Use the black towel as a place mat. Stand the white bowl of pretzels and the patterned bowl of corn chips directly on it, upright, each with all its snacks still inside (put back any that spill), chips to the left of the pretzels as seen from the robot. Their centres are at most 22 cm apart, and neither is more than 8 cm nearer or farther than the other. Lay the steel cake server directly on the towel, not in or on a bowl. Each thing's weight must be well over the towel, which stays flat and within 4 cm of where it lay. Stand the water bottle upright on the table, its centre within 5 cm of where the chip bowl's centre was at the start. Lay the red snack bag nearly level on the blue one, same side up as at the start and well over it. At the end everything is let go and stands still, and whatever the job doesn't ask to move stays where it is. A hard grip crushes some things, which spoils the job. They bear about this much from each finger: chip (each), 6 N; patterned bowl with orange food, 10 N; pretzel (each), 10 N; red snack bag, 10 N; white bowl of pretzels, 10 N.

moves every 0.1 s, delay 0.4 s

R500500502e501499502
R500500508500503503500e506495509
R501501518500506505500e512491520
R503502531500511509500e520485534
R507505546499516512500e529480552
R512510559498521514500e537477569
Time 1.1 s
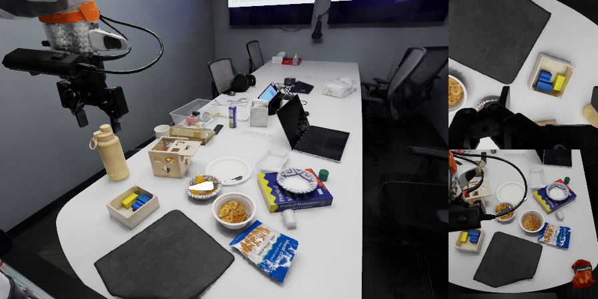C531 R425558363492600500404492526087e392466252

R520518568496525515500e541478585
R528528575494529514500e542483599
R538538580492532512500e541491610
R548549581490534509500e537501618
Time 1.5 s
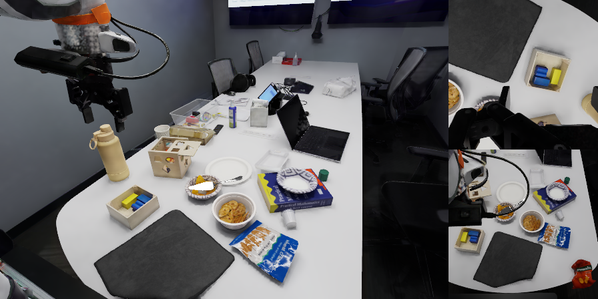C531 R426558366487599502406487532087e394464255

R557560580489536506500e532513623
R565569577488536502500e526525624
R571575572488536498500e521536622
R577578565488535494500e513547616
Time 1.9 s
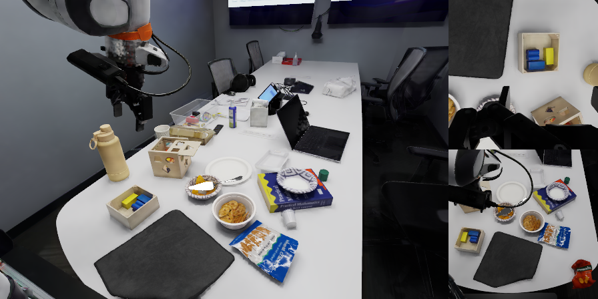C531 R432563383473596505420475555087e405459275

R578576559489533490500e505555609
R576572553490529487500e499560598
R572566547492526484500e494563587
R566558542493522483500e491563575
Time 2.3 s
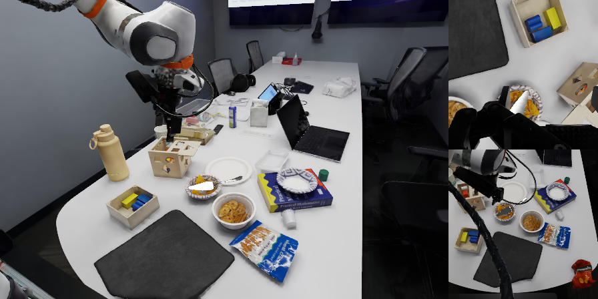C531 R451583403471595506450480584087e413464309

R558549537495518484500e489560563
R549539533496515485500e489555551
R540529528497511487500e491546539
R529518522498508490500e493534527
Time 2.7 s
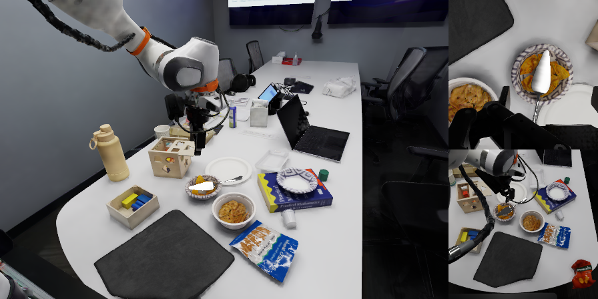C531 R469602413480598504472491596087e415476333

R518509517500505494500e495522517
R511503513501504496500
R508500510501503498500
R506499508501502498500
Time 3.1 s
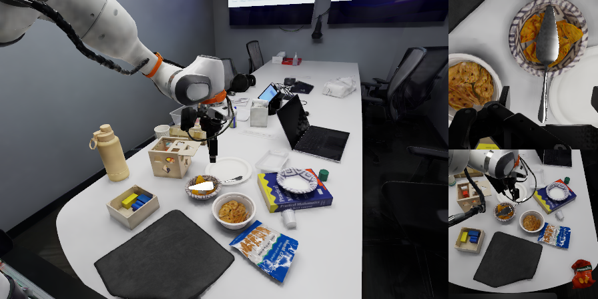C531 R484616420495600500487500599087e412491348

R505499507
R504500506
R503500505
R502501503
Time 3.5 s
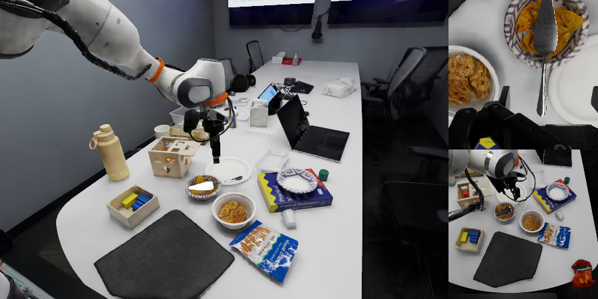C531 R487618422499600499489501599087e412495351

R501501502
hold
hold
hold
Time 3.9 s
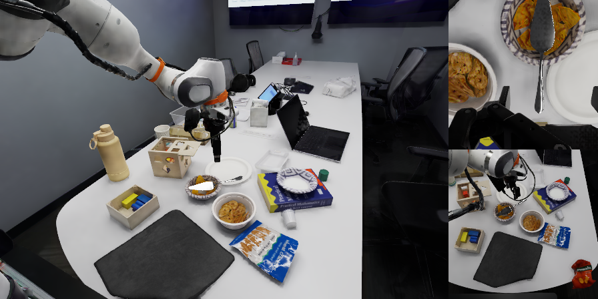C531 R487617424500600500490500599087e411495352

hold
hold
hold
hold
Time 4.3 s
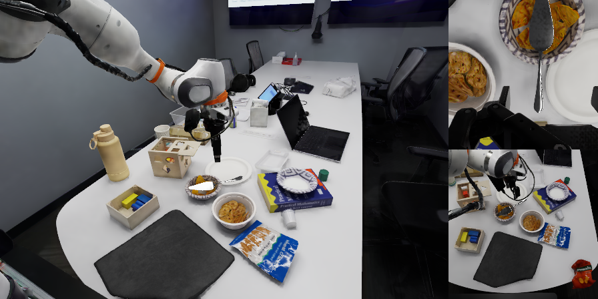C531 R488618424500600500490500600087e411496352

R504510501500500501460
R510521502500499501460
R516534504500498501460
R522545506500497500460
R519537506501496500470
R520539508501495500480
R519539510501495501491
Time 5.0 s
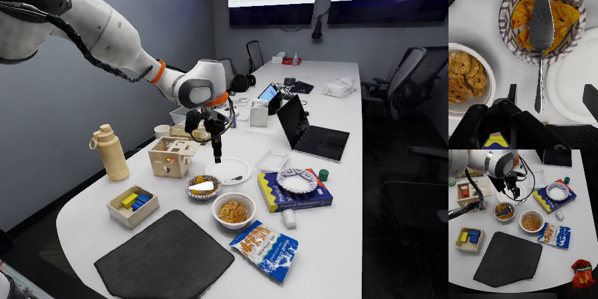C531 R488619424500600500491500600068e412498353

R515529510502495501500
R514530509502496501500
R512530508502496501500
R508523508502496501500
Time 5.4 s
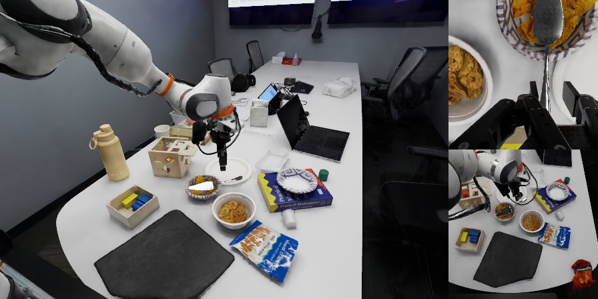C531 R493630424501600498491502600033e416506357

R507523507502496501500
R506521507502497501500
R505520506502497501500
R505516505502497501500
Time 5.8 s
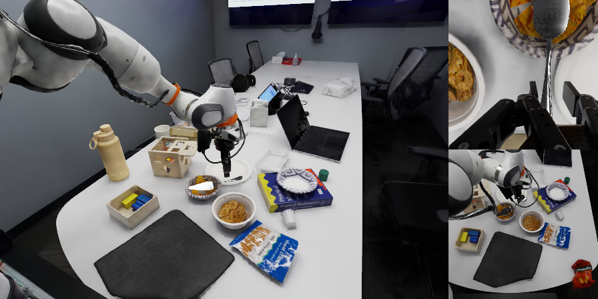C531 R496638425500600498490502599034e419512359

R504514505502497501500
R504512505502497501500
R503512505502497501500
R503512505502497501500
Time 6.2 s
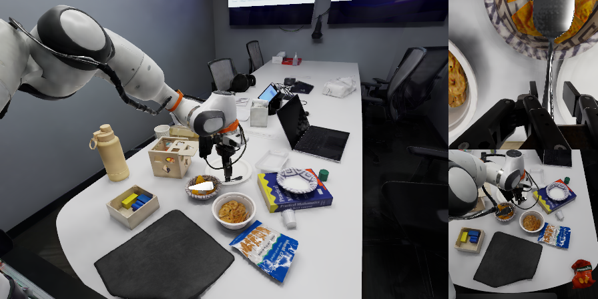C531 R497644426501600498489502599034e420516360

R503512504502497502500
R503511504502497502500
R503508504502497501500
R503505504503497501500
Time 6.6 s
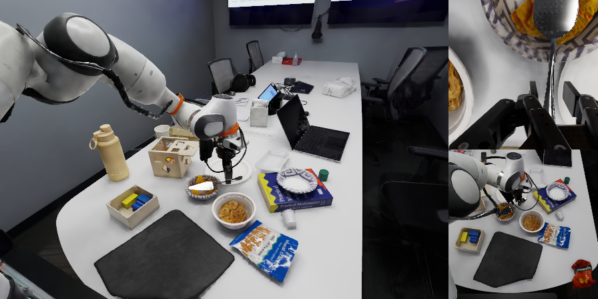C531 R497648426501600498489502599034e421519361

R503503504503497501500
R502502504502497501500
R502501503502497502500
R502501503502497502500
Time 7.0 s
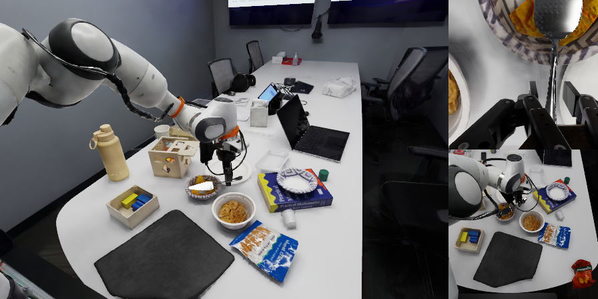C531 R497650426500600498489502599034e422521361

R502501502502498501500
R502501502
hold
hold
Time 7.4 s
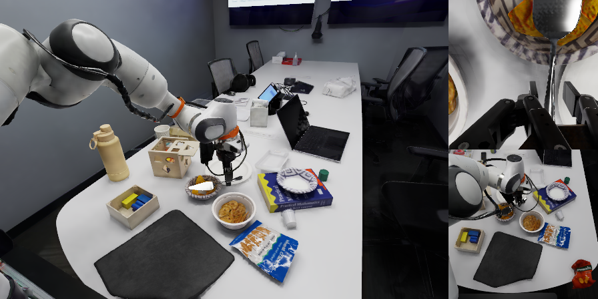C531 R497650426500600499488501599034e422521361

R498499501
hold
hold
hold
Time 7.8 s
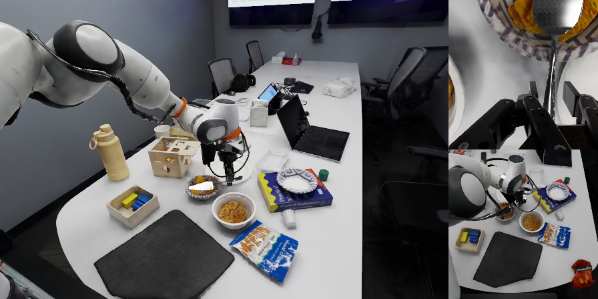C531 R498651427500600500486500599034e424522361

hold
R500499499500500500467
R500499499500500500466
R500499499500500500471
R500499499500500500481
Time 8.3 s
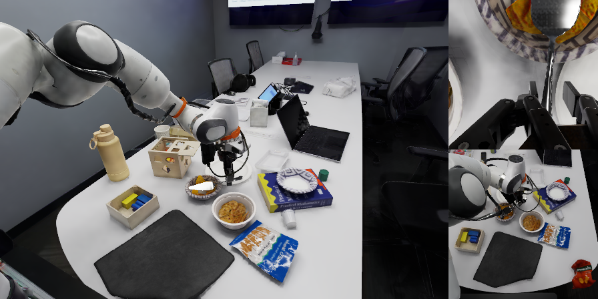C531 R498651427500600500486500599034e424522361

R500499499499500500490
R500499499499500500490
R500499499499500500490
hold
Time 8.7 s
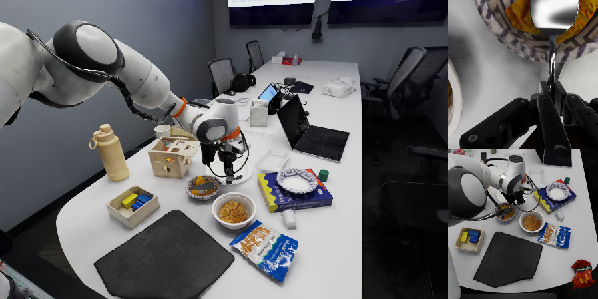C531 R498651427500600500486500599011e424522361

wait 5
R499487499
R499475499
R496461495
R492451491
R483455477499502502490
R475462465497504502490
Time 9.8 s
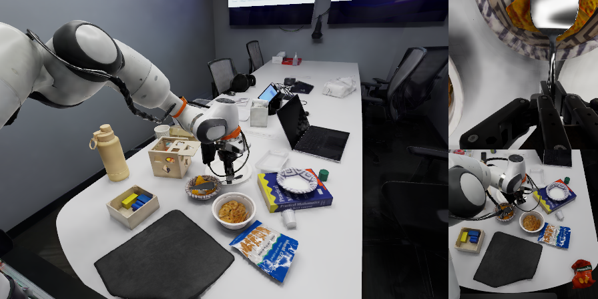C531 R499650427500600500486500599010e424521361

R472474461497505502490
R468485455496505502490
R467492452496506501490
R467496450497506500490
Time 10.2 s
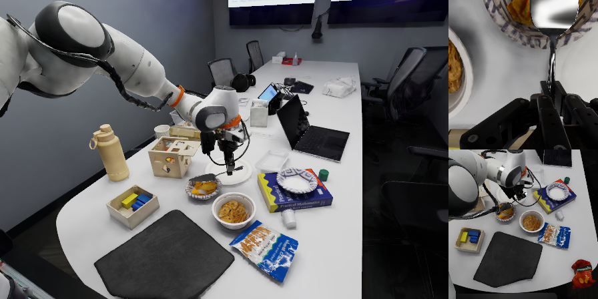C531 R499638427501600501487499599010e420514359

R475497461498505499490
R474497461498506499490
R474496460499506499490
R472495456499507499490
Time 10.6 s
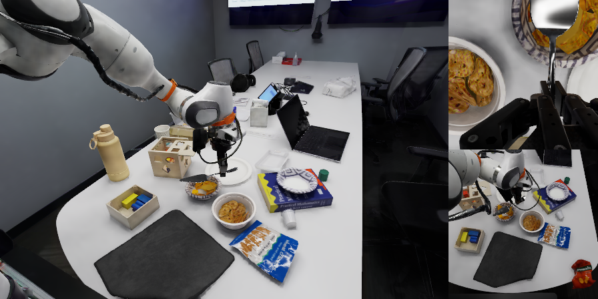C531 R492634418499600498489502599010e415505357

R477495465499506499490
R474495465499506499490
R473495463500506499490
R471495458499507499490
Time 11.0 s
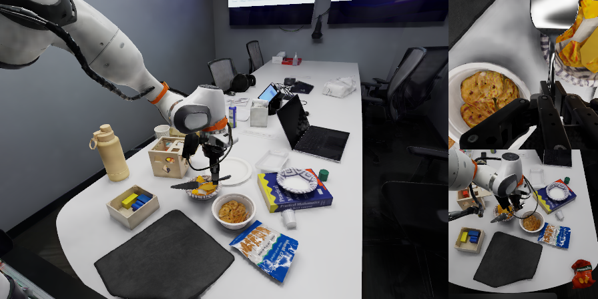C531 R486635408498600494493506600010e411499354

R476495466500506499490
R475495466500506499490
R474495465500506499490
R471495460500507499490
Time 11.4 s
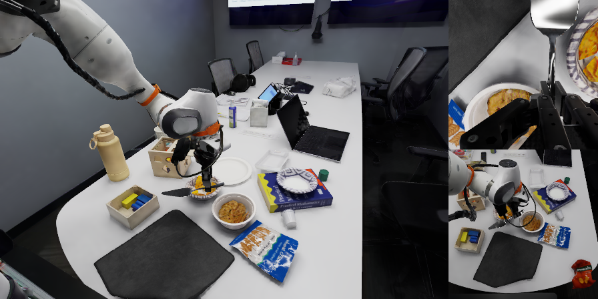C531 R480634398498600492497508600010e407494351

R476496468500506499490
R475495467501506499490
R474495465501507499490
R472495460500507499490
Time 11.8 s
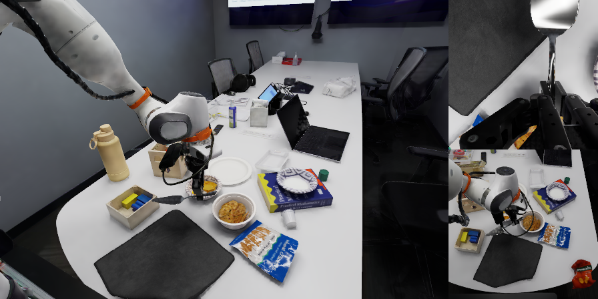C531 R472635386497599489501511599010e403489347

R476495469501506499490
R475496468501506499490
R474496467501507499490
R472496461500507498490
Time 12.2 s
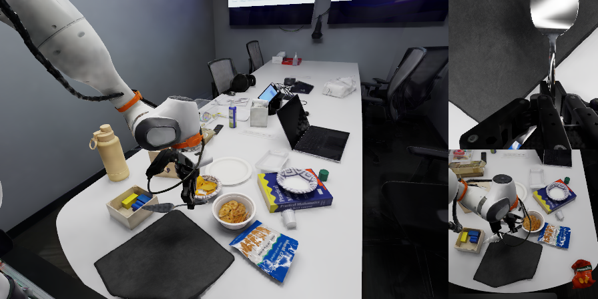C531 R466635376497599486505514599010e401484344

R477496470501506498490
R475496469501506499490
R474496468501506499490
R472496462500507499490
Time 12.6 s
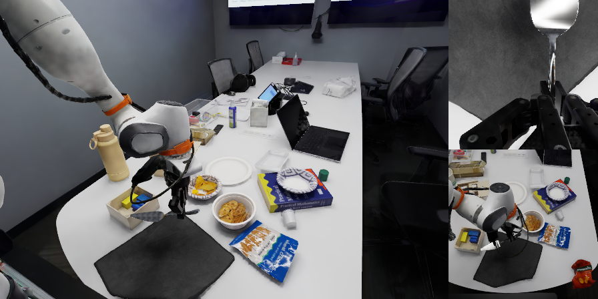C531 R460635366496599484509516598010e399481340

R478496470501506499490
R476498469501506499490
R475500468501507499490
R473502463500507498490
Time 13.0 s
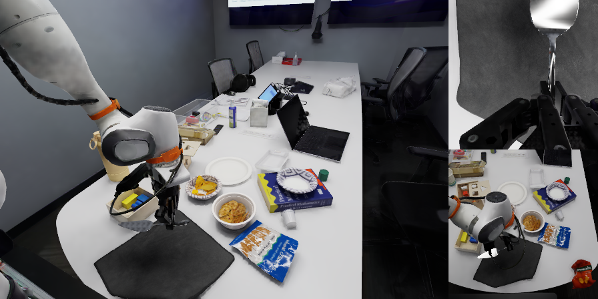C531 R453635357496598482513518597010e397477336

R478501472500506498490
R479509473500506498490
R479517475501506498490
R483518478501505498490
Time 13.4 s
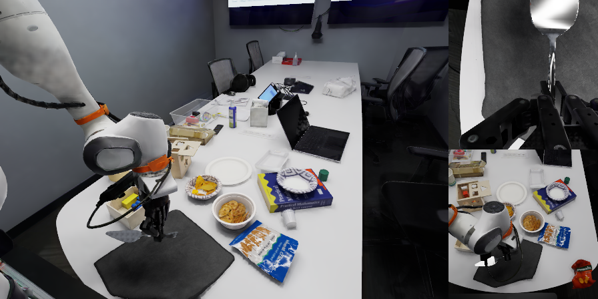C531 R447635347494598480518520596010e396474332

R490525479
R497528482e506525531
R501531485e506529535
R505531489499498497490
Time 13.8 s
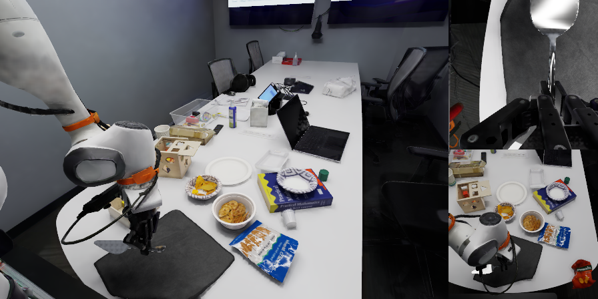C531 R439638339493598480524521595010e396474331

R508529494498498497490
R509526496498498497490
R509522497499499497490
R509517497499499497490
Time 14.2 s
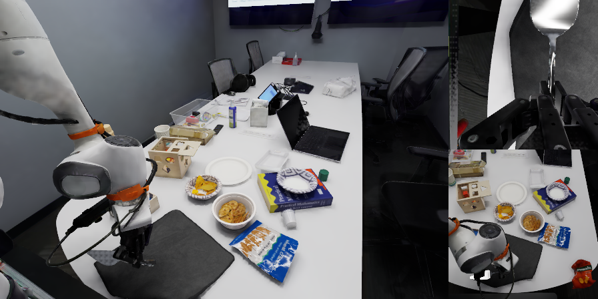C531 R435644334492598482526520594010e397478337

R508515497499499497490
R508514498499499497490
R507514498500499497490
R507514497500499497490
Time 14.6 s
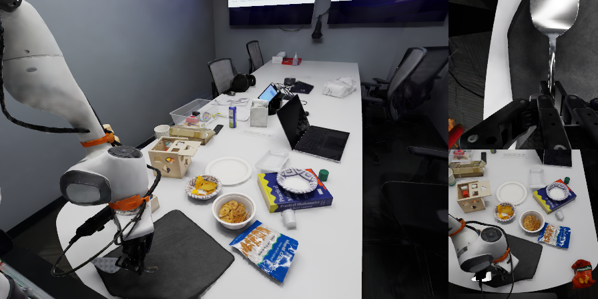C531 R435650334492598481526521594010e398484343

R507511496499498497490
R508508496499498497490
R507505497499499497490
R507504497
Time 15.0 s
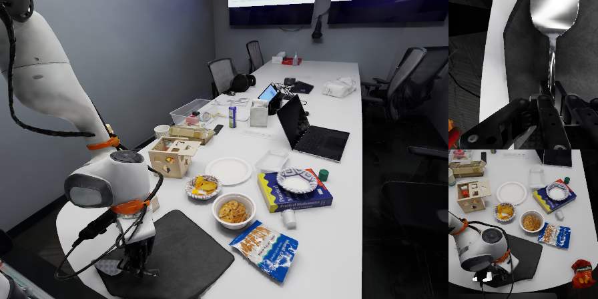C531 R435654334492598481526521594010e398488346

R506503497
R506503496
R505503497
R504502497
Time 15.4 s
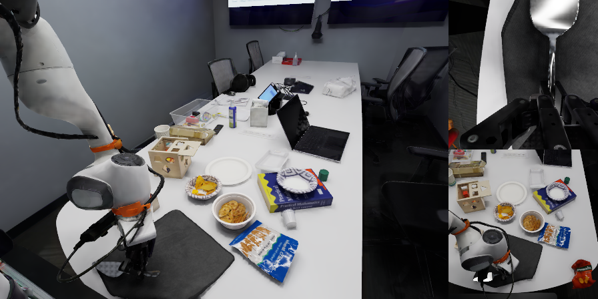C531 R435655334492598480525521594010e399490348

R502501499
hold
hold
hold
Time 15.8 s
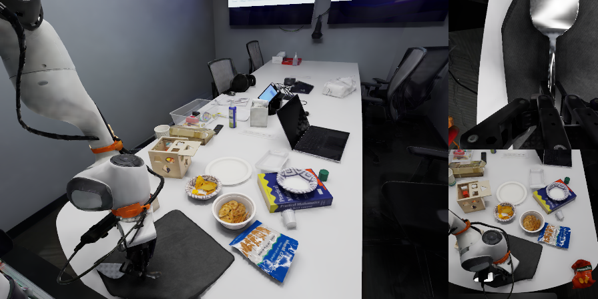C531 R436656333494598480526521594010e400490349

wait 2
R500499500500500500515
R500499500500500500515
R500499500500500500515
R500499500500500500505
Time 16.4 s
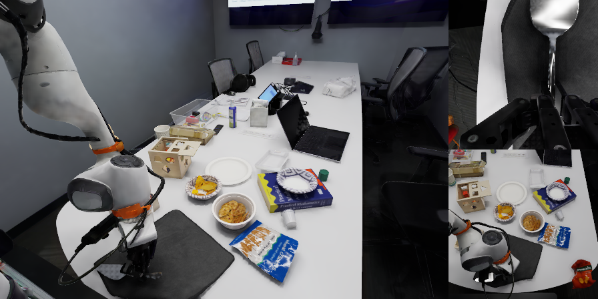C531 R437656333495598480525521594010e400491349

hold
hold
hold
hold
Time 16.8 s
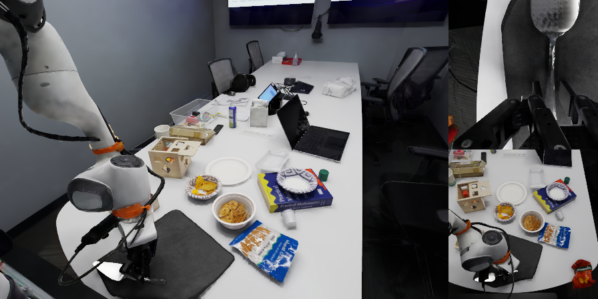C531 R437656333495598480525521594026e400491349

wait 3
R500487501503499500500
R500475501506498499500
R505457504513497498500
R507442506518497498500
R520440513523496499500
R530443519526496499500
R538459522525496500500
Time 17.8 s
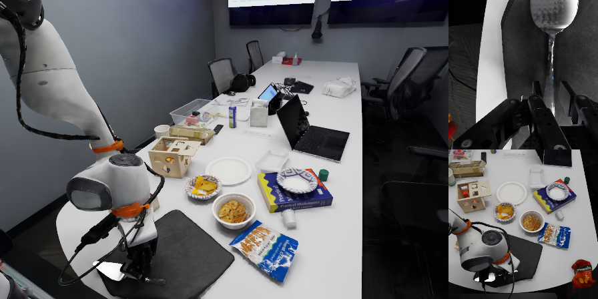C531 R438654333497598481525519595026e401488347

R542473523522497500500
R540486523519497500500
R540495525517497500500
R542500527516496499500
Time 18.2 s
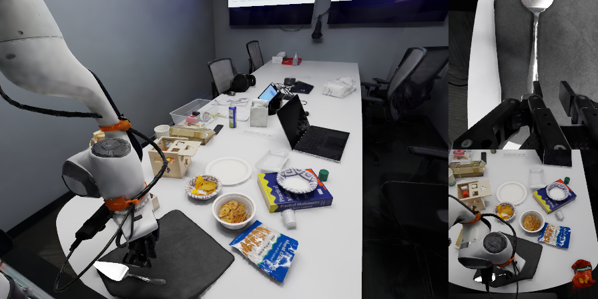C531 R445640336501600500521500598026e405476335

R544502527514497499500
R547505526514497498500
R549507524513497498500
R549508523513497497500
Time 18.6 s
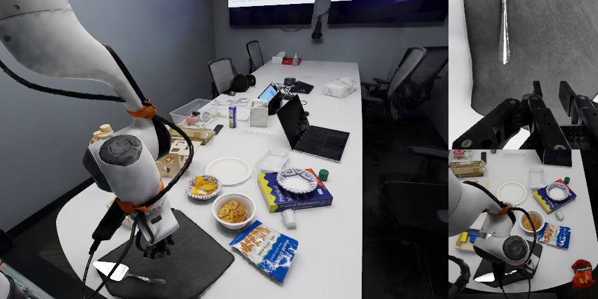C531 R457635341502598518518482597026e412471327

R550509522512497497500
R551509522513497497500
R550509521512497498500
R547510520511497498500
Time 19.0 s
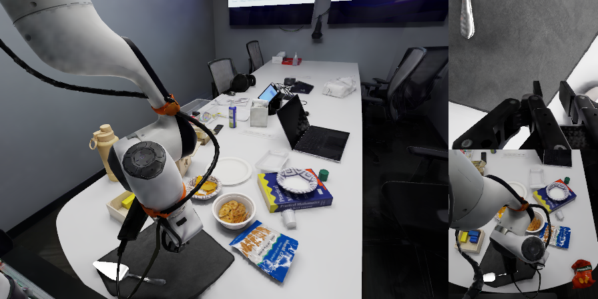C531 R470634349503595532515468594026e417473328

R542510517510497498500
R535510515508497498500
R528509513507498499500
R523508511506498499500
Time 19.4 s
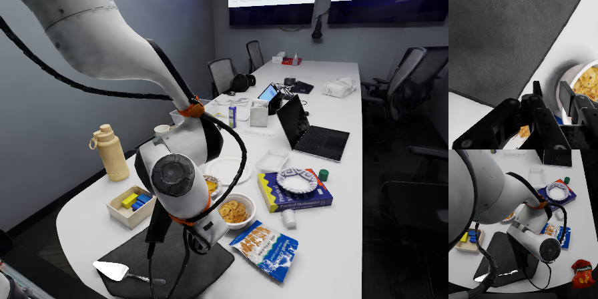C531 R483634354504590544512456589026e423477331

R519507510505499499500
R516507508505499499500
R514506507504499500500
R513506507504499500500
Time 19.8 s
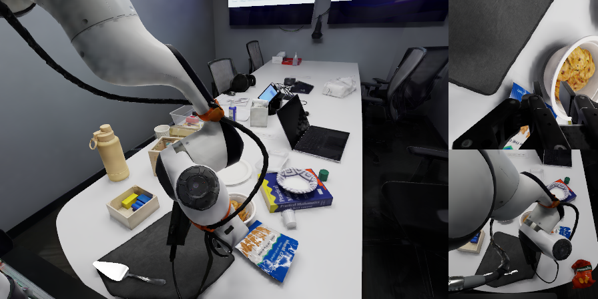C531 R492635358505586551509449585026e428481334

R514506507504499500500
R513506507504498500500
R510506505503499500500
R507506504
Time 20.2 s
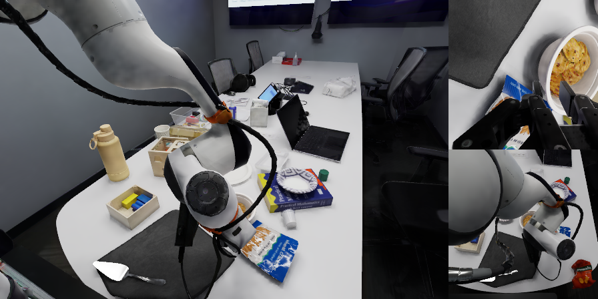C531 R496635360505584554509446584026e430483336

R504506503
R503505503
R503505503
R503505502
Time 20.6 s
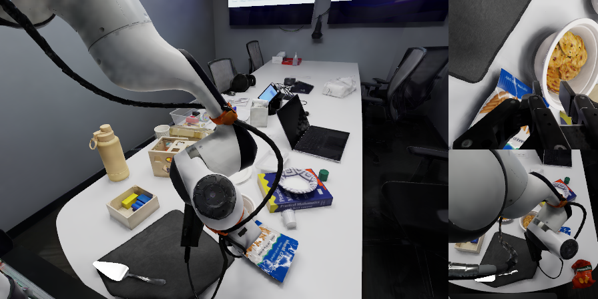C531 R499635361506583556508444582026e431484336

R502504501
R501503501
hold
hold
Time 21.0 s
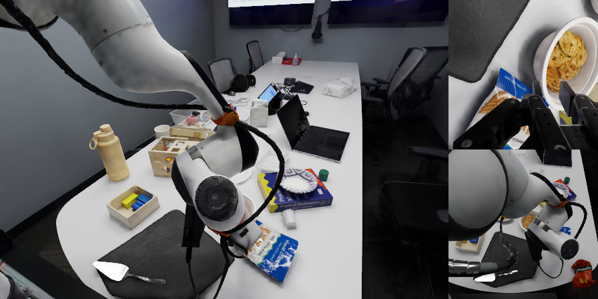C531 R499636361505582557508443582026e432485337

R499499501
R499498500
R499498500
R499498500
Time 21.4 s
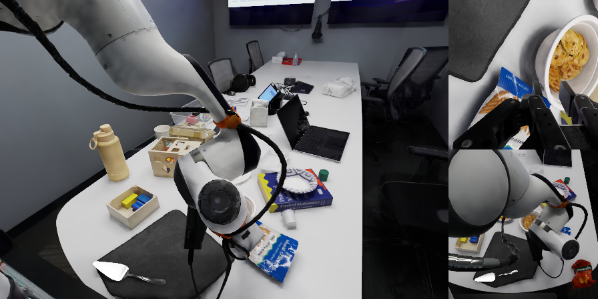C531 R500637361505582557508443582026e433486338

R499498500
R499498500
R499498500
R499498500
R499498500
R499498500
R499498500
R499498500
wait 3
R499500498
R499500498
hold
hold
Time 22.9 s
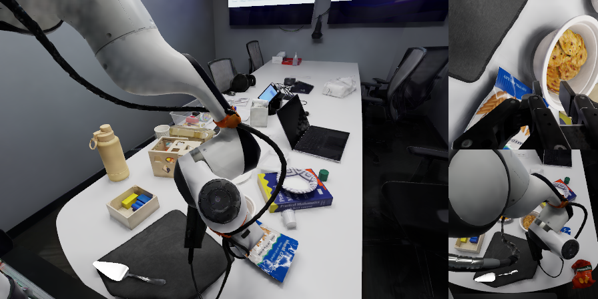C531 R500637362505582557508442581026e432486338

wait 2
R501511507
R501521513501499500500
R502521513
R504527514
R507529514
R507527512
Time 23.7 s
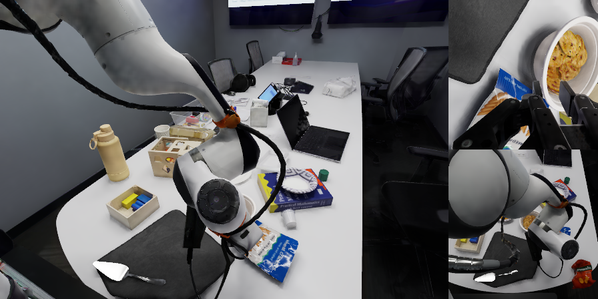C531 R499637362505582558508442581026e432486338

R508527511
R508525510
R508523510
R507519508
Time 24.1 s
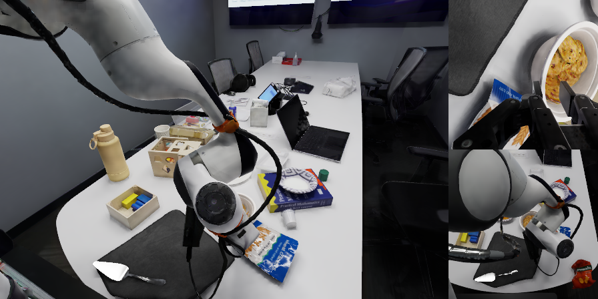C531 R498640366505581558508441581026e433489339

R507518507
R506518507
R506518508
R506519508
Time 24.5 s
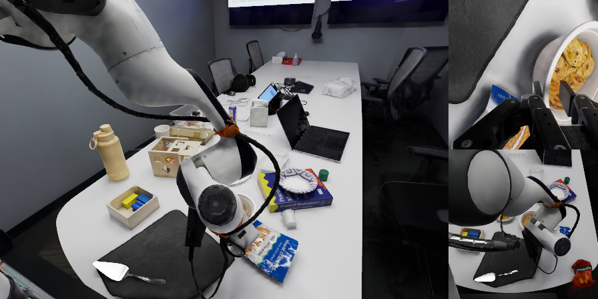C531 R499644368505581558508442581026e434493342

R506518507
R506516505
R505514504
R505512503
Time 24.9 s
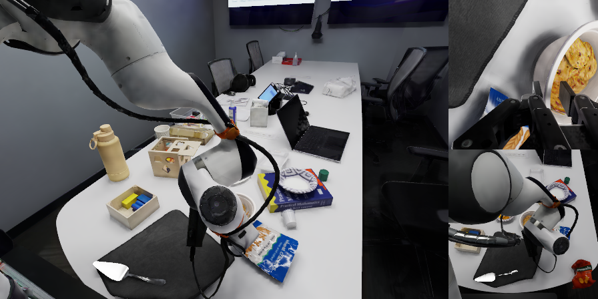C531 R499647370505582558508442581026e434495344

R505511503
R505510503
R505510503
R504510502
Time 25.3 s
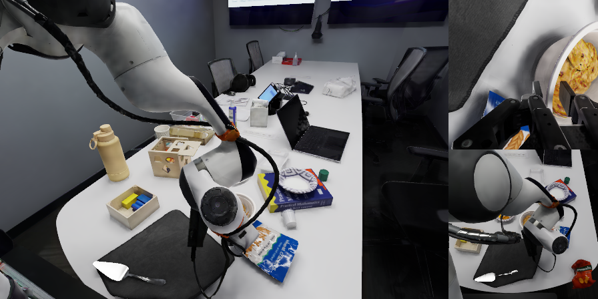C531 R499648371505582558508442581026e435496345

R502508501
R501505501
hold
R501498501
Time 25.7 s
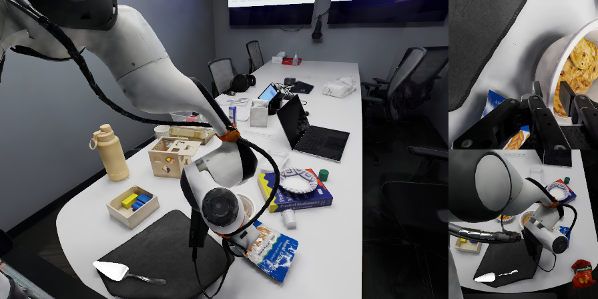C531 R500650372505582558507442581026e435498346

R500496500
R500496500
R500496499
R500496499
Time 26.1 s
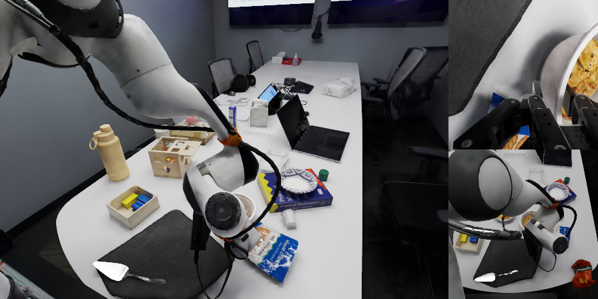C531 R500652372504582558507442581025e436500347

R499496499
R499496500
R498497500
R498497500
R498497500
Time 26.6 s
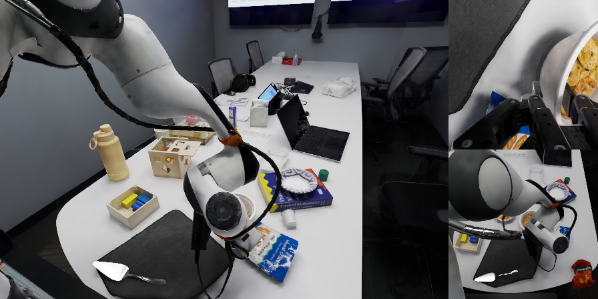C531 R501652372505582558507442581025e436500347

R498498500
R497498499
R497499499
R498500499
hold
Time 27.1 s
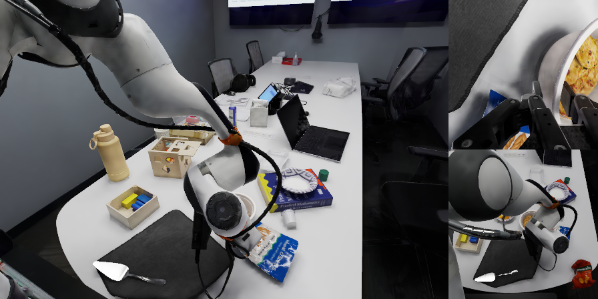C531 R501651372505581558507442581025e436500347

hold
hold
R499500500501500500486
R499500500501500500486
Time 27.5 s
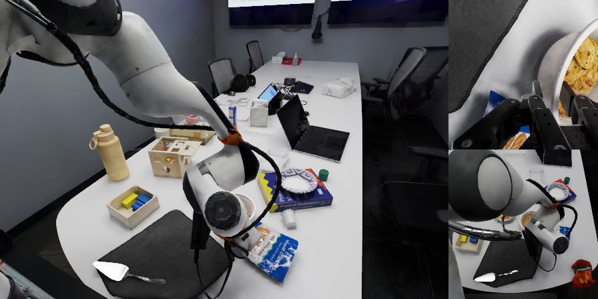C531 R501651372505581558507442581025e435499347

R500500500500500500490
hold
hold
hold
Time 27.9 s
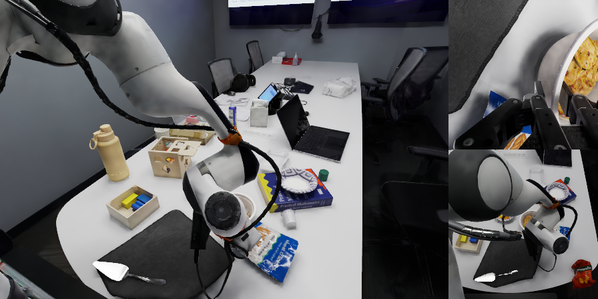C531 R500651372505581558508442581017e435499347

hold
hold
hold
hold
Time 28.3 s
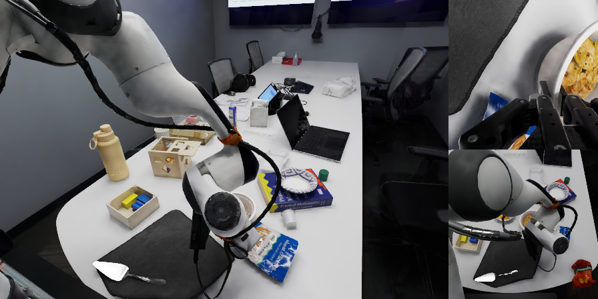C531 R500651372505581559508441581011e435499347

R501503501
R500505502
R500507502
R501509503
R501509503
R501509503
R501509503
R501509503
R501505504502500499500
R501502504504500499500
R501493503504500500500
R501484503
R501477502
R501470503
R500472502
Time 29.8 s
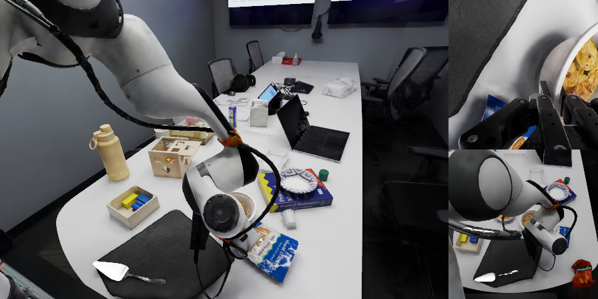C531 R500652373505580559507440580011e436500347

R497477499
R494483496
R493488495
R494490496
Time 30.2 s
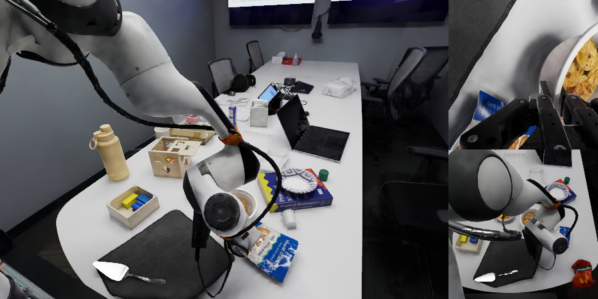C531 R502649374506579561507439579011e435499346

R496493498
R498496500
hold
hold
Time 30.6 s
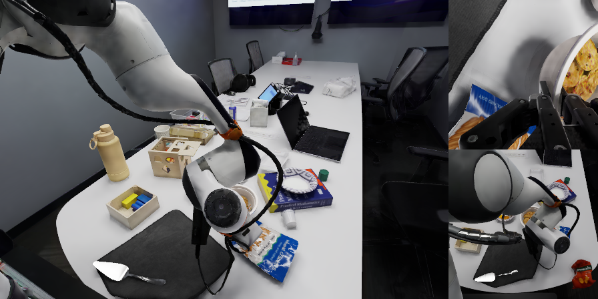C531 R501646374506578562506438578011e435496345

R502502499
R502502499
R502502500
R502502500
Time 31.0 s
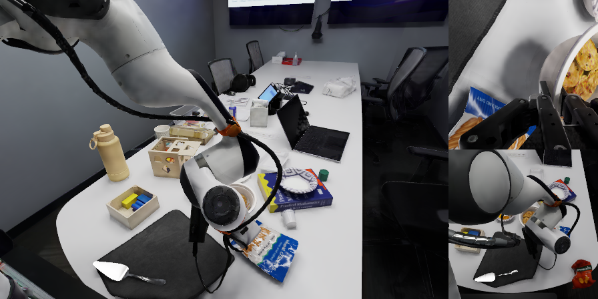C531 R500644374505578562508438578011e434494343

R502502500
R502502501
R502502501
R502502501
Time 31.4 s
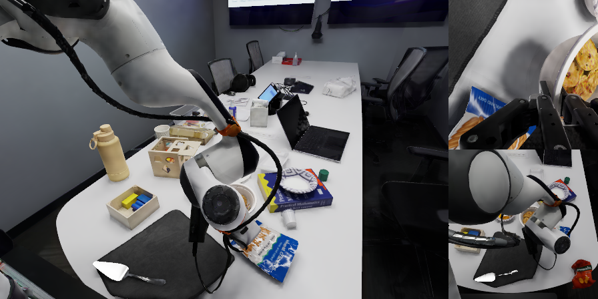C531 R500644374505579562508438578011e434494344

R502502501
R502502501
R501502500
R501502500
R501503499
R501502499
R500502500
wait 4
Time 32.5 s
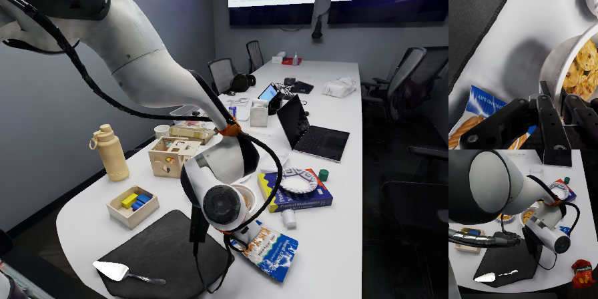C531 R501644374505579562507438578011e434494344

R494498492500496499500
R487496484499492499500
R479494472499485499500
R472491464499480499500
R475489472501483499500
R473486471503482499500
R470484470503479499500
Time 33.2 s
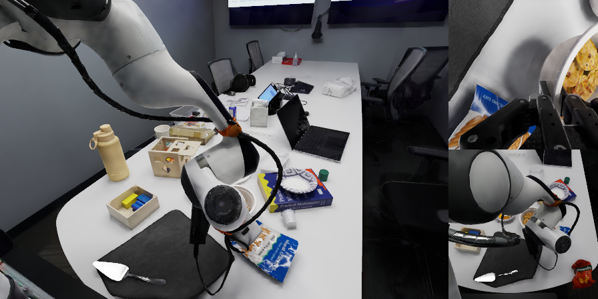C531 R500645372503580560505440580011e434494344

R469484465503475499500
R470484463504474500500
R474485464504474500500
R477487466504474500500
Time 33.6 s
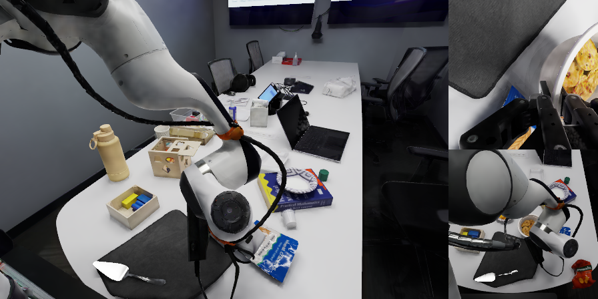C531 R495646362493583556491444582011e435494343

R482489468504474500500
R484491469505475500500
R487495467505475500500
R490497467505477501500
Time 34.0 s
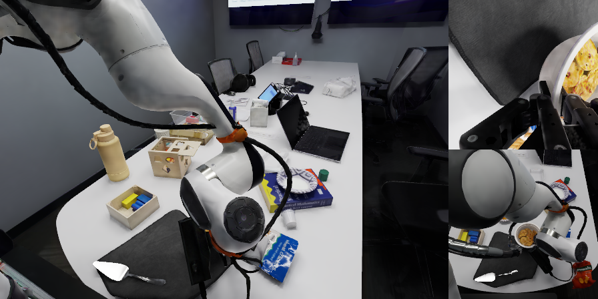C531 R489645351481584550474446580011e436492341

R492499473504482501500
R494504479504485501500
R494508484504487501500
R494508488504488501500
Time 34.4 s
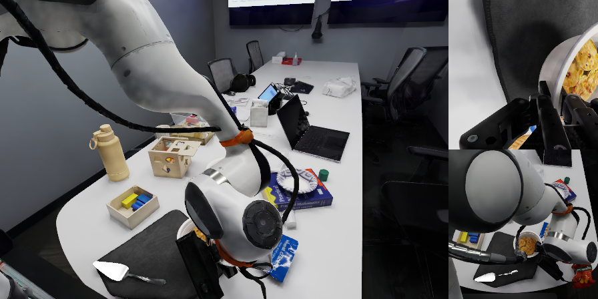C531 R486643341470585543455448572011e438492339

R494510492504491502500
R495510495505494502500
R495510498505496502500
R495509500505497502500
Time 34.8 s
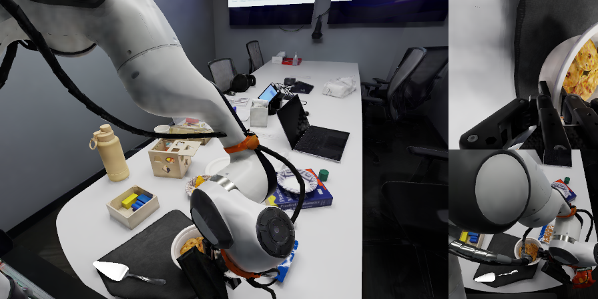C531 R485644333465586537444449565011e441493339

R495509502506498502500
R495509504506498502500
R496508504506499501500
R497505505506499501500
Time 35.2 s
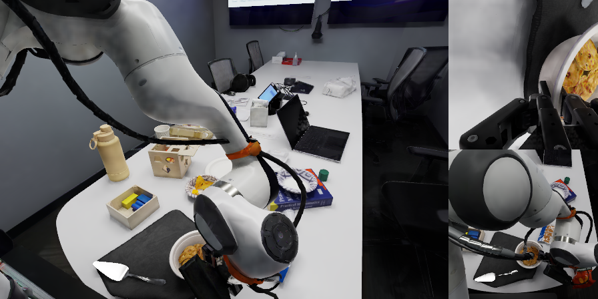C531 R485647330462586534441449563011e443497340

R497503505506499501500
R497501506507499501500
R497501506507500501500
R496500506507500501500
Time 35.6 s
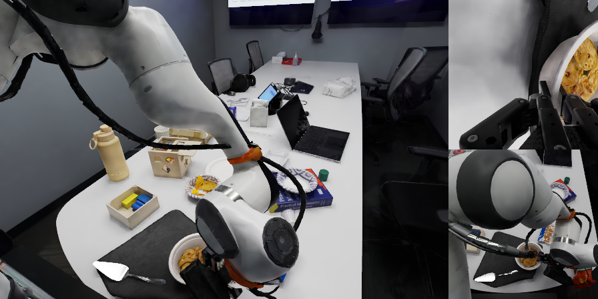C531 R484650329461586533440449562011e444499341

R496500505506500501500
R497500504505500500500
R498500503504500500500
R499500503
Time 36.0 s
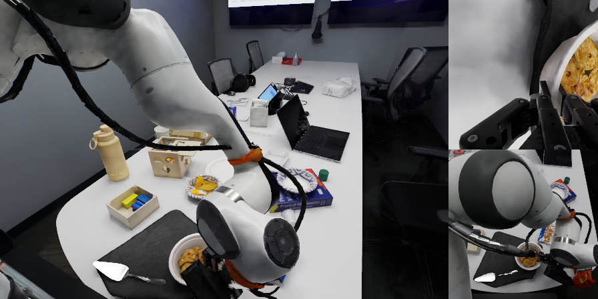C531 R484650329461586533440449562011e444500341

R499500502
hold
hold
hold
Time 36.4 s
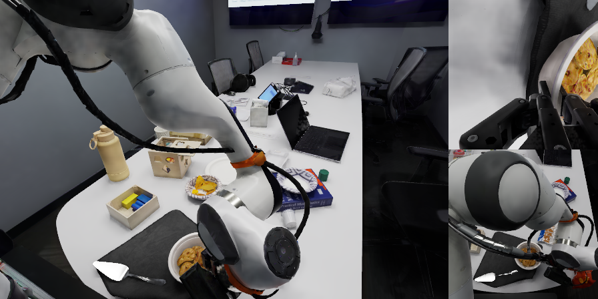C531 R484650330461584538441446559011e446500340

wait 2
R500500500499500500517
R500500500499500500517
R500500499499500500513
hold
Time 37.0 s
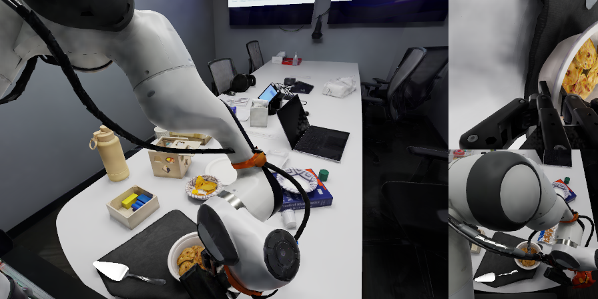C531 R484650330460583538441445559011e446500340

hold
hold
hold
hold
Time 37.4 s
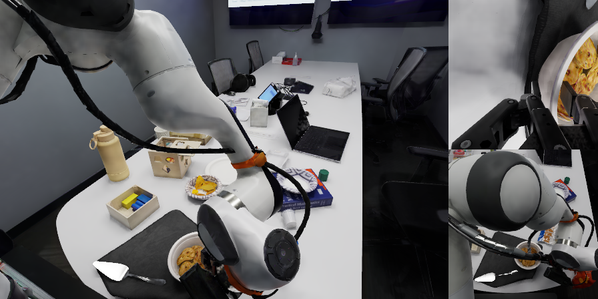C531 R484650331460583538441445559028e446500340

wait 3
R504491495
R508481491
R511472488
R512464488
R511460500502500502500
R510459511503499502500
R507465529504498503500
R505472542504497504500
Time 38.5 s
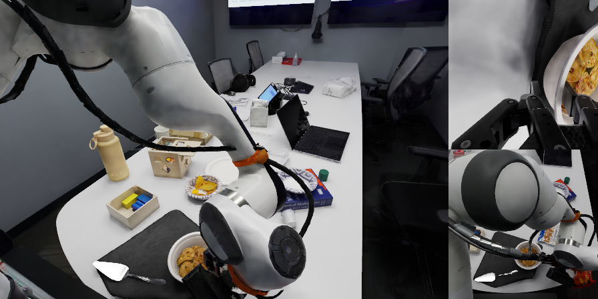C531 R487648327461585536440447560028e445499340

R503479547503496504500
R502484549503495504500
R502487549503494505500
R503488550503494505500
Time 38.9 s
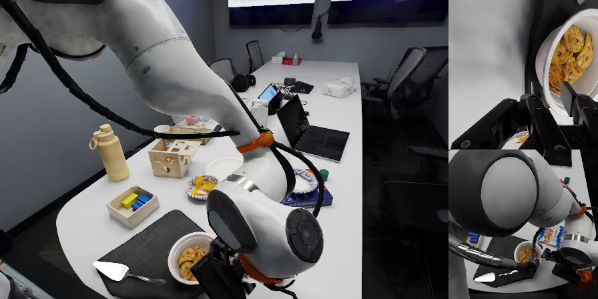C531 R491639330461584537439446558028e444494337

R503490535502496504500
R503493535502496504500
R502496536501496505500
R502498542502495505500
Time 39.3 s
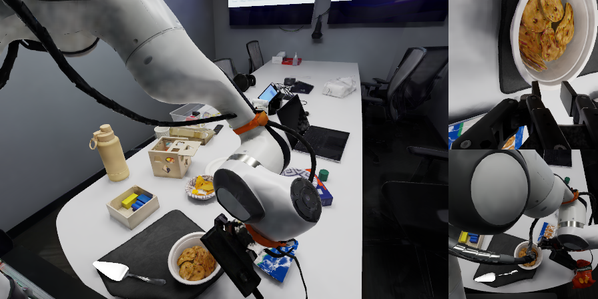C531 R492636344457583537437444554028e441493339

R502499532501496504500
R502502533500496504500
R502503535500496504500
R503504542501495505500
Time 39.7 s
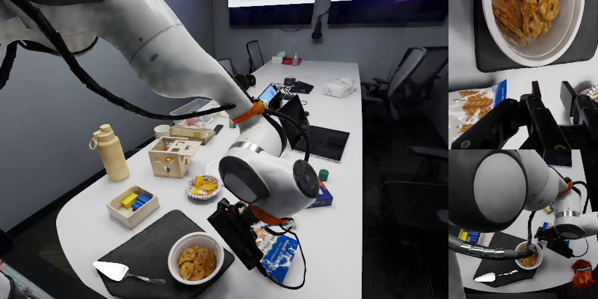C531 R493634356454581537437441550028e440494340

R503503533501496504500
R503505534501496504500
R504506536501496504500
R504507542501496504500
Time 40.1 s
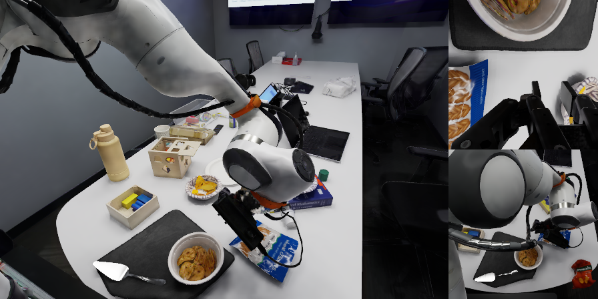C531 R494634366452580536436440548028e440496341

R505505534501497504500
R505506536502497504500
R506506538502497505500
R506506544503497505500
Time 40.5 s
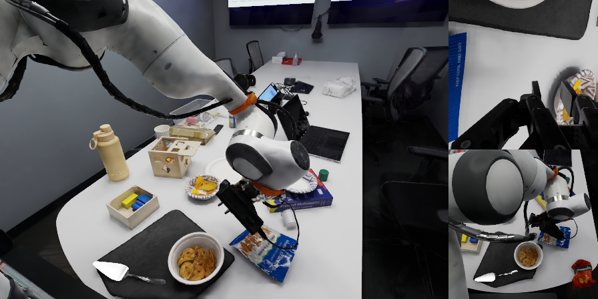C531 R493636378449579534435438544028e441501345

R507504535503498504500
R507505534503497504500
R507504532503498504500
R507503532503498504500
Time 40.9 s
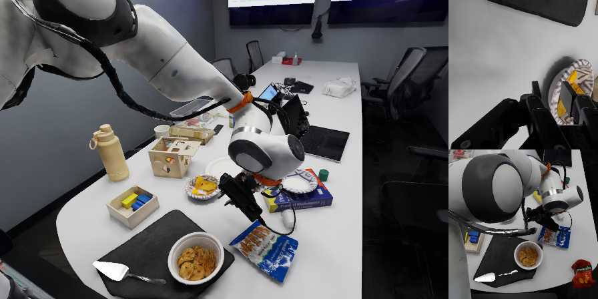C531 R493638388447578533434437542028e441505347

R508502530502498504500
R507501526502499504500
R507500521502499504500
R507500517502499504500
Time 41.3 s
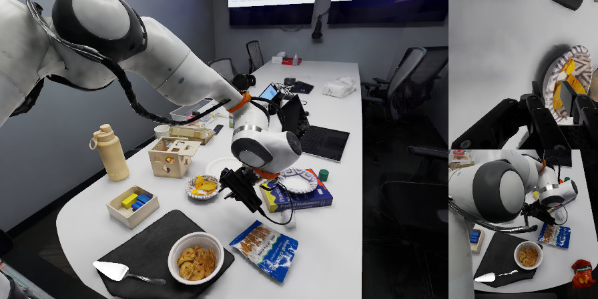C531 R493640399444577532434436538028e443511349

R507499514502500503500
R508498513502500503500
R507497512502500503500
R506496513502500503500
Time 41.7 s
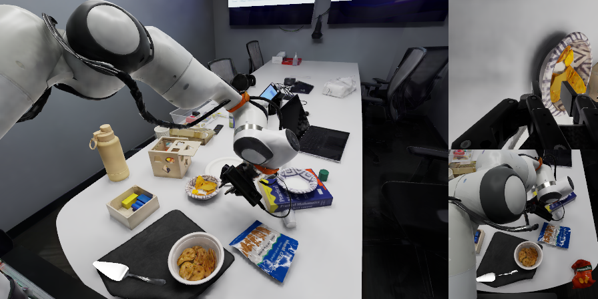C531 R493642406442576531434435536028e444516350

R506496511502500503500
R506496508502500503500
R506495505502500503500
R506495503502501503500
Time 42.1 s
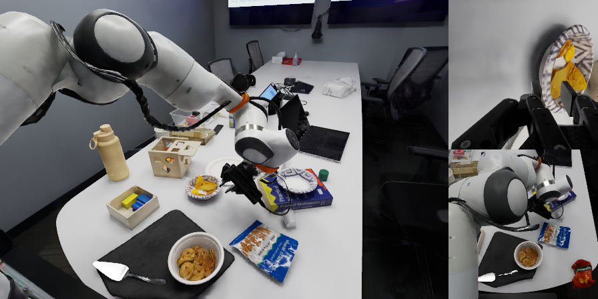C531 R493643409442575530434434536028e445519350

R506494502502501503500
R505494502502501503500
R505494502501501503500
R504496501
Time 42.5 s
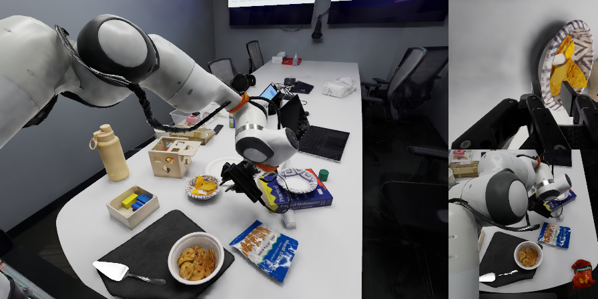C531 R493643411441575530433434535028e446520351

R501499501
hold
R498502500
R498501499
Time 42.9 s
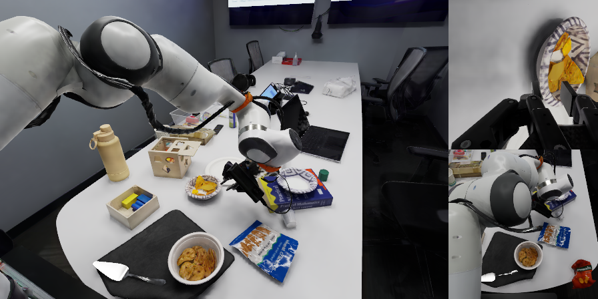C531 R495642412440573532435432535028e447521350

hold
R500500498
hold
hold
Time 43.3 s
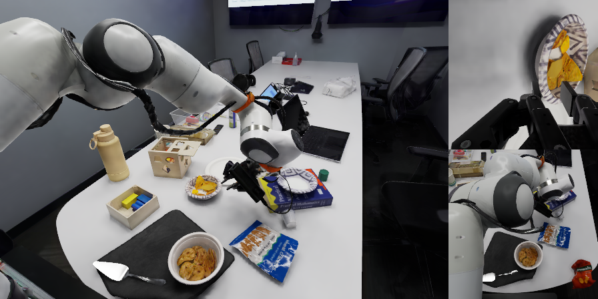C531 R495642412439572533436431534028e448521349

hold
hold
R494507502501500500500
R489516504502500502500
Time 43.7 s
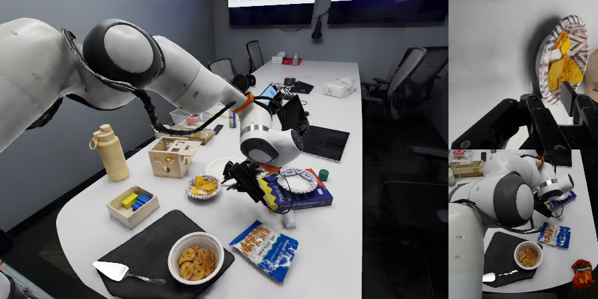C531 R495642412439573532436431535028e448522349

R483523506502500503500
R481527508503500503500
R487522509503501502500
R491518510504501501500
R494515511504501499500
R498511511504501499500
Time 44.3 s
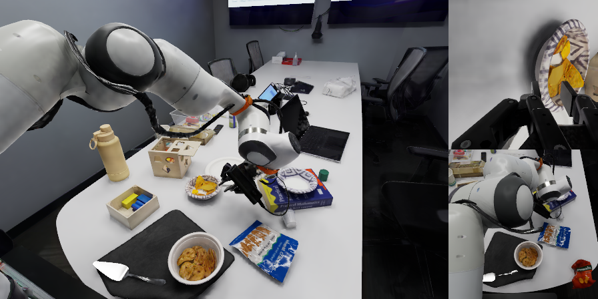C531 R492644412438572531437430534028e448522350

R498511511504502498500
R498512511504502498500
R497512511504502498500
R498511509504502498500
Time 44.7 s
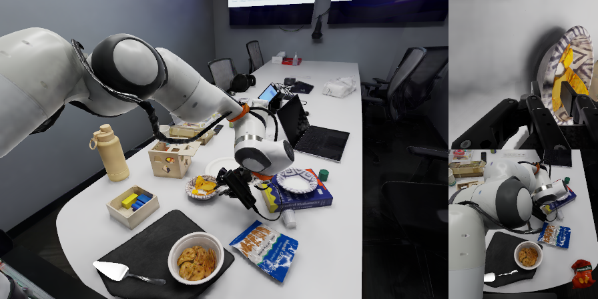C531 R487649413435570530439428534028e448526350

R498511509504501497500
R498511509503501497500
R497511510504501497500
R497511510504501497500
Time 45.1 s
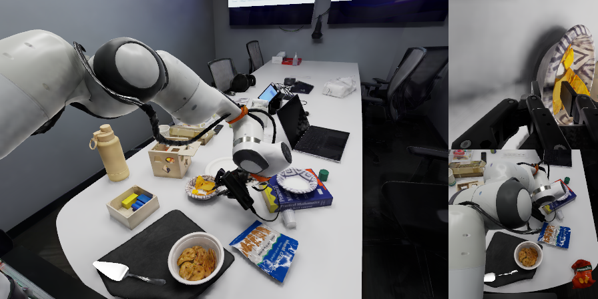C531 R485651414434569531440428534028e448527351

R499510509504502497500
R501508507504502497500
R503506506504501498500
R503505505503501498500
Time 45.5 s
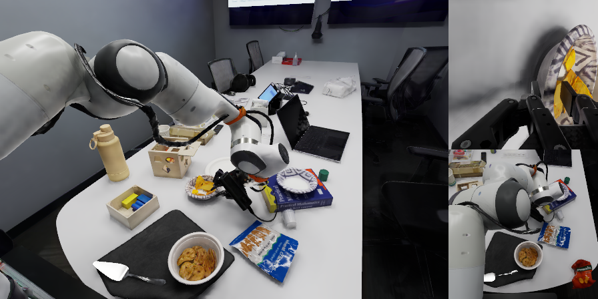C531 R484653415434569530440428534028e447528351

R503505505503501498500
R503505505503501498500
R503505504503501498500
R501504503503501498500
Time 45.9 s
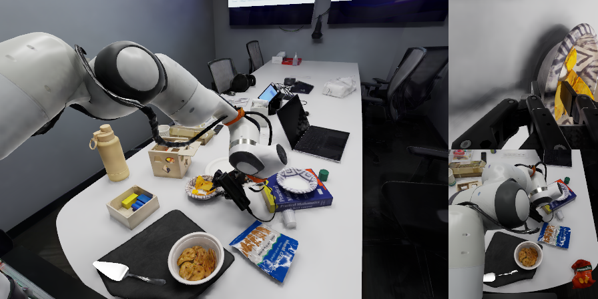C531 R483654416435569531440428534028e447528352

R500503502
hold
hold
R499498499
R499498498
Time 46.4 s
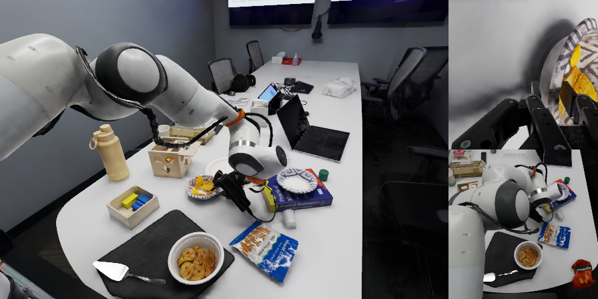C531 R484655417436570533439428533028e447529352

R499498498
R499498498
R499498499
R499498499
R499497500
R500497500
R500497500
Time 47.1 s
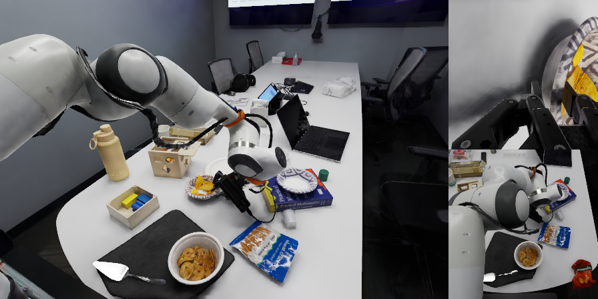C531 R484656417437570534438428533028e447529352

R500497500
hold
hold
hold
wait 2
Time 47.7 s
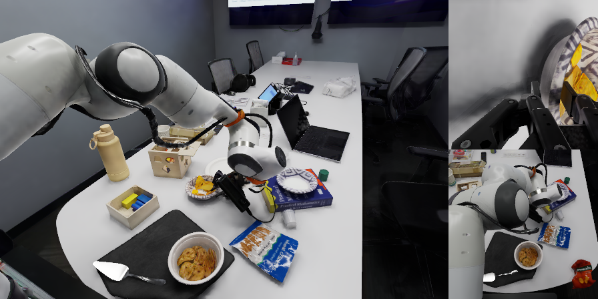C531 R483655417437570534439428533028e447528352

R500501499499499500487
R500501500500499500487
R501501499500499500491
hold
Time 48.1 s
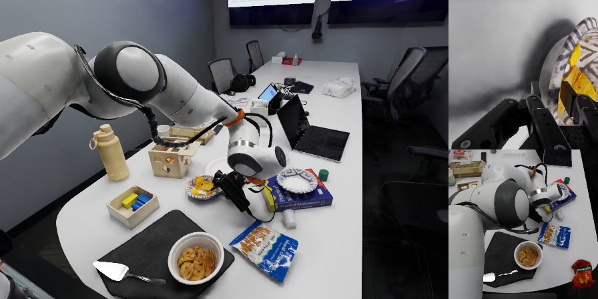C531 R483655417437570534439428533028e446528352

hold
hold
hold
hold
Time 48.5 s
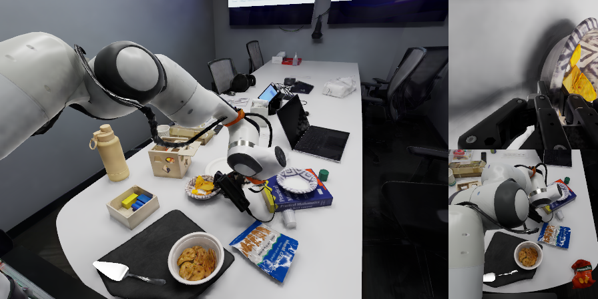C531 R483655417437570534439428532015e446528352

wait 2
R500503500
R499504500
R499506501
R498507501
R498507501
R498507501
R499506502
R499506502
R499505503
R500503502
R501502502
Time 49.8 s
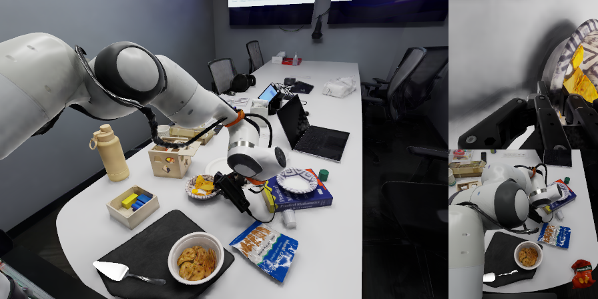C531 R483655417437570534438428532015e446528352

hold
hold
hold
R501496500501501504500
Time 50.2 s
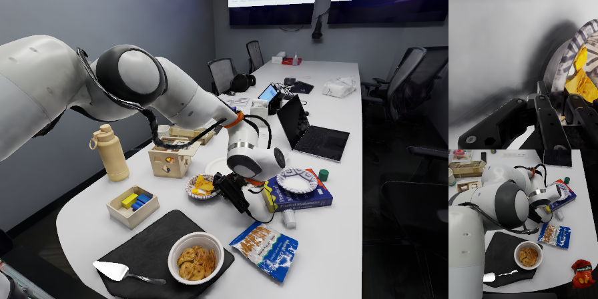C531 R483657417436570533438428532015e446529352

R500493501503501508500
R498484501503501508500
R497477501502501507500
R495471502501500505500
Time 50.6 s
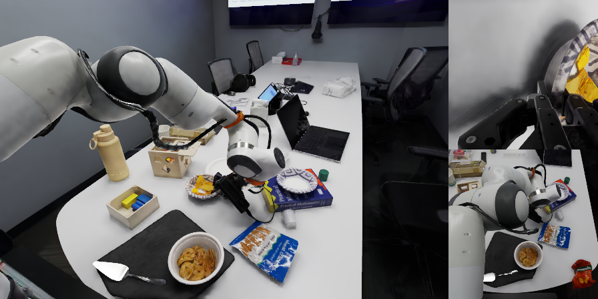C531 R483657418436570533438428532015e447530352

R492466503500500503500
R491469503500500503500
R491474500499500503500
R490481497498501503500
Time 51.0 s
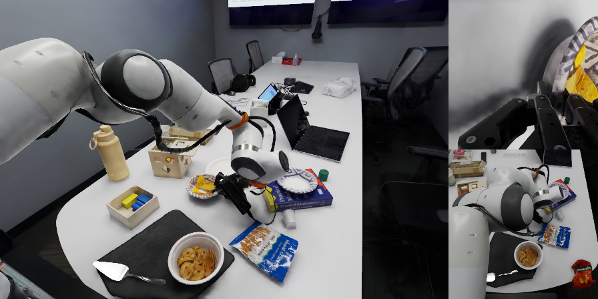C531 R484656417434566535441425531015e449531351

R489485495498501503500
R489487494498501503500
R489487495498501503500
R490488496498501503500
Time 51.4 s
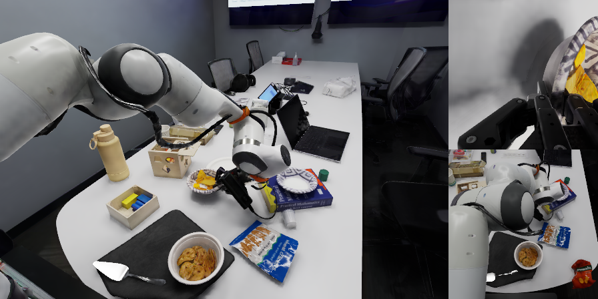C531 R485651419434566536441425529015e449528350

R493490497
R496495497
R499499497
R501502498
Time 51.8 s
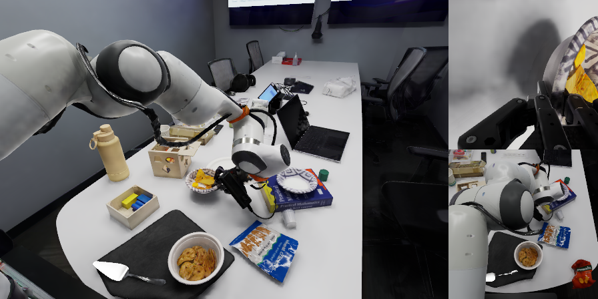C531 R483649419433565536442424529015e449527350

R502503499
R502502500
R502502501
R501502502
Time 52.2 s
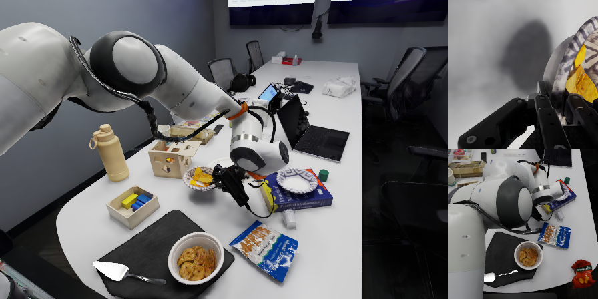C531 R481646418432564536444423531015e448524350

R501502502
R501502502
R501502502
R501502502
R501502502
R501502502
R501502501
R501503501
R501502500
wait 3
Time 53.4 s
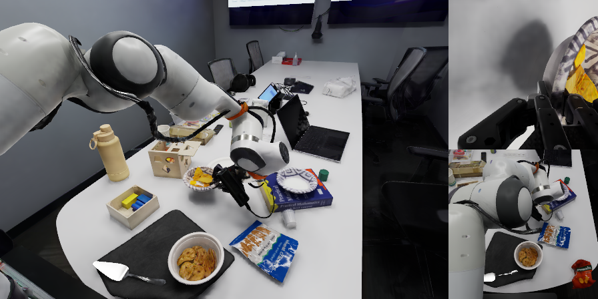C531 R482647418432564536444423531015e448524350

hold
hold
R494498491500497500500
R488496482500494499500
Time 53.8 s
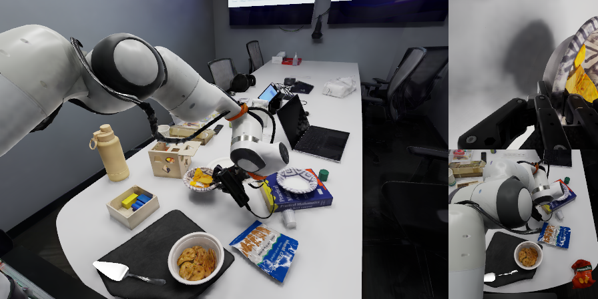C531 R482647418432564535443424531015e448525350

R479495470500490499500
R473493461501487498500
R472491464501489498500
R469488462501488497500
R466486459501486497500
R465486458501485497500
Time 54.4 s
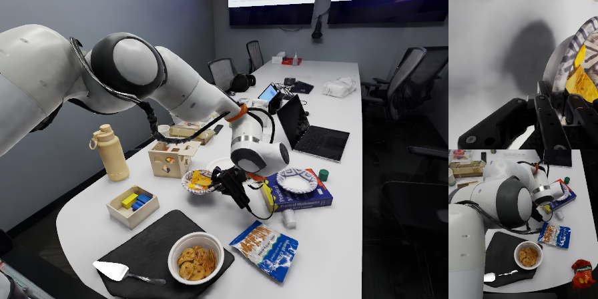C531 R480648414430565531442424528015e447524351

R464487456502483497500
R463489454502482497500
R465490457502483497500
R465493456502482497500
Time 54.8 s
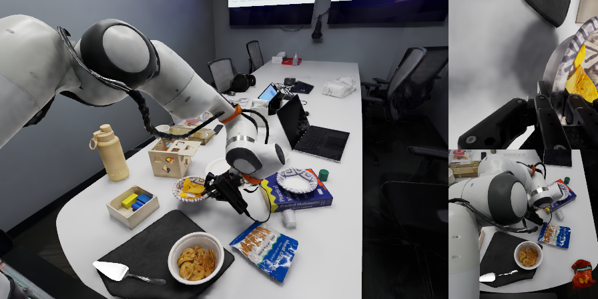C531 R474648406428566523438425522015e445521351

R465495456502480496500
R472496464502483496500
R472499464502484496500
R474500465503485495500
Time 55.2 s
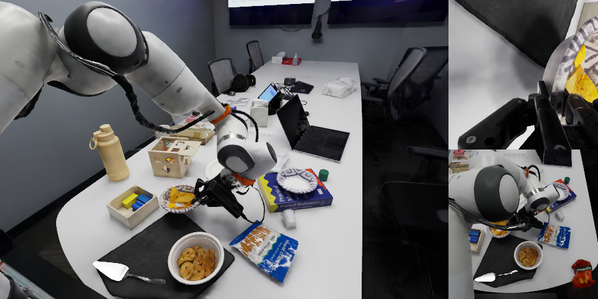C531 R465647393426567509434425510015e440515352

R476501467503487496500
R478503471503489496500
R481504475503490496500
R485505479503491496500
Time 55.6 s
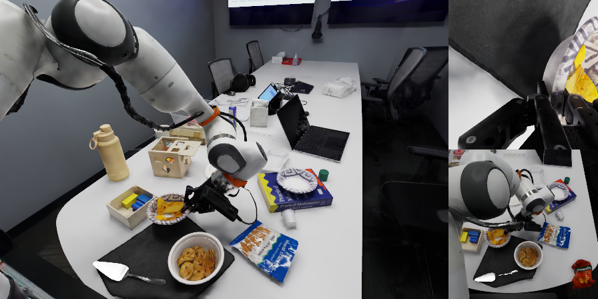C531 R458647383426567496433426499015e435512353

R488506484502493497500
R490506488502495497500
R492507491503497497500
R493509493503498497500
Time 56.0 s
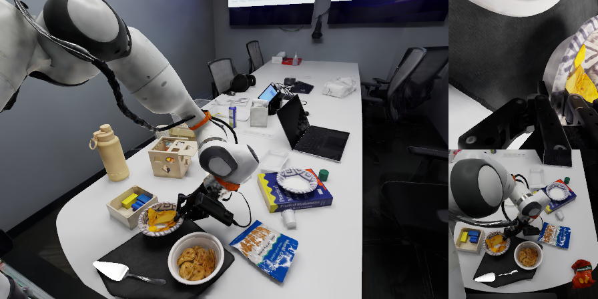C531 R453649377427568490432427493015e433510354

R493511494503498498500
R493512495502498498500
R494512496502498498500
R495510497503499498500
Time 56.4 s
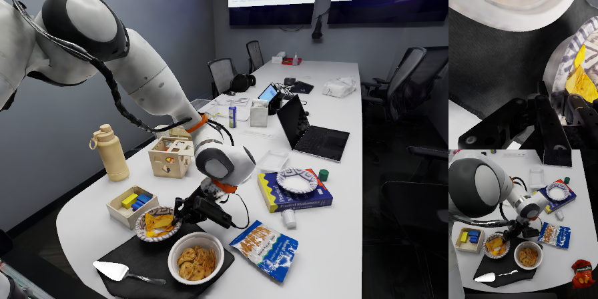C531 R452651374429569487432427490015e431510354

R496508498503499498500
R497506499503499498500
R496505500503499498500
R496505500503499498500
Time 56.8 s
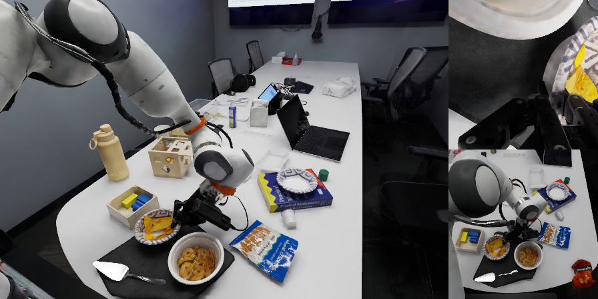C531 R451653373429569486432428490015e431511355

R496504499503499499500
R496502499
R497499500
R499497501
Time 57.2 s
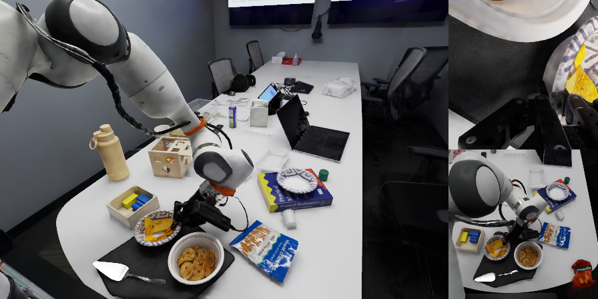C531 R451654373430570486431428489015e431511355

R499497502
R500496502
R500496501
R500497501
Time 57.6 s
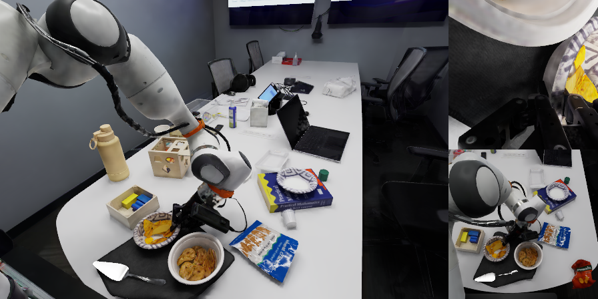C531 R450656372430570486431429487015e431511355

R500498500
hold
hold
hold
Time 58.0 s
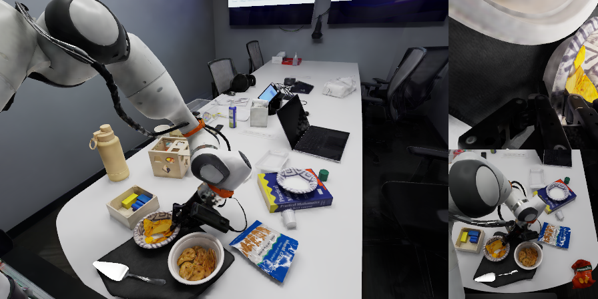C531 R450655372430570487431429487015e431511355

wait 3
R500500500500500500512
R500500500500500500512
R500500500500500500509
hold
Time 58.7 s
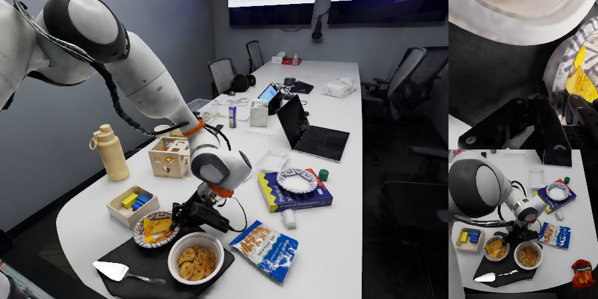C531 R450655372430570487431429487015e431510354

hold
hold
hold
hold
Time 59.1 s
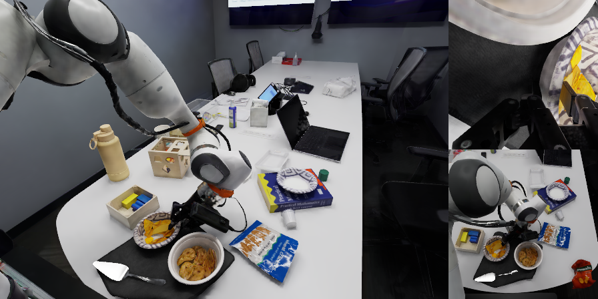C531 R450655372430570487431429487027e431510354

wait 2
R505493501
R510486502
R517477503
R523470503
R522464505498500500500
R518461508497501500500
R497459517495506497500
R478458525493510495500
R459455532492513492500
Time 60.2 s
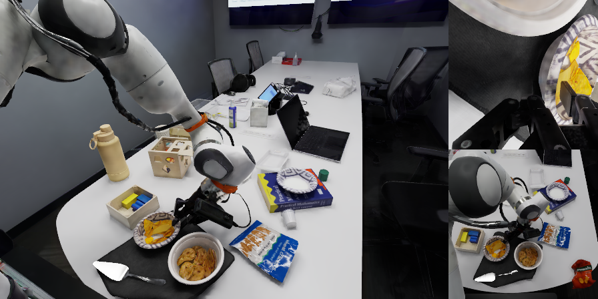C531 R454651374431572489430430486027e432507353

R448453537492515489500
R443452540492516487500
R442451539493518486500
R444452538493519486500
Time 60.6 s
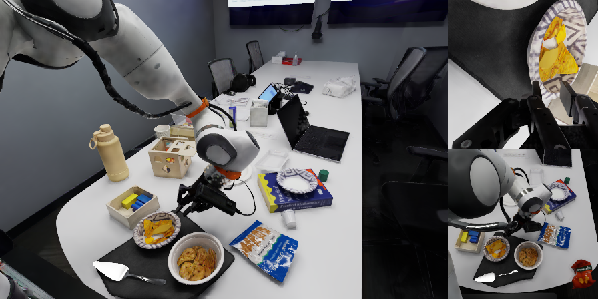C531 R457642378432573492428432489027e431502350

R446452536494520487500
R448453536494520487500
R449453535494520487500
R450454535494519487500
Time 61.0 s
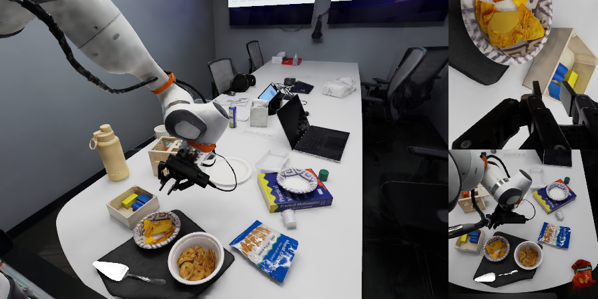C531 R441628394442581496419442505027e415487344

R450455534493518487500
R451455535493518487500
R452456536493518486500
R458463533494517487500
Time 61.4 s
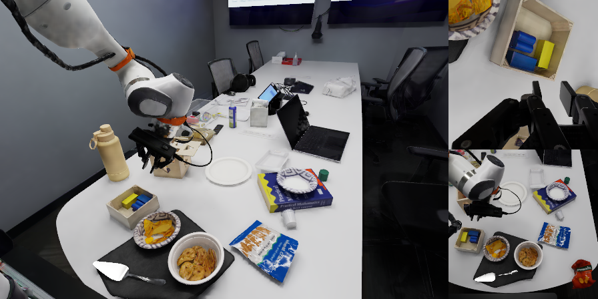C531 R427616406451587502415452521027e405477335

R464469532495515488500
R470475530495514489500
R481484522495511492500
R481486523495510491500
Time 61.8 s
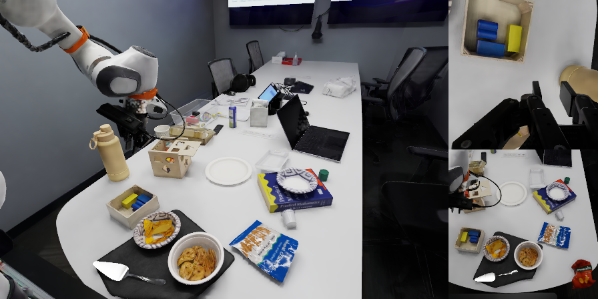C531 R409601418465593505415466539027e398470326

R479487526495511491500
R474487530494511489500
R478492526494509491500
R476495527494509490500
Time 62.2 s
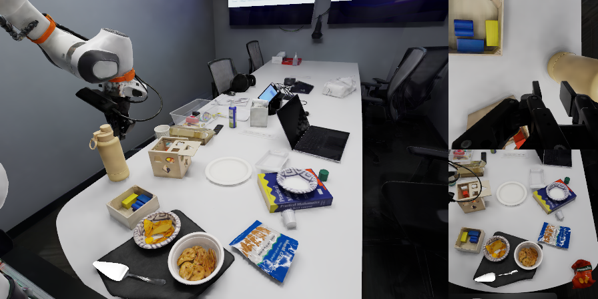C531 R399593426472596506417473549027e394469323

R476498528493510489500
R472497531492511488500
R477498526493509489500
R477500527493509489500
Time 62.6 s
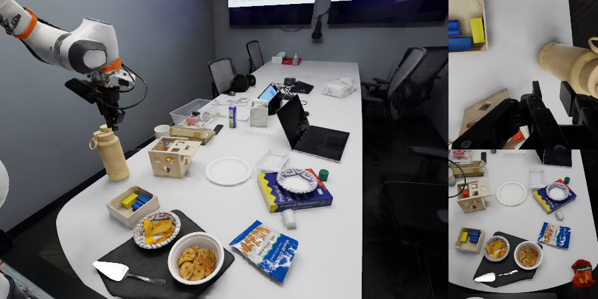C531 R392587433478597508421478557027e391469323

R480502526493509489500
R481502525493508489500
R482503523494507490500
R485503520494506490500
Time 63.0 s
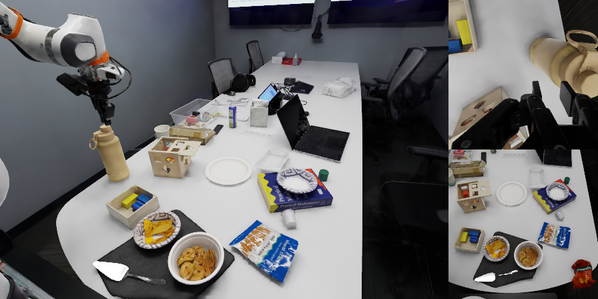C531 R382584441485599507426484565027e385473327

R488504516495506491500
R491504513495505491500
R492504511495504492500
R493504509495504492500
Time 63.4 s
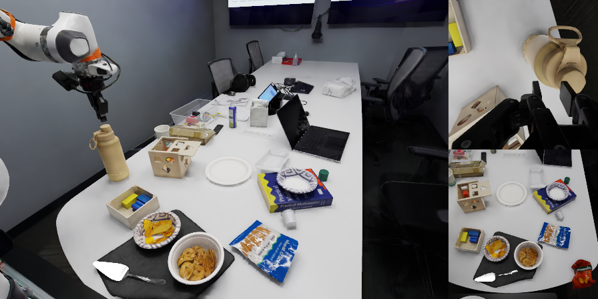C531 R376583447490599505430490570027e380477331

R493503508495503493500
R493503508496503493500
R494503507496503493500
R496504505496503493500
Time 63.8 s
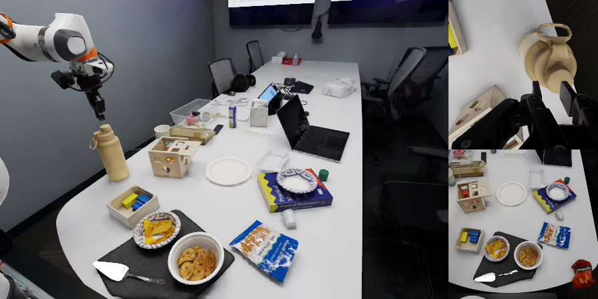C531 R373584450493600504432492573027e377481334

R498504502496502494500
R499504501496501494500
R500504500496501494500
R500503499496501494500
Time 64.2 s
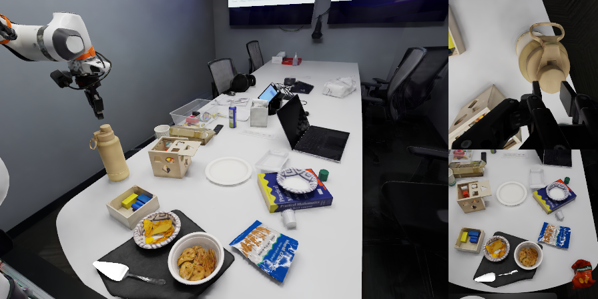C531 R371583453494600503433494574027e375483336

R499503500497501495500
R498502501498501497500
hold
hold
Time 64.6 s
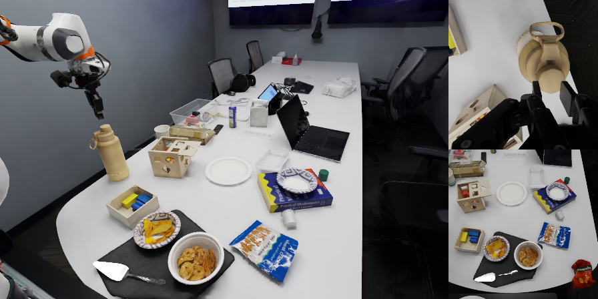C531 R371584453496600502434495575027e375484336

R502499500
R501498499
R500499498
R499499498
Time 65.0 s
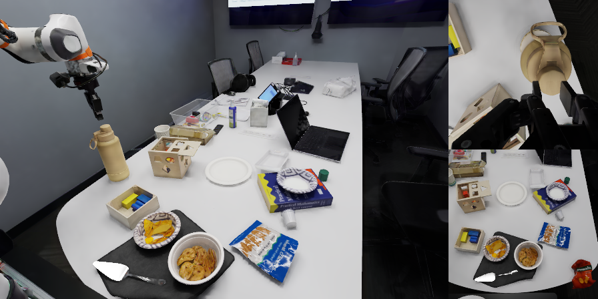C531 R370585453500600500435500576027e372487338

R499499498
R499499498
R499499498
R499499498
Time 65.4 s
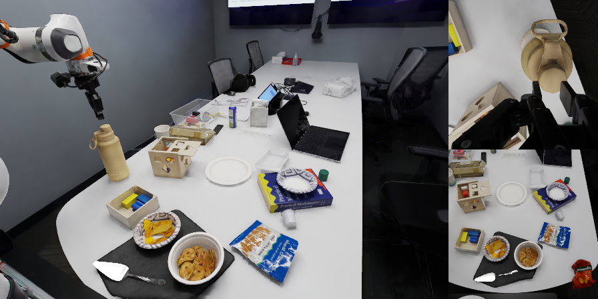C531 R371585453501600500435501576027e372487338

R499499498
R499499498
R499499498
R499500498
R499500498
R499501498
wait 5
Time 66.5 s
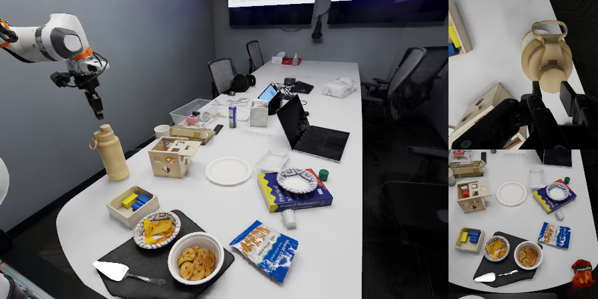C531 R371584453500600499435501576027e372487338

R500500501501499500540
R500500501501499500540
R500500501501499500540
R500500501501499500540
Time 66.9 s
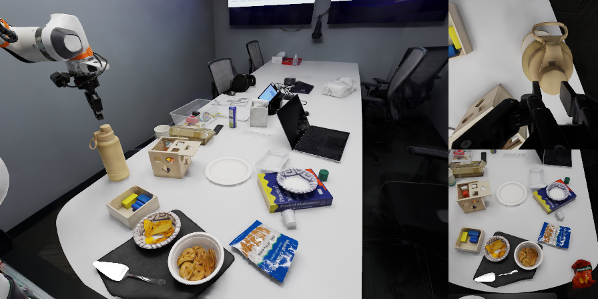C531 R371584453500600499435501576027e373486338

R500500501501499500538
R500500502501499499528
R500500501501500499518
R500501501500500499509
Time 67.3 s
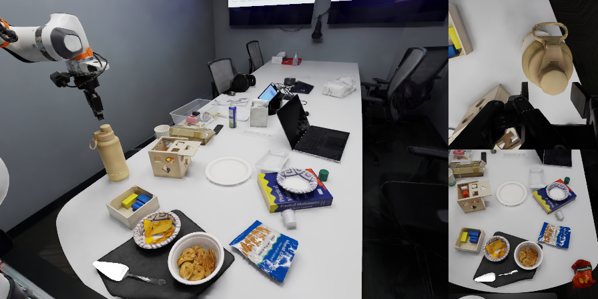C531 R370584453500600499435500576050e373486338

hold
hold
hold
hold
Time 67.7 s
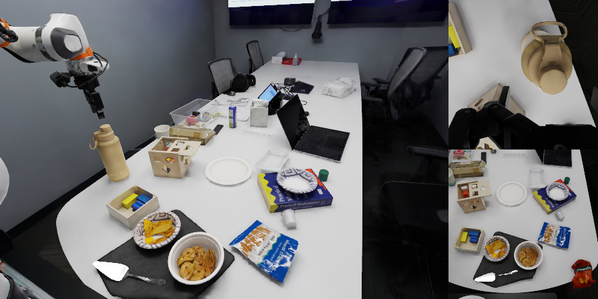C531 R371584453499600500434500576088e373486338

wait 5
R499511503
R496522505
R494534507
R492541510
R492541511
R493538511502501502500
R496525511502502503500
R497520510502502503500
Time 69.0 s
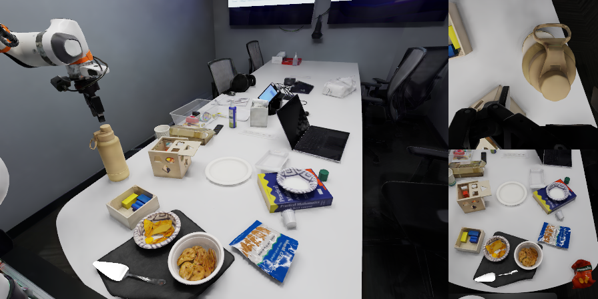C531 R370588452501600499434502575088e372488338

R497516509501501504500
R497515508501501504500
R496513508501501504500
R497513508501501503500
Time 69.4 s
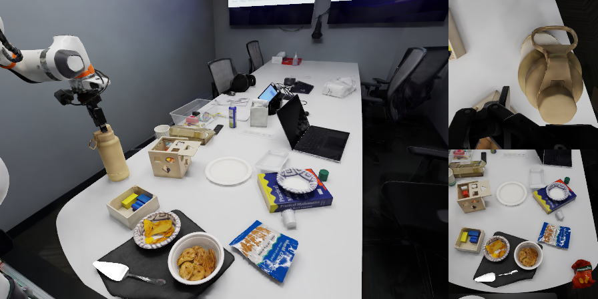C531 R369599453503600499434503575088e369493341

R496512508502500503500
R496512508502500503500
R496512508501500504500
R497513507501500504500
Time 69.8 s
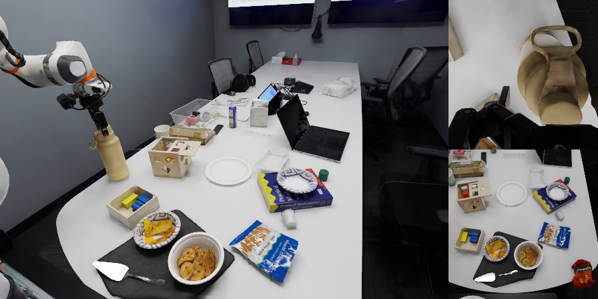C531 R369604453503600498434503575088e368495343

R498510507501500504500
R498507508501500503500
R497505508501500503500
R496503508501500503500
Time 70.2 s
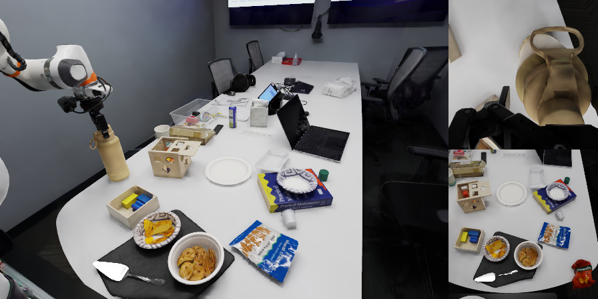C531 R368607453503600499434503575088e368496343

R496502508502500504500
R496502508502500503500
R498502507501500503500
R499502505
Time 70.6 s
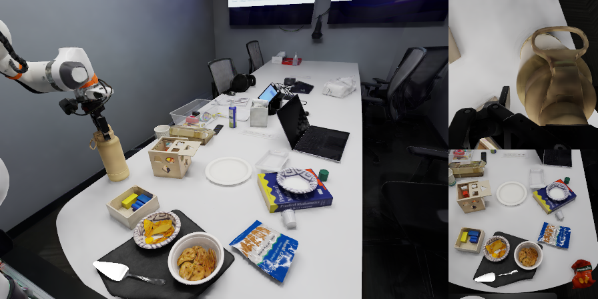C531 R369608453503600498434503575088e368497344

R499501504
R499501502
hold
hold
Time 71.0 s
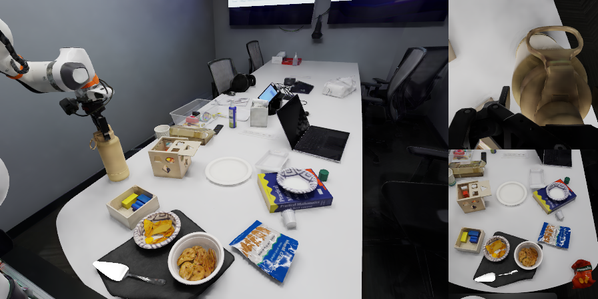C531 R368609455501600500435501576088e368497344

hold
hold
R501499498
R501499498
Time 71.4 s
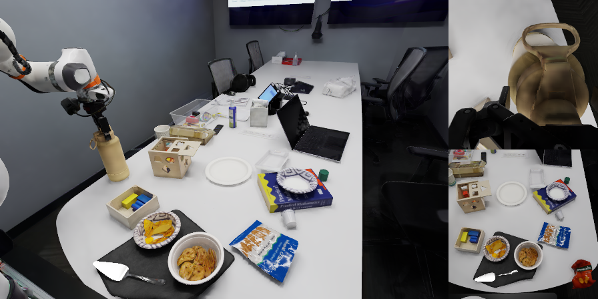C531 R368609456500600500434500575088e369498345

R501499498
R501499498
R501499498
R501499498
R501499498
R501499498
R501499498
R501499498
R501499498
R500499498
R500499498
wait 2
R500499499500500500463
R499499499500500500463
R499499499500500500466
R499499499500500500477
R499499499500500500482
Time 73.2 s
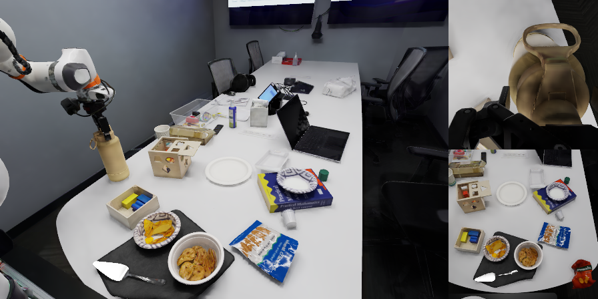C531 R368609456500600500434500575086e369498345

R499499499500500500482
R499499499500500500482
hold
hold
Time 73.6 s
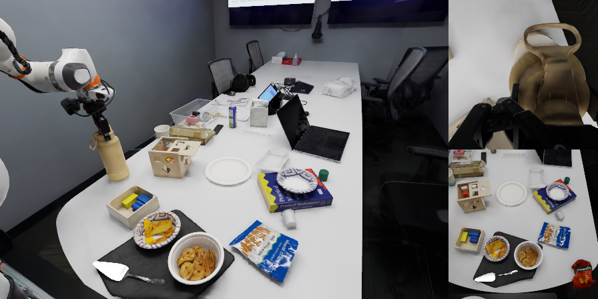C531 R368609455500600500434500575068e369497345

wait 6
R502489498
R503478497
R510466490500503500490
R517456484501505500490
R526450476501508500490
R532447469501510500490
R536455466500510500490
R538464466500510500490
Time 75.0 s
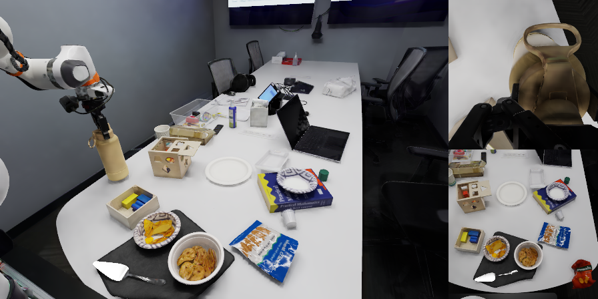C531 R369605454500600499435500576068e369495343

R535473470500509500490
R537482474501508500490
R538487478501508499490
R539490482502508499490
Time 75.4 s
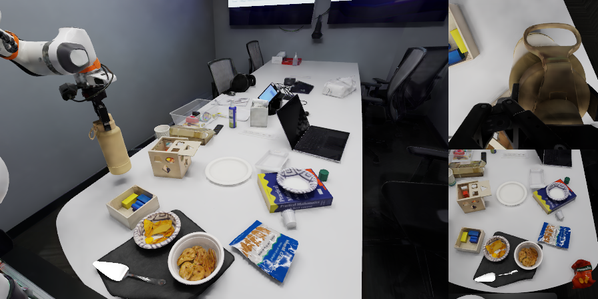C531 R377594448500600500440500580068e372486336

R541491485503508498490
R543491487504508498490
R542491488505508498490
R543491489505508498490
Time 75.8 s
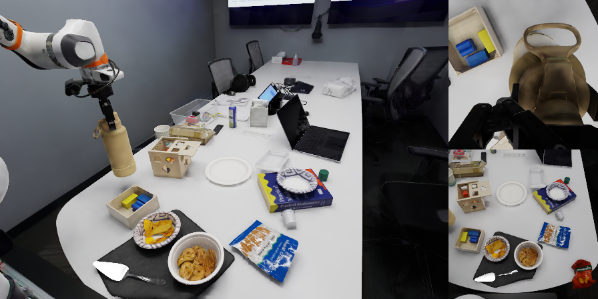C531 R390589437499600497448502585068e378477330

R543491489505508499490
R542491491505507499490
R544492493505507498490
R547492496505507498490
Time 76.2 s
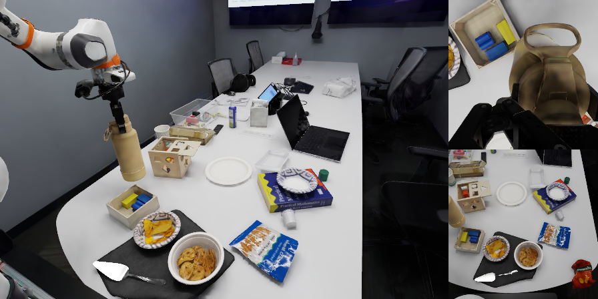C531 R403589430499600496454503589068e382473326

R548493498504507498490
R550494501504507498490
R552495503505506498490
R548495506505505498490
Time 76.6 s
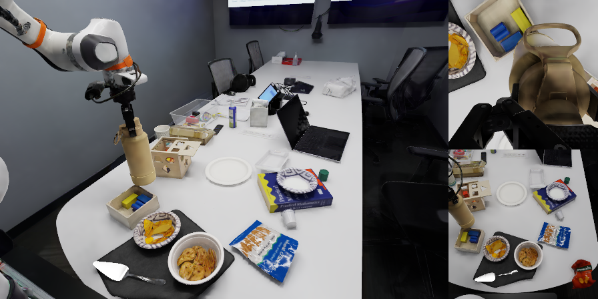C531 R415589424498600496461503592068e387471324

R549497508505505498490
R550498510505505498490
R548499513505505498490
R551502515505505498490
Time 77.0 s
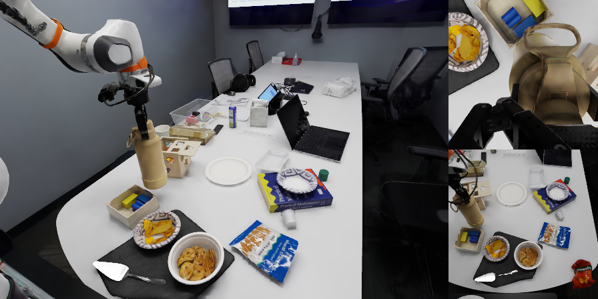C531 R428590420498600496470503595068e390470324

R554504518504505497490
R551505520504504496490
R553506523503504495490
R554508524503505496490
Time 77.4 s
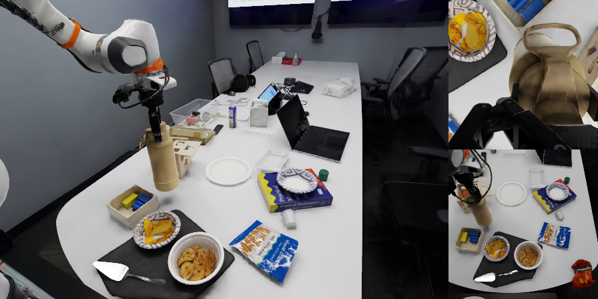C531 R438591417497600496475503597068e393470325

R549508524503504496490
R546513523502504496490
R541516521502503496490
R531514521502502497490
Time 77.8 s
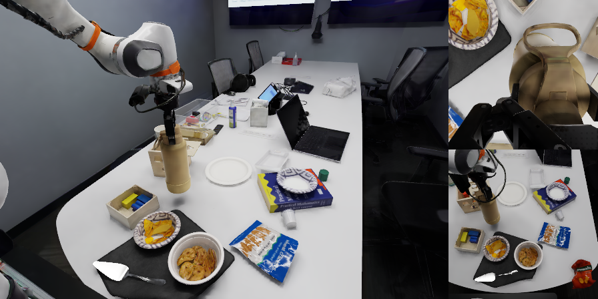C531 R452593416496600498482501598068e396472329

R526516521502500497490
R522516521502499497490
R520516521502498497490
R518512520503498496490
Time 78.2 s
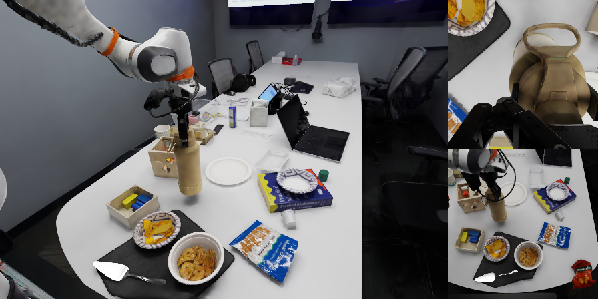C531 R462597416497600498488501599068e397477335

R517511520503498496490
R516509520503498496490
R515508520503499497490
R515508519504499497490
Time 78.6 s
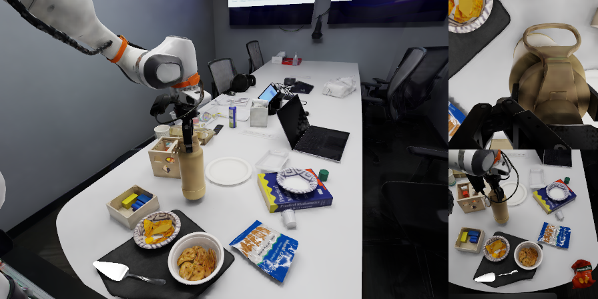C531 R465602417496600497489502599068e398480339

R516508519504499497490
R516509519504498497490
R515508518503498497490
R515505518503498497490
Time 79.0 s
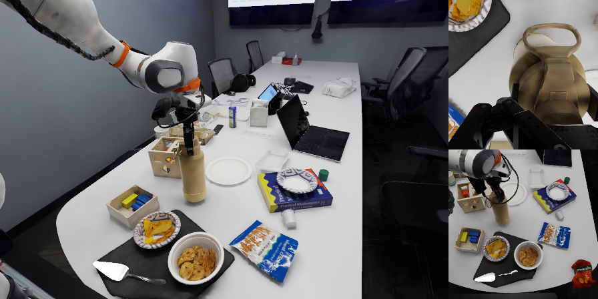C531 R465605417497600497489503599068e398482341

R515502518503498496490
R514500519504498496490
R514500519504498497490
R514500518504499497490
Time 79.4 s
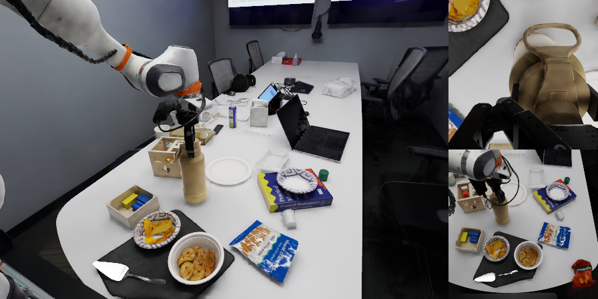C531 R465608417497600497489503599068e398483342

R512500515503499497490
R509501510
R505501506
R501501502
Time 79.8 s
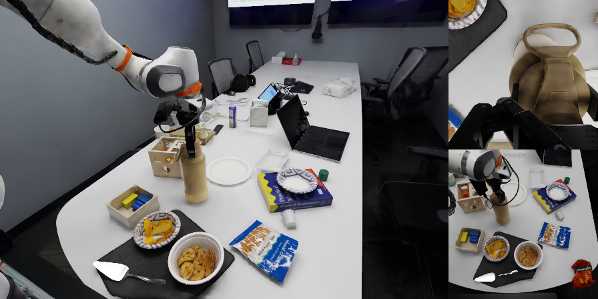C531 R466608418498600498489502599068e398483343

hold
hold
R499499499
R499499499
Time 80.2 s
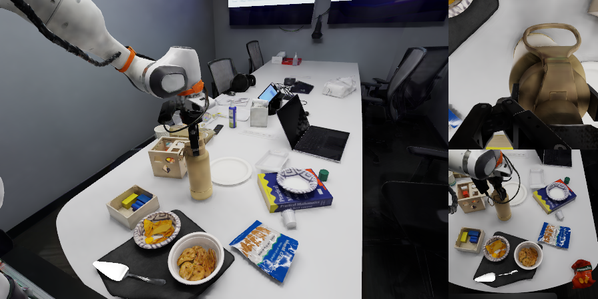C531 R469608422500600500488500599068e399485344

R499499499
R499499499
R499499499
R499499499
R499499499
R499499499
R499499499
R499499499
R499499499
R499499499
R499499499
R499499499
R499499499500500501520
R499499499500500501520
R499499499500500501520
R499500498499500501511
R499503496
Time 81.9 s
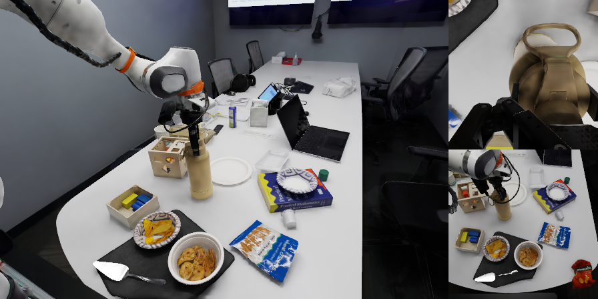C531 R469609422500600500488500599068e399485344

R499506495
R499506495
R499505496
R499504498
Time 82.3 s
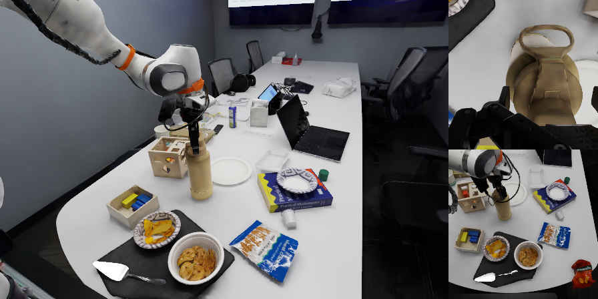C531 R469607423500600502488498599088e399485344

R500503500
R501502501
R502502501
R502501501
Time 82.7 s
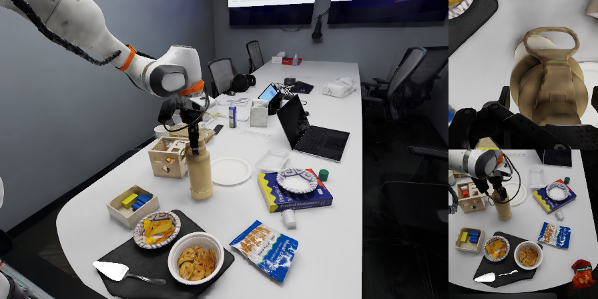C531 R469607421499600501488499599088e399485344

R502501502
R502487502
R502473502
R501455501
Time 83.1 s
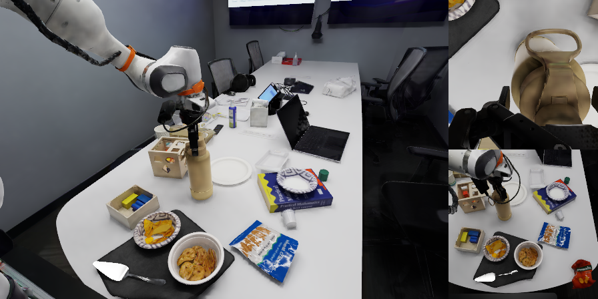C531 R468608421499600500488500599088e399485344

R499440499
R503443486499503500500
R507451474498504501500
R507468471498505501500
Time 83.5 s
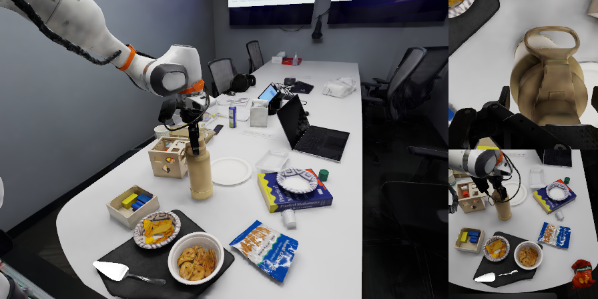C531 R469606422500600499487501599088e399484343

R510489464497505501500
R511504460496506501500
R512513456495505501500
R508511466496504501500
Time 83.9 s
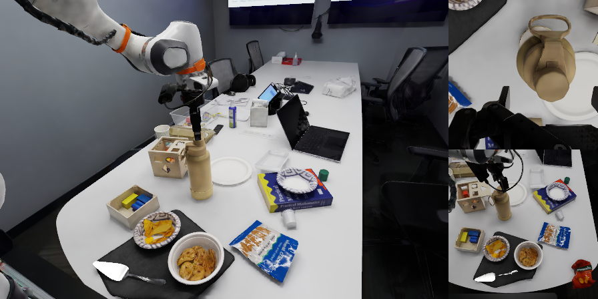C531 R473592420501600498486502599088e400480339

R511511466496504501500
R515512465496503500500
R519514460496503500500
R515511468497502500500
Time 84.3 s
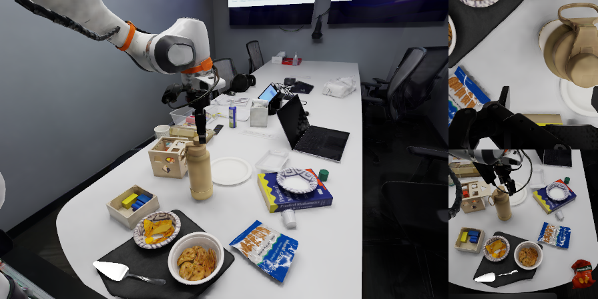C531 R478592410500600494490506599088e401477336

R517512467497502499500
R519514466496502499500
R523517461496502498500
R519514470497501498500
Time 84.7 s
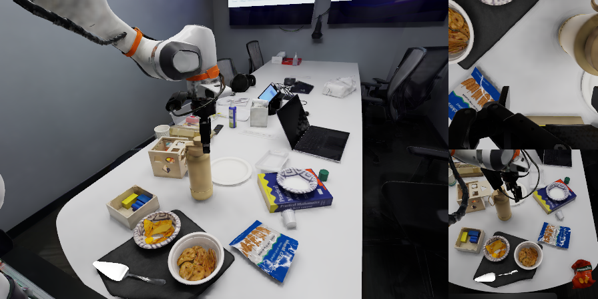C531 R481595402499599490493510599088e403477336

R521514468497501498500
R522515467496501498500
R525517463496502497500
R521514470497501497500
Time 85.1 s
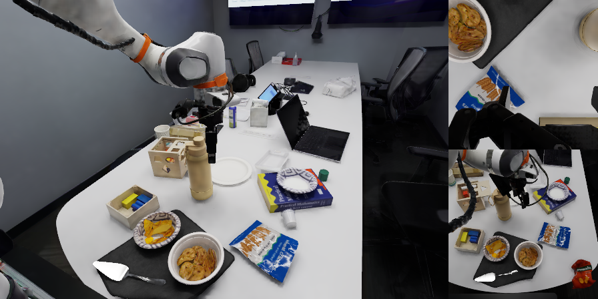C531 R486599392497599486496514599088e405478336

R522515469497501497500
R522515468496501497500
R525517463496502497500
R520514471497501497500
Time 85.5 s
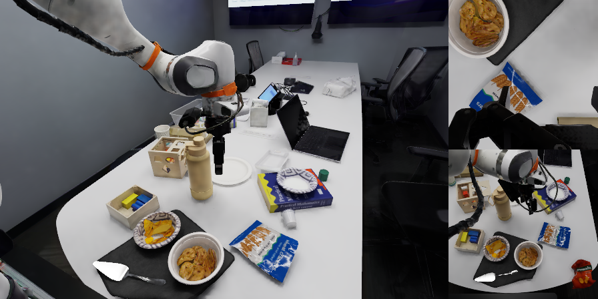C531 R491603383496598482497518598088e407479338

R521515469497501497500
R522516468496501498500
R524519464496501498500
R520515472497501498500
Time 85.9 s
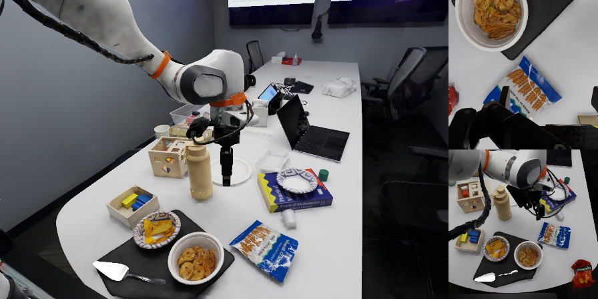C531 R497607373496597477500523597088e410481340

R521517472497501498500
R521517471497501497500
R524519467496502497500
R520515475498501497500
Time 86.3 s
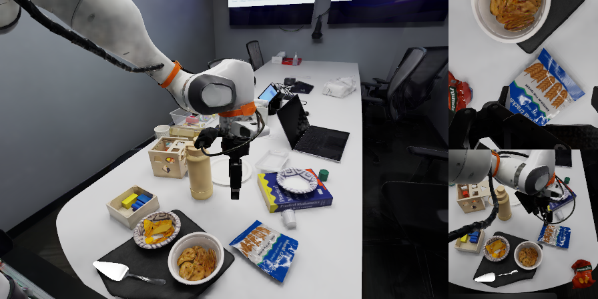C531 R503611363495596473502527596088e413484342

R521516473497501498500
R523517472497501498500
R526519468497502498500
R523515477498501498500
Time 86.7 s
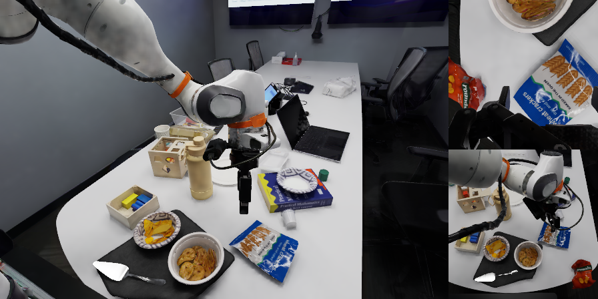C531 R508615355495595469503531595088e416487344

R524516475498501497500
R525517475497501497500
R528519471497502497500
R523515478498501498500
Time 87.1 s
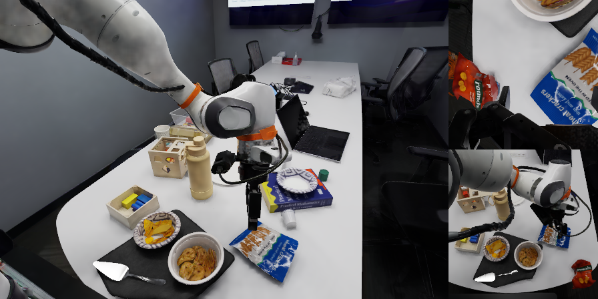C531 R513620344493593464505536593088e421491347

R525516476498501498500
R526517475498502497500
R529519471497502497500
R524515478498501497500
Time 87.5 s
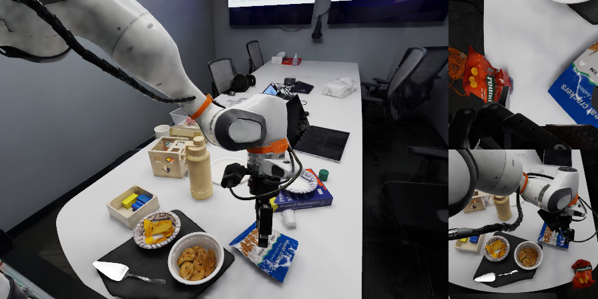C531 R518624335493592460507540591088e426495348

R524515478498501497500
R523514481498501497500
R522513483499501497500
R521513484
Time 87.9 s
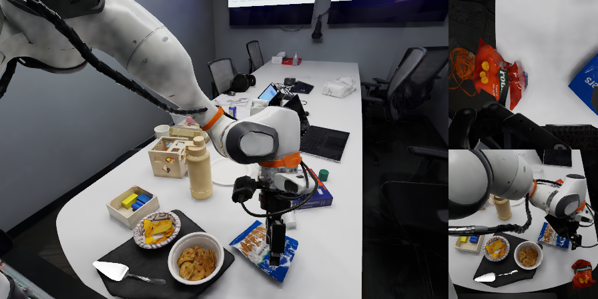C531 R524628326491590457509544589088e431500349

R519511487500500497500
R517509490
R515507494500500497500
R514506496
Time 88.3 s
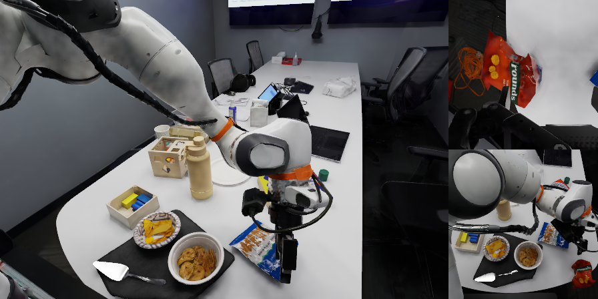C531 R528631318491588454511547587088e436505350

R513506497
R513506496501500497500
R513505496
R512504497
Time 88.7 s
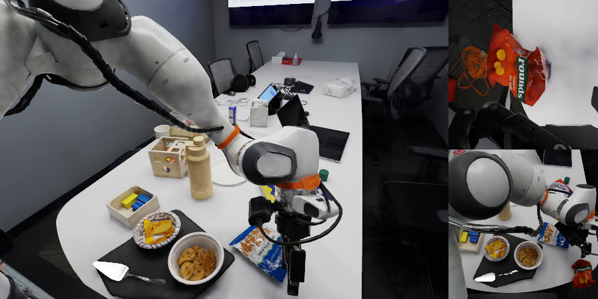C531 R531634314490587452511549586088e439508350

R511503500502500497500
R509503502502500497500
R508502503502500497500
R508502504502500497500
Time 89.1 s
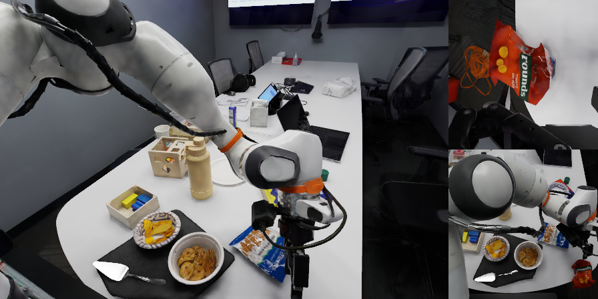C531 R532635312490586451512550586088e440510350

R507501504502500497500
R506501503
R504501501
R502501500
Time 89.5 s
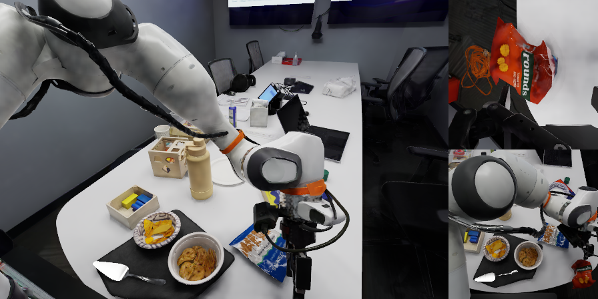C531 R533635311490586451512550586088e441511350

hold
hold
hold
hold
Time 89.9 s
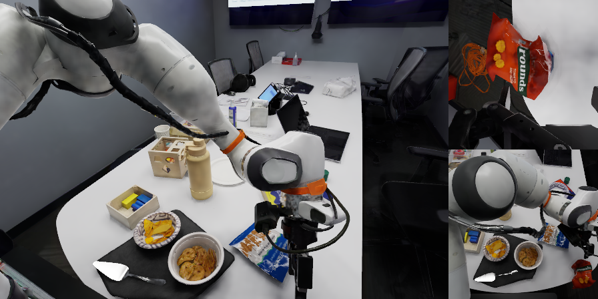C531 R534635312492587452513549586088e441511350

R499509495500500500460
R498518489500500499460
R498518489500500499460
R497520486499500500462
R496518487499499500472
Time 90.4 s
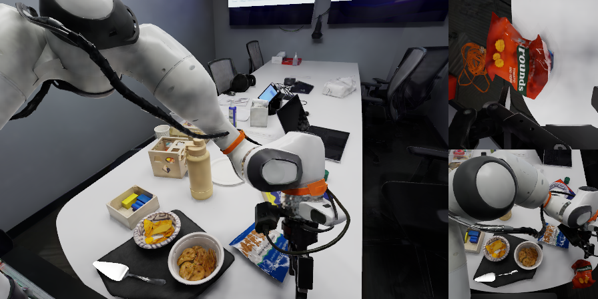C531 R535636312492587452513548586086e442511350

R497513491500499500482
R497511492500500500492
R497510492
R497509493
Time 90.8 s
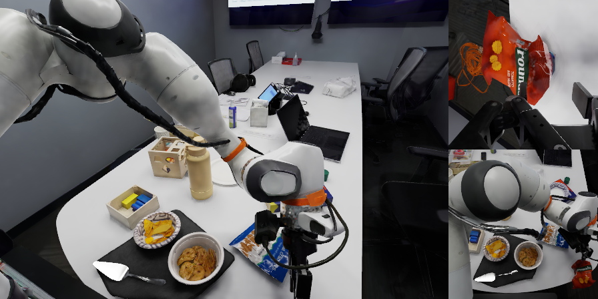C531 R534641309493588452514548586048e443514350

R498506495
R498506495
R498506495
R498507495
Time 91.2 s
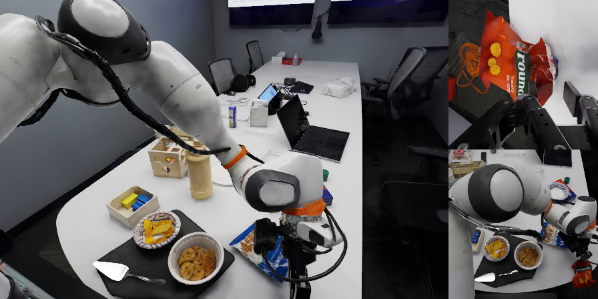C531 R534645307493587452513549586035e445516350

R498508494
R499506495
R499503497
hold
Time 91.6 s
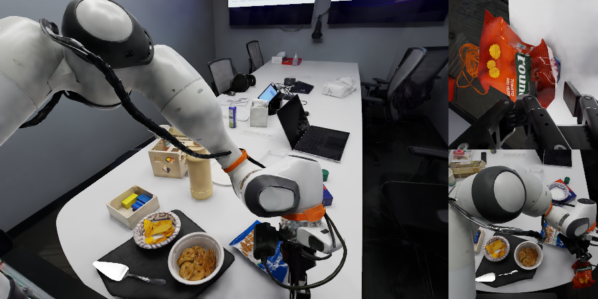C531 R534647305493587452514549586035e446517350

hold
hold
hold
R499499500500499500483
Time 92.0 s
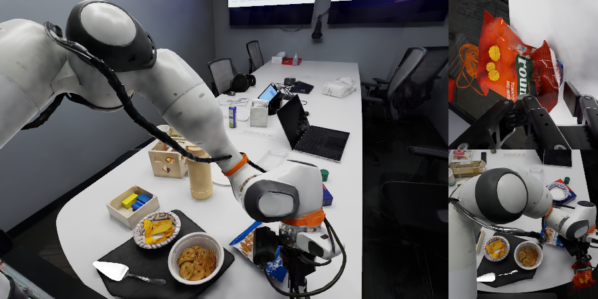C531 R533649304493587452514549586035e446518349

R499499500500499500483
R499499500500500500487
hold
hold
hold
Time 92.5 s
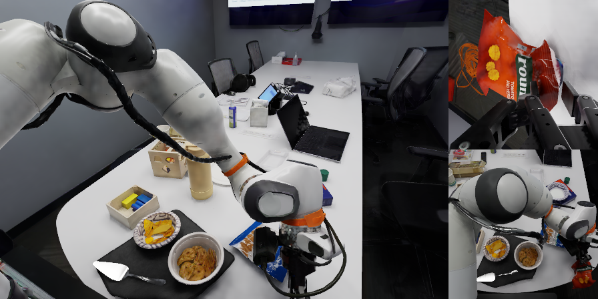C531 R534649304493587452513549586026e446519349

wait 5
R499502499
R499504498
R499506497
R499508496
R500510495
R501511494
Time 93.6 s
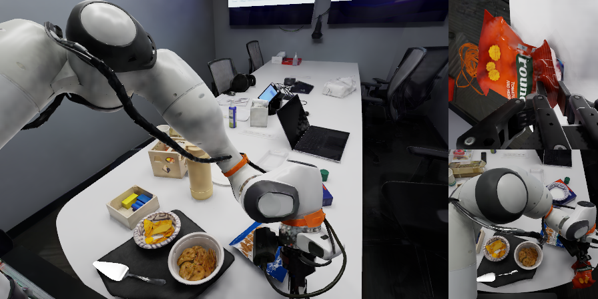C531 R533649304493587452513549586018e446519349

R502510495
R503509496
R503507497
R503507497
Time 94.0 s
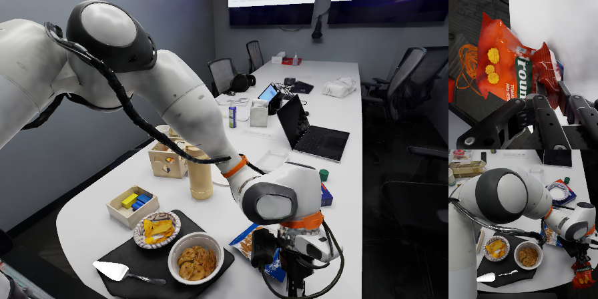C531 R532650303493587452514548586018e446519349

R503503497
R503499497
R503489497
R503479498
R503467498
R501457500
R497454501
R492455502
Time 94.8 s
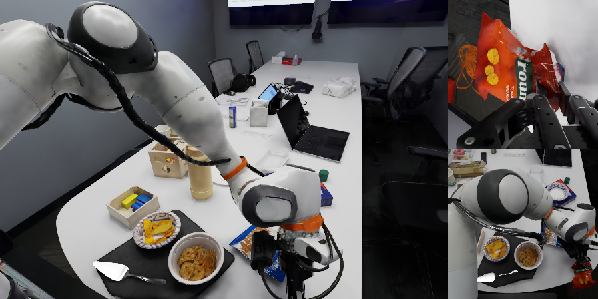C531 R533651302493587452514549586018e447519349

R490466501500500503500
R489477500499500504500
R490486499499500504500
R491490498498499504500
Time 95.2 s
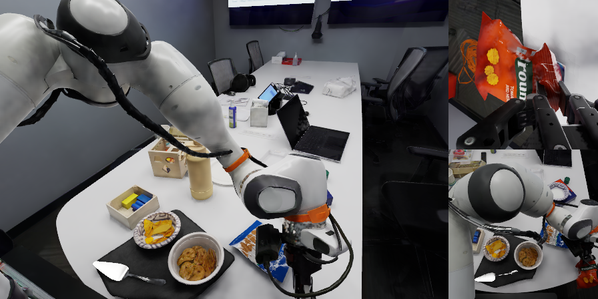C531 R536642302495588452515548587018e445515349

R493491498498499503500
R493491499498499503500
R495491500
R496493501
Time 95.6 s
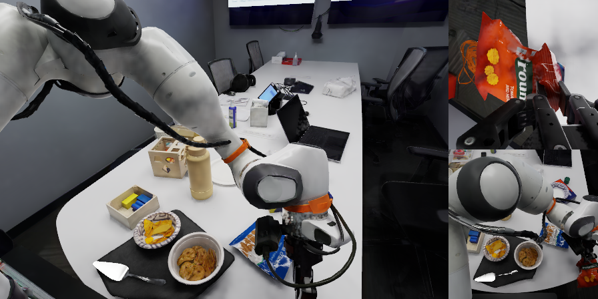C531 R535638302495588453515547587018e443511349

R498495501
hold
hold
hold
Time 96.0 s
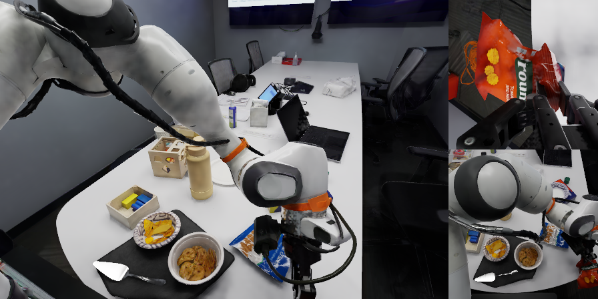C531 R534636302494587452513549586018e442510349

R501502499
R501502500
R501502500
R501502500
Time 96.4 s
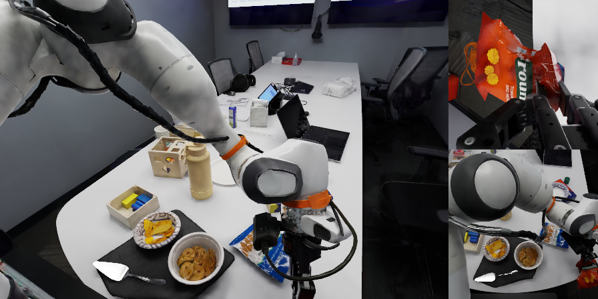C531 R533635302493587452512548587018e442509348

R501502500
R501502500
R501502500
R501502500
R501502500
R501502500
R501502500
R502502500
R502501500
R502501499
R502501499
R502499510500506499500
R503497520501513499500
R503495531501519499500
R503494539502523500500
R504494540502526500500
R505495539502527500500
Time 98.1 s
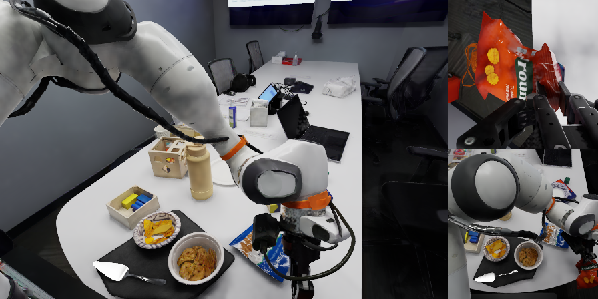C531 R533635302493587452514549586018e442509349

R507496536502527500500
R507497535502527501500
R506498534502527501500
R506499534503528501500
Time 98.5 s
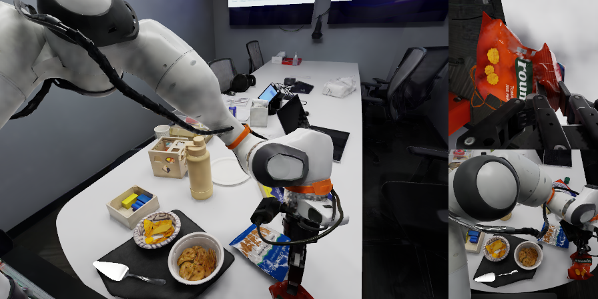C531 R532634312485588455532548582018e442510349

R505500534503528500500
R505501534503527501500
R504502534503527501500
R504502534503527501500
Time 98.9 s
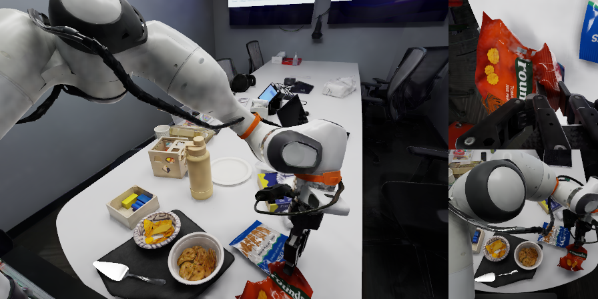C531 R533632323473588462556546569018e446513348

R504502532504527501500
R504502531504527501500
R503502533504527501500
R503502535504527501500
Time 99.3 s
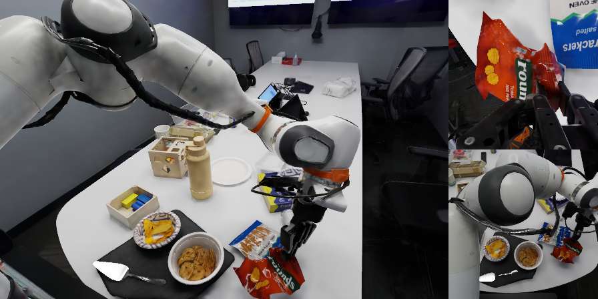C531 R533632331466589471573545552018e450516346

R503503538504527501500
R503503539504526501500
R503501530504519501500
R503504526504517502500
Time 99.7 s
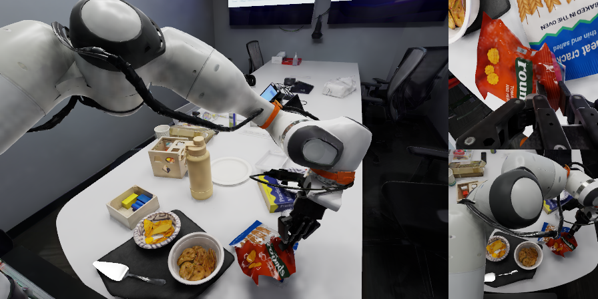C531 R534633339461590482585543531018e454518344

R503506523504516502500
R502505520504514502500
R502507516504509502500
R503507513503505501500
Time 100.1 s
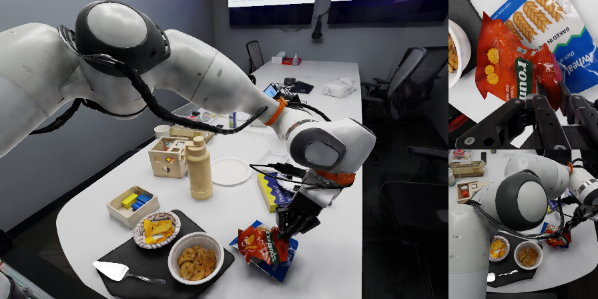C531 R534635347459591492590542512018e455520343

R503507512503503501500
R504508512503502501500
R504508511504501501500
R505509510504501501500
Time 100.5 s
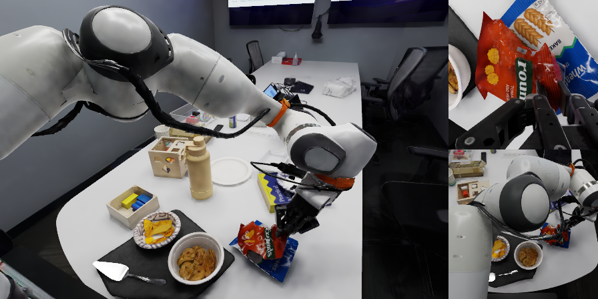C531 R534637350458591498591542500018e456521342

R506507509504501500500
R506504509504501500500
R506502509504501500500
R506500509504501500500
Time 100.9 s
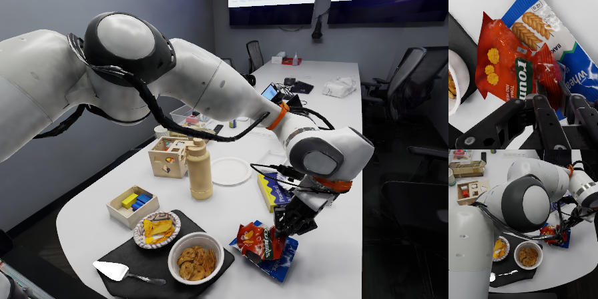C531 R534640351458591498591542499018e457523343

R506499509504501500500
R506499509504501500500
R506499509504501500500
R505499507503501500500
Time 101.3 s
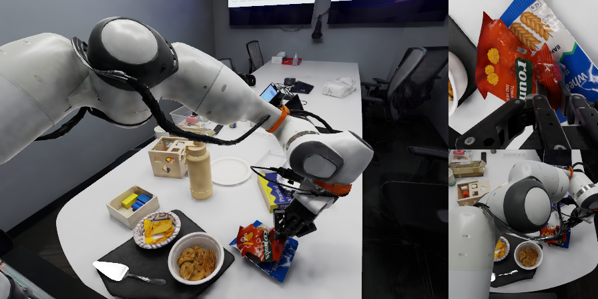C531 R533642351457590498590543499018e458524342

R503499504
R501500502
hold
R498500500
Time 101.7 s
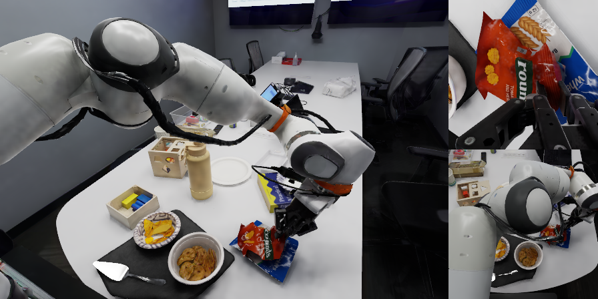C531 R535642353458591501591542499018e458525342

R497499500
R498499500
R498499500
hold
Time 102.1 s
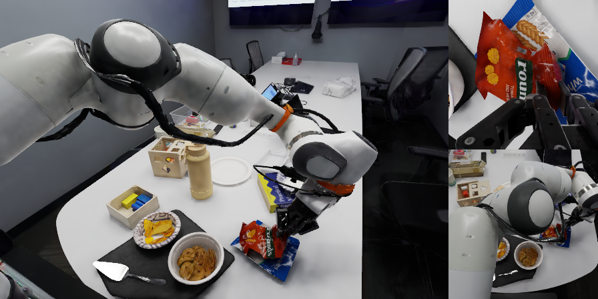C531 R536642354458591502591542499018e459525341

hold
hold
hold
R500499499500499500518
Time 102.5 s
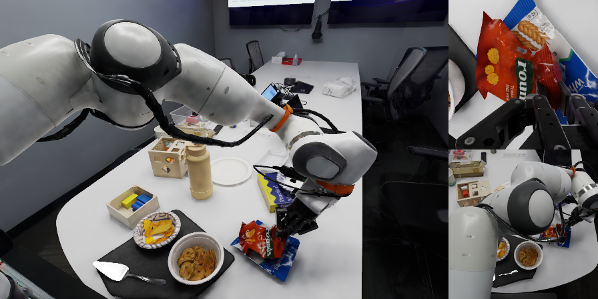C531 R535642354457590502590543499018e459525341

R500499499500499500518
R500499499500499500515
R500499499500500500505
hold
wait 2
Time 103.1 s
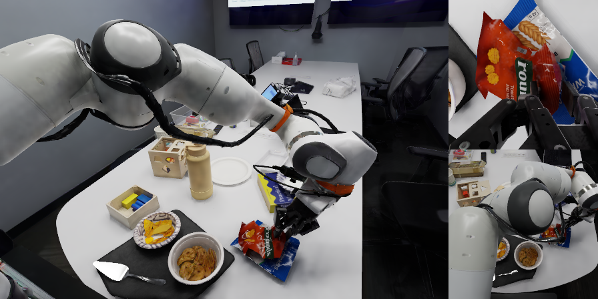C531 R535642354457590502590543499031e459525341

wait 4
R503491500
R506482500
R506473499
R506467499
R495460496
R484454492
R471449488
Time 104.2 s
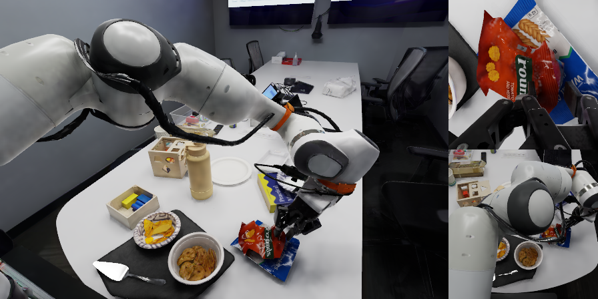C531 R536641353457590502590543499036e459525341

R461445485
R455443484
R452444483
R455452484
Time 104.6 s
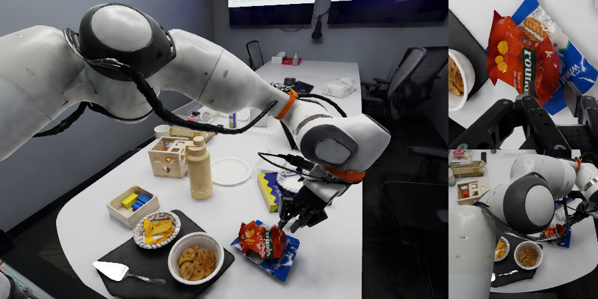C531 R537630352458591502591542498036e457519341

R459460485
R468475489
R477487492
R484496494
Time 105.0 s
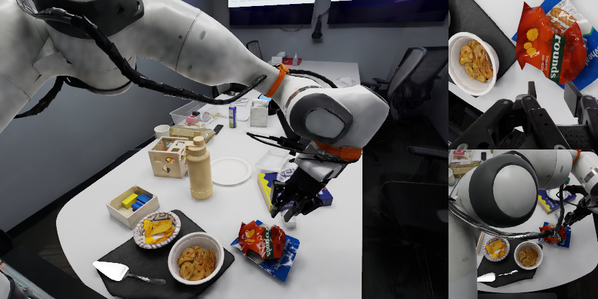C531 R530614348458591501591542498036e448506342

R489500495
R492501496
R495500498
hold
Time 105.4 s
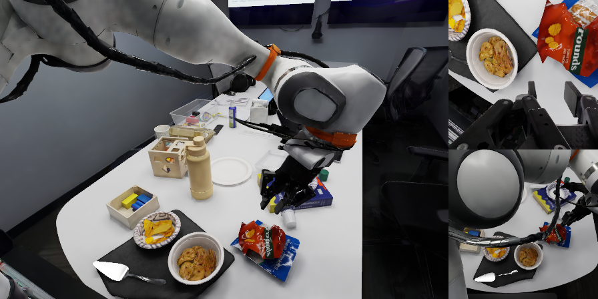C531 R523606346457590503590543497036e442497341

hold
hold
hold
hold
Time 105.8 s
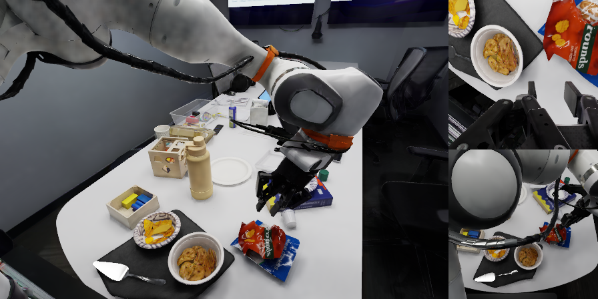C531 R520606345456590502590544499036e441496341

R501502500
R501502500
hold
hold
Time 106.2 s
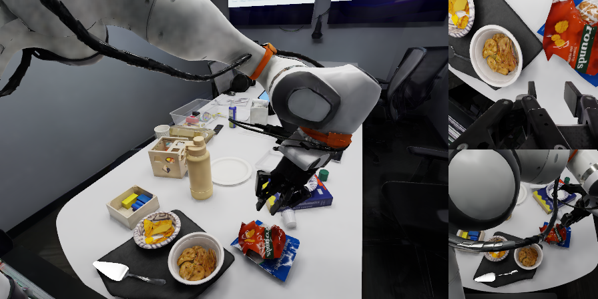C531 R520605345457590502590543499036e440495340

hold
hold
hold
hold
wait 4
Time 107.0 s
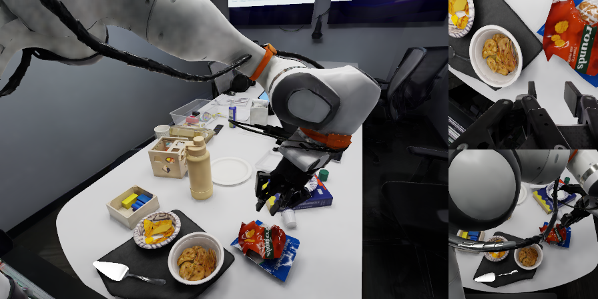C531 R520606345457590502590543499036e440495340

hold
hold
hold
hold
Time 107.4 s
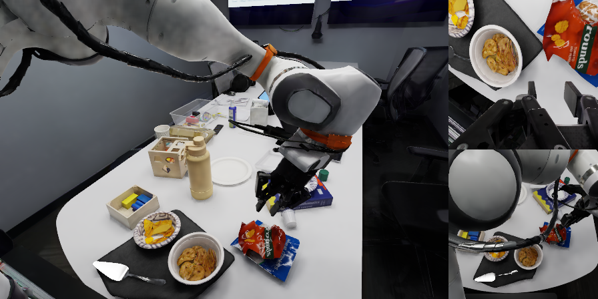C531 R520606345457590502590543499036e441495340

hold
hold
hold
hold
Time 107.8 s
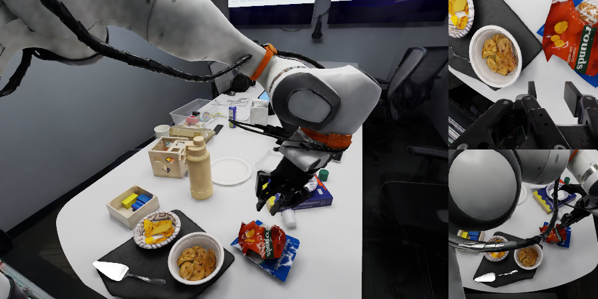C531 R520606345457590502590543499036e441495340

hold
hold
hold
hold
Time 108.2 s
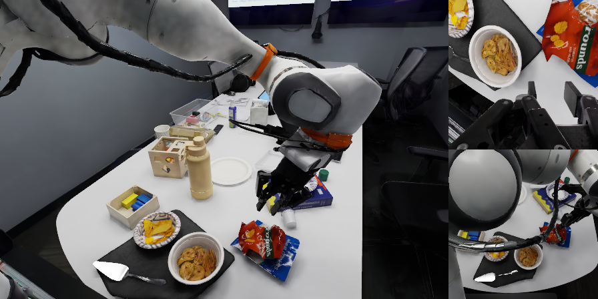C531 R521606345457590502590543499036e441495340

done
